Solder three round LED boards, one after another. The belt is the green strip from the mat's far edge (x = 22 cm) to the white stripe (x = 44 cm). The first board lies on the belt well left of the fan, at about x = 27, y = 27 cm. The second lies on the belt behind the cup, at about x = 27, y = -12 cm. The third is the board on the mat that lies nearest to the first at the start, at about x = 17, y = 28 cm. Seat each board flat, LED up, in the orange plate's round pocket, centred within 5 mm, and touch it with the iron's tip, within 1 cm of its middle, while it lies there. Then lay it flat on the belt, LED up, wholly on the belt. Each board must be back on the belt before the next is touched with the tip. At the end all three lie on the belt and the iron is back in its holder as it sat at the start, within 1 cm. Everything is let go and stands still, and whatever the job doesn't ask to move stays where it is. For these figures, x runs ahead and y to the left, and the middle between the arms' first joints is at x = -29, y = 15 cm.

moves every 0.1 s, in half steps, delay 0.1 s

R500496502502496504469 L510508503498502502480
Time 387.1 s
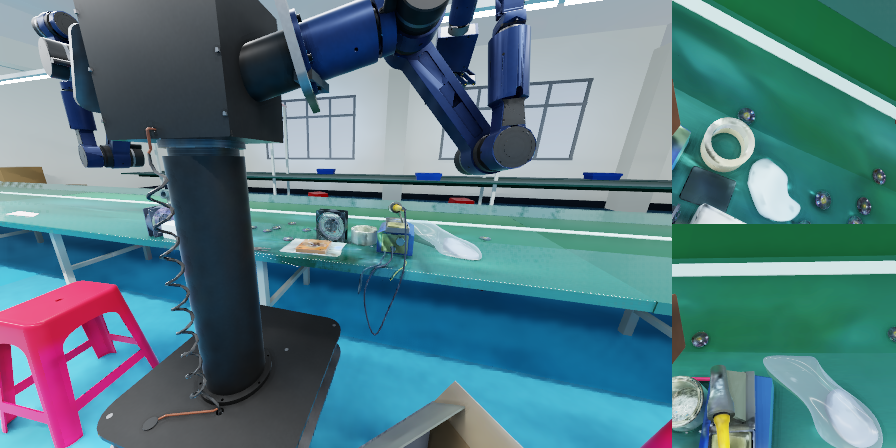C516 R576462439519563576596502473075 L329461510523561575592462503076

R502494504503494508469 L519516506498502502480
R505486507508486517477 L531534506497504504486
R505480509511478523495 L541540509495506507500
R506468513522466533500 L545554508491506509500
R508460513529458539500 L550558510491506509500
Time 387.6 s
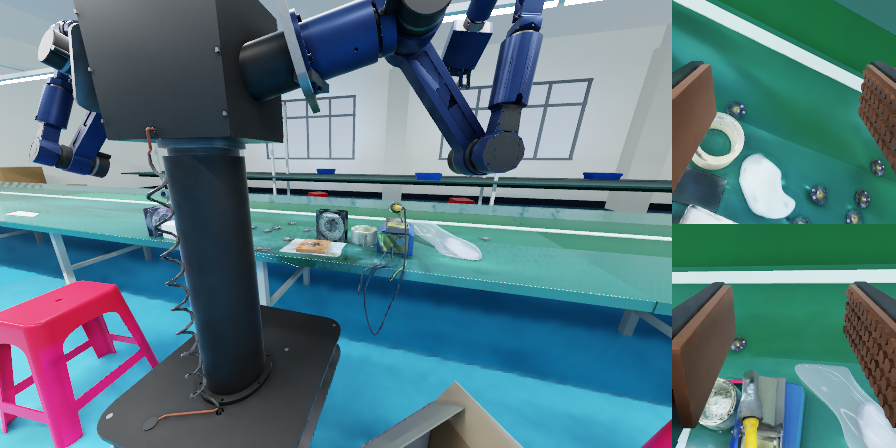C516 R577458441499558581598517488043 L338467512525563573593464499054

R510450515542452545500 L551562508491506509500
R516446512550448548500 L554562509491508511500
R521450509553448552500 L556562509491510511500
R521448509557448553500 L558558509493512511500
R521452509559450553500 L558558509493510511500
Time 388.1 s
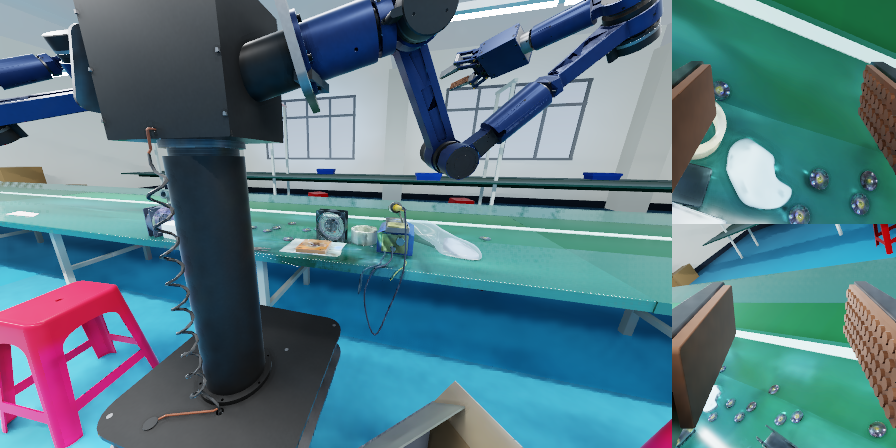C516 R580444443444508582575548546043 L353481516526569568595470494055

R524456511559450553500 L560556509493510511500
R524458511559448553500 L562554510495514511500
R524458511559448553500 L564554510495514509500
R525464509559448553500 L564554510493512509500
R527468509559446553500 L564552510495512509500
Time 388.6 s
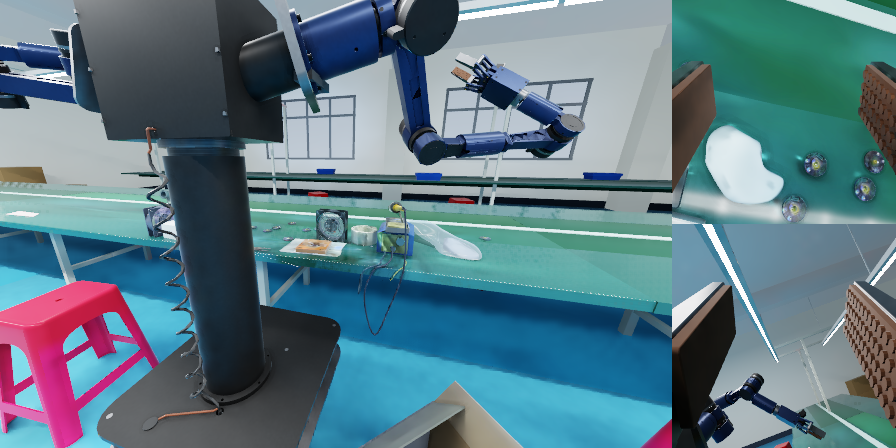C516 R587432445427440533518530594043 L368495519526575561596477488055

R531476508559448553500 L566552510495512509500
R537484509559452555500 L566552510495512509500
R542498515556454557500 L566552510495512509500
R543510519552456558500 L564552510495512509500
R542526527548458558500 L566552510495512509500
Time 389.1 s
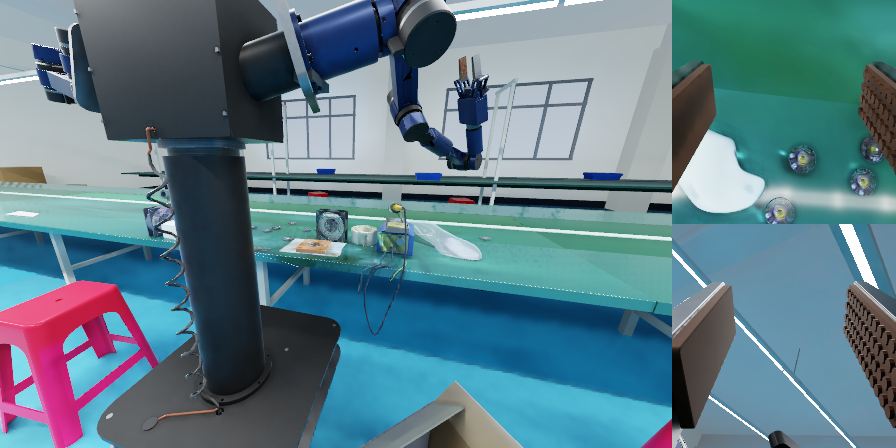C516 R597429447469412464472472592043 L384508523526579555596483480055

R539538535542460559500 L566552508495512507500
R533554540536462560500 L564552508495512507500
R526568545534462560500 L564552510495510507500
R518582550530464559500 L566550510495510507500
R511592551527466557500 L566550510495512507500
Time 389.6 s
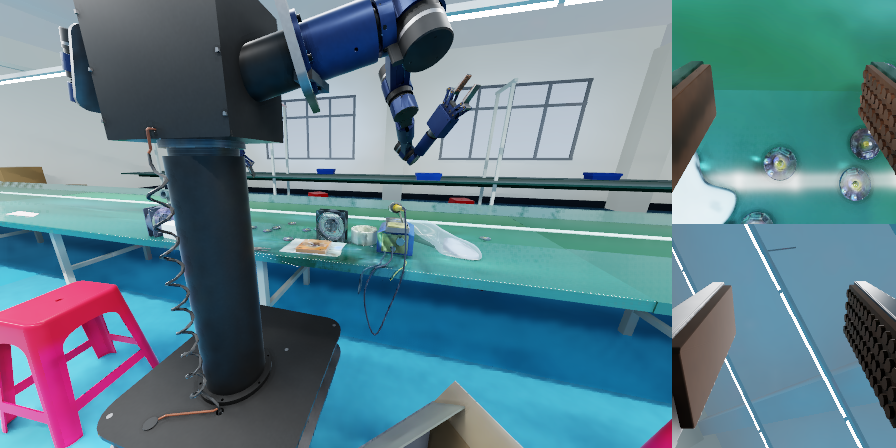C516 R606443456534434433473425561043 L400522526525584549595488472055

R504600546529468557500 L564550512495512507500
R495604543529472557500 L564550510495510507500
R488602534529478557500 L566550510495510507500
R479600525529480555500 L566552510495512509500
R473586511527484555500 L564550510495510507500
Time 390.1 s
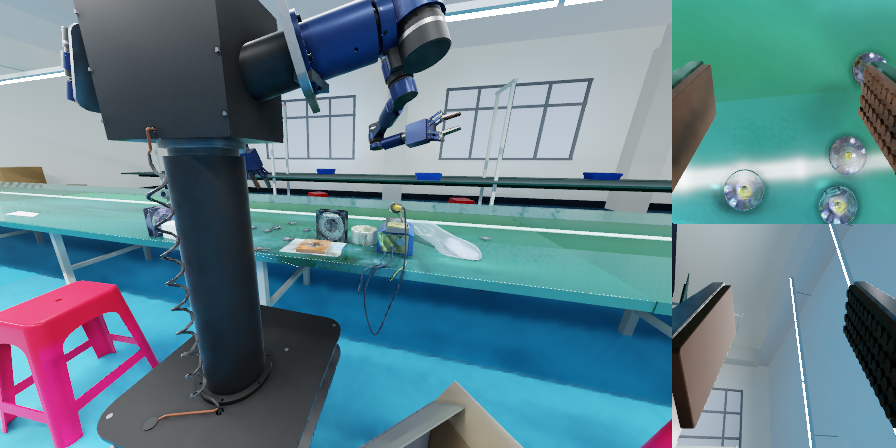C516 R605471467575484436507406532043 L416535530523588542593493464055

R470574500525486555500 L564550508495510507500
R468560488525488553500 L564550510495510507500
R467550478525490551500 L566550510495510507500
R464544470527490551500 L566550510495510507500
R460544467527490553500 L566550508495510507500
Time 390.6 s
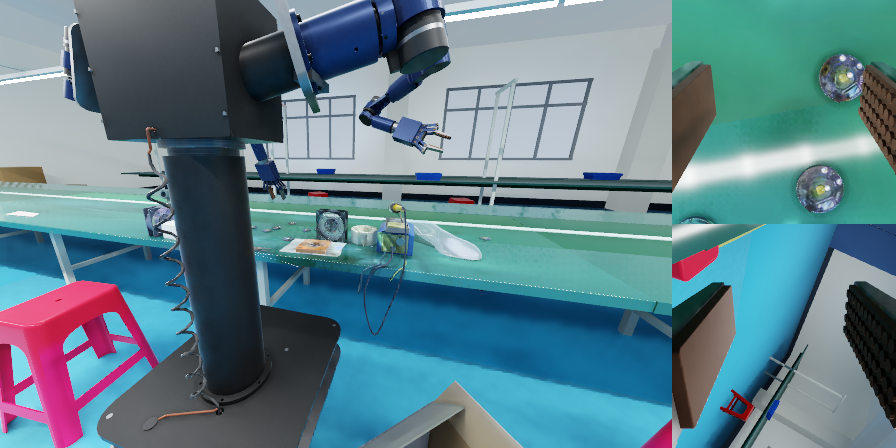C516 R595489465576538448551415512043 L432549534520591535590497456055

R453546460529492553500 L562548508495510507500
R446550456529492553500 L557546507495510507500
R438556453529494551500 L545544504497506504500
R431560452529496551500 L534542502
R430564456526496547500 L520536501500504502500
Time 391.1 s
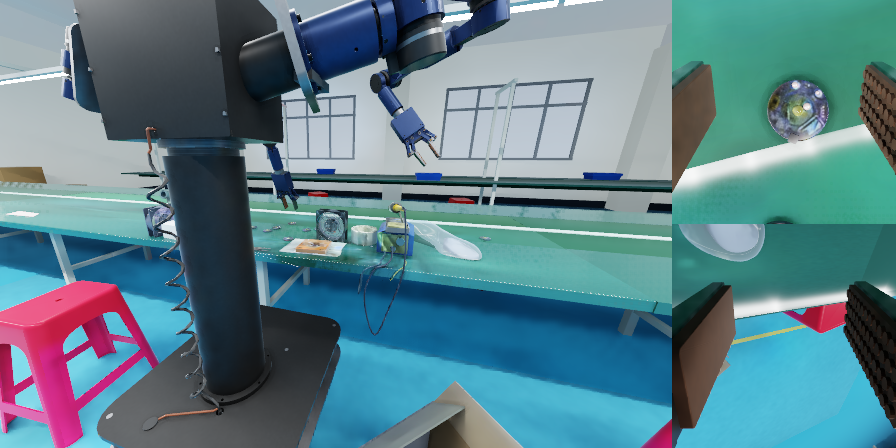C516 R579504455549582470586448498043 L445561536517594530587500450055

R433568462526498543500 L512532498
R442564469523496537500 L508526499
R450556474520496532500 L506520497
R457548481517496526500 L504514498
R464540484517498522500 L502512500
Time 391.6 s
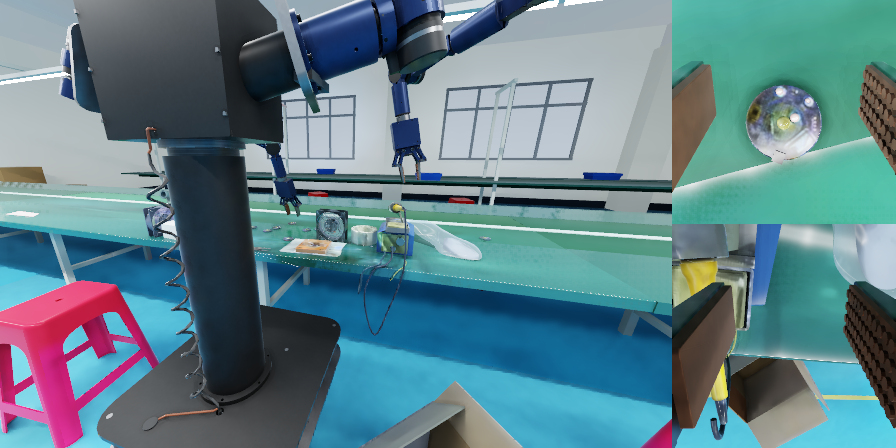C516 R561519448516598493598483494043 L446569536517594529586500449055

R470532488514498516500 L502510500
R475524491512498513500 L504508499
R479518493511498511500 L504506499
R485514494509498509500 L504504499
R491510495505498505500
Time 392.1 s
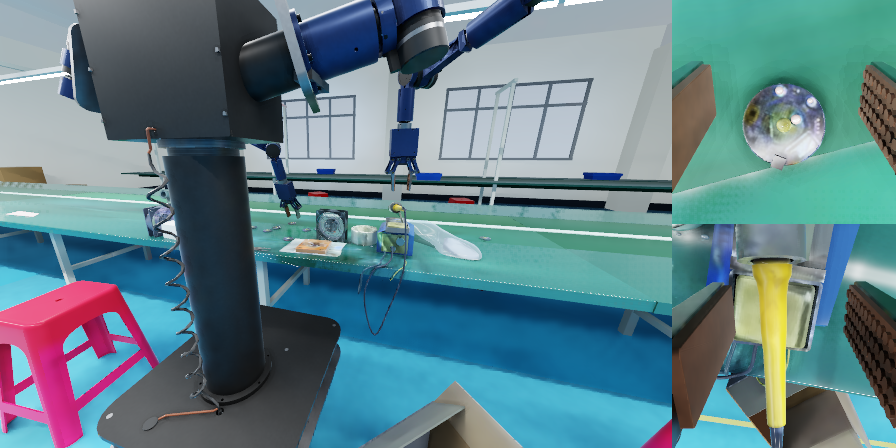C516 R553526446502600507600498495043 L446571536517594529586500449055

R496506497
R498504498
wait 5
R499520490500500500492
R497538480500500500492
R497550476500498500494 L495508493
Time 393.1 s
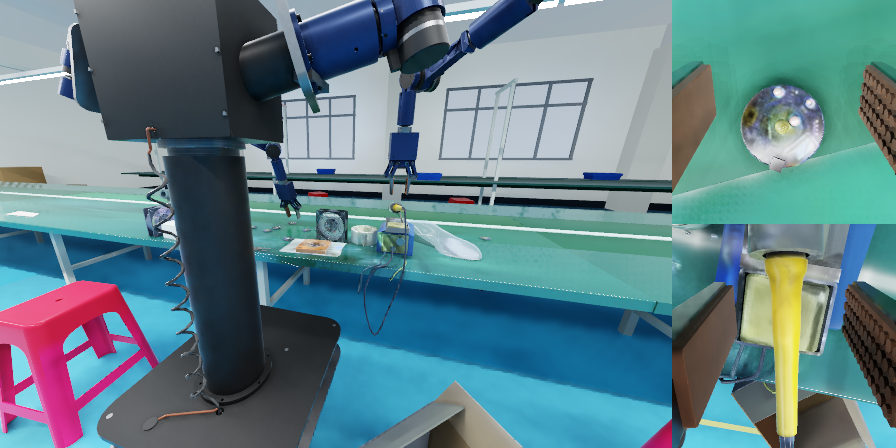C516 R552529445500600508600500495039 L447571536517594529586500449055

R497554480 L490518487
R498544486 L491520489
R499532492 L493518493
R499524496 L496516497
R500518498 L498514498
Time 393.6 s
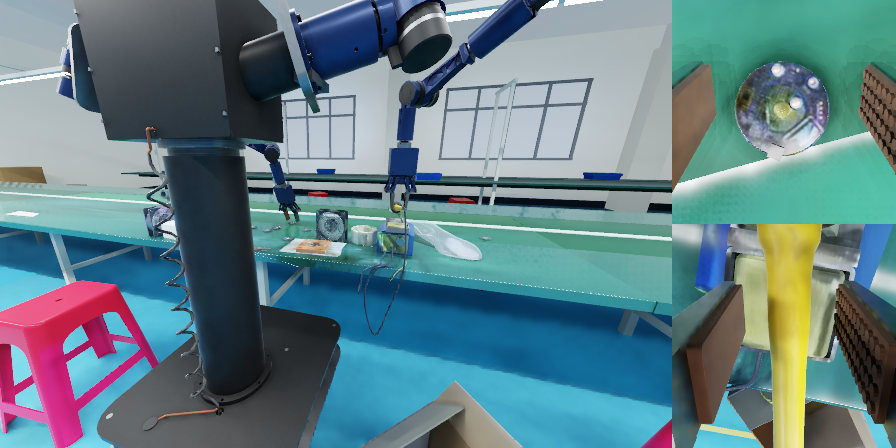C516 R551540441500600509600500496035 L445575534517594529585501448055

R500512498 L500510498
R500510498 L500506500
R500506500
hold
hold
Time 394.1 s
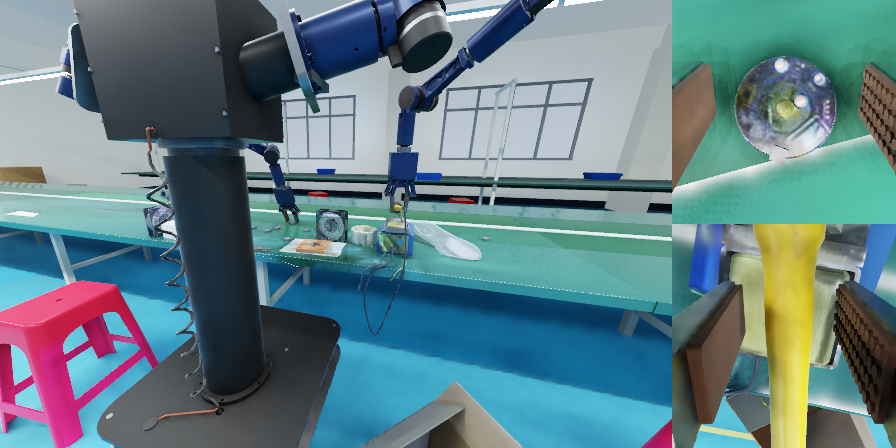C516 R551543441500600508600500496035 L445577534517594529586501448055

hold
R500500500500500500464 L500502500
R500500500500500500464
R500500500500500500475 L500502500500500500479
R500500500500500500484 L500500500500500500479
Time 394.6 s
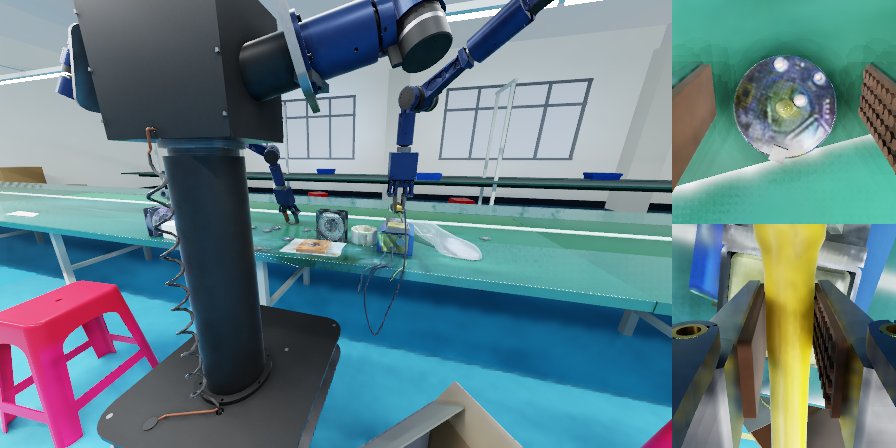C516 R551543441500600508600500496016 L445577534517594529586500448052

R500500498500500500484 L500500500500500500486
R500500500500500500484
L500500500500500500495
L500500500500500500495
L500500498500500500505
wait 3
L500478500
L500456500
L507436477502498498500
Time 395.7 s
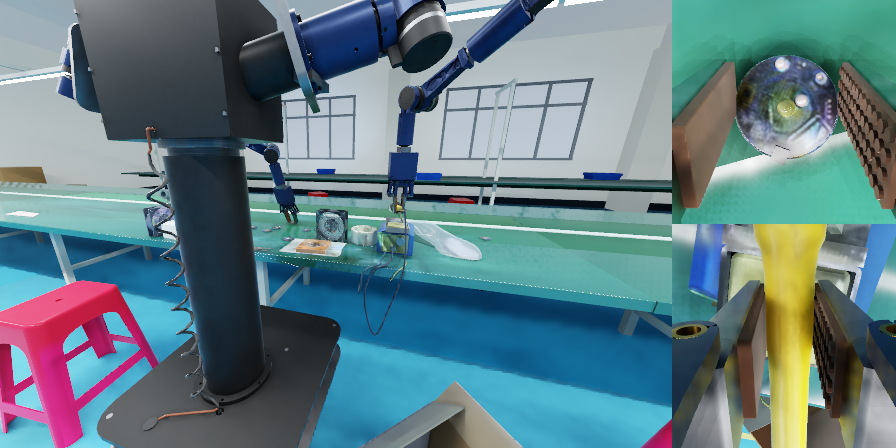C516 R551543441500600508600500496016 L445575534517594529585501448039

L514426450
L520444421504496498500
L526466402504494498500
L527478392504496499500
L529478394506496497500
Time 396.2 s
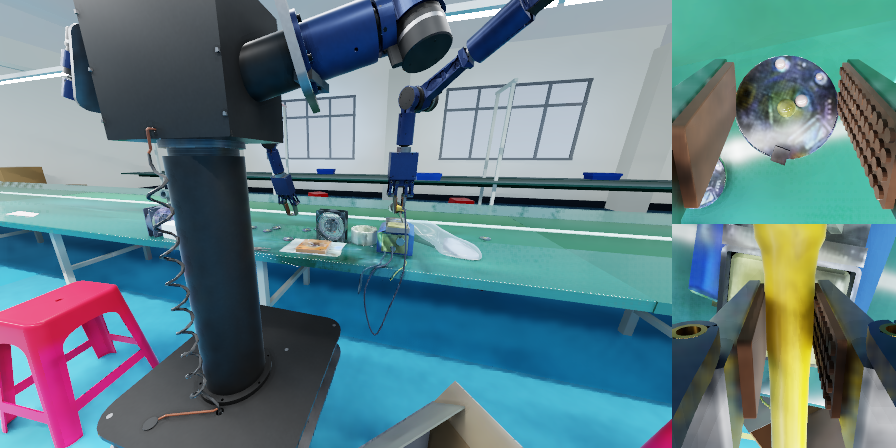C516 R551543441500600508600500496016 L449562516517593532588500453039

L531478391504496498500
L529478392504496498500
R499496496496500501490 L535482393504496498500
R499494492490500501490 L539484394504494499500
R500494486492500501490 L549490397504494499500
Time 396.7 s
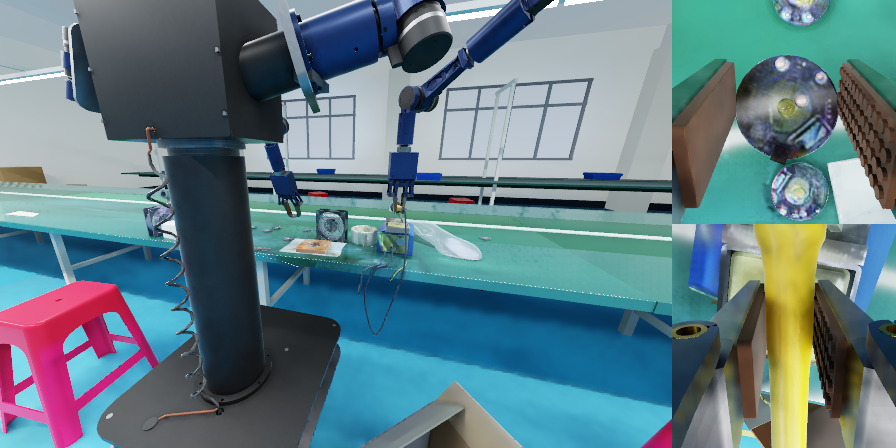C516 R551542441500600506600500496016 L457556488516592537591500459039

R498494482 L558494400504492498500
R498490468498500498490 L567500407502490498500
R498488456 L574506412502490500500
R500486450 L571512420502490500500
R501486443 L565514425502490500500
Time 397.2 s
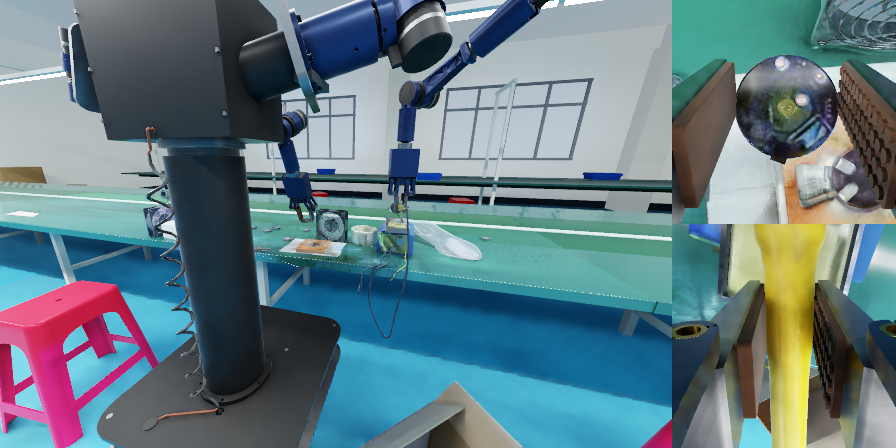C516 R551540433500600503600500496016 L474556465514590541595500468039

R502488449 L542526446502494500500
R501490460 L521538461
R500492468 L507536477
R501494476 L500530488
R502496482 L499522490
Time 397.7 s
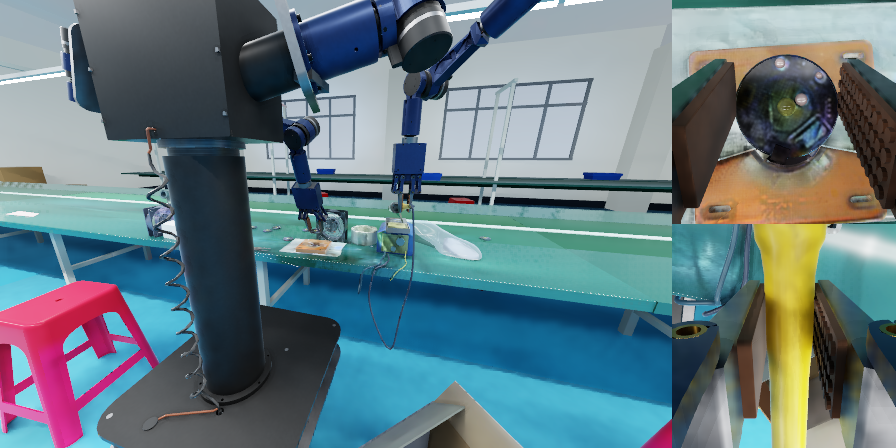C516 R551537422501600503600500496016 L481563455512590542596500472039

R500496486 L497516494
R501498490 L498512496
R501498492 L499510496
R499498496 L500504498
hold
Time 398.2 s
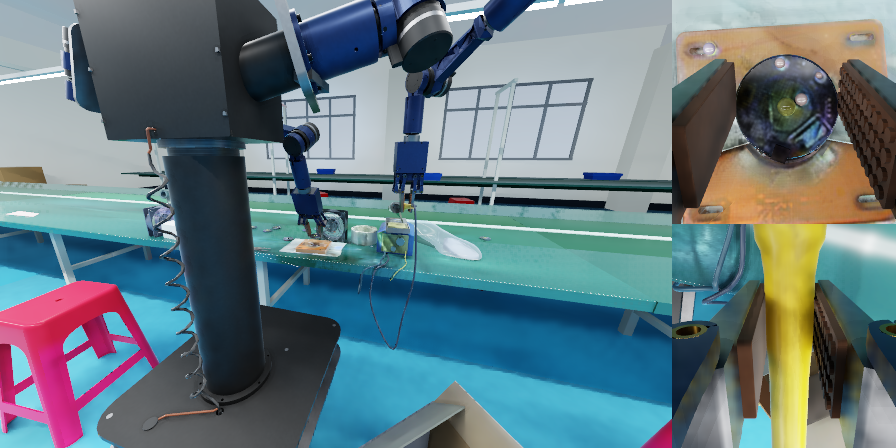C516 R551537419501600503600500496016 L481567453512590542596500472039

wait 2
L500516498
L499530496
L497530492
L497522492
L497514494
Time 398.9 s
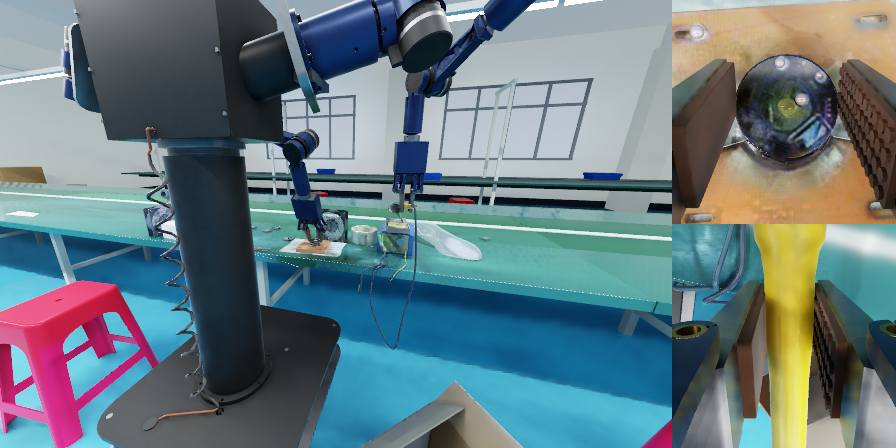C516 R551537418501600503600500496016 L481572453512590542596500472039

L499508494
L499504496
L497502494
hold
hold
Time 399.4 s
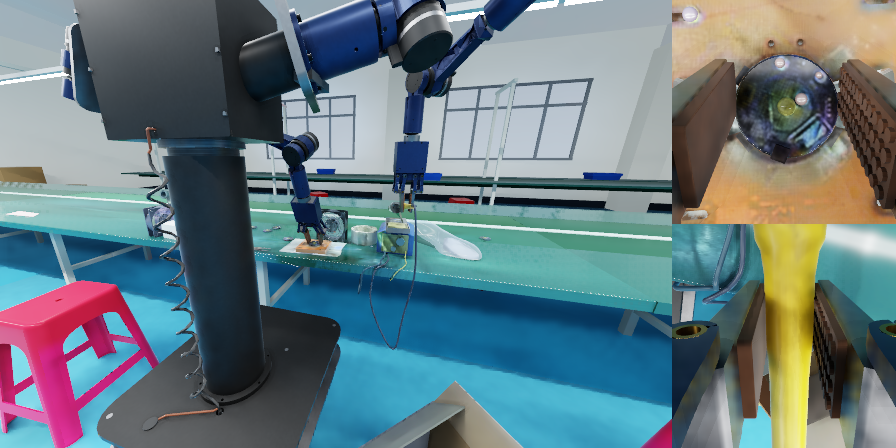C516 R551537418501600503600500496016 L480574452512590542596500472039

L500500500500500500514
L502500500500500500513
L500500500500500500510
hold
hold
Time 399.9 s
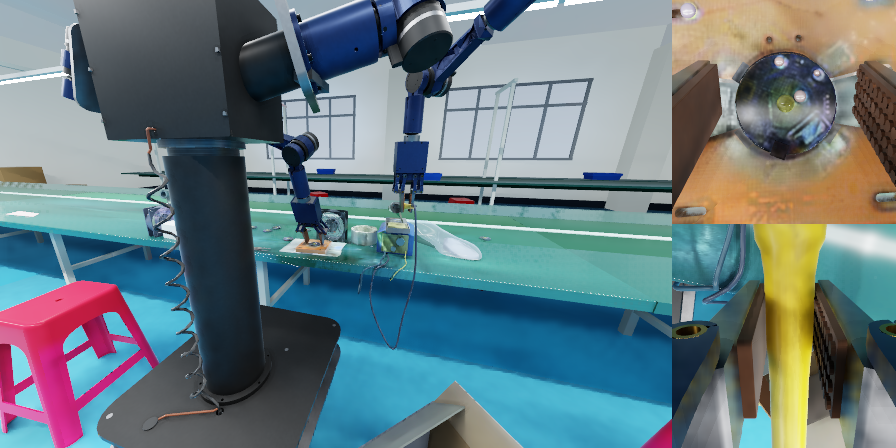C516 R551537418501600503600500496016 L481574451512590542596500472050

hold
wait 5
R478500501498494500490 L501478506
R454502502494486501490 L501456510498498498500
R423504510492476499490 L479438525490492487500
R401506515490470499490 L456430532483488476500
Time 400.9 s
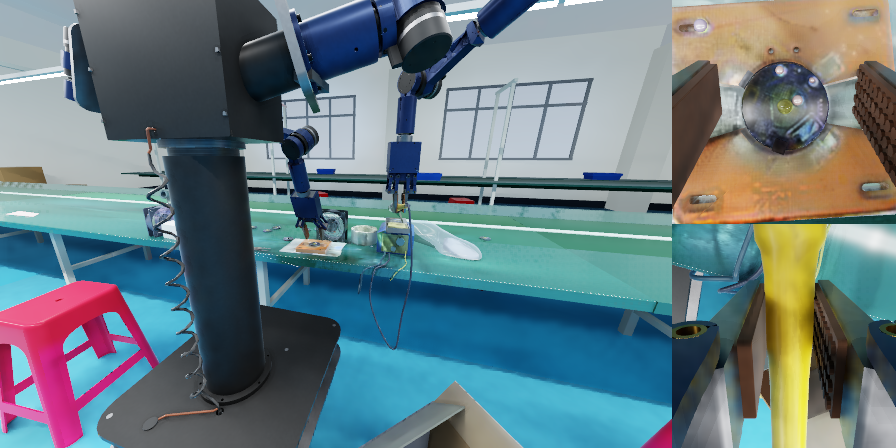C516 R544537418500600499600500502016 L480568451514591540596497473051

R389512518490464499490 L437436544480484470500
R389520518490464499490 L428446539478482469500
R390530522488466498490 L432454537478484471500
R394536523488468498490 L438458534480486472500
R396542525490468497490 L453468526485488480500
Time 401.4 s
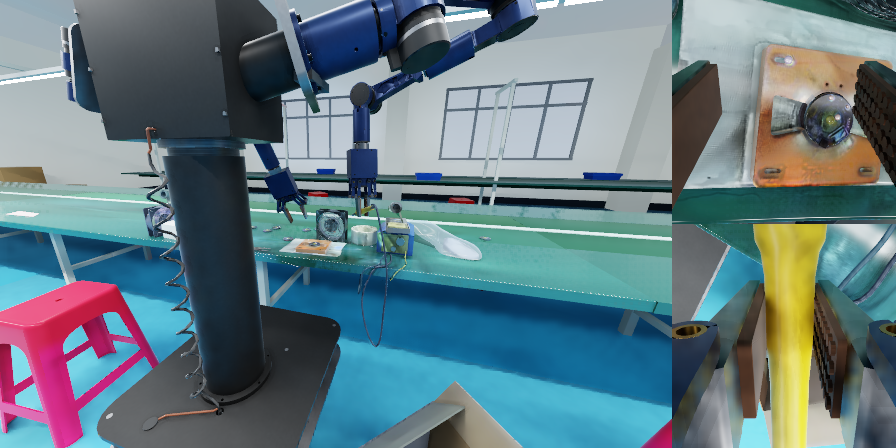C516 R517542424504599489595500530016 L464553459534591525594467490051

R401546527489470495490 L464478521490492487500
R408548524492474497490 L483490510495496493500
R418546520492476497490 L495498505
R450546506494484497490
R473546493496490499490
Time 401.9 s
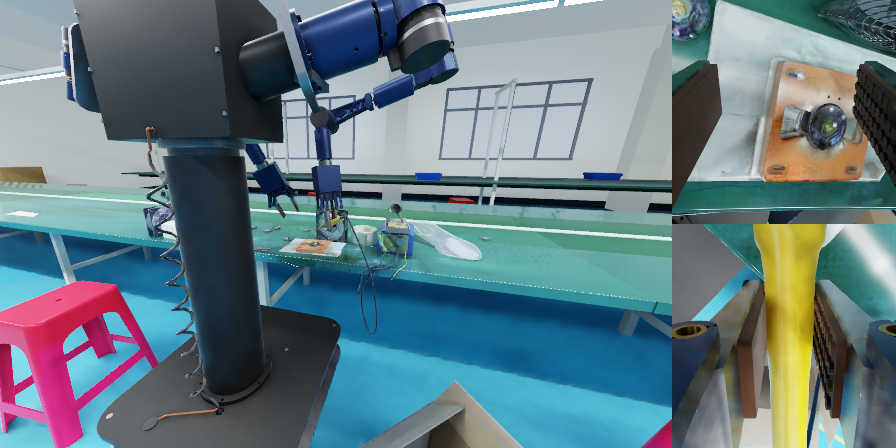C516 R495554431511598484585499552016 L458549462541589522591459497051

R492538487
R500528488
R505520491
R505516491
R503512494
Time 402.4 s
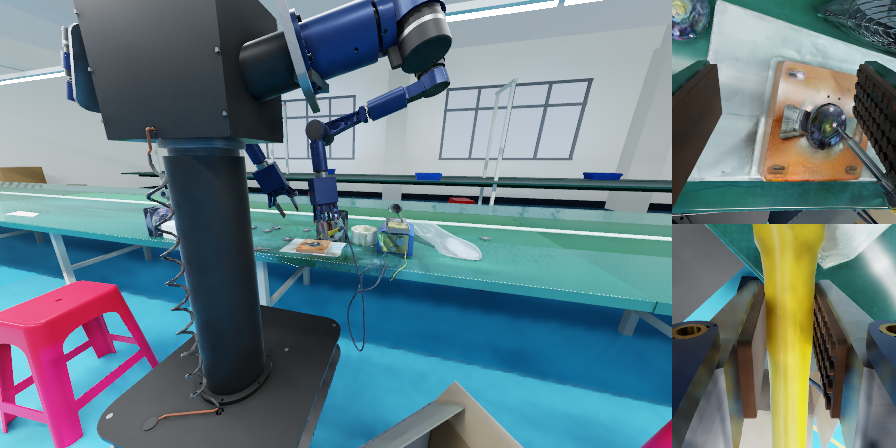C516 R494562429512598482584499555016 L458549462541589522591459497051

R501508496
R502504498
hold
hold
hold
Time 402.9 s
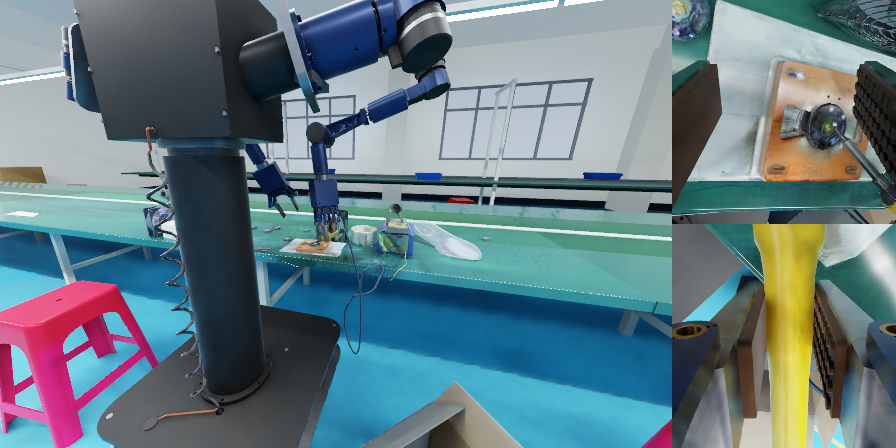C516 R495563428512598482584499555016 L458549462541589522591459497051

hold
hold
hold
hold
hold
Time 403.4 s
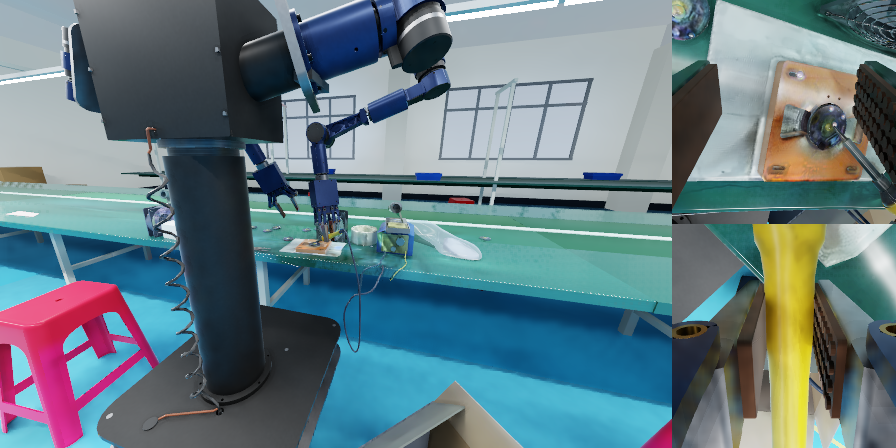C516 R495563428512598482584499555016 L458549462541589522591459497051

hold
R500504498
R497508494
R499508494
R501508496
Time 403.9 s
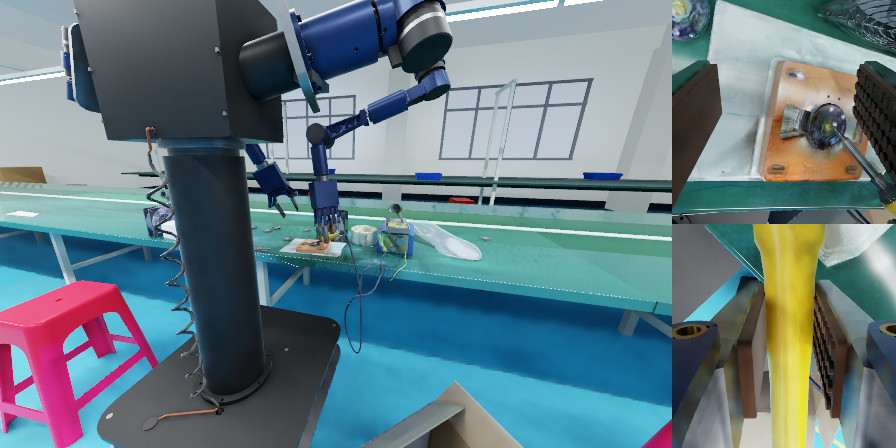C516 R495564428512598483584499554016 L458549462541589522591459497051

R502504498
hold
hold
hold
hold
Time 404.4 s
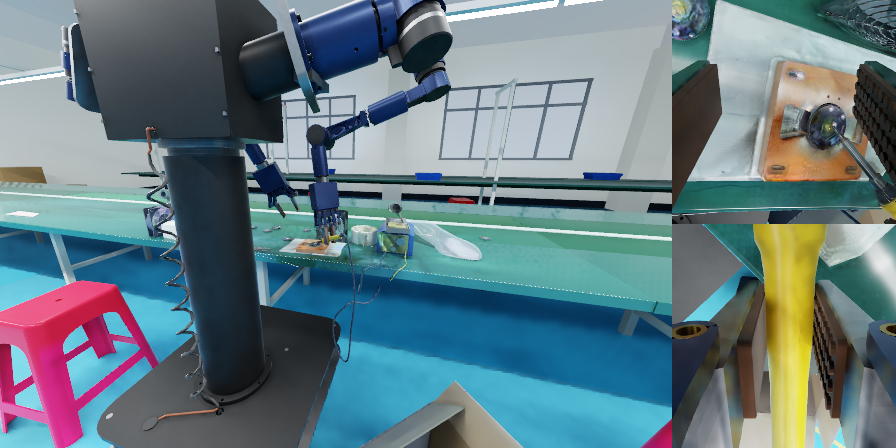C516 R495565428512598483584499554016 L458549462541589522591459497051

hold
hold
hold
hold
hold
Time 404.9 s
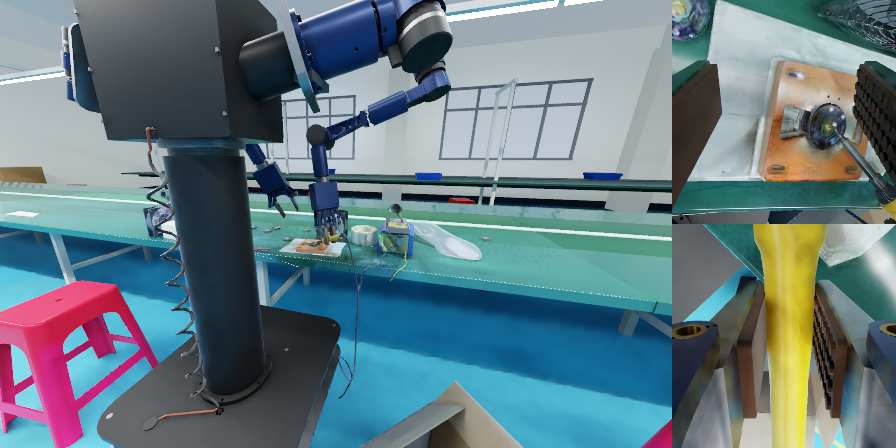C516 R495565428512598483584499554016 L458549462541589522591459497051

hold
R504480499
R508458497
R530436496504508501490
R549424492506514501490
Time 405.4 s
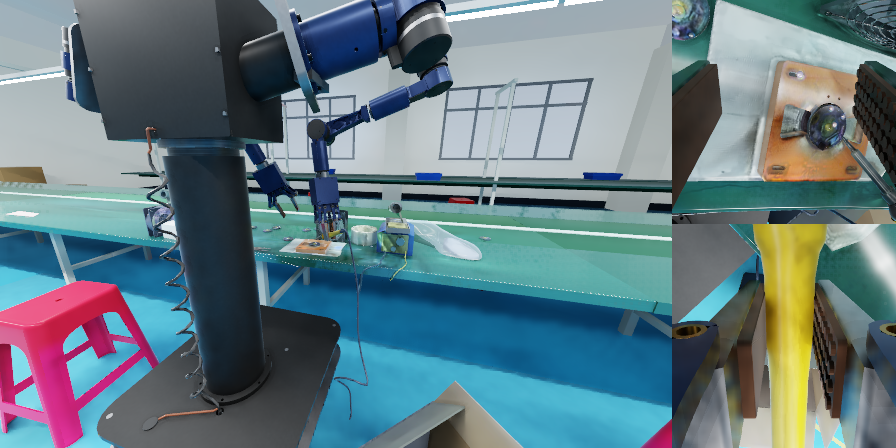C516 R496559426511598482584500554016 L458549462541589522591459497051

R577438486508526501490
R592456482510536503490
R602462479510538503490 L513504494505504507500
R602464477510540503490 L527510487510506515500
R602464477510540503490 L545514474517512520500
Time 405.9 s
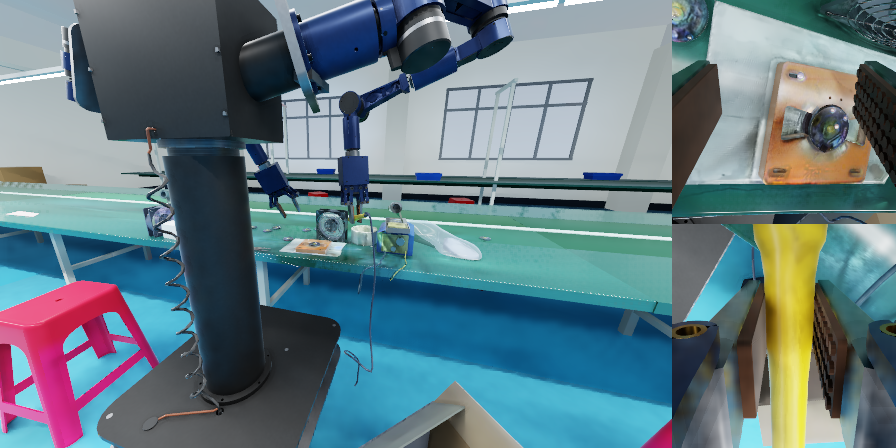C516 R517545421505599488595499530016 L460550462538590523592462495051

R602464477510540503490 L556520467519516526500
R594468482510536501490 L564522462520516530500
R589474487508530501490 L564522462522516529500
R572484497506520501490 L556526465519514526500
R557490503504514499490 L548530468517512522500
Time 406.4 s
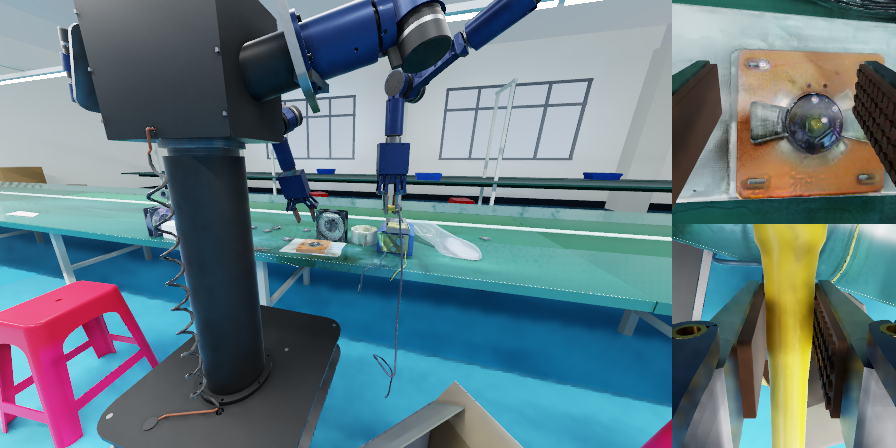C516 R541537416500600496600500501016 L475555456519591537597489478051

R539494505502508500490 L531536478510508513500
R531498506 L516540482505504507500
R521500507 L505534491
R517500506 L501526492
R511500505 L500518498
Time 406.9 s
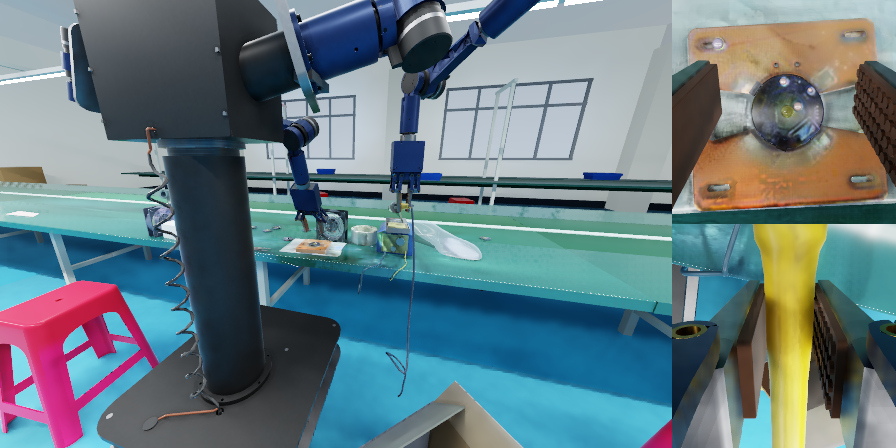C516 R549536418500600497600500497016 L480564452512590542596500473051

R508500503 L500516500
R504500501 L500512498
L498508498
L500504500
hold
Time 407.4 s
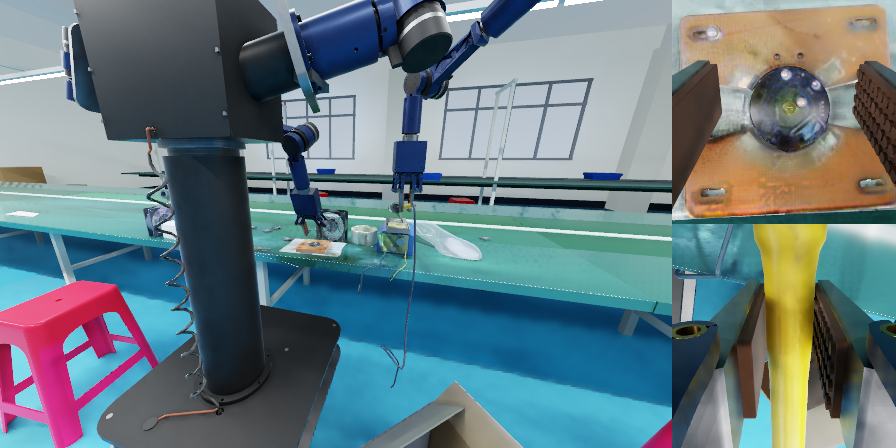C516 R550536418500600497600500497016 L480567452511590542596501473051

hold
hold
hold
hold
hold
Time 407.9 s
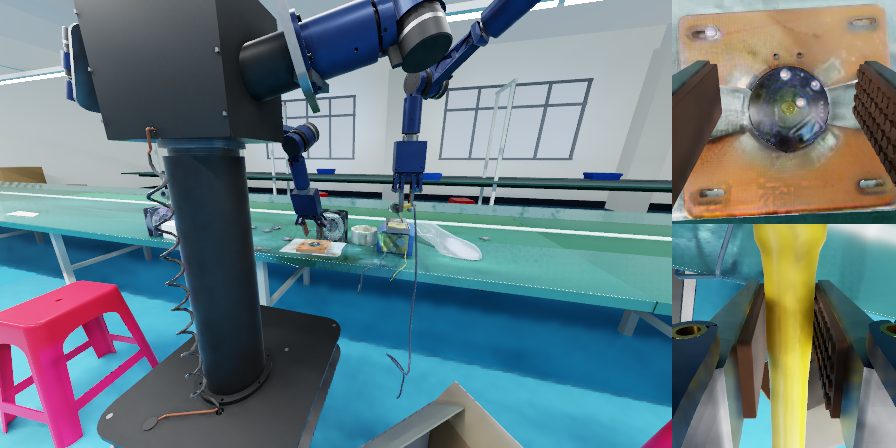C516 R550536418500600497600500497016 L480567452511590542596501473051

hold
hold
hold
hold
R500504518
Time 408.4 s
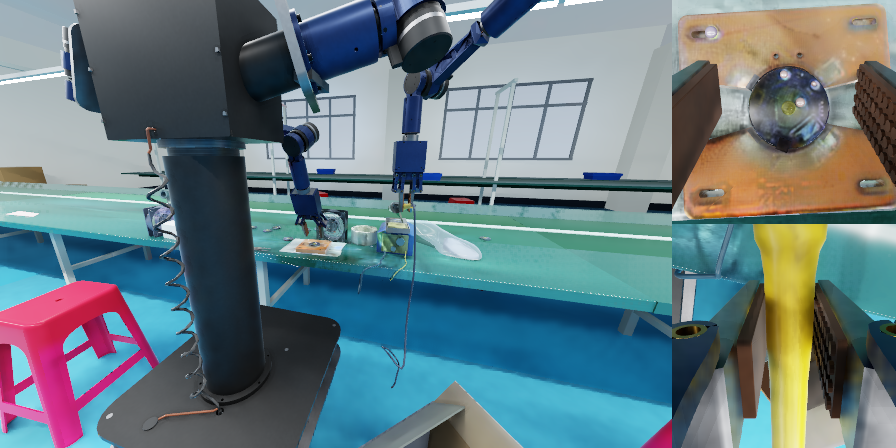C516 R550536418500600497600500497016 L480567452511590542596501473051

R502508534498500500490
R499510542
R500512548
R500512550
R500512548
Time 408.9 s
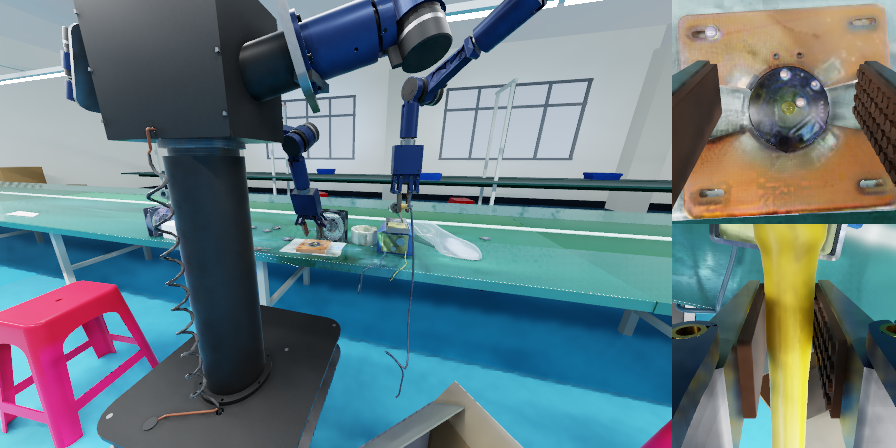C516 R551539428500600497600500496016 L480567452511590542596501473051

R499512542 L500512500
R499510538 L500524500
R500508530 L500526498
R499506522 L500522498
R498504516502500500490 L500516498
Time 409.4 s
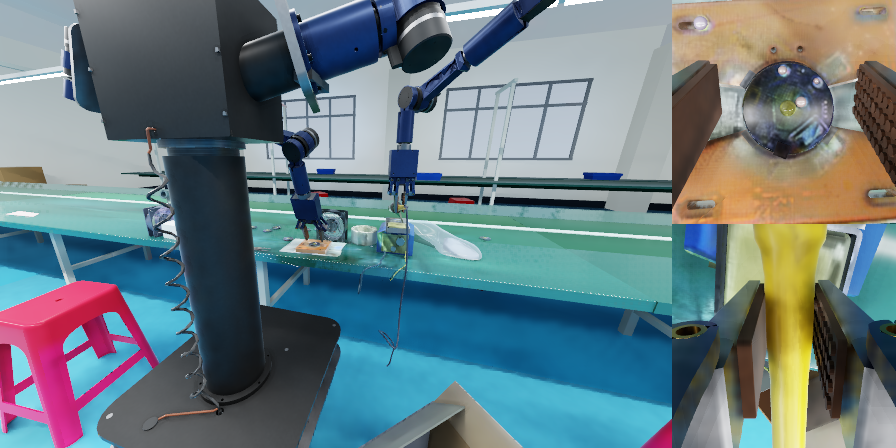C516 R551541438500600497600500496016 L480571452512590542596501473051

R500504512 L498514498
R501502508 L500510498
R501502508502500500490 L500508500
R499502504 L500504500
hold
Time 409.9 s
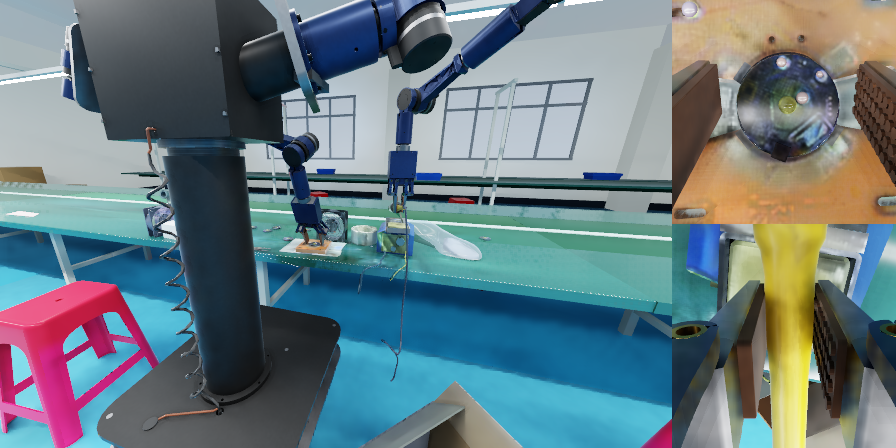C516 R552542440500600498600500496016 L480574452511590542596501473051

hold
hold
hold
R500500500500500500520 L500500500500502500483
R500500500500500500520 L500500500500502500483
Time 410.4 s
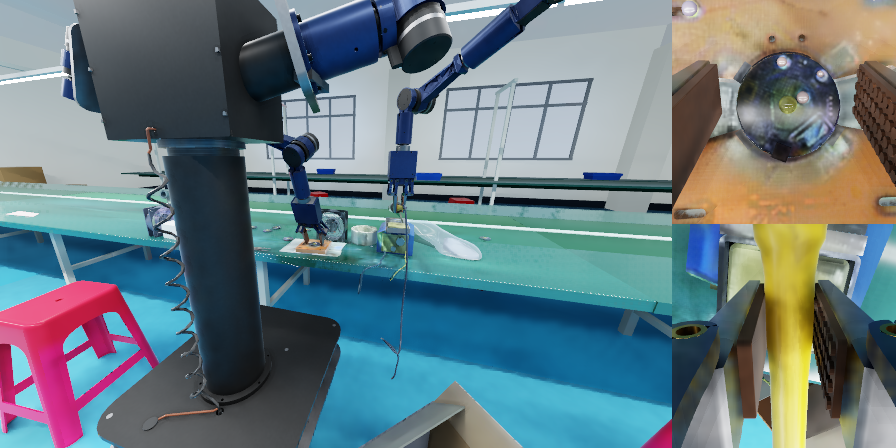C516 R552542441500600498600500496016 L480574452511590542596501473048

R500500500500500500518 L500500500500500500489
R500500500500500500505
L500500500500500500495
L500500500500500500495
L500500498500500500505
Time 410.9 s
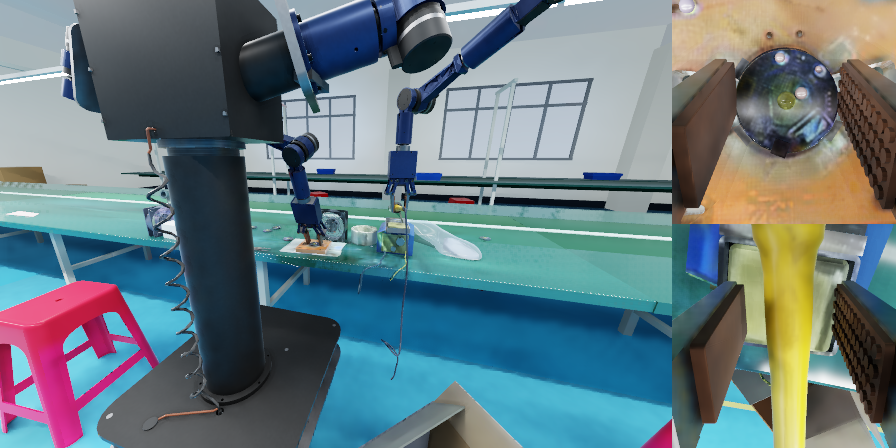C516 R552542441500600498600500496034 L480574451512590542596501472039

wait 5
R500476500 L501496506
R500452500 L503492510
R495432527506502499500 L504476518
R488420550512504498500 L503460524
R478448583520506499500 L478454547500506500500
R473482608526506499500 L452456567500512500500
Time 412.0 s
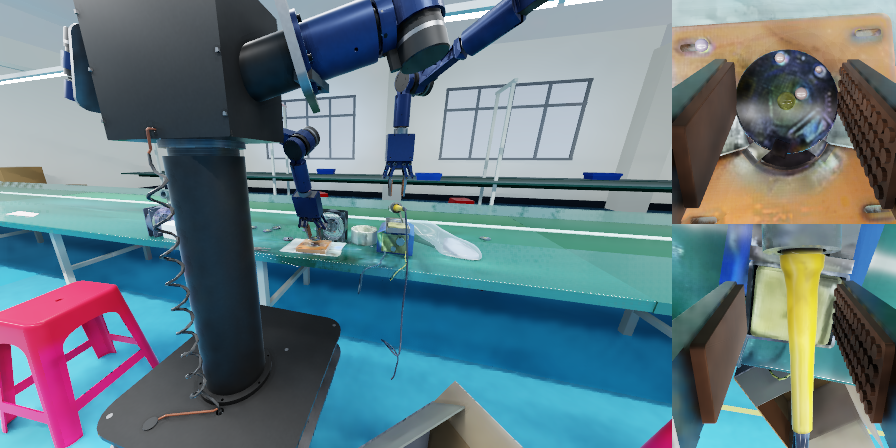C516 R549528448500600504600500494034 L480568455512590542596500471039

R471506608524506497500 L434464585500514500500
R471516608522506497500 L428470586500514498500
R475534602520508497521 L433476591500512500500
R480550597516510498521 L440482596500512500500
R485566589510508499515 L453492605502512500500
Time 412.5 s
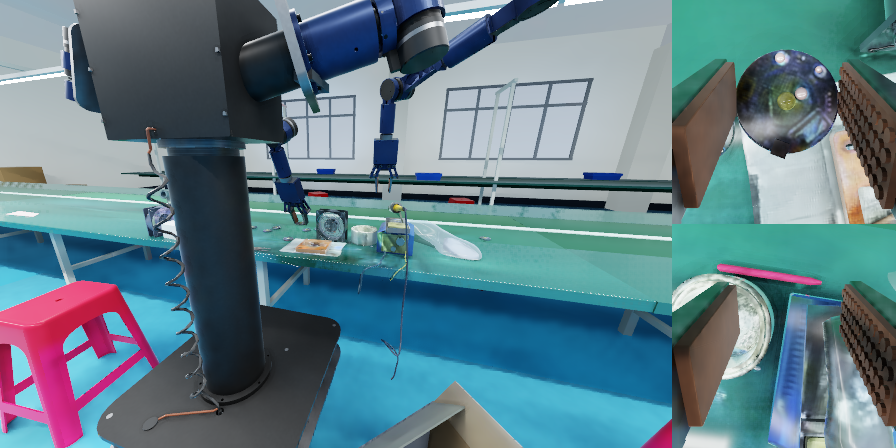C516 R544532477504597525599500485045 L464560476518590539591500458039

R486574582508510499500 L461498608502510500500
R487580576506510499500 L472506610500508500500
R489584574504510499500 L480510611500508500500
R490582568504510499500 L484512613500506500500
R490578562504508499500 L486514613500506500500
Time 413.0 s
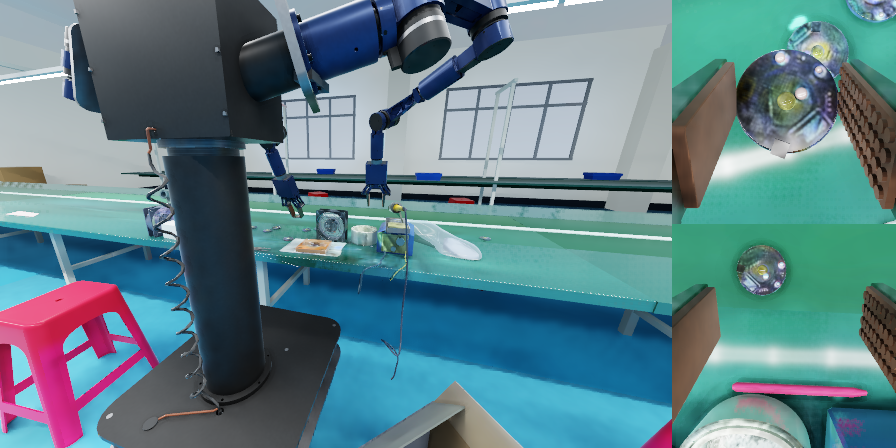C516 R542551499508595531597500475054 L457561504522590538586500448039

R493568539 L486514611500506500500
R495558521500502500500 L486514609500506500500
R497544508 L487520600500506500500
R498534500 L487524590500506500500
R500524498 L493534555
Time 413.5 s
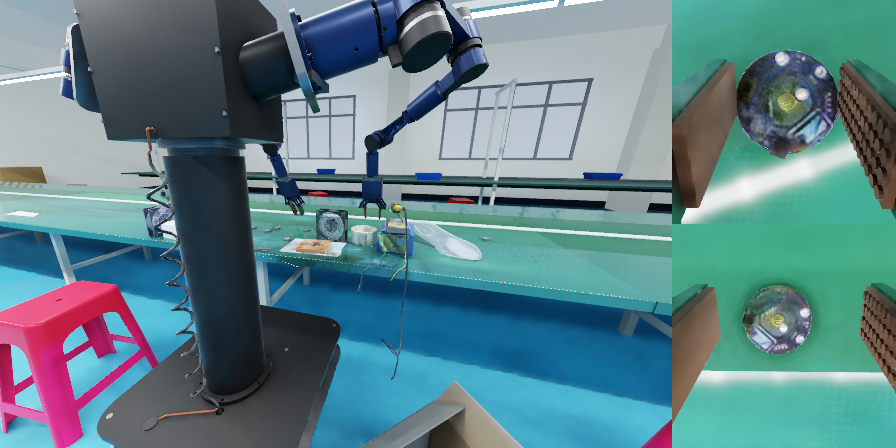C516 R541566508509594533596500472054 L454565531525590536581501442039

R500518498 L496542529
R500514500 L497540510
R500510500 L498532502
R500506500 L500522500
L500518500
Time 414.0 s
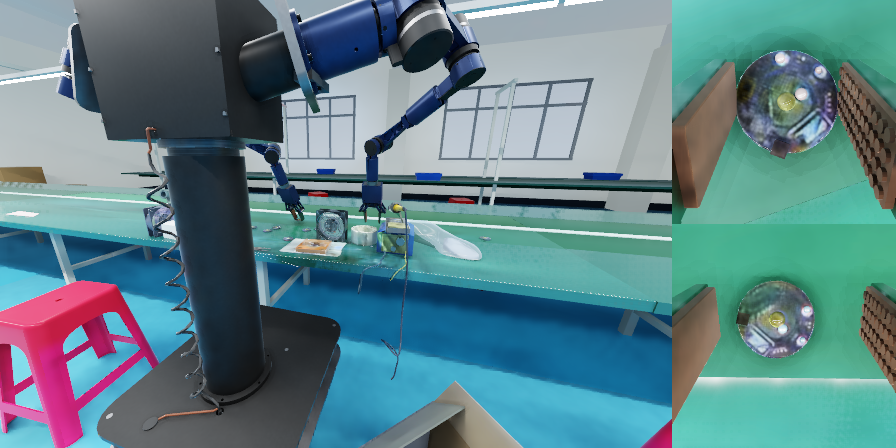C516 R541570507509594532596500472054 L453574538525590536581500442039

L500512500
L500510498
L500506498
hold
hold
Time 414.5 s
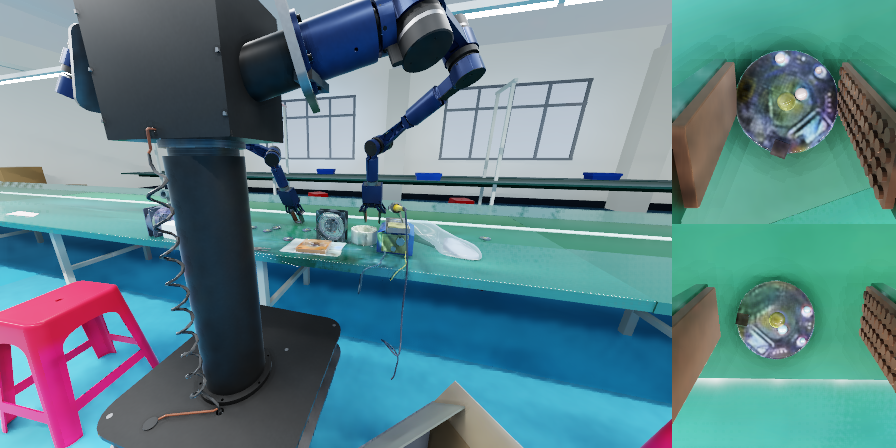C516 R541570507509594532596500472054 L453576538525590536581500442039

hold
R494512503 L500500500500502500515
R491524505 L500500500500502500515
R492528503 L500500500500500500512
R494524501500498500500
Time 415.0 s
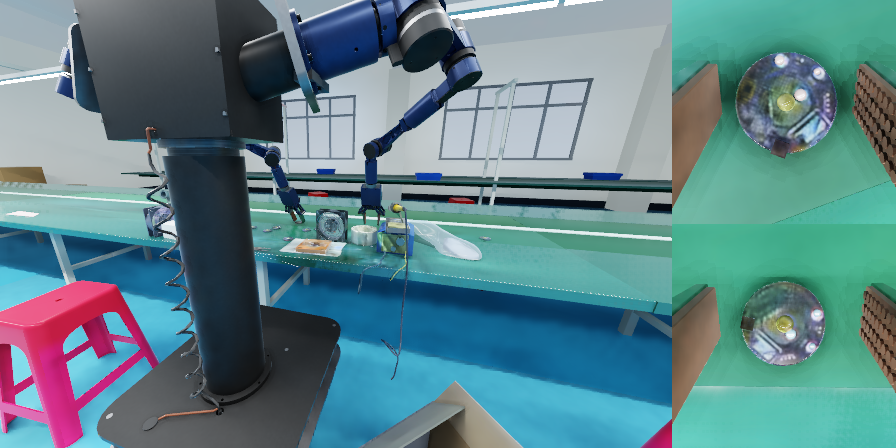C516 R540573508509594533596500472054 L453576538525590536581500441052

R498518500
R500514500
R500510500
R500508500
R500504500
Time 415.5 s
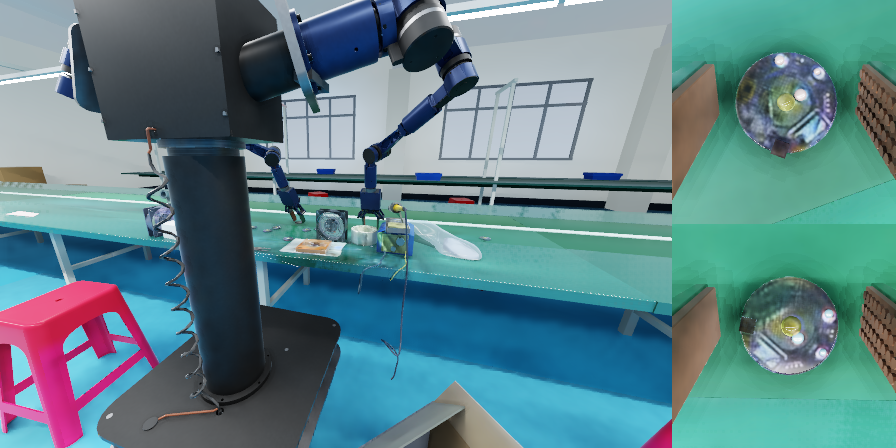C516 R539577508509594533596501472054 L453576538525590536581500441053

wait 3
R500502500
hold
R500500500500500500479
R500500500500500500479
R500502500500500500485
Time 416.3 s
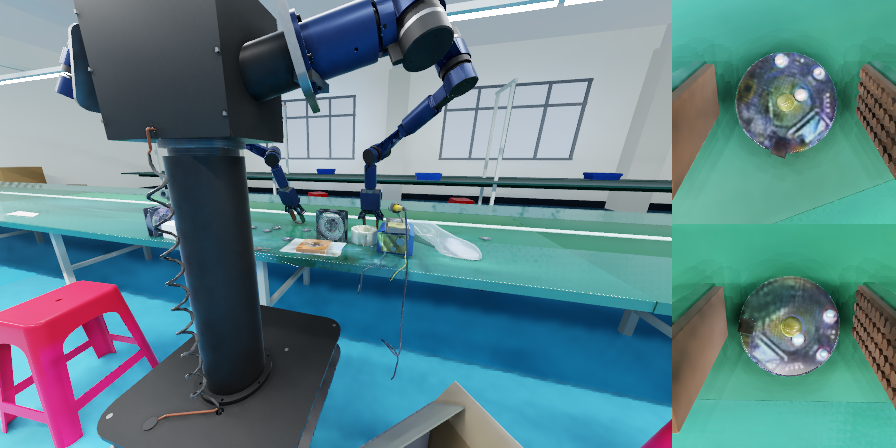C516 R539577508509594533596501472044 L453576538525590536581500441053

R500502500500500500495
R500500500500500500495
R500500498500500500495
R500500500500500500505
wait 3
R499478496 L500476500
R497456494 L500452500
R499424494 L498426484498496500500
R499400492 L494412467498490500500
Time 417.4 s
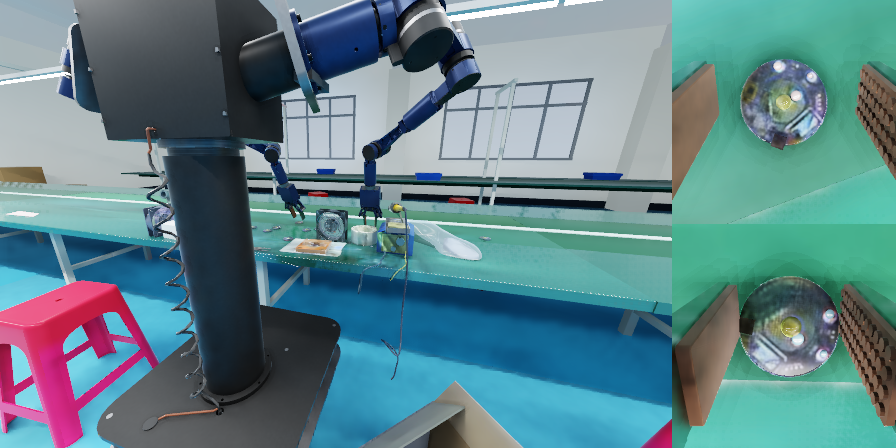C516 R538572507509594532596501473039 L453570536525590535581500441053

R495390491 L490428437496484501500
R490390487 L485450411494478503500
R474400473504500499500 L483460399495476505500
R461408461 L485464397494478503500
R443432447504500498500 L486468407494480503500
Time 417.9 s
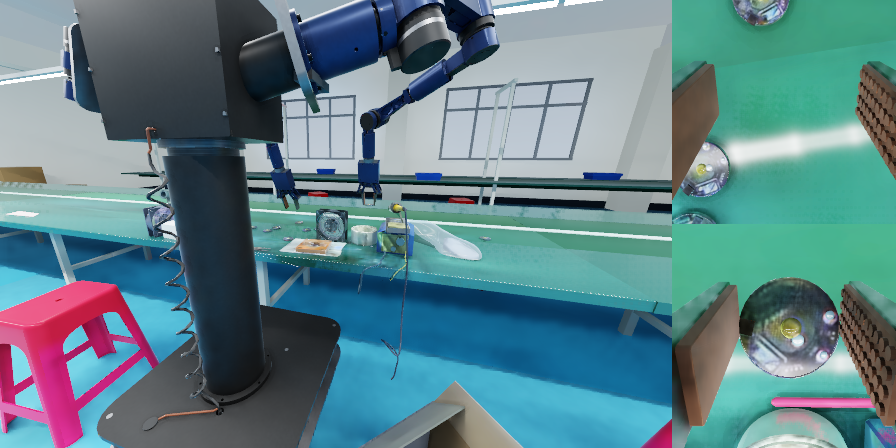C516 R534545501509594533596501472039 L448555516516593535591500459053

R432452438 L485472415494482503500
R419476430504498499500 L492478437496486502500
R417490430 L494484454498490502500
R416498428504498499500 L497492478
R416498428506498497500 L501498494
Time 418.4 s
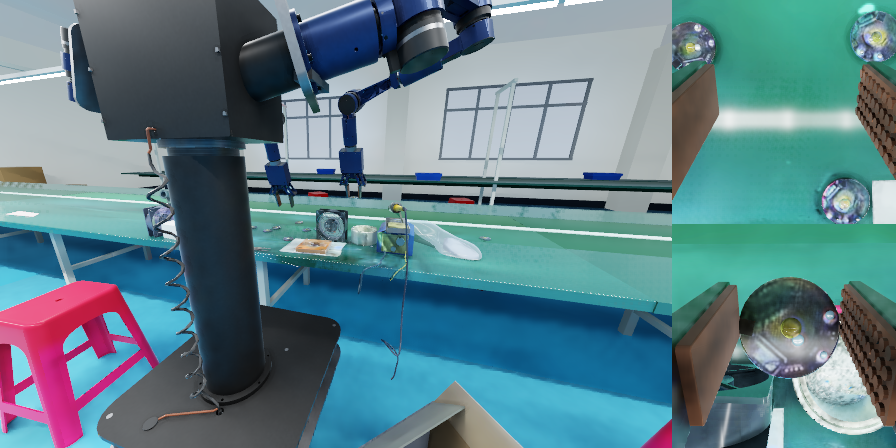C516 R515537483510593536596501471039 L445549499509594533596500472053

R414498428
R412498428504498499500
R414510428
R414522428504496499500
R428550441504496498500
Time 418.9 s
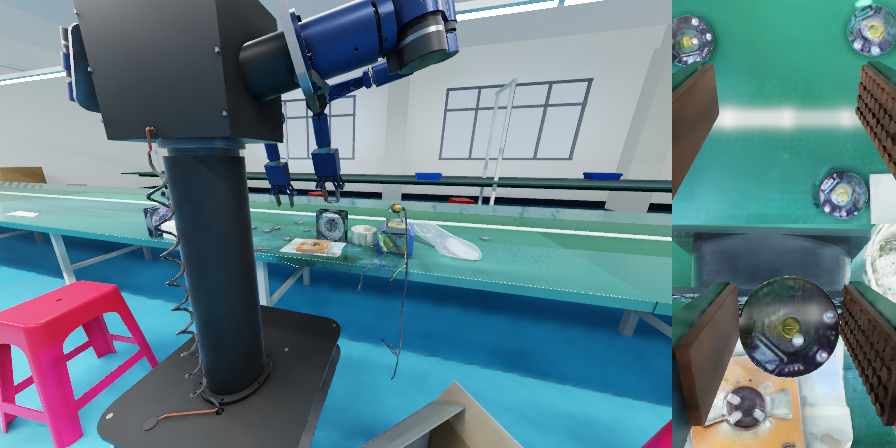C516 R494538465512591539595501470039 L446549498509594533596500472053

R442576453502494498500
R459588465500494500500
R473590475
R485574480500498500500
R492558481
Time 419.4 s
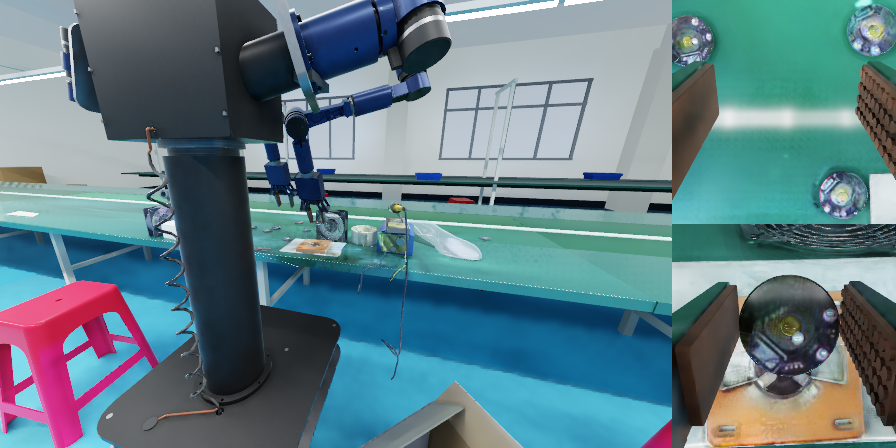C516 R482557456511590543596501474039 L446549498509594533596500472053

R496540486
R499530490
R499522492
R499518494
R499512496
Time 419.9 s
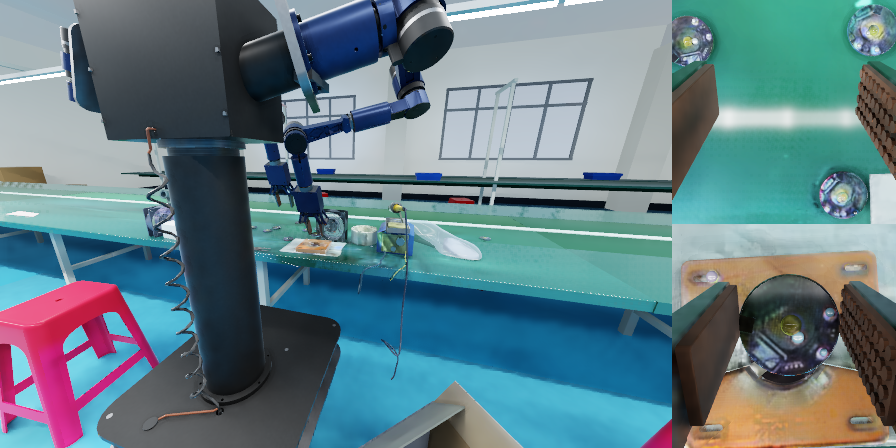C516 R482566454511590543597501474039 L446549498509594533596500472053

R500508498
R500504498
hold
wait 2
R496514499
R493528495500498500500
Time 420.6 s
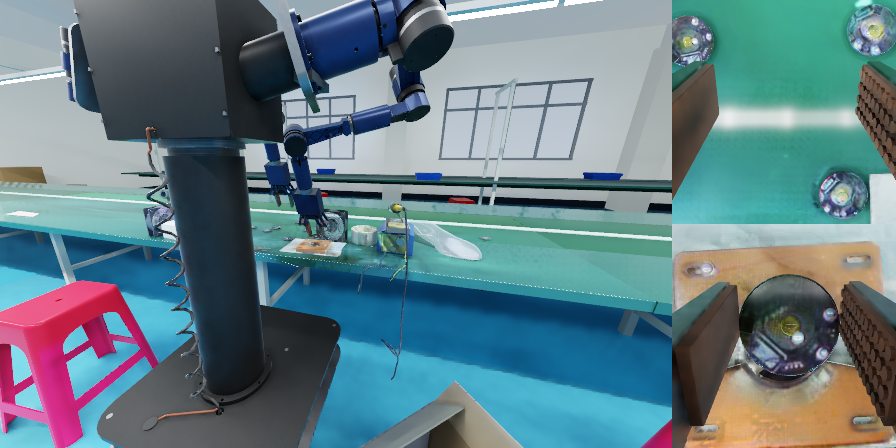C516 R481568453511590543597500474039 L446549498509594533596500472053

R495528491
R495522493
R497514494
R497506494500498500500
R499504496
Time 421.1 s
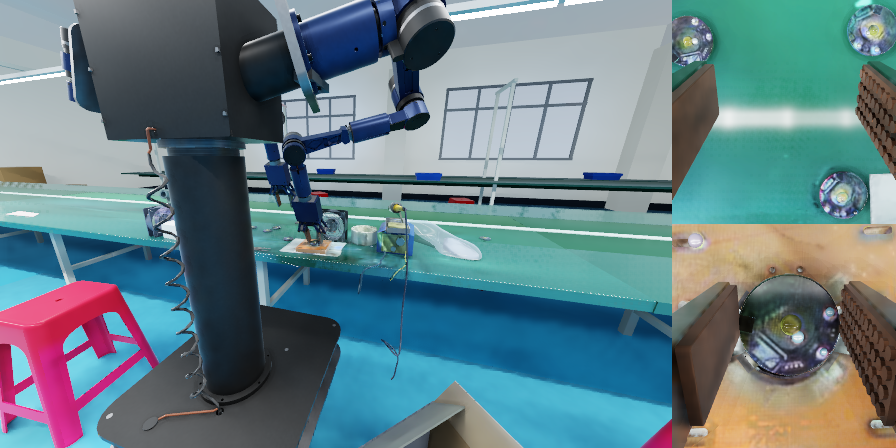C516 R481573452511590543597500475039 L446549498509594533596500472053

R499504496
R499502496
hold
R500500500500500500514
R500500500500500500513
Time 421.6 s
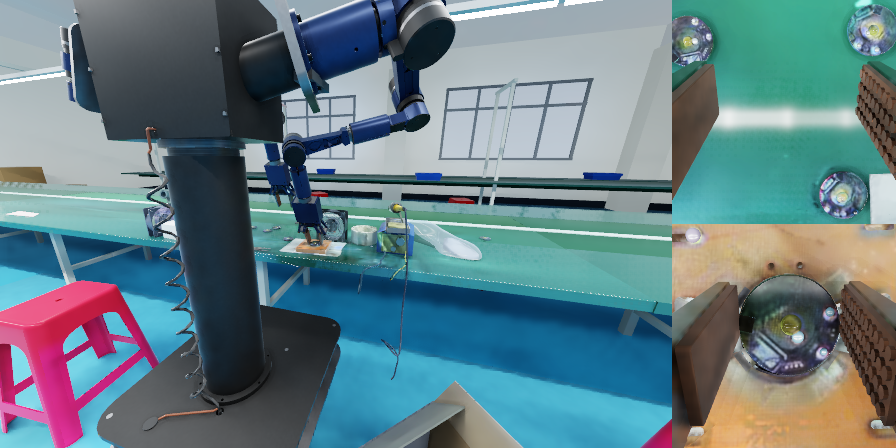C516 R481573452511590543597500475040 L446549498509594533596500472053

R500500500500500500510
hold
hold
hold
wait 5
R500500500500500500483
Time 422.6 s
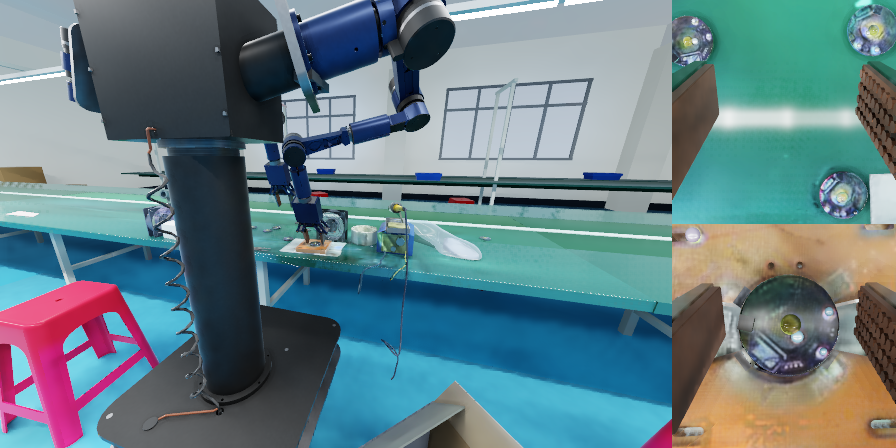C516 R481573452511590543597500475050 L446549498509594533596500472053

R500500500500500500483
R500500500500500500488
R500500500500500500495
R500500500500500500495
R500500500500500500495
R500500500500500500505
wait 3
R498500498
R496500497
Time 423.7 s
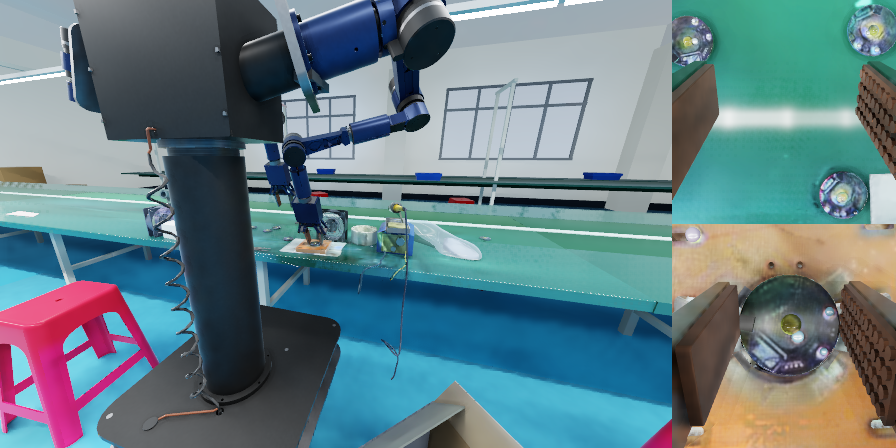C516 R481573452511590543597500475039 L446549498509594533596500472053

hold
hold
R500500500500500500514
R500500500500500500513
R500500500500500500510
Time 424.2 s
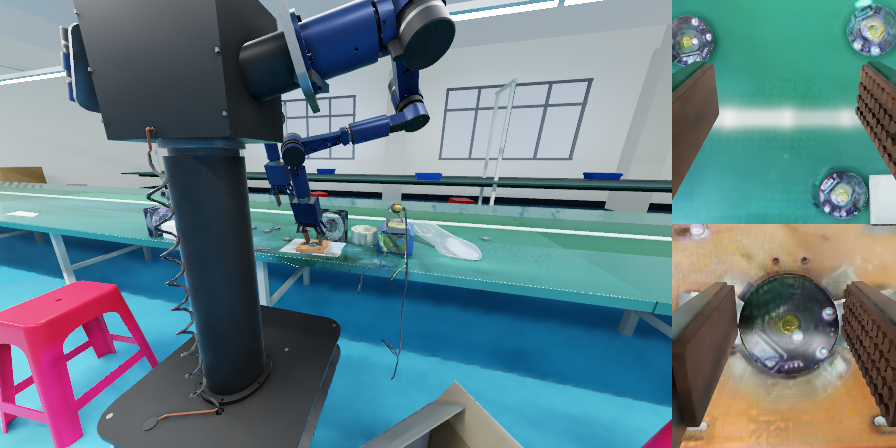C516 R480573451511590543597500476045 L446549498509594533596500472053

hold
hold
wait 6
R500478500
R500456500
R506426503500498500500
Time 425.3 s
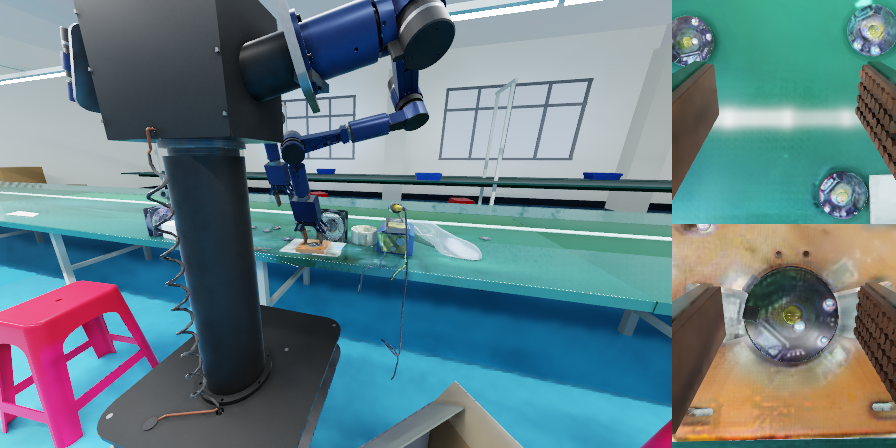C516 R479571450510590542597500476050 L446549498509594533596500472053

R514404502498498500500
R539404503492496501494
R561412502488492502494
R581418502486492502495
R587424499484492502500
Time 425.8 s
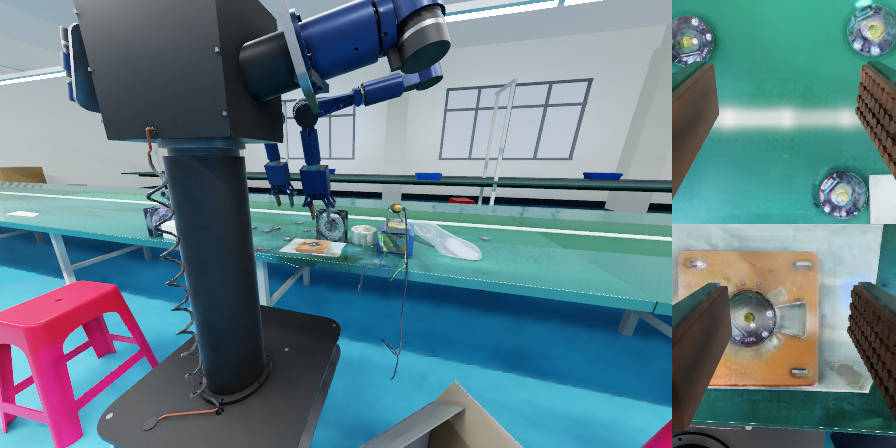C516 R489549448507594535598499481045 L446549498509594533596500472053

R589428499484494502500
R589428499484494502500
R589428499484494502500
R589430499484494504500
R593436498484496504500 L505500479497496492500
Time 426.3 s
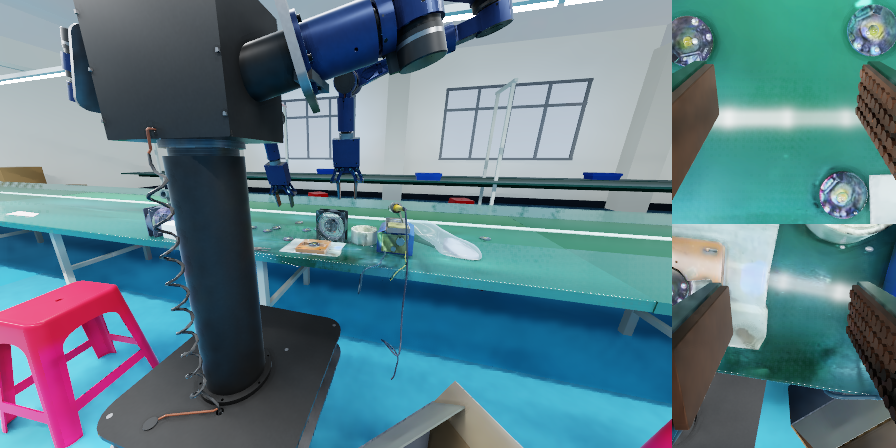C516 R511530446503598519600499492045 L446549498509594533596500472053

R596442498486498502500 L513500458494492487500
R601456499490498501500 L521500427489490477500
R603466501494498503500 L528500406486486470500
R599482500 L528500406486484471500
R591494501 L527502408487486473500
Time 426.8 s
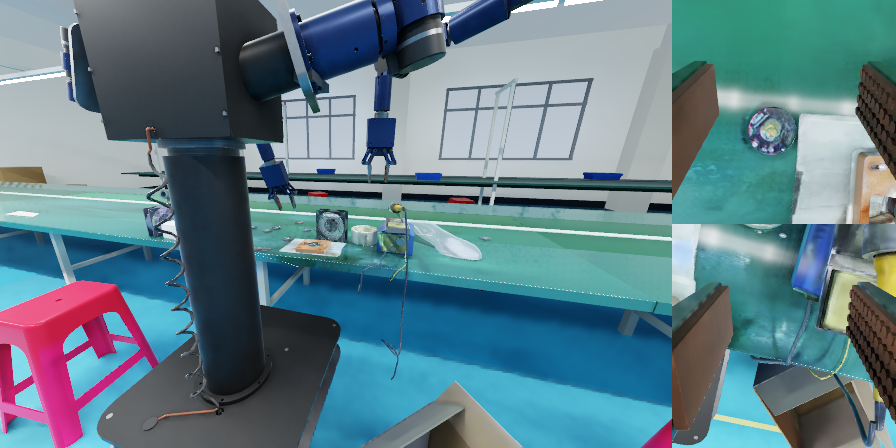C516 R536518445500600509600500498045 L451549481524593527597480484053

R570504499 L521502425489490479500
R554510499 L515502442492492483500
R532518500 L511500458494494487500
R516524500 L508500467497496492500
R508520497 L507500477497498494500
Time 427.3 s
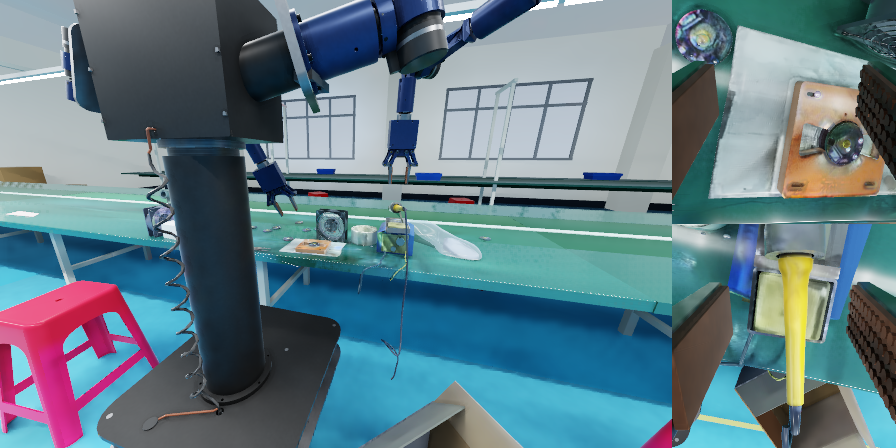C516 R551520445500600509600501496045 L456549466537590523593462496053

R504516498 L506500481497500494500
R500512500 L503500490
R500510498 L503500492500498498500
R500504500 L501500496
hold
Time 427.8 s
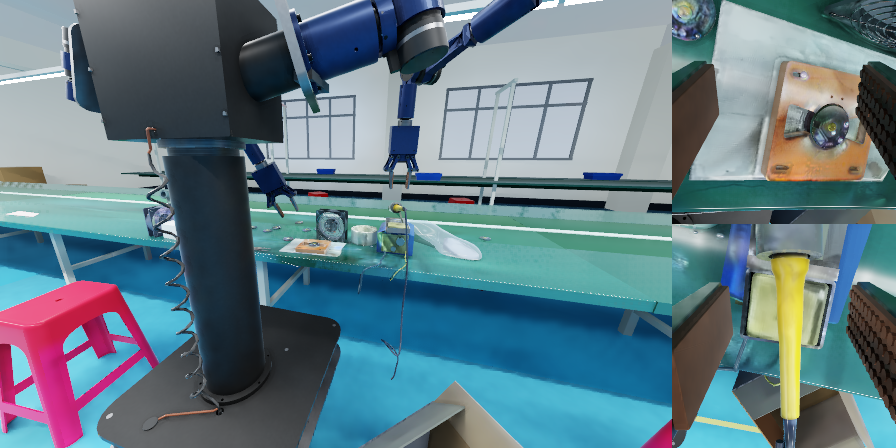C516 R551524445500600509600500496045 L457549462540589522591459497053

hold
hold
R501518492498500500491
R500536486498500500491
R502550482500500500493
R502558482
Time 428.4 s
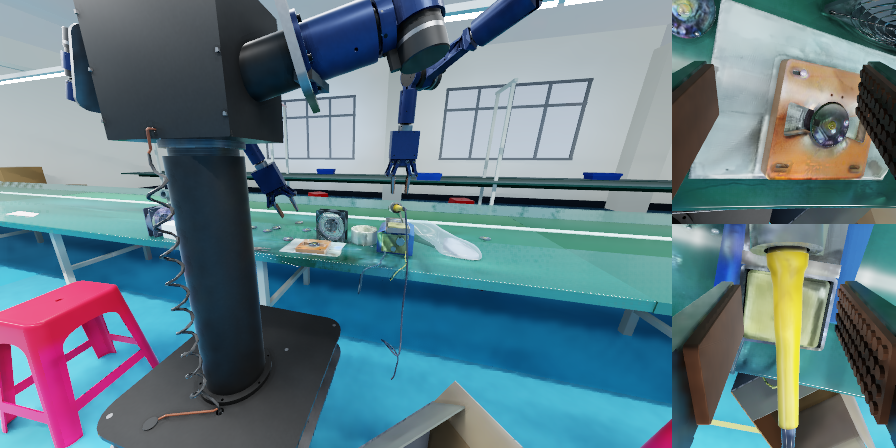C516 R552529444500600509600501496036 L457549462541589522591459497053

R502550484
R503540490
R501530494
R499524496
R500516498
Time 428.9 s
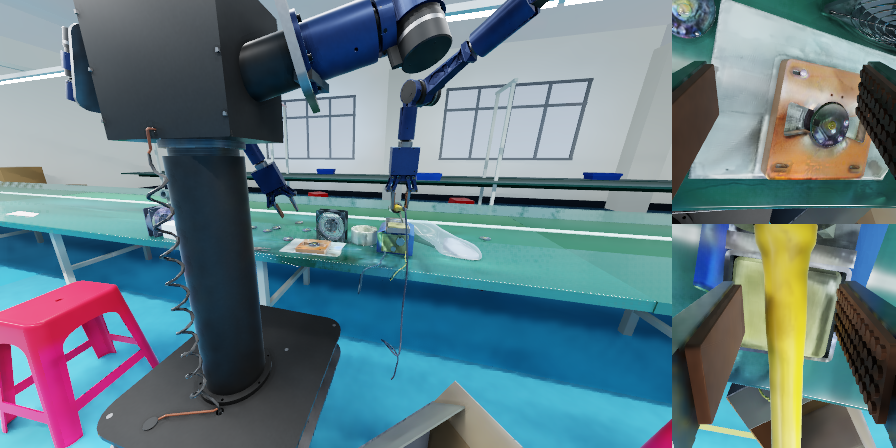C516 R552539441500600509600500496036 L457549462541589522591459497053

R500514498
R500510500
R500508500
hold
hold
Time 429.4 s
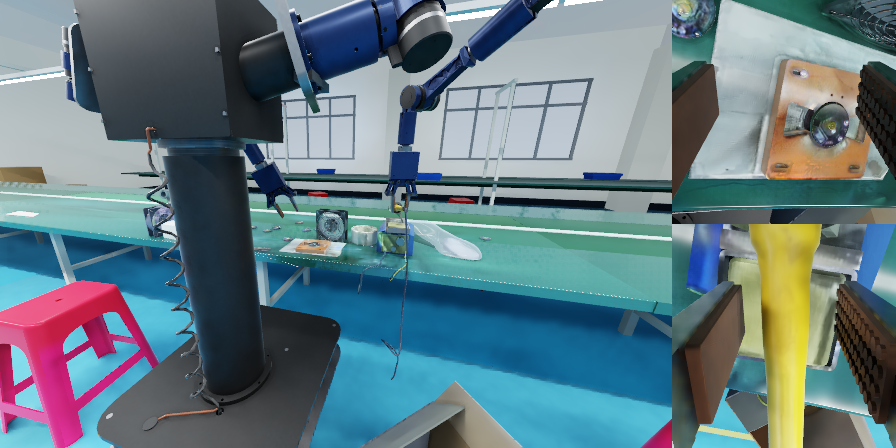C516 R552542441500600509600500496036 L457549462541589522591459497053

hold
hold
R500500500500500500464
R500500500500500500464
R500500500500500500475
R500500500500500500484
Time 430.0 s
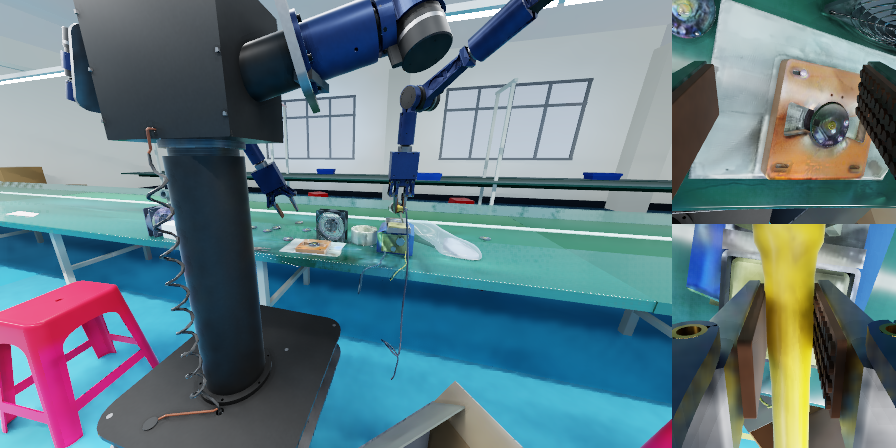C516 R552542441500600509600500496016 L457549462541589522591459497053

R500500500500500500484
R500500500500500500484
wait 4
R499496496494500499490
R499492492490500499490
R498492488494500501490
R498494482496500501490
R500492468
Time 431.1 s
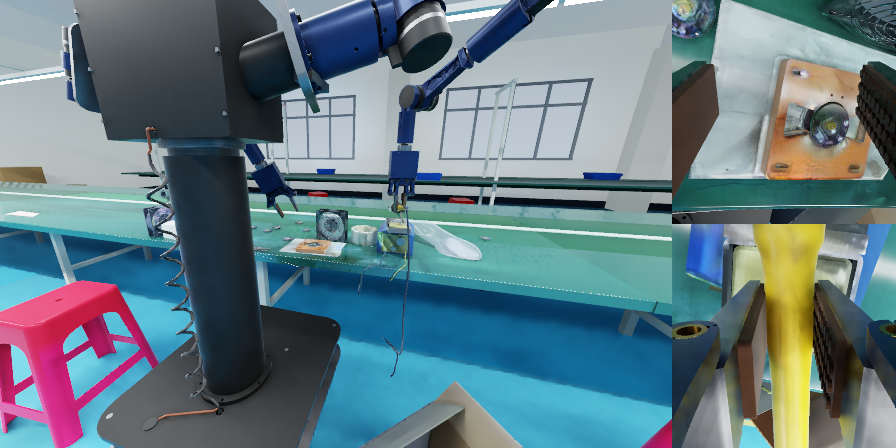C516 R552542439500600504600500496016 L457549462541589522591459497053

R499488458
R499486448
R499486444
R502488449
R503490457
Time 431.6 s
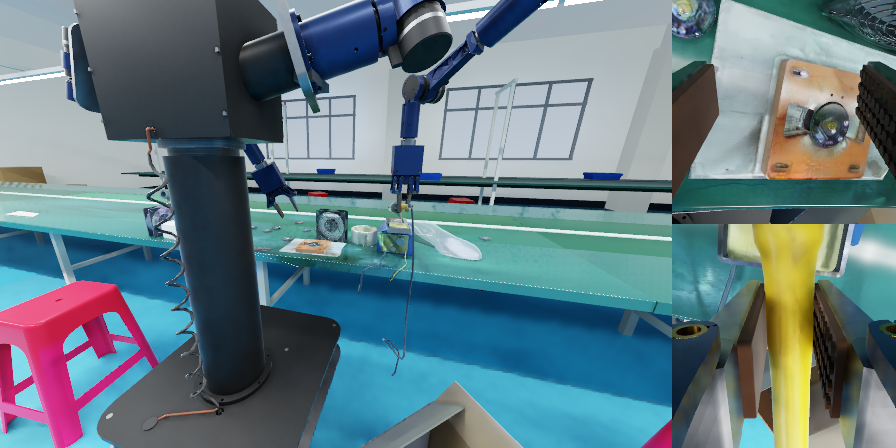C516 R551538427500600503600500497016 L457549462541589522591459497053

R502492467
R501494476
R500496482
R500496486
R501498490
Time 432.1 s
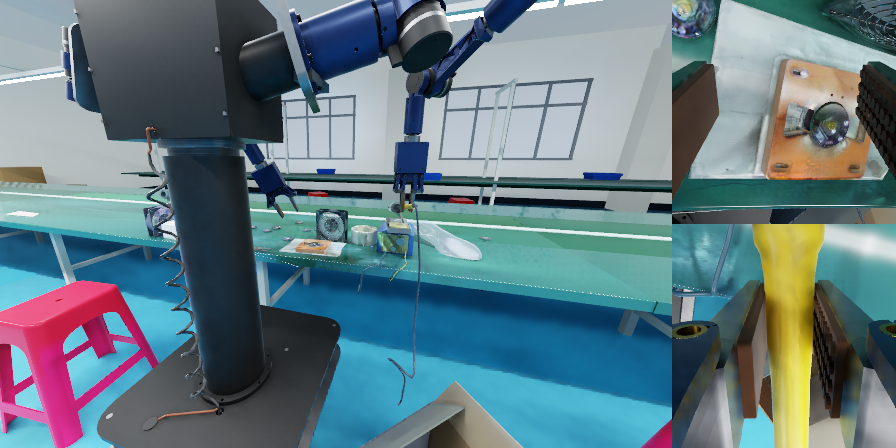C516 R551537420500600503600500496016 L457549462541589522591459497053

R499498492
R499498494
hold
hold
hold
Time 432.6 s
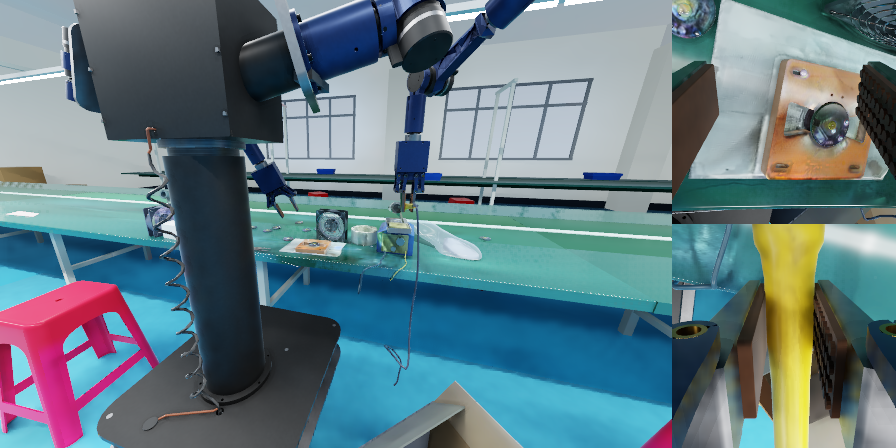C516 R551536418500600503600500496016 L457549462541589522591459497053

hold
hold
hold
hold
hold
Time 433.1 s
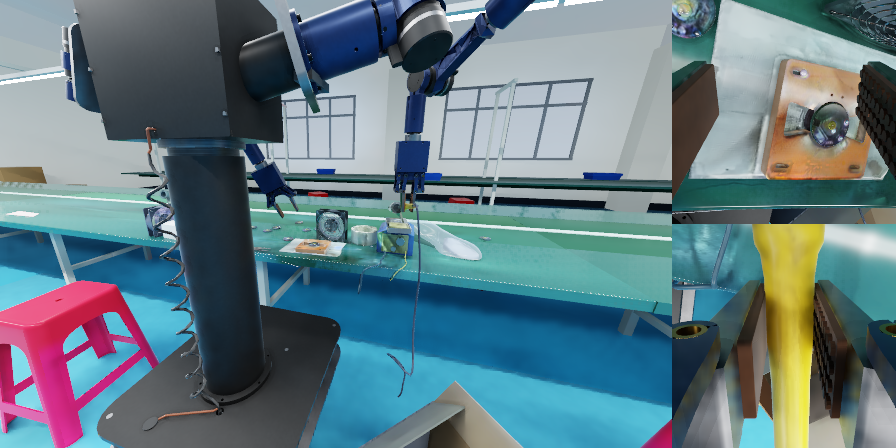C516 R551536418500600503600500496016 L457549462541589522591459497053

hold
R476500503496492501490
R452500504494486501490
R421504510494476499490
R401508513490470499490
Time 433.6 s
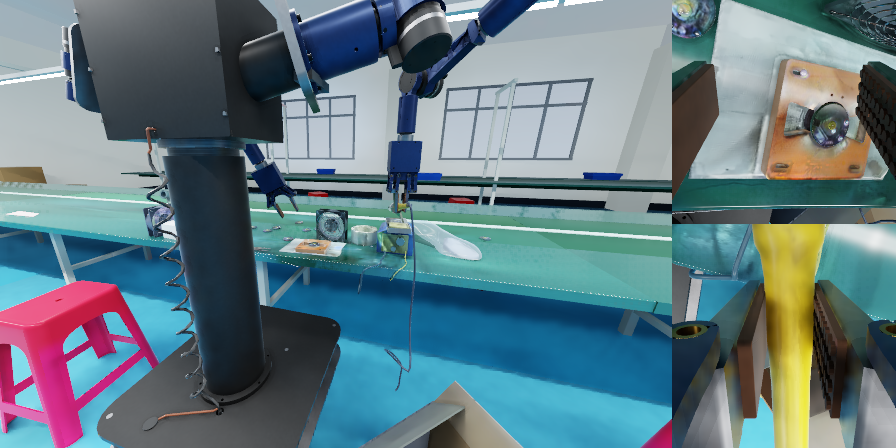C516 R544537418500600499600500503016 L457549462541589522591459497053

R387514518488464500490
R388520520490464497490
R388528520490466497490
R392536522490468497490
R396542525490470497490
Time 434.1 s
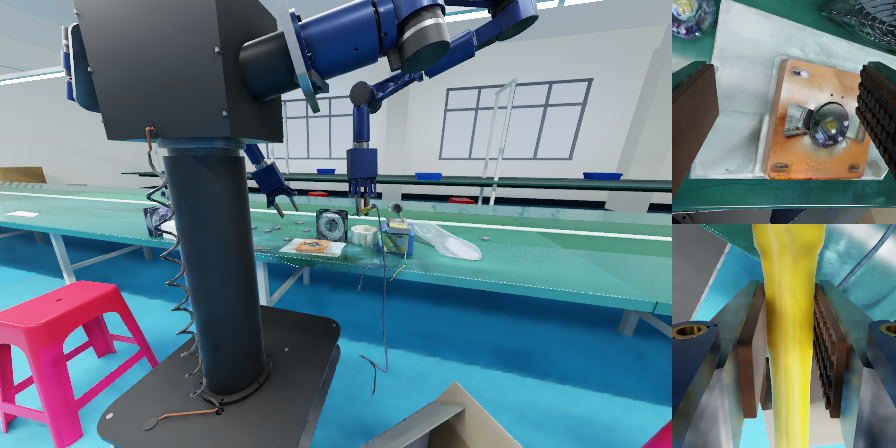C516 R517542423504599490595499531016 L457549462541589522591459497053

R399546527490472497490
R406546524490474497490
R416546519492476497490
R444546505494484497490
R471548494496490499490
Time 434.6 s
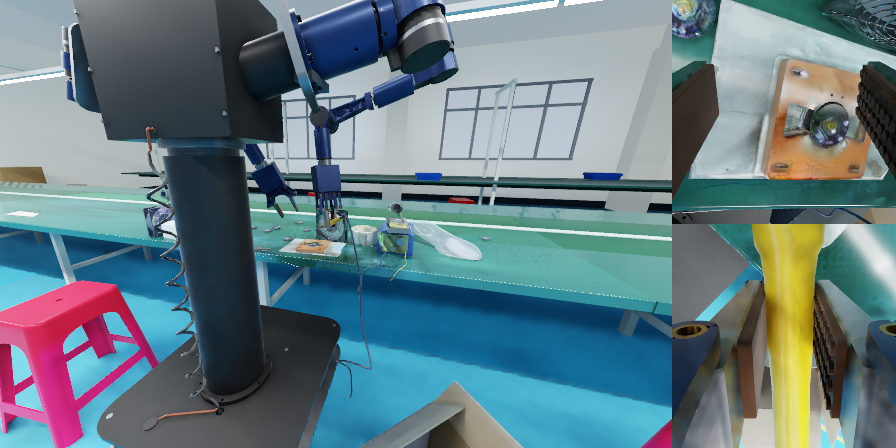C516 R494553430510598484586500552016 L457549462541589522591459497053

R491538489
R502528488
R505522491
R505516491
R503510494
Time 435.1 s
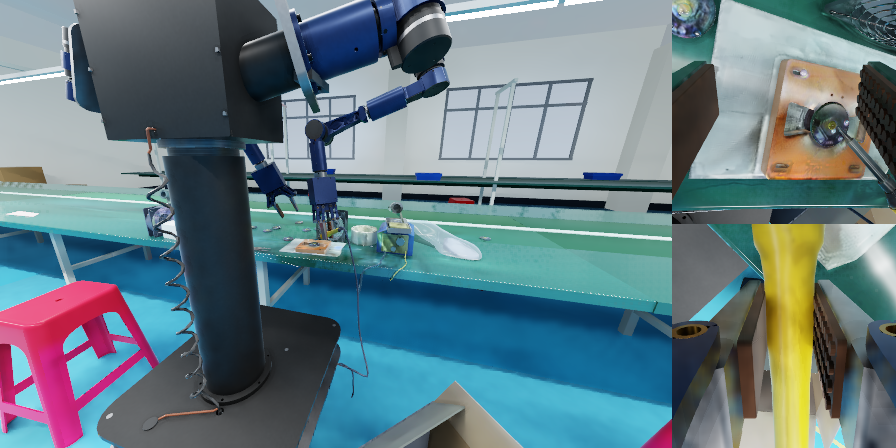C516 R493562429512598483584500554016 L457549462541589522591459497053

R501508496
R500504498
hold
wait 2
R502506500
R504510499
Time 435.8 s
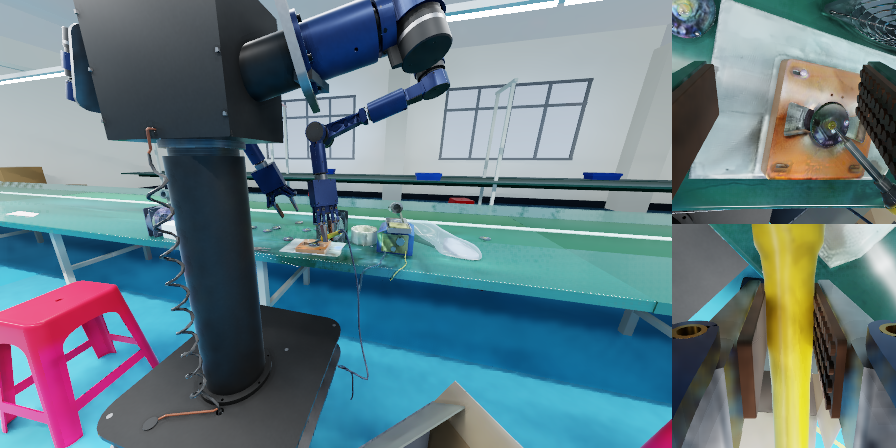C516 R494563428512598483584500554016 L457549462541589522591459497053

R504510498
R504510498
R502506498
hold
hold
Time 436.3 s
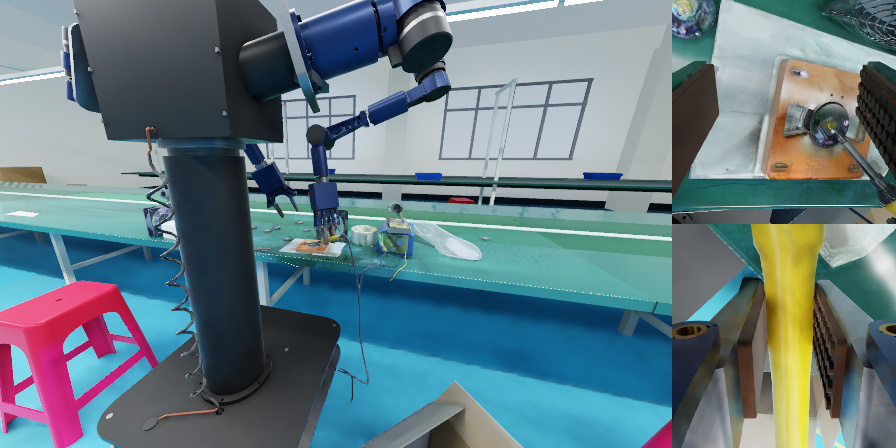C516 R494565427512598483584500554016 L457549462541589522591459497053

hold
hold
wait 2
R502482498
R505464495
R529452488
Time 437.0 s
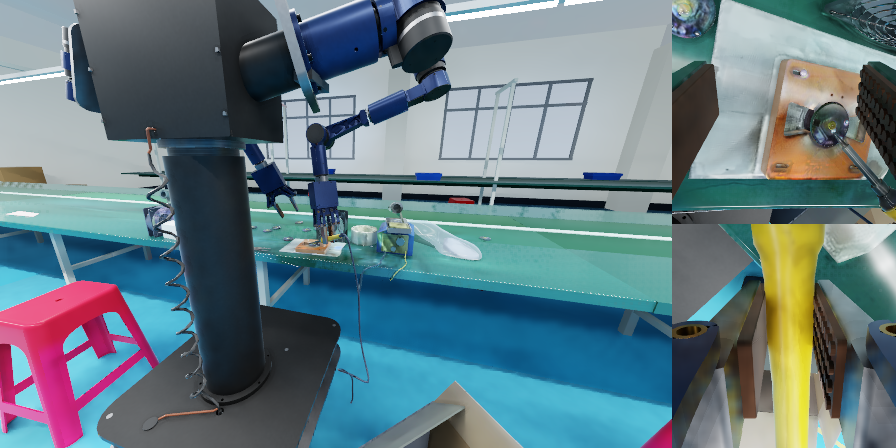C516 R494563427511598482584500555016 L457549462541589522591459497053

R550448482
R569460475 L513506494505504505500
R583472471 L527510487510506513500
R579480474 L545516474515512522500
R568484477 L560520468520516528500
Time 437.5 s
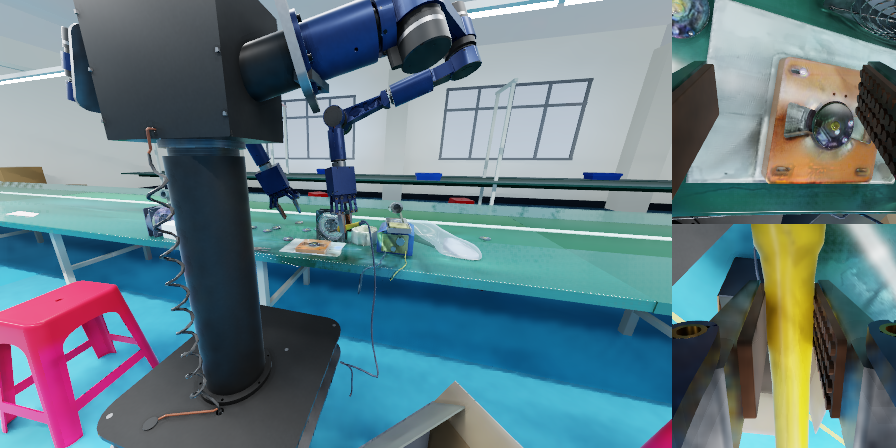C516 R510553420511598483584500555016 L461551461535590525594466492053

R550488482 L566520463522516527500
R537490487 L566522461522516529500
R519496494 L558526464519514526500
R506500497 L550530465515512522500
L531536478510508515500
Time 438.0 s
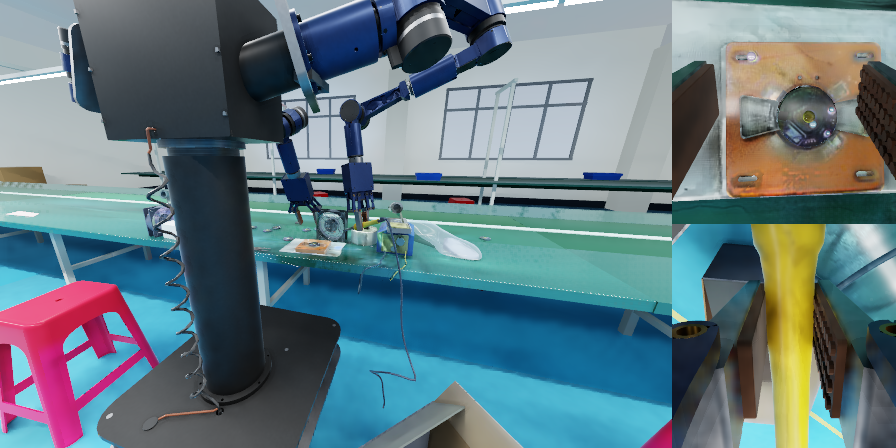C516 R520550417512598483584500554016 L477557454516591539597494475053

L516540484505504505500
L505534493
L499526496
L498520498
L500516498
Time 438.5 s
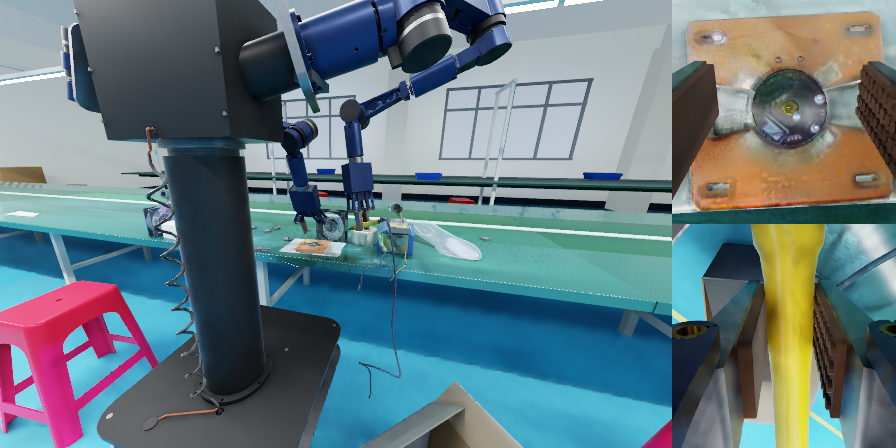C516 R520550417512598483584500554016 L480565451512590542596500473053

L500510498
L500508498
L500504500
hold
hold
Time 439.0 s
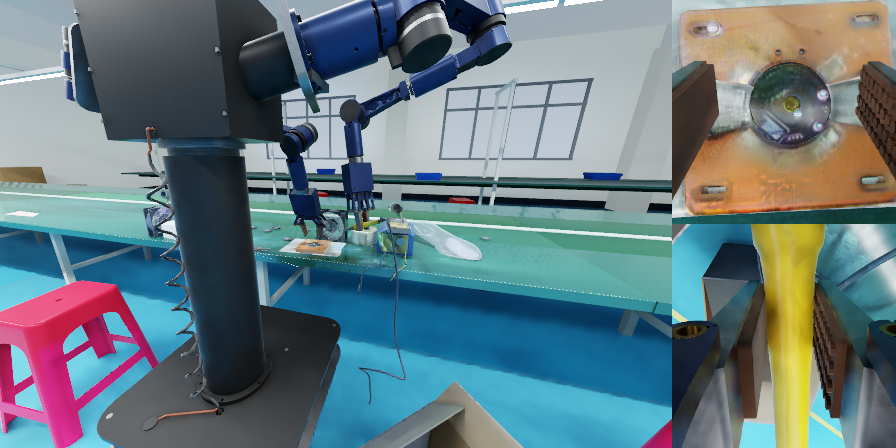C516 R520550417512598483584500554016 L479567451512590542596500473053

hold
hold
hold
hold
hold
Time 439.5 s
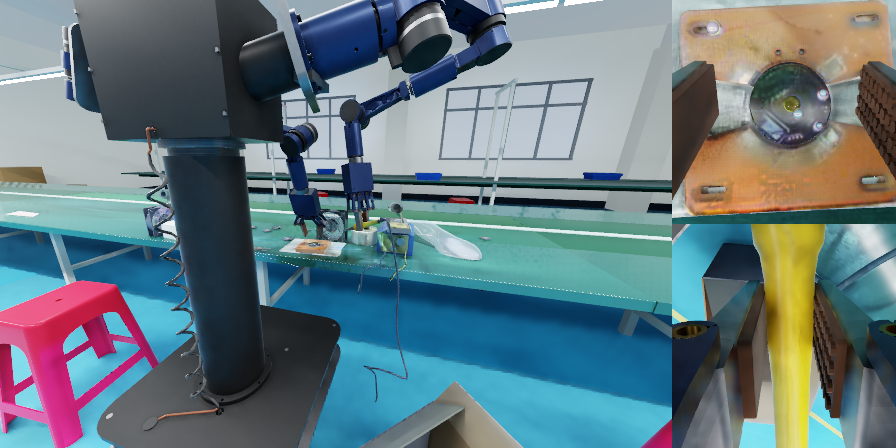C516 R520550417512598483584500554016 L479567451512590542596500473053

hold
hold
L502512502
L502524502
L502526500
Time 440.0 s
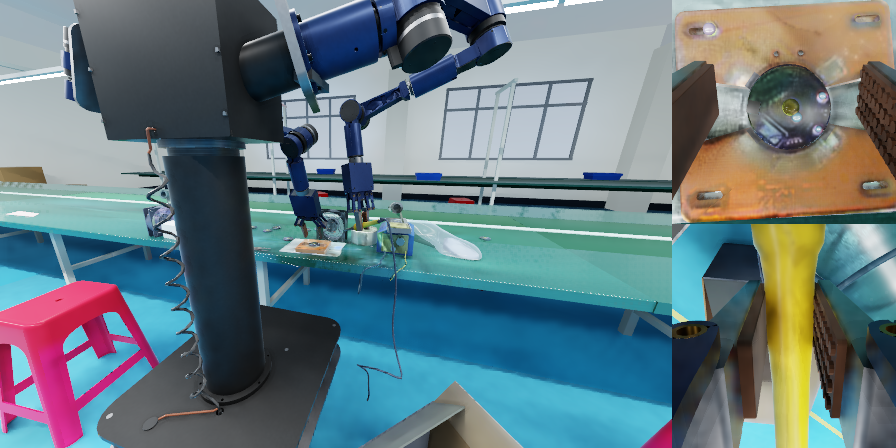C516 R520550417512598483584500554016 L480569452512590542596500473053

L502522500500502502500
L500516498
L500512498
L500510500
L500508500
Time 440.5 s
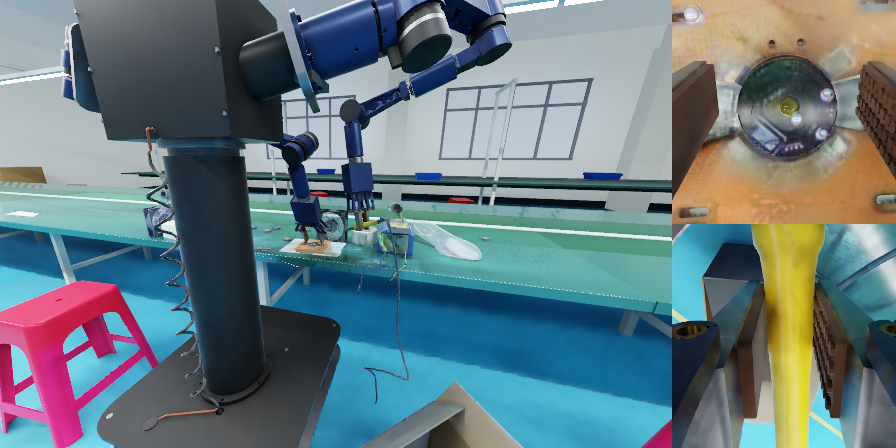C516 R520550417512598483584500554016 L480573452512590542596501472053

hold
hold
hold
hold
hold
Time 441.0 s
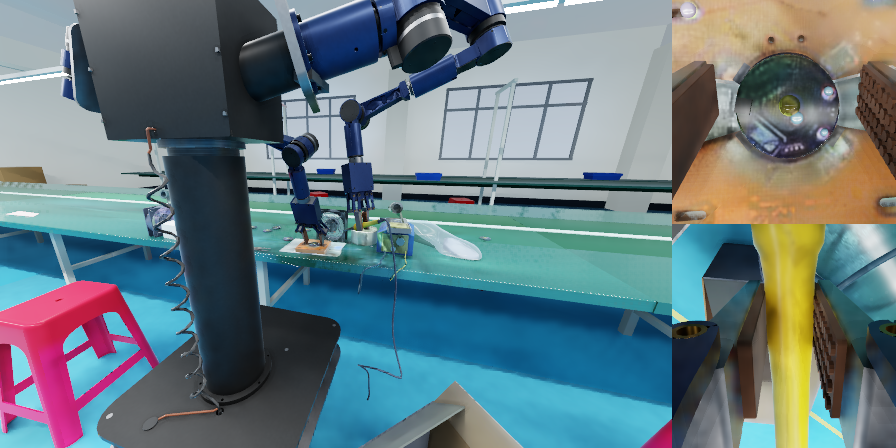C516 R520550417512598483584500554016 L480574452512590542596501472053

L500500500500500500481
L500500500500500500481
L500500500500500500487
L500500500500500500495
L500500500500500500495
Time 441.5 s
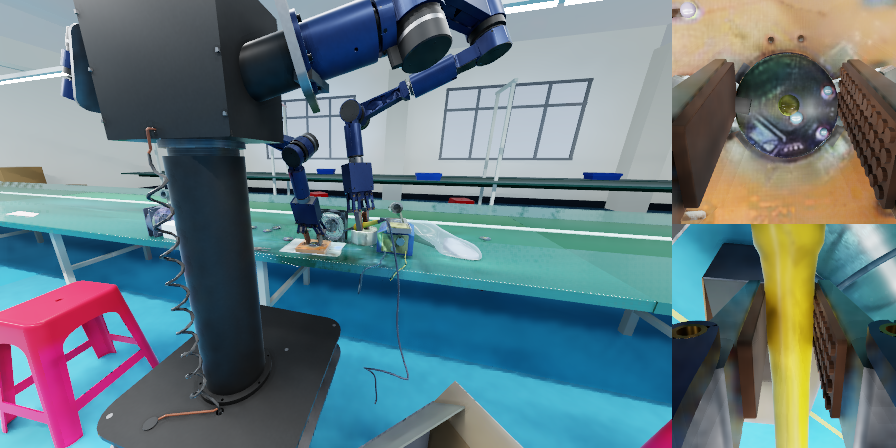C516 R520550417512598483584500554016 L480574452512590542596501472039

L500500502500500500495
L500500500500500500505
hold
hold
hold
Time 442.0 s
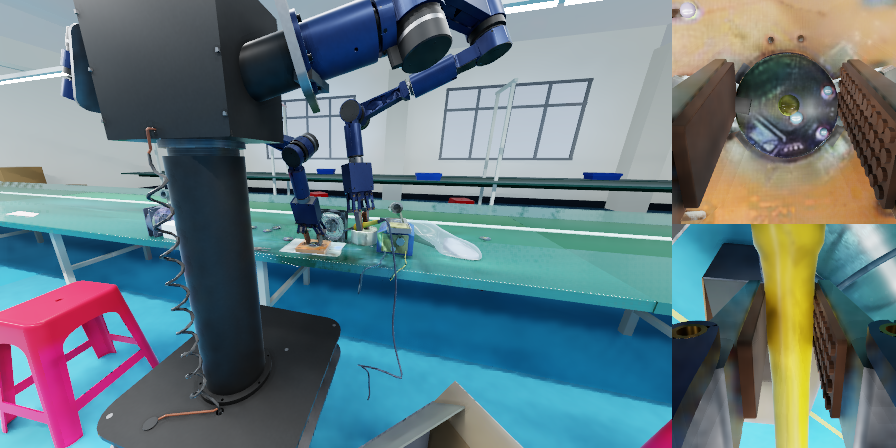C516 R520550417512598483584500554016 L480574452512590542596501472039

hold
L502496504
L503492508
L504476518
L505460524
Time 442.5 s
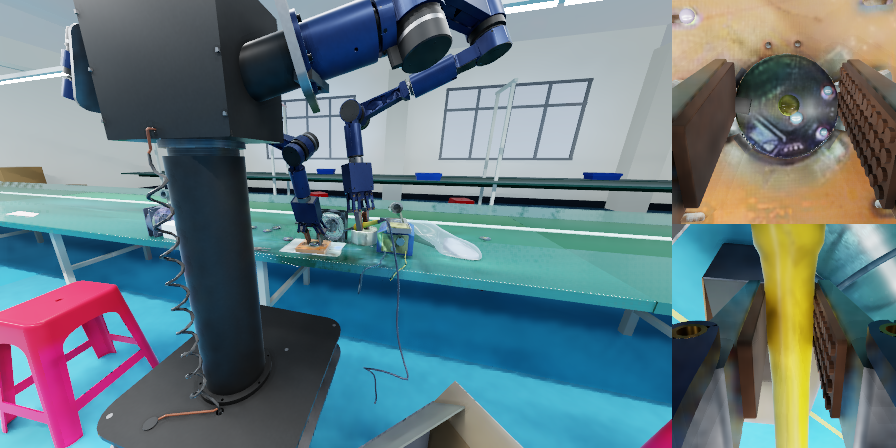C516 R520550417512598483584500554016 L481573452512590542596501471039

L480456547500506498500
L454458564500510500500
L436464581500512500500
L430468581500514500500
L428476588502512500500
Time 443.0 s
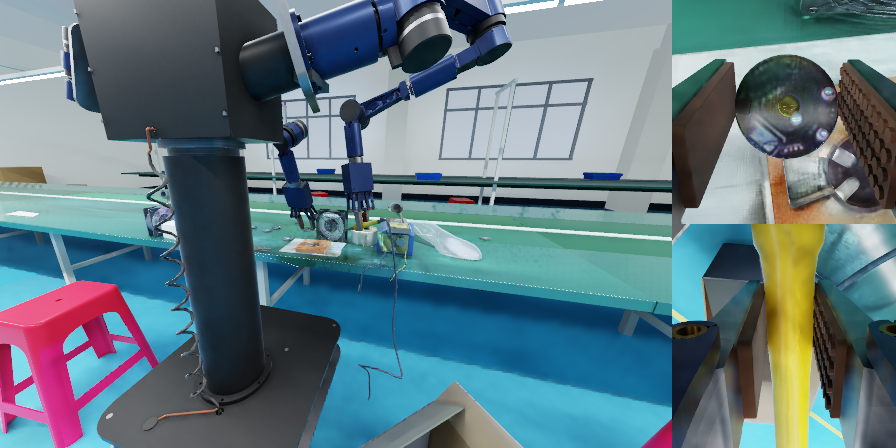C516 R520550417512598483584500554016 L471563466516590540593500463039

L433482591502512500500
L439490594500510500500
L446494600500508500500
L453502603500508500500
L457508604500506500500
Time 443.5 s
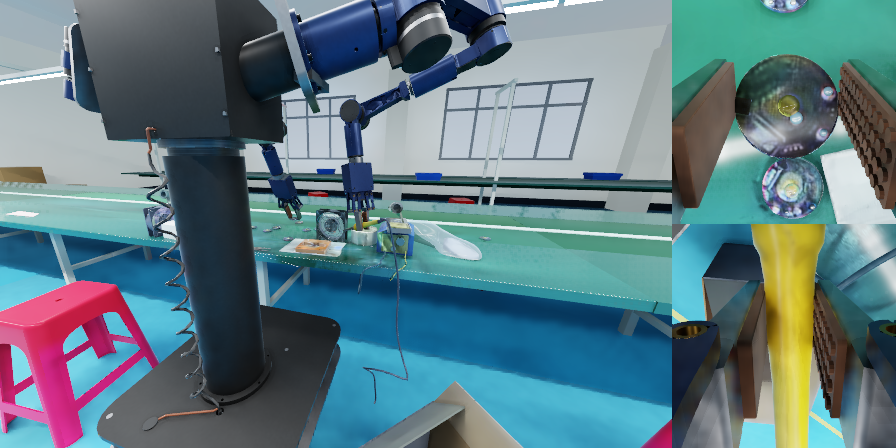C516 R520550417512598483584500554016 L456559490520590539588500453039

L459510606500506500500
L461512606500506500500
L461512606500504500500
L461512604500506500500
L463512604500506500500
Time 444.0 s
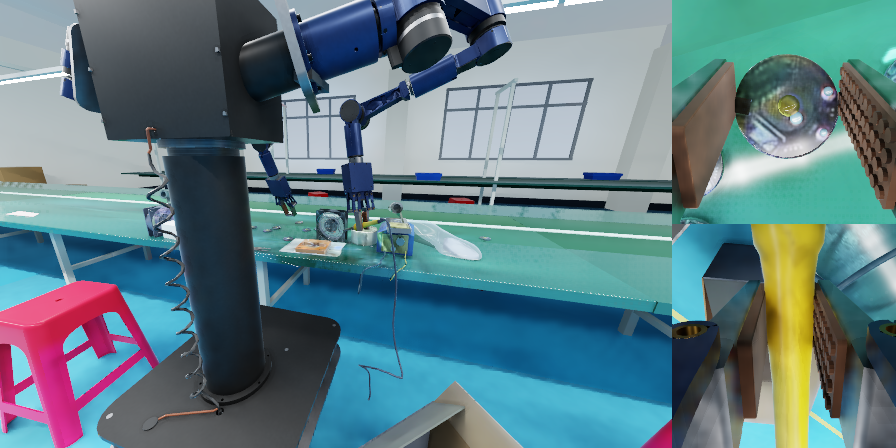C516 R520550417512598483584500554016 L446562517524590537584500446039

L461512604500504500500
L465518591500504500500
L470524580500504500500
L480534551
L487542526
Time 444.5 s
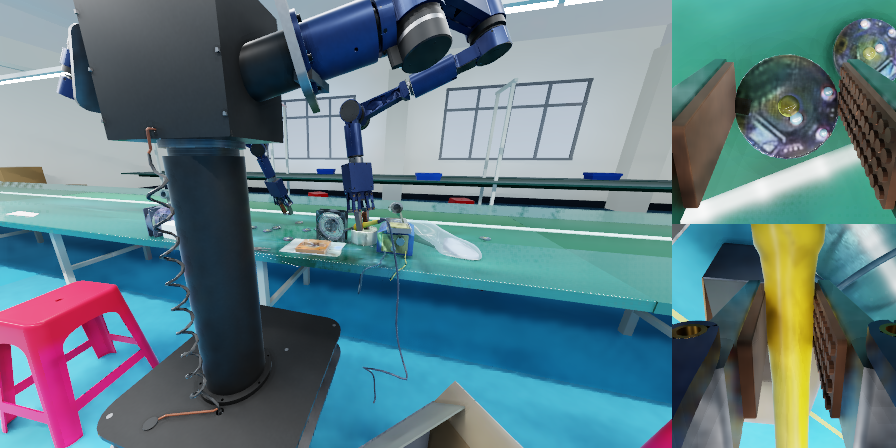C516 R520550417512598483584500554016 L438567540526590536581500441039

L495538509
L500530500
L500522498
L500516498
L500512500
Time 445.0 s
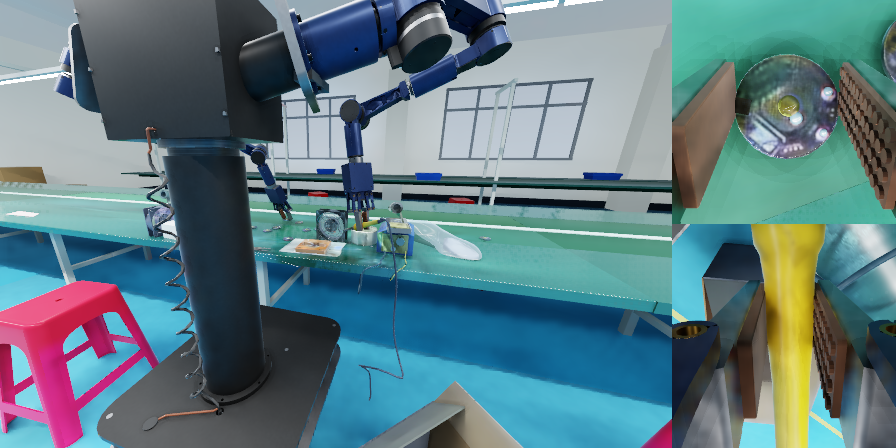C516 R520550417512598483584500554016 L437575542525590536581500442039

L500510500
L500506500
hold
L500500500500500500516
L500500500500500500516
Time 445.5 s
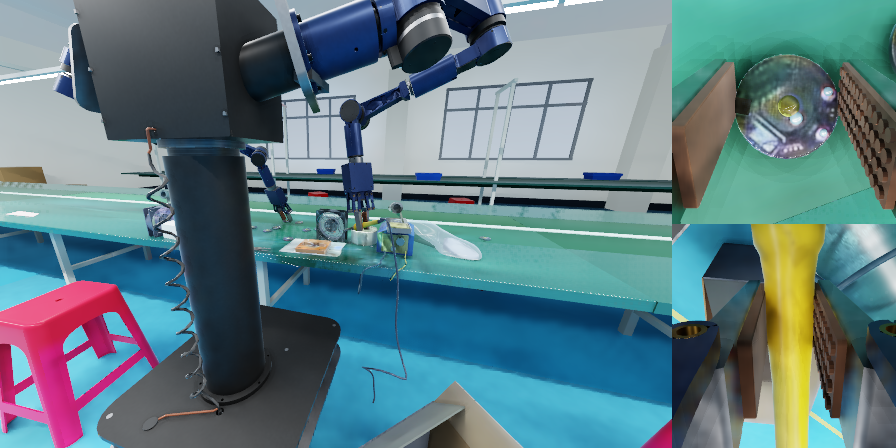C516 R520550417512598483584500554016 L437576542525590536581500442041

L500500500500500500513
hold
hold
hold
hold
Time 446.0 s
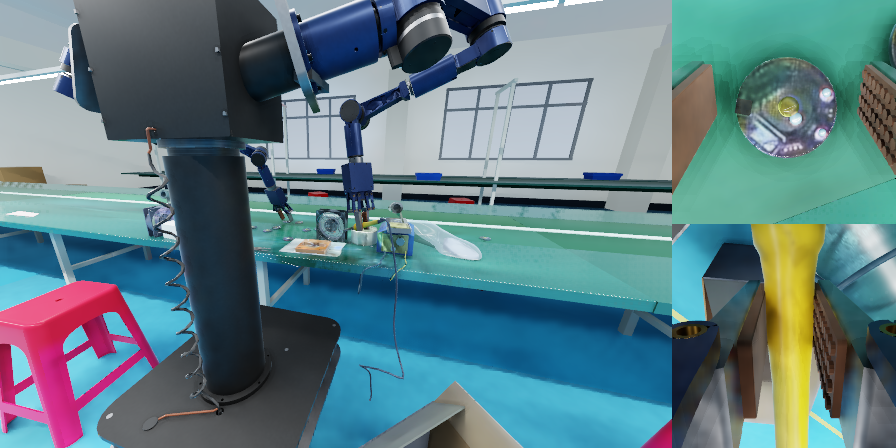C516 R520550417512598483584500554016 L437576542525590536581500442054

hold
hold
hold
hold
hold
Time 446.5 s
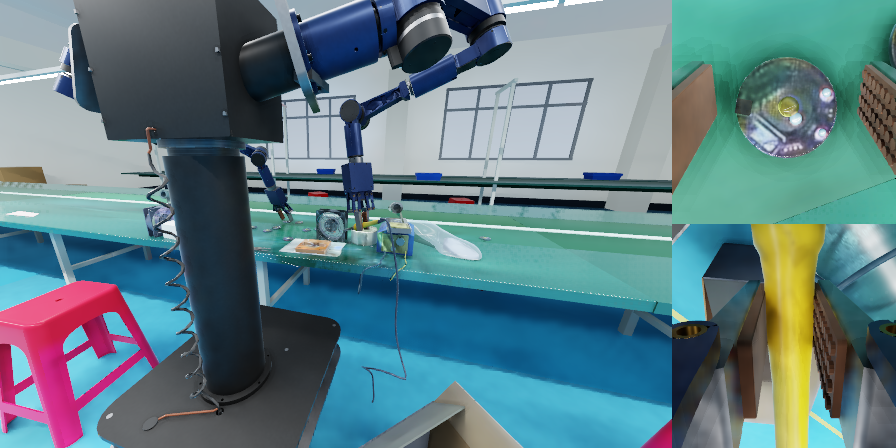C516 R520550417512598483584500554016 L437576542525590536581500442054

hold
hold
hold
hold
hold
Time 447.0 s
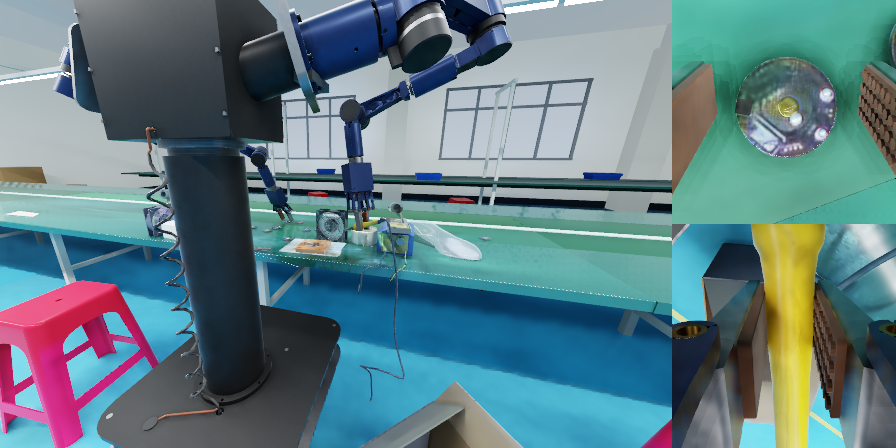C516 R520550417512598483584500554016 L437576542525590536581500442054

hold
hold
hold
hold
hold
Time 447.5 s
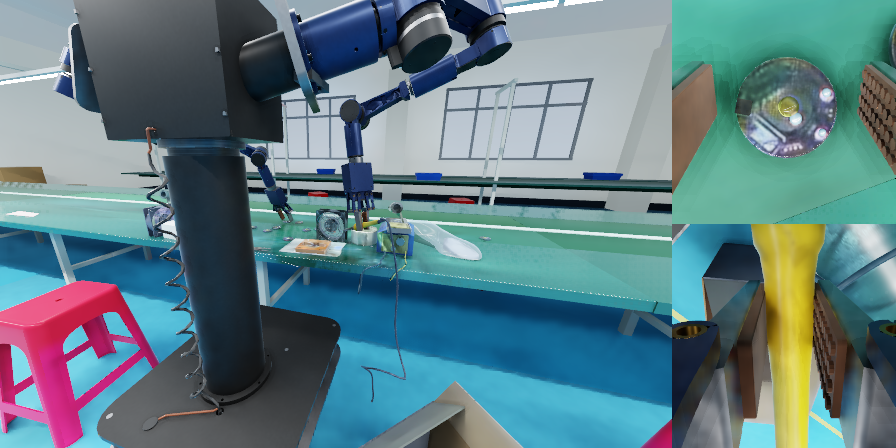C516 R520550417512598483584500554016 L437576542525590536581500442054

hold
hold
hold
hold
hold
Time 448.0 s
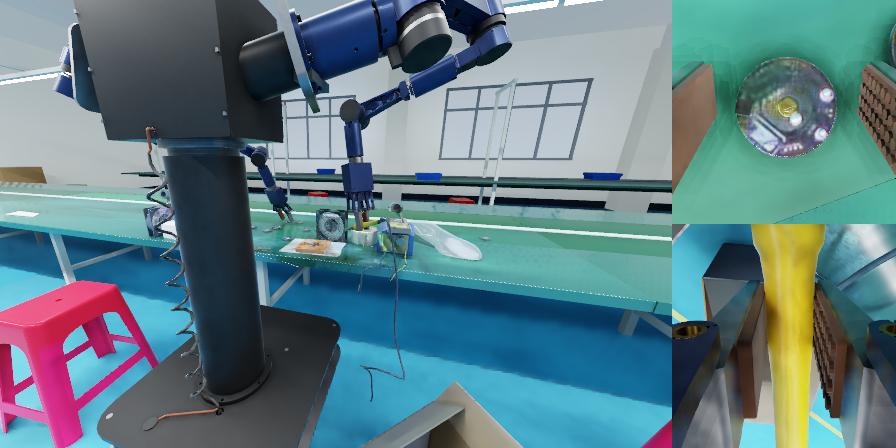C516 R520550417512598483584500554016 L437576542525590536581500442054

hold
hold
hold
hold
hold
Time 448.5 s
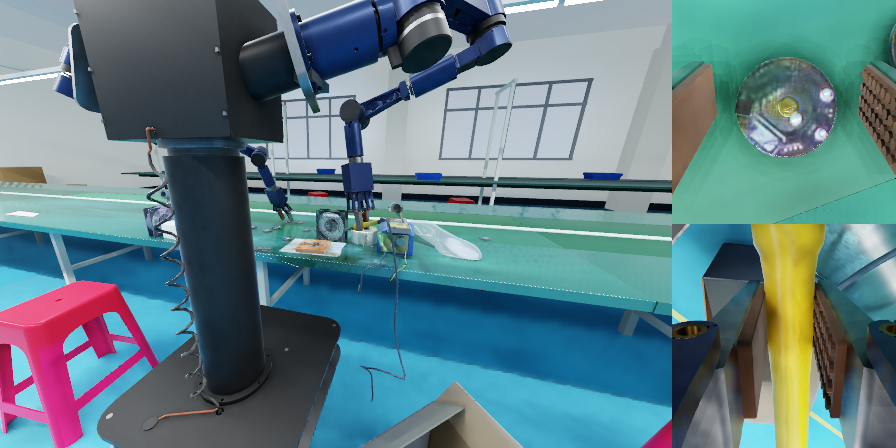C516 R520550417512598483584500554016 L437576542525590536581500442054

hold
hold
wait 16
L500480500
L500460500
L496442480498498502500
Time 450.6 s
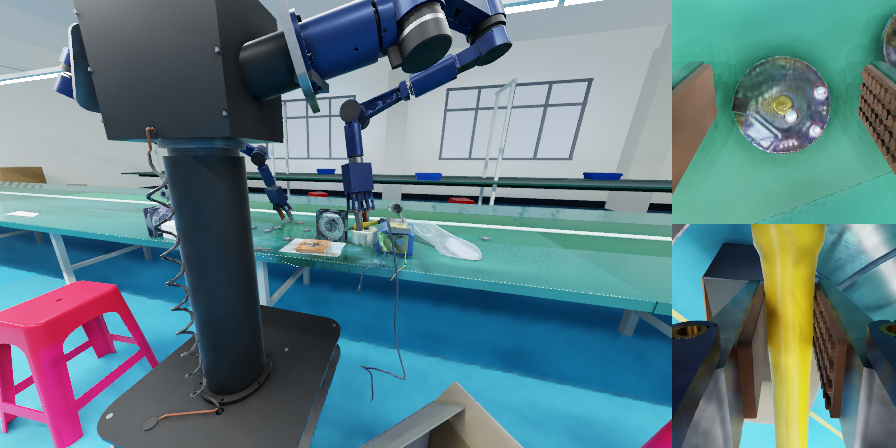C516 R520550417512598483584500554016 L437574542525590535581500441054

L489432457496496502500
L483456432494496503500
L477484414493494505500
L479498416493494505500
L483500428495494505500
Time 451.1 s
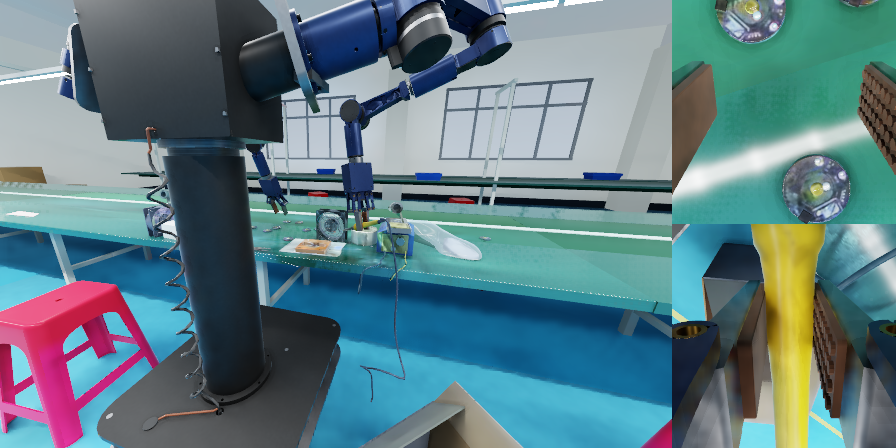C516 R520550417512598483584500554016 L433564525521593531584500445054

L487510447496496502500
L493518463496498502500
L496522480
L499522490
L498520496
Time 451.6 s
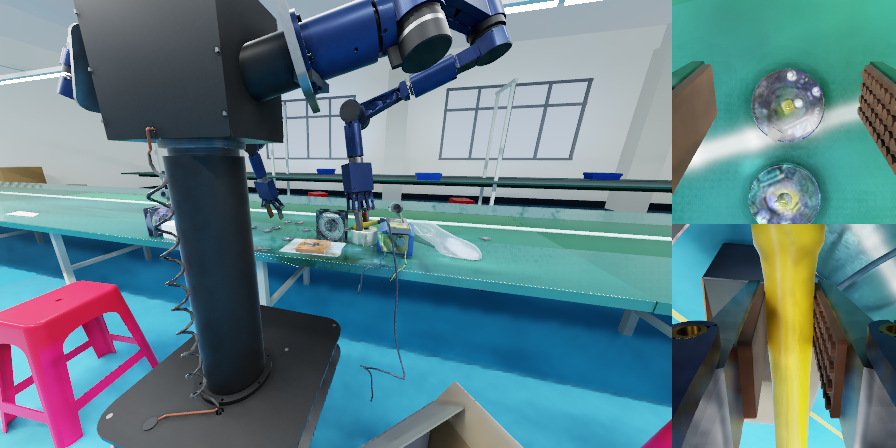C516 R520550417512598483584500554016 L430567515517594529585501448054

L500516498
L500510498
L500508498
L500504500
hold
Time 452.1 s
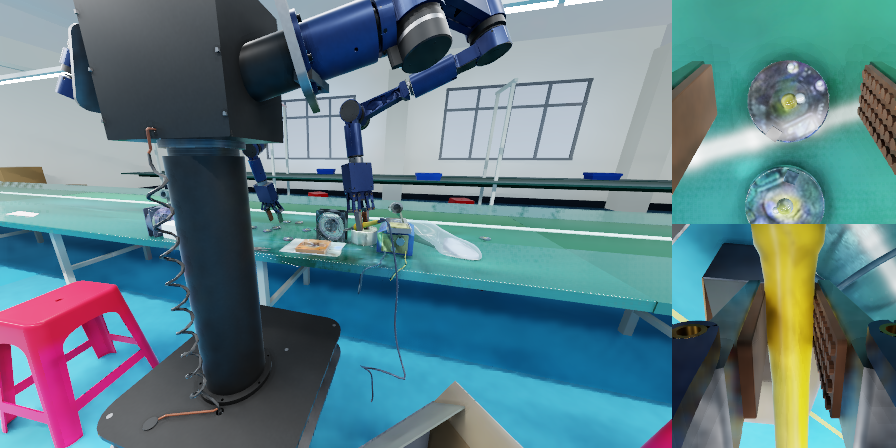C516 R520550417512598483584500554016 L430571515517594529585501448054

hold
hold
hold
hold
hold
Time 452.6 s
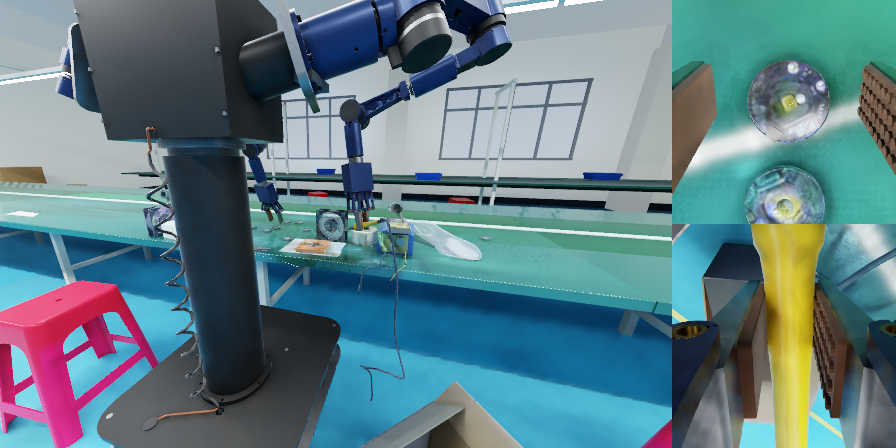C516 R520550417512598483584500554016 L430571515517594529585501448054

L500512500
L502522500
L502522498
L500520498
L500516500
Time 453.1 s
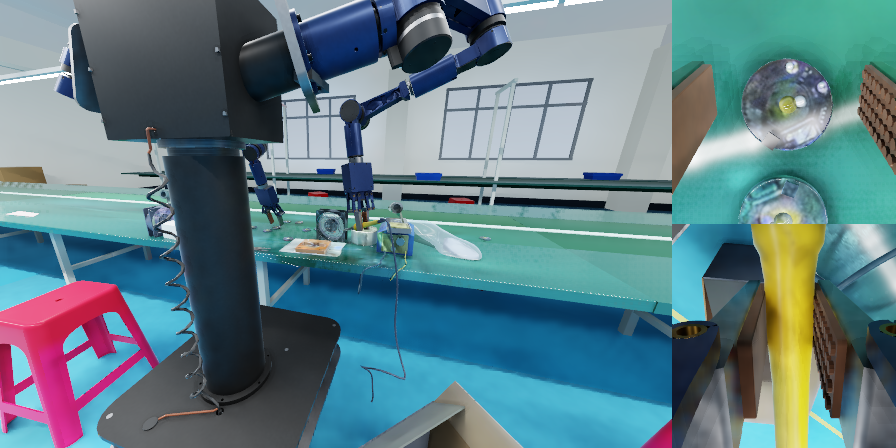C516 R520550417512598483584500554016 L430574515517594529585501448054

L500512500
L502508500
L500506500
hold
hold
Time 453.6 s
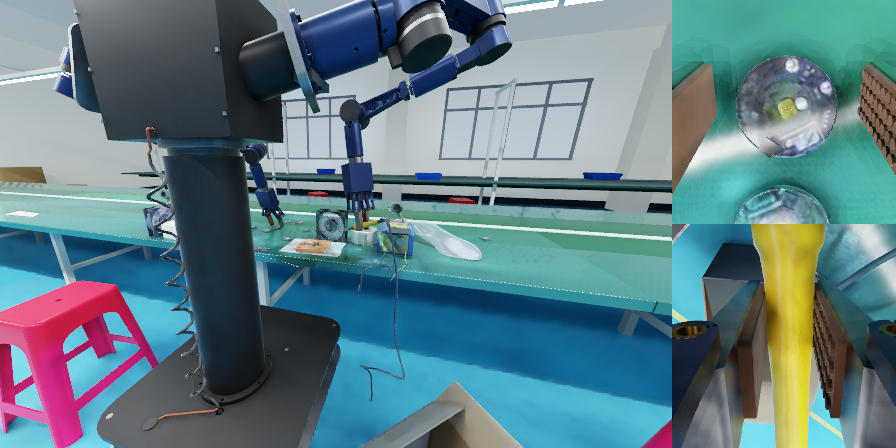C516 R520550417512598483584500554016 L430577515517594529586501448054

hold
hold
hold
hold
L500500500500500500480
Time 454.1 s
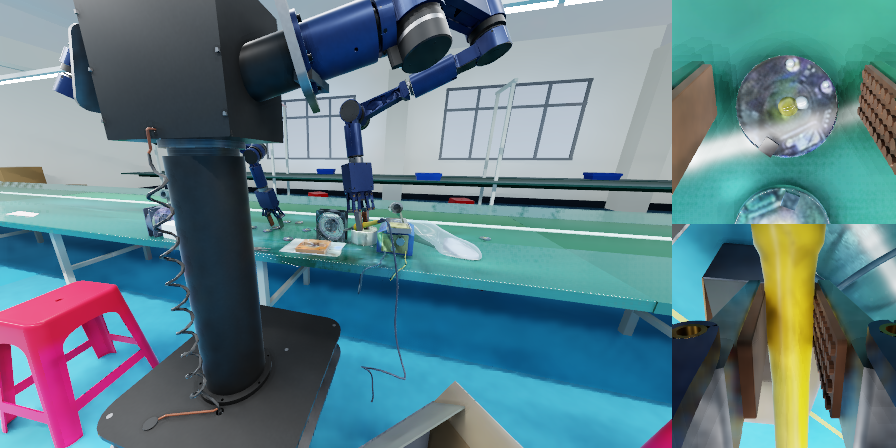C516 R520550417512598483584500554016 L430577515517594529586501448054

L500500500500500500480
L500500500500500500486
L500502500500500500495
L500500500500500500495
L500500500500500500495
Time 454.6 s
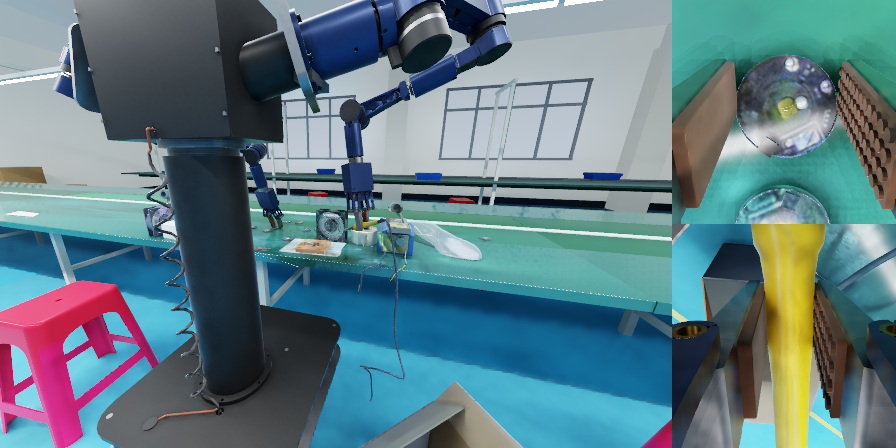C516 R520550417512598483584500554016 L430577515517594529586501448039

L500500500500500500505
hold
hold
hold
hold
L502478500
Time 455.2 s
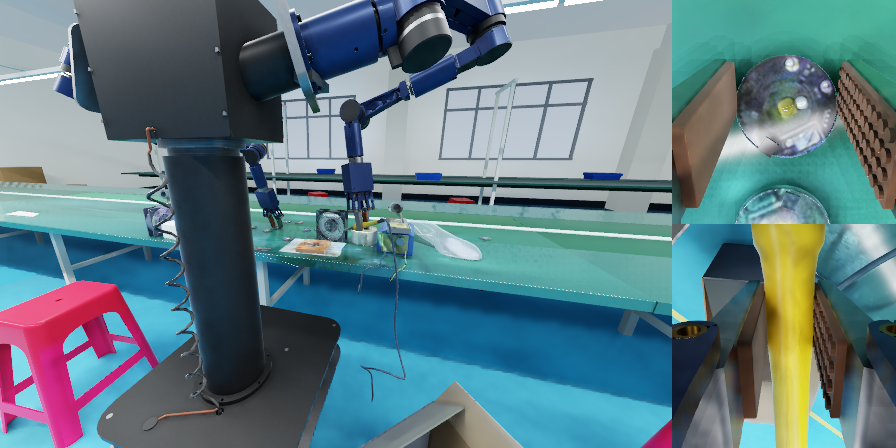C516 R520550417512598483584500554016 L430577515517594529586501448039

L502454498
L518434480502498498500
L533424460504496498500
L554442435504494498500
L566464419506494497500
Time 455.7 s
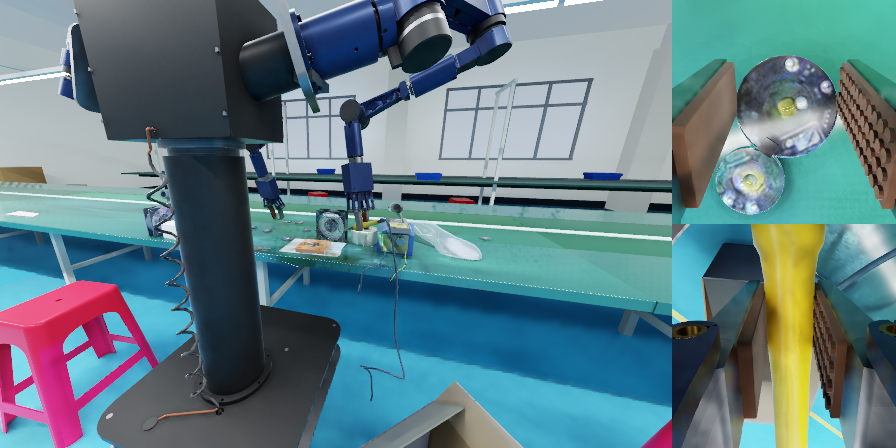C516 R520550417512598483584500554016 L435564509517593531587501451039

L571474410506496497500
L571474410506494497500
L571478410506494497500
L573480410504494498500
L575486410504492498500
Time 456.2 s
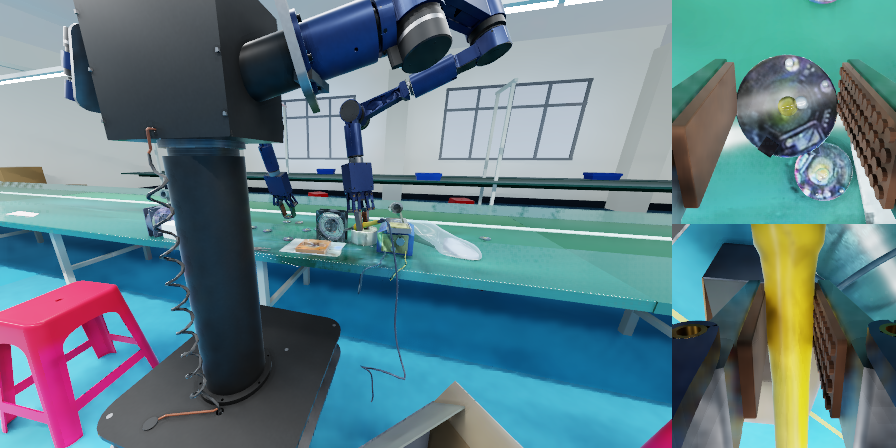C516 R520550417512598483584500554016 L453557486517592537591500458039

L577492412504492498500
L579502411502492500500
L580506415502490500500
L575512420502490500500
L567516425502492500500
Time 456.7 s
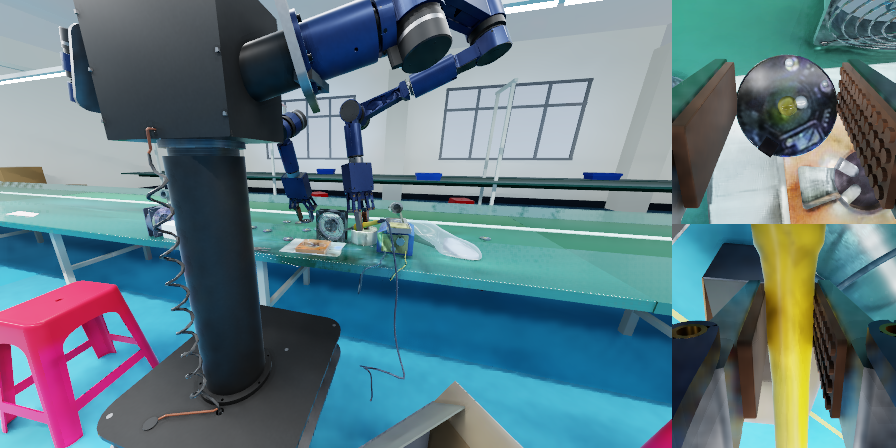C516 R520550417512598483584500554016 L473556465514590541594500467039

L543526444
L523538461500496500500
L509538475
L500530484
L497522490
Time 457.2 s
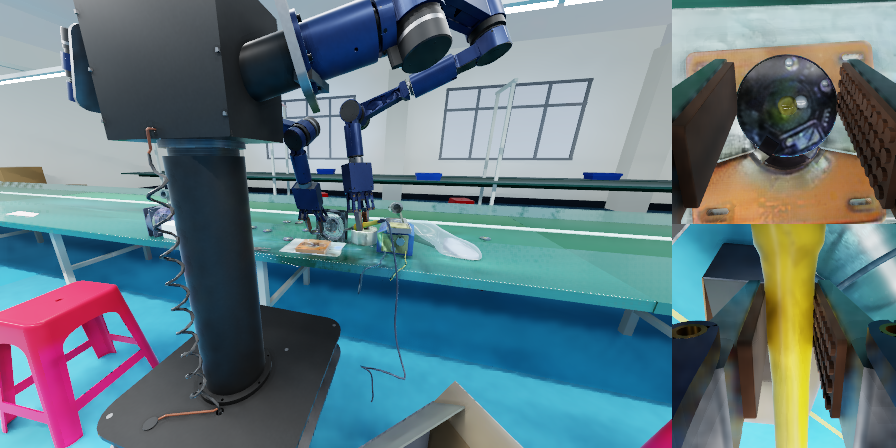C516 R520550417512598483584500554016 L481564455512590542596501472039

L497518494
L499514496
L500510498
L500504498
hold
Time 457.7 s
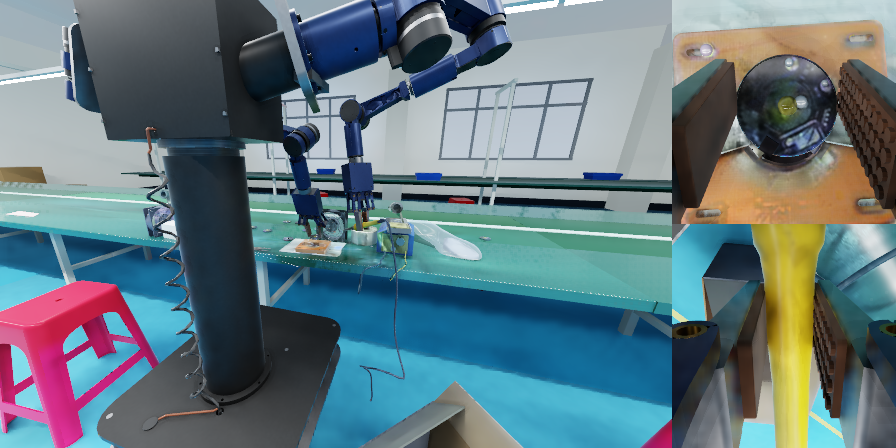C516 R520550417512598483584500554016 L481567454512590542596501472039

hold
hold
hold
hold
hold
hold
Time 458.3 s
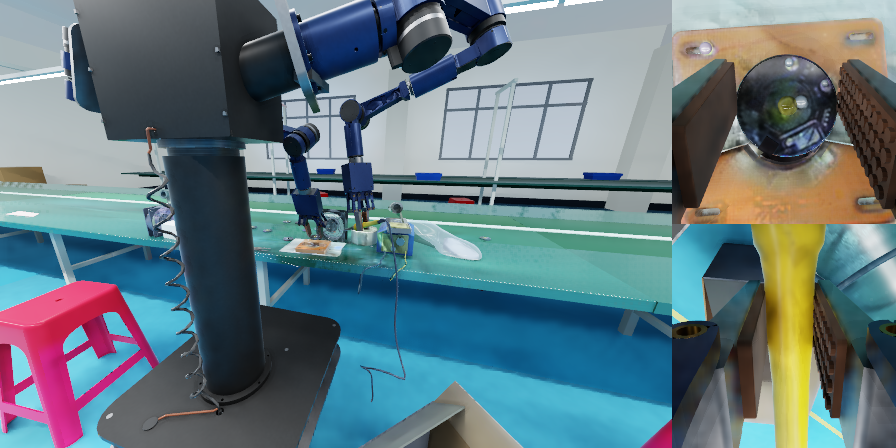C516 R520550417512598483584500554016 L481568453512590542596501472039

hold
L498512498
L495526495
L495526491
L497520492
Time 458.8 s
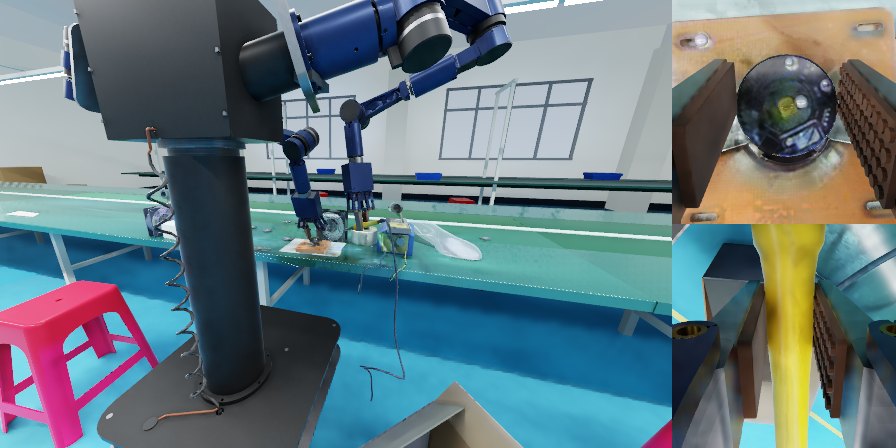C516 R520550417512598483584500554016 L480571453512590542596501472039

L499512494
L497506494
L498502496
L499502496
hold
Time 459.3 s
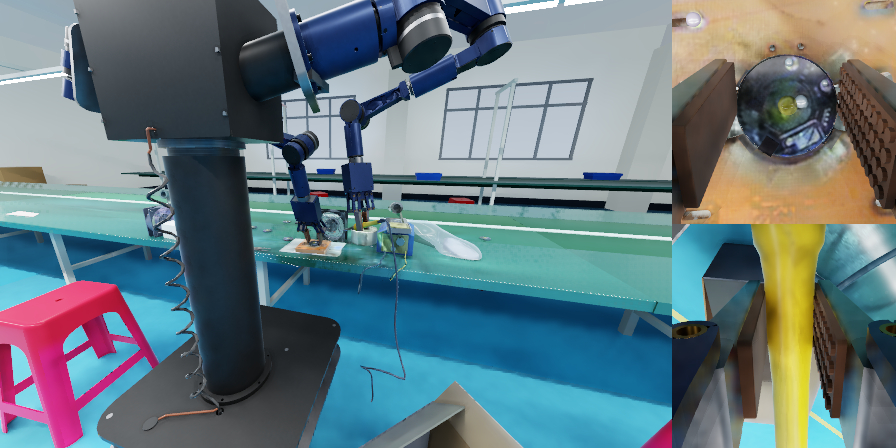C516 R520550417512598483584500554016 L480573452512590542596501472039

hold
L498502500500500500514
L498502500500500500513
L500500500500500500510
hold
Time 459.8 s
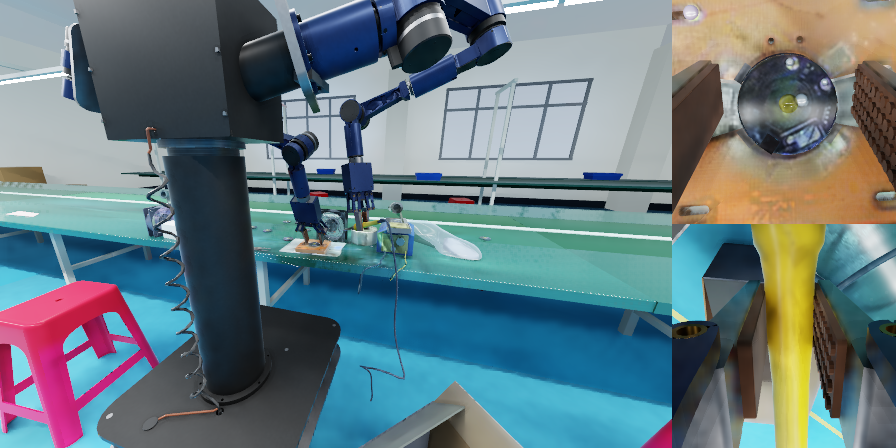C516 R520550417512598483584500554016 L480573451512590542596501471050

hold
hold
hold
hold
hold
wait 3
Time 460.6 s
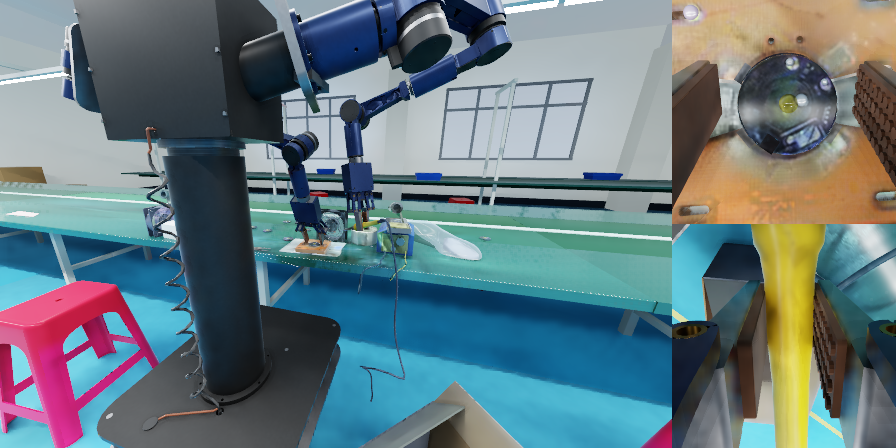C516 R520550417512598483584500554016 L480573451512590542596501471051

hold
hold
hold
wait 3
L501478504
L501456510500500498500
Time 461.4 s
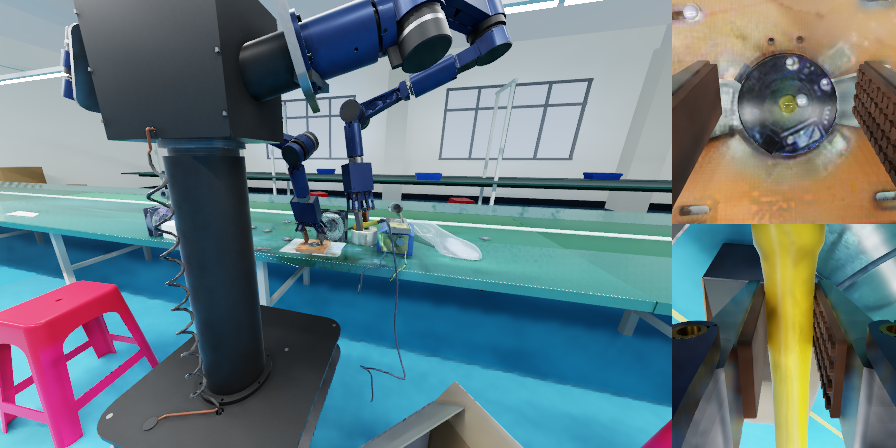C516 R520550417512598483584500554016 L480572451512590542596501471051

L479440525492494487500
L453430530483486476500
L437436542478484471500
L430446539478484467500
R479504513 L432454535478484471500
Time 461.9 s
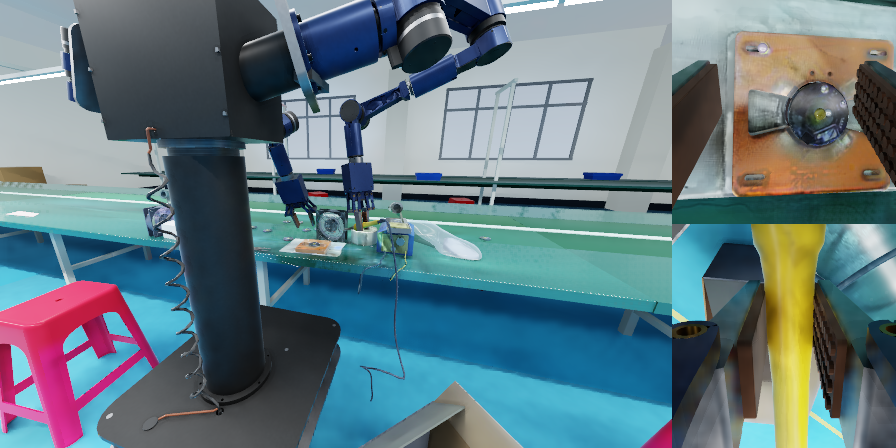C516 R520550417512598483584500554016 L471557456526592531596479482051

R459508523 L438460532481484474500
R432512535 L453470526485488480500
R411516546 L466480518490492487500
R407518546 L481490512495496495500
R411518544 L495496505
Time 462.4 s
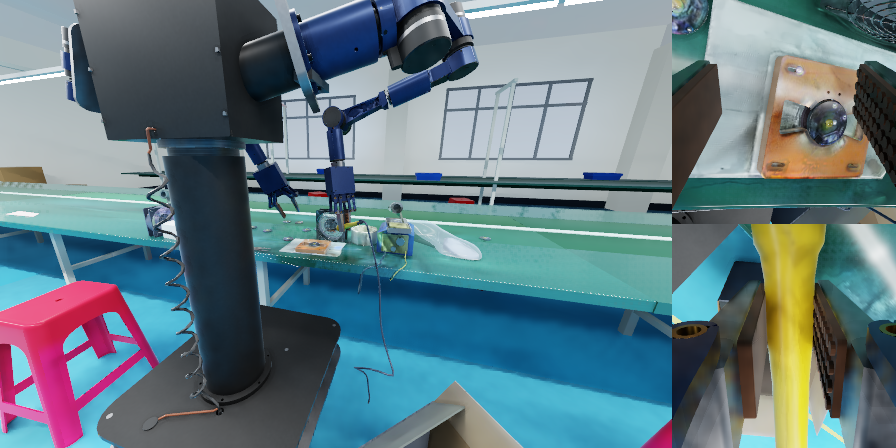C516 R504554425511598482584500554016 L458549462540589522591460497051

R439528524
R465538507
R487536496
R498530488
R505522489
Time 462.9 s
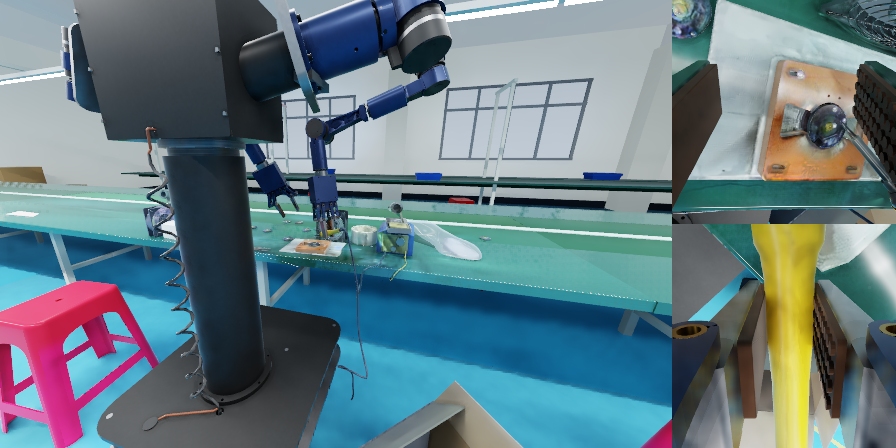C516 R494561430512598483584500555016 L458549462540589522591459497051

R503516492
R503510496
R503508496
R502504498
hold
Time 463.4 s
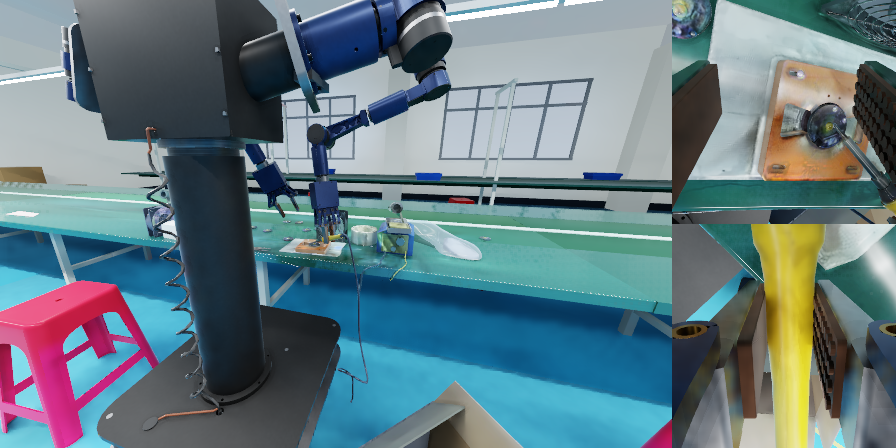C516 R495564428512598483584500554016 L458549462540589522591459497051

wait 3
R498506498
R495510495
R497508494
R501508496
R502506498
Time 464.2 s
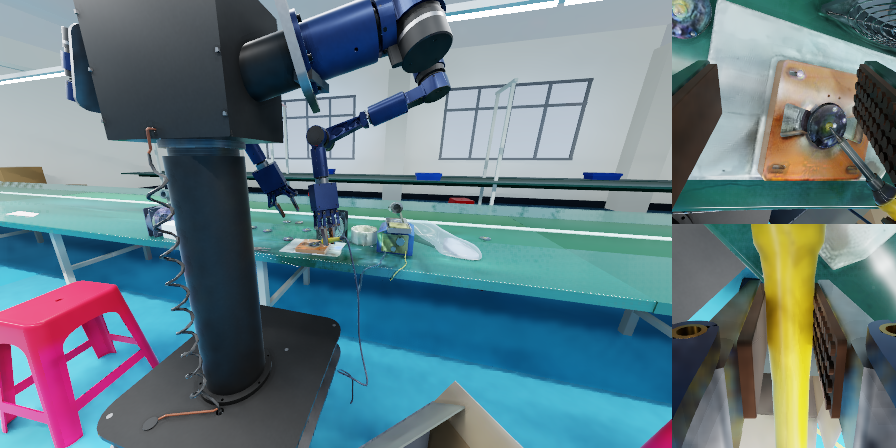C516 R494566427512598483584500554016 L458549462540589522591459497051

hold
hold
hold
hold
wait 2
R504476499
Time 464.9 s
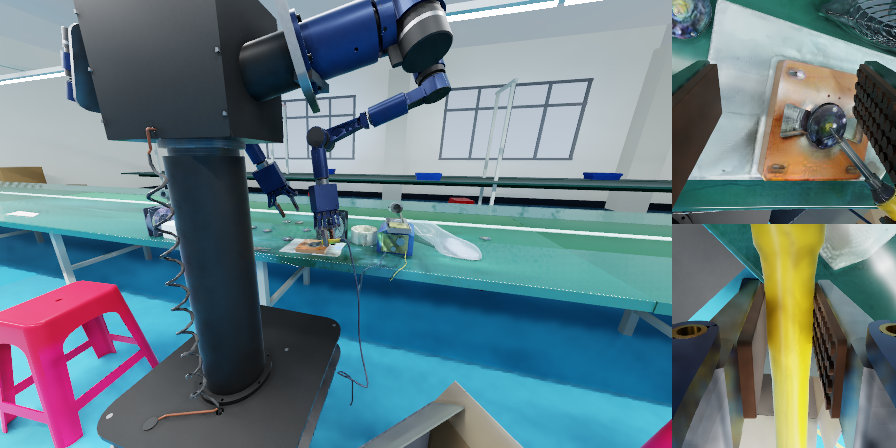C516 R494567427512598483584500554016 L458549462540589522591459497051

R508454497
R530436496502506500490
R551424489504514499490
R577436486506526501490
R594454482506534501490
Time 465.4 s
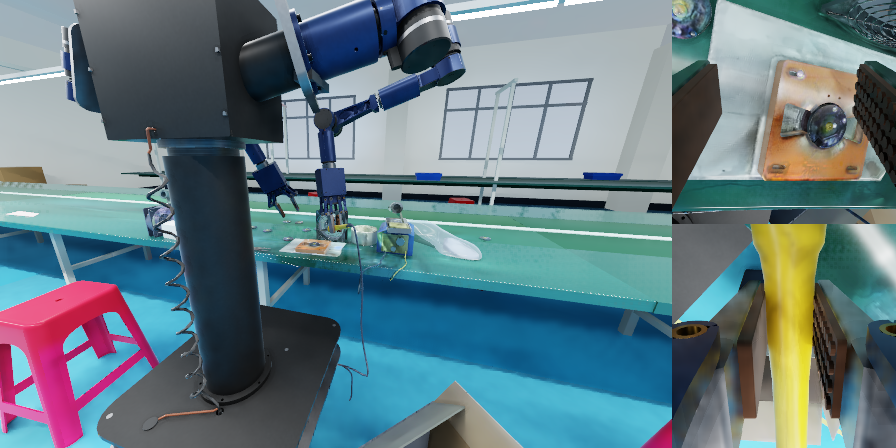C516 R502553424510598483588500548016 L458549462540589522591459497051

R602460477506538501490 L513506494505502505500
R602460477506540501490 L525510487510506513500
R604460477506540501490 L543516474515512520500
R602460477506538501490 L557520471519516526500
R596466482506534499490 L562520462522518527500
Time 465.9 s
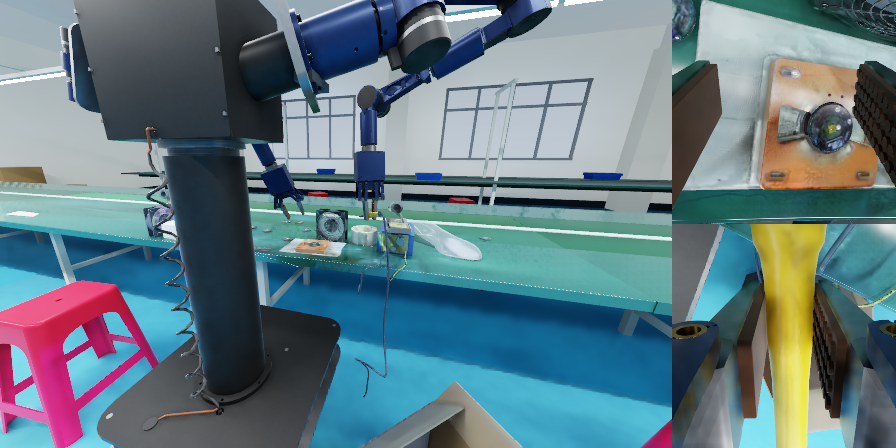C516 R527542418503599486599499517016 L465552460531591528595471488051

R589472487504532499490 L564520462522516529500
R572480495502522502490 L556526465519514526500
R557488503502514500490 L548532466517512522500
R541496507502508500490 L531536476510508515500
R531498508 L516540482503504508500
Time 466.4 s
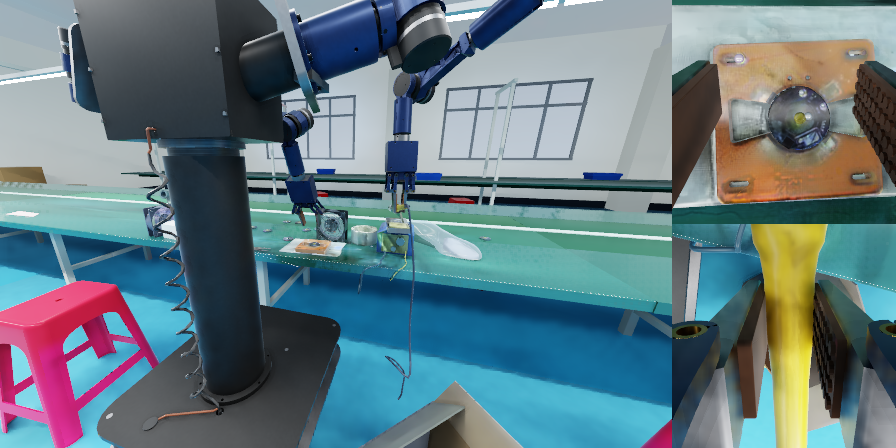C516 R546536416500599489600500498016 L479558452514590541596498473051

R521498505 L505534491
R515500506 L499526496
R511500505 L500520498
R508500503 L500516498
R504500501 L500510498
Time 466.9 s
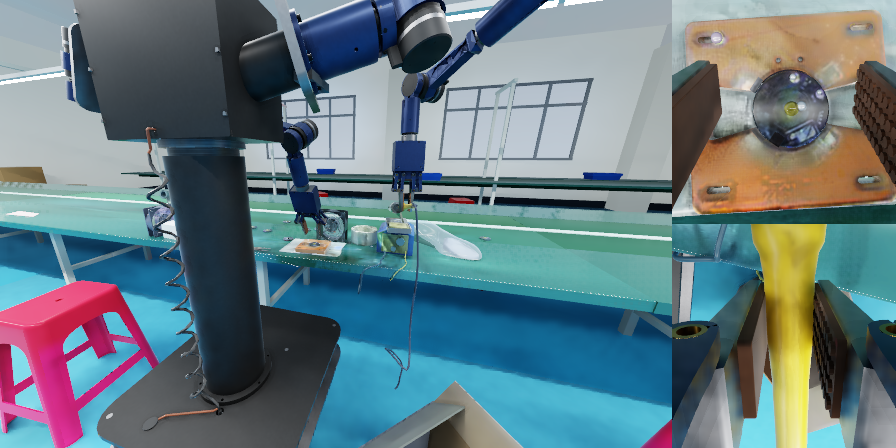C516 R550536417499599489600500497016 L480565452512590542596500472051

L500508498
L500504500
hold
hold
hold
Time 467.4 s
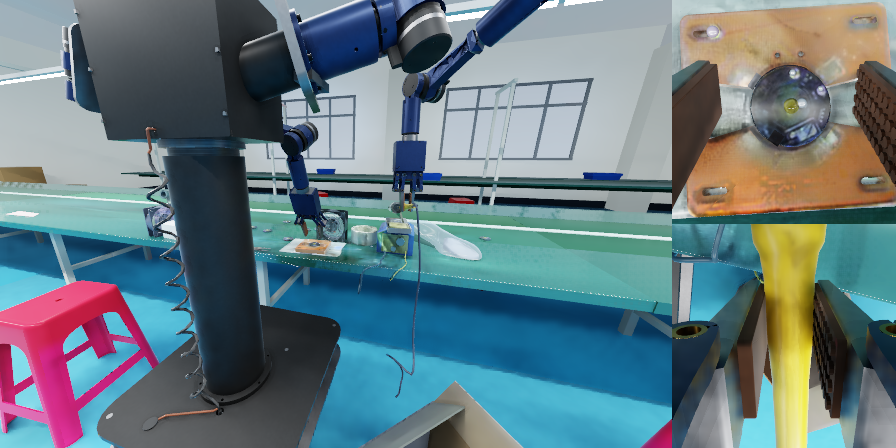C516 R551536418500599489600500497016 L480567451512590542596500472051

hold
hold
hold
hold
hold
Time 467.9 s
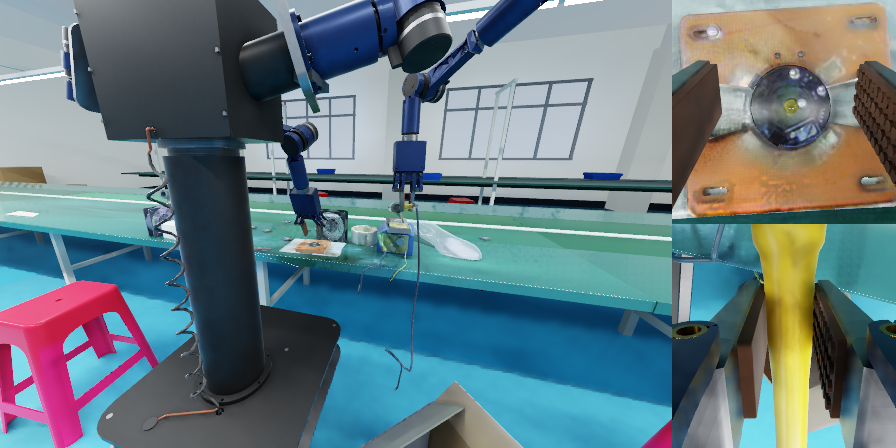C516 R551536418499599489600500497016 L480567451512590542596500472051

hold
hold
hold
R502504518
R505506536498500500490
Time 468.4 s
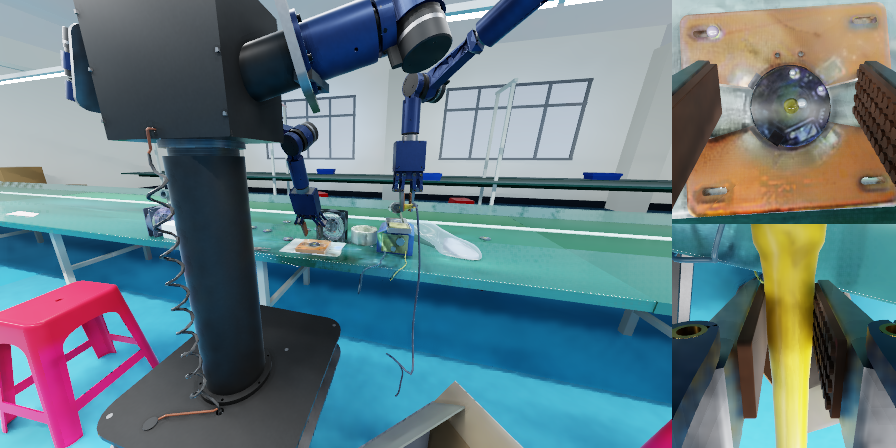C516 R551536418499599489600500497016 L480567451512590542596500472051

R502510544
R500512548
R498512551
R498512551
R500512544 L500514500
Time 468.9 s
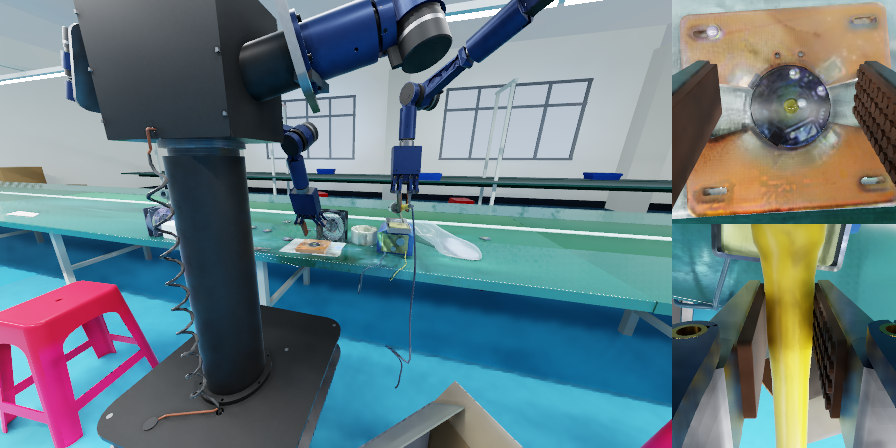C516 R552539430499599489600500496016 L480567451512590542596500472051

R499510540 L500526500
R500508530 L500526498
R499506520 L502522498
R500504516502500500490 L502518500
R500504514 L500514500
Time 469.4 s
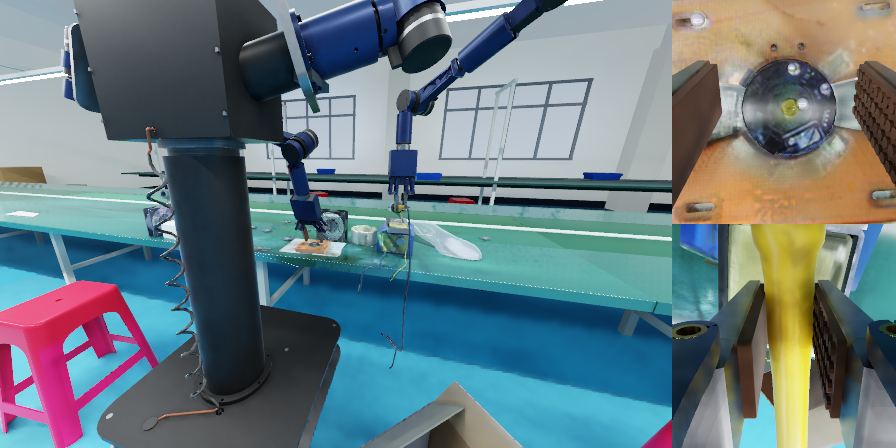C516 R552541439499599489600500496016 L480572452512590542596500472051

R499504510 L500510498
R499502508502500500490 L500508498
L500504500
hold
hold
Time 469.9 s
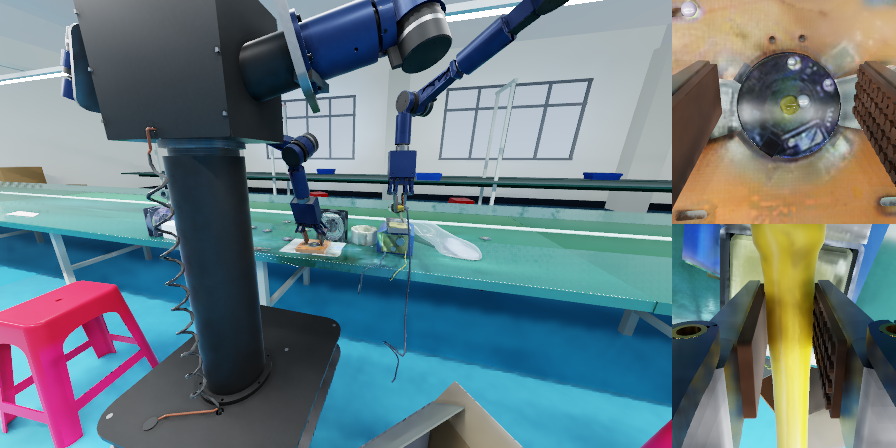C516 R552542440499599489600500496016 L480574452512590542596500472051

hold
hold
R500500500500500500520 L500500500500500500483
R500500500500500500520 L500500500500500500483
R500500500500500500518 L500500500500500500489
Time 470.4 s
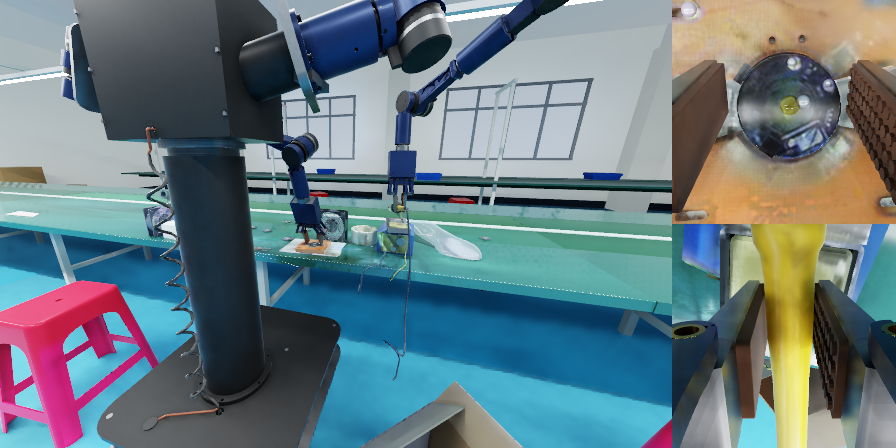C516 R552542440499599489600500496023 L480574452512590542596500472043

R500500500500500500506 L500500500500498500495
L500500500500500500495
L500500498500500500495
L500500500500500500505
hold
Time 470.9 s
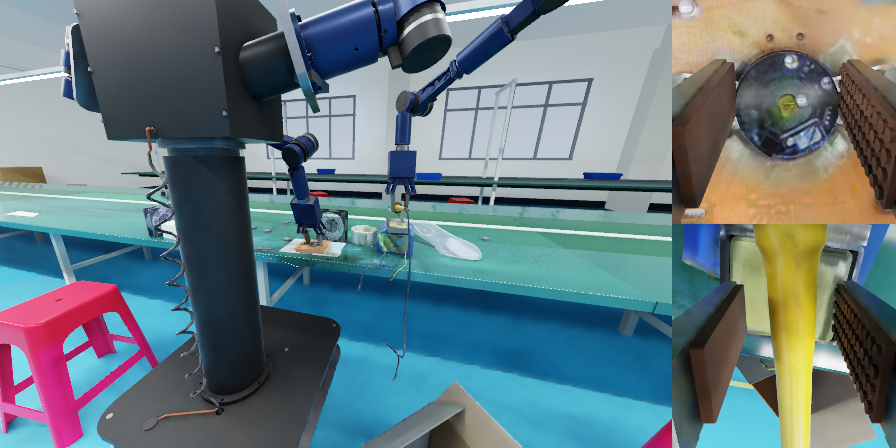C516 R552542440499599490600500496034 L480574451512590542596500472039

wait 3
R500482500 L501496504
R502464500 L503492508
R501448508508500499515 L504472520
R500438512514500500515 L504454528
R502446514516500500511 L475452556502506500500
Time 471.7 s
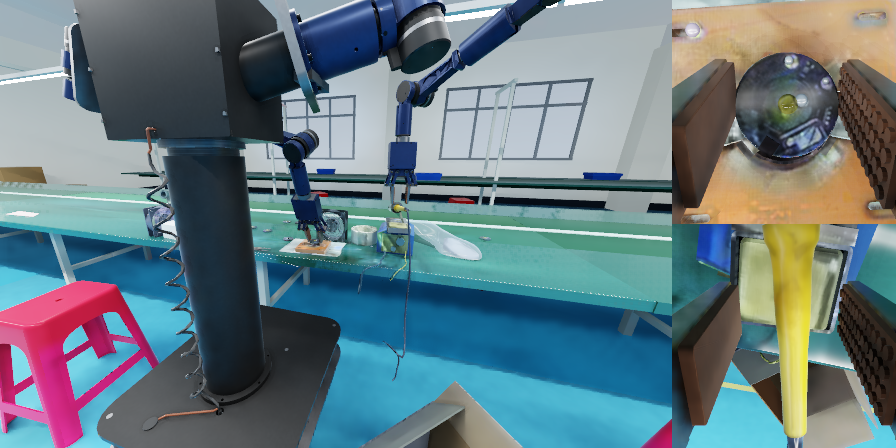C516 R552534442500600493600500497042 L481570453512590541596500472039

R502460514516500500500 L443458574502512500500
R501474510514500498500 L429464590500514500500
R501482508512502498500 L429470592500516500500
R501488506508500501500 L442478600502514500500
R503490506506500499500 L455484608500514500500
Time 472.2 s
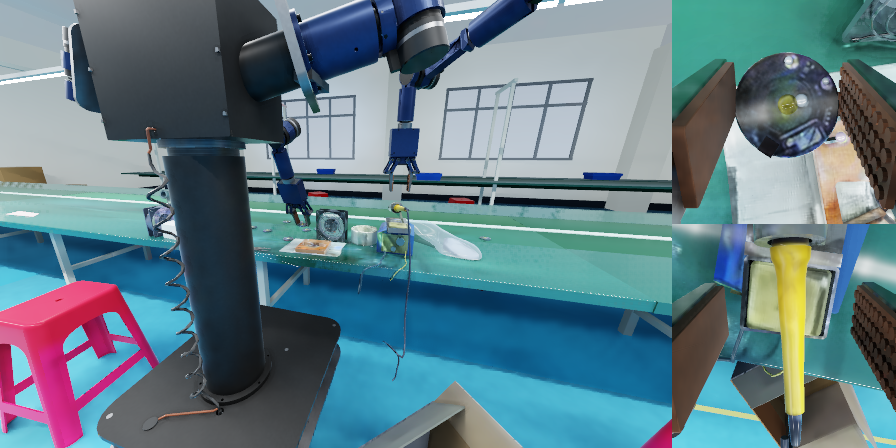C516 R552526444500600505600500496048 L466561473517590540591501460039

R501492504 L476496616500512500500
R498494502 L493504620500510500500
L509510616500510500500
L517512617500508500500
L520514612500506500500
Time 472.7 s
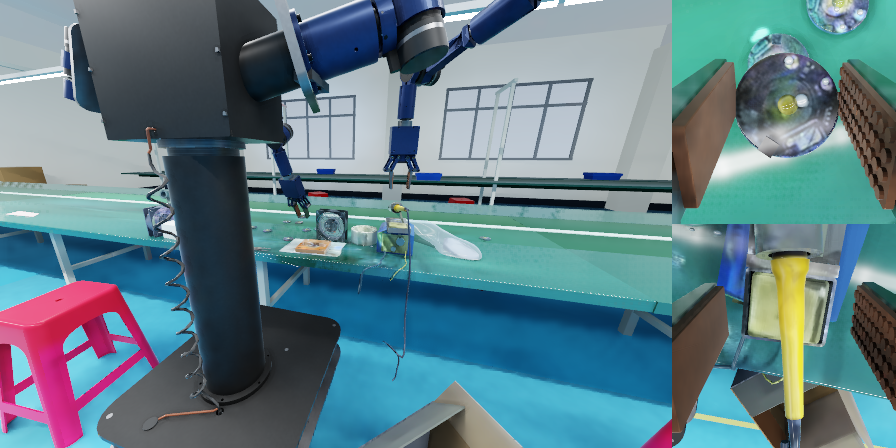C516 R552524445500600508600500496048 L464561502522590537585501448039

L522516612500506498500
L521518604500508498500
L518520596500506500500
L512534565500504500500
L507546535
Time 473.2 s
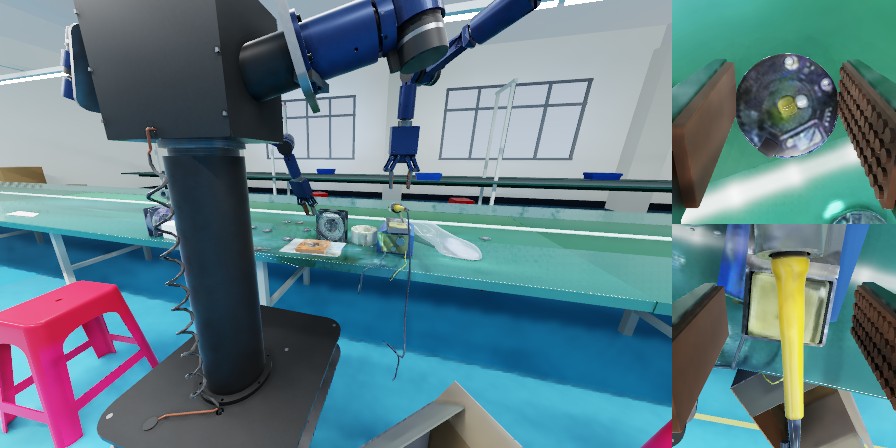C516 R552524445500600508600500496048 L469566530525590536582500442039

L504542514
L501534504
L500524498
L500520498
L500514498
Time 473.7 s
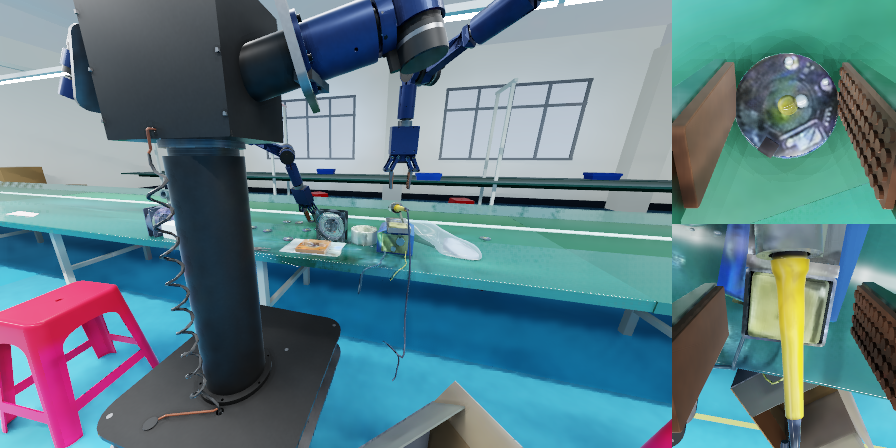C516 R552524445500600508600500496048 L470575533526590535581500442039

L500510498
L500504500
hold
L500500500500502500516
L500500500500502500516
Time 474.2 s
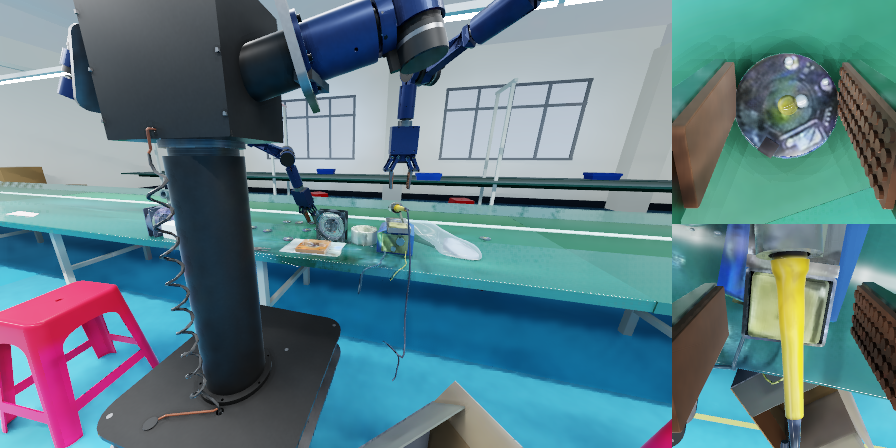C516 R552524445500600508600500496048 L470576533526590535581500442040

L500500500500500500513
hold
hold
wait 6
L500478500
L500458500
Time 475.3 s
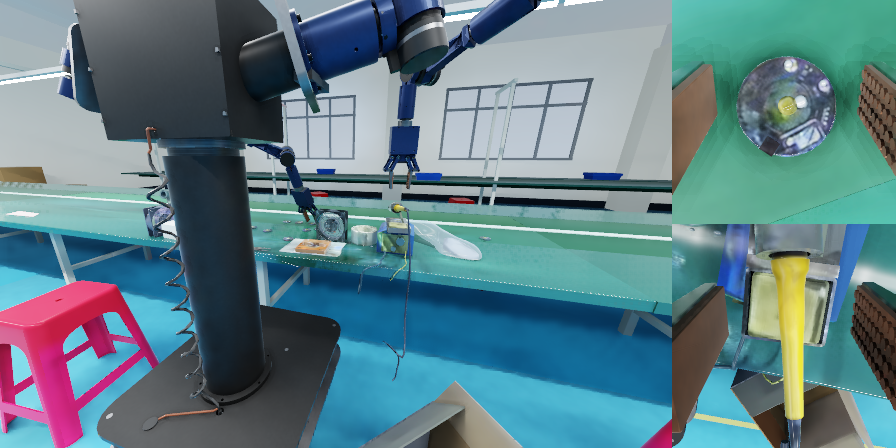C516 R552524445500600508600500496048 L470576532526590535581500441054

L490428501502496500521
L479406497500492500521
L467398496500490500515
L455400494502484500500
L455410494502484500500
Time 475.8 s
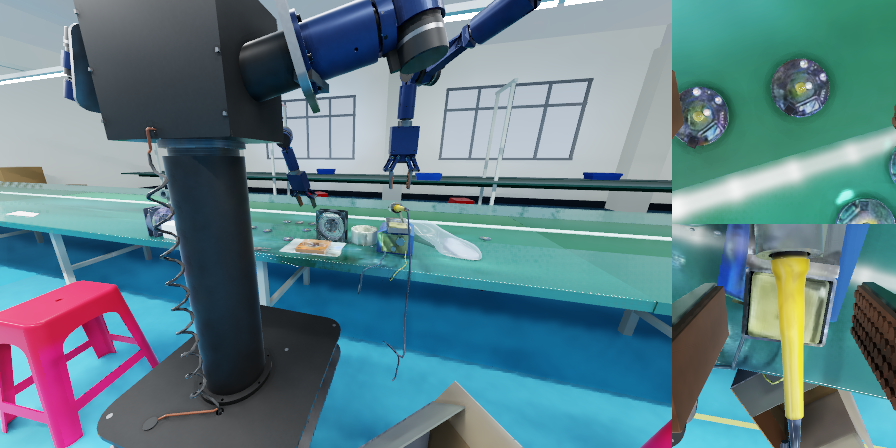C516 R552524445500600508600500496048 L465555530523590536585500447074

L461420495502488500500
L471440498500490500500
L480456499500492500500
L490478499
L498494500
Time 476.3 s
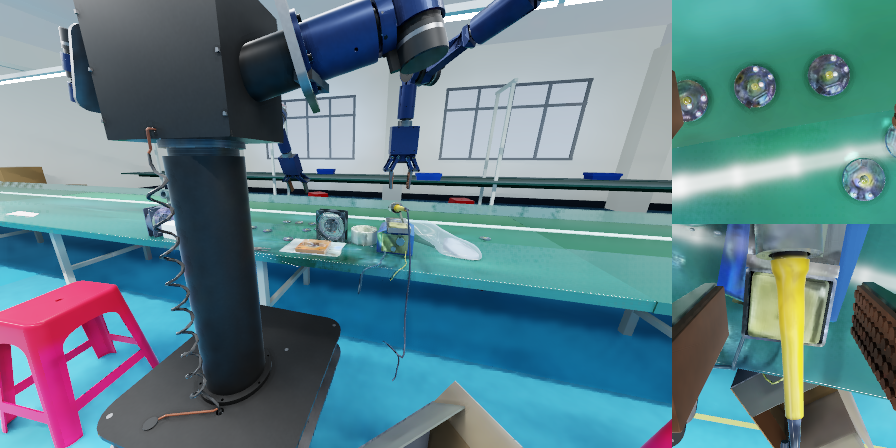C516 R552524445500600508600500496048 L457539529519590539590501456074

hold
hold
hold
hold
hold
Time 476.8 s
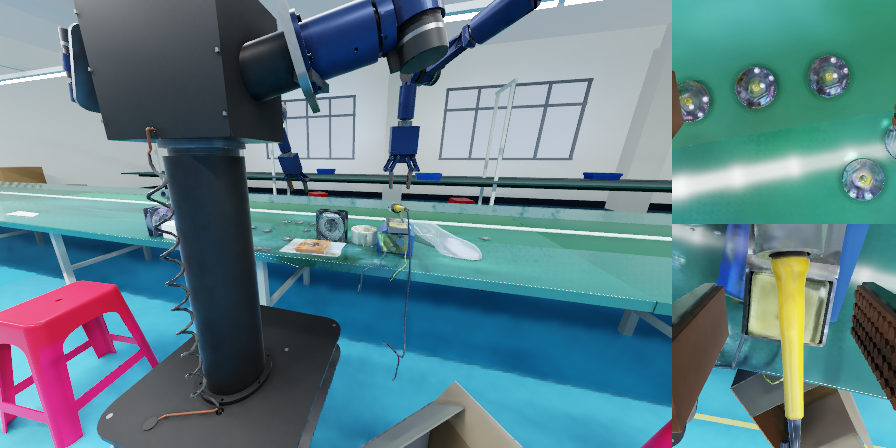C516 R552524445500600508600500496048 L457539529519590539590501456074

hold
hold
hold
hold
hold
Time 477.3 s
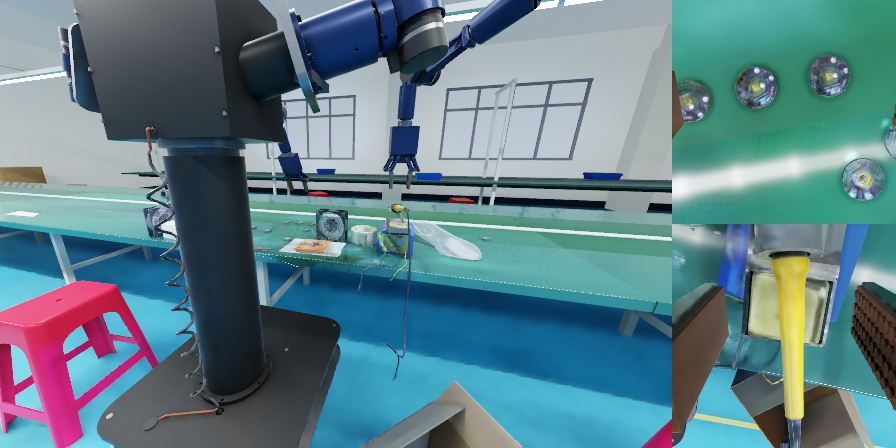C516 R552524445500600508600500496048 L457539529519590539590501456074

hold
hold
hold
hold
hold
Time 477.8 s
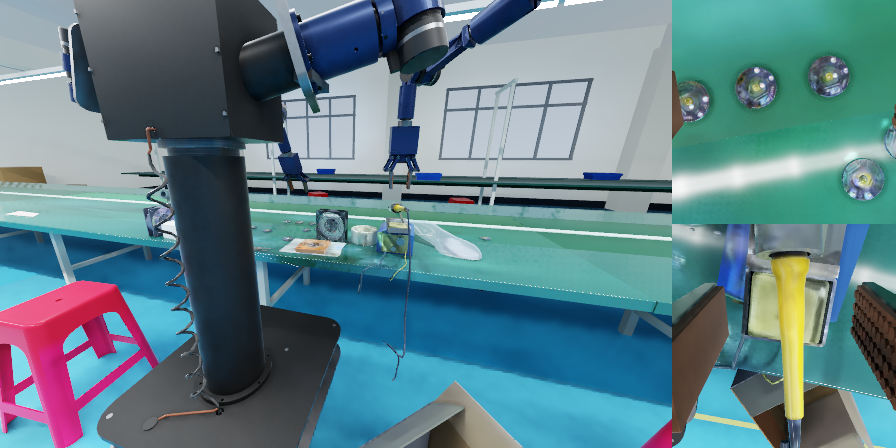C516 R552524445500600508600500496048 L457539529519590539590501456074

done
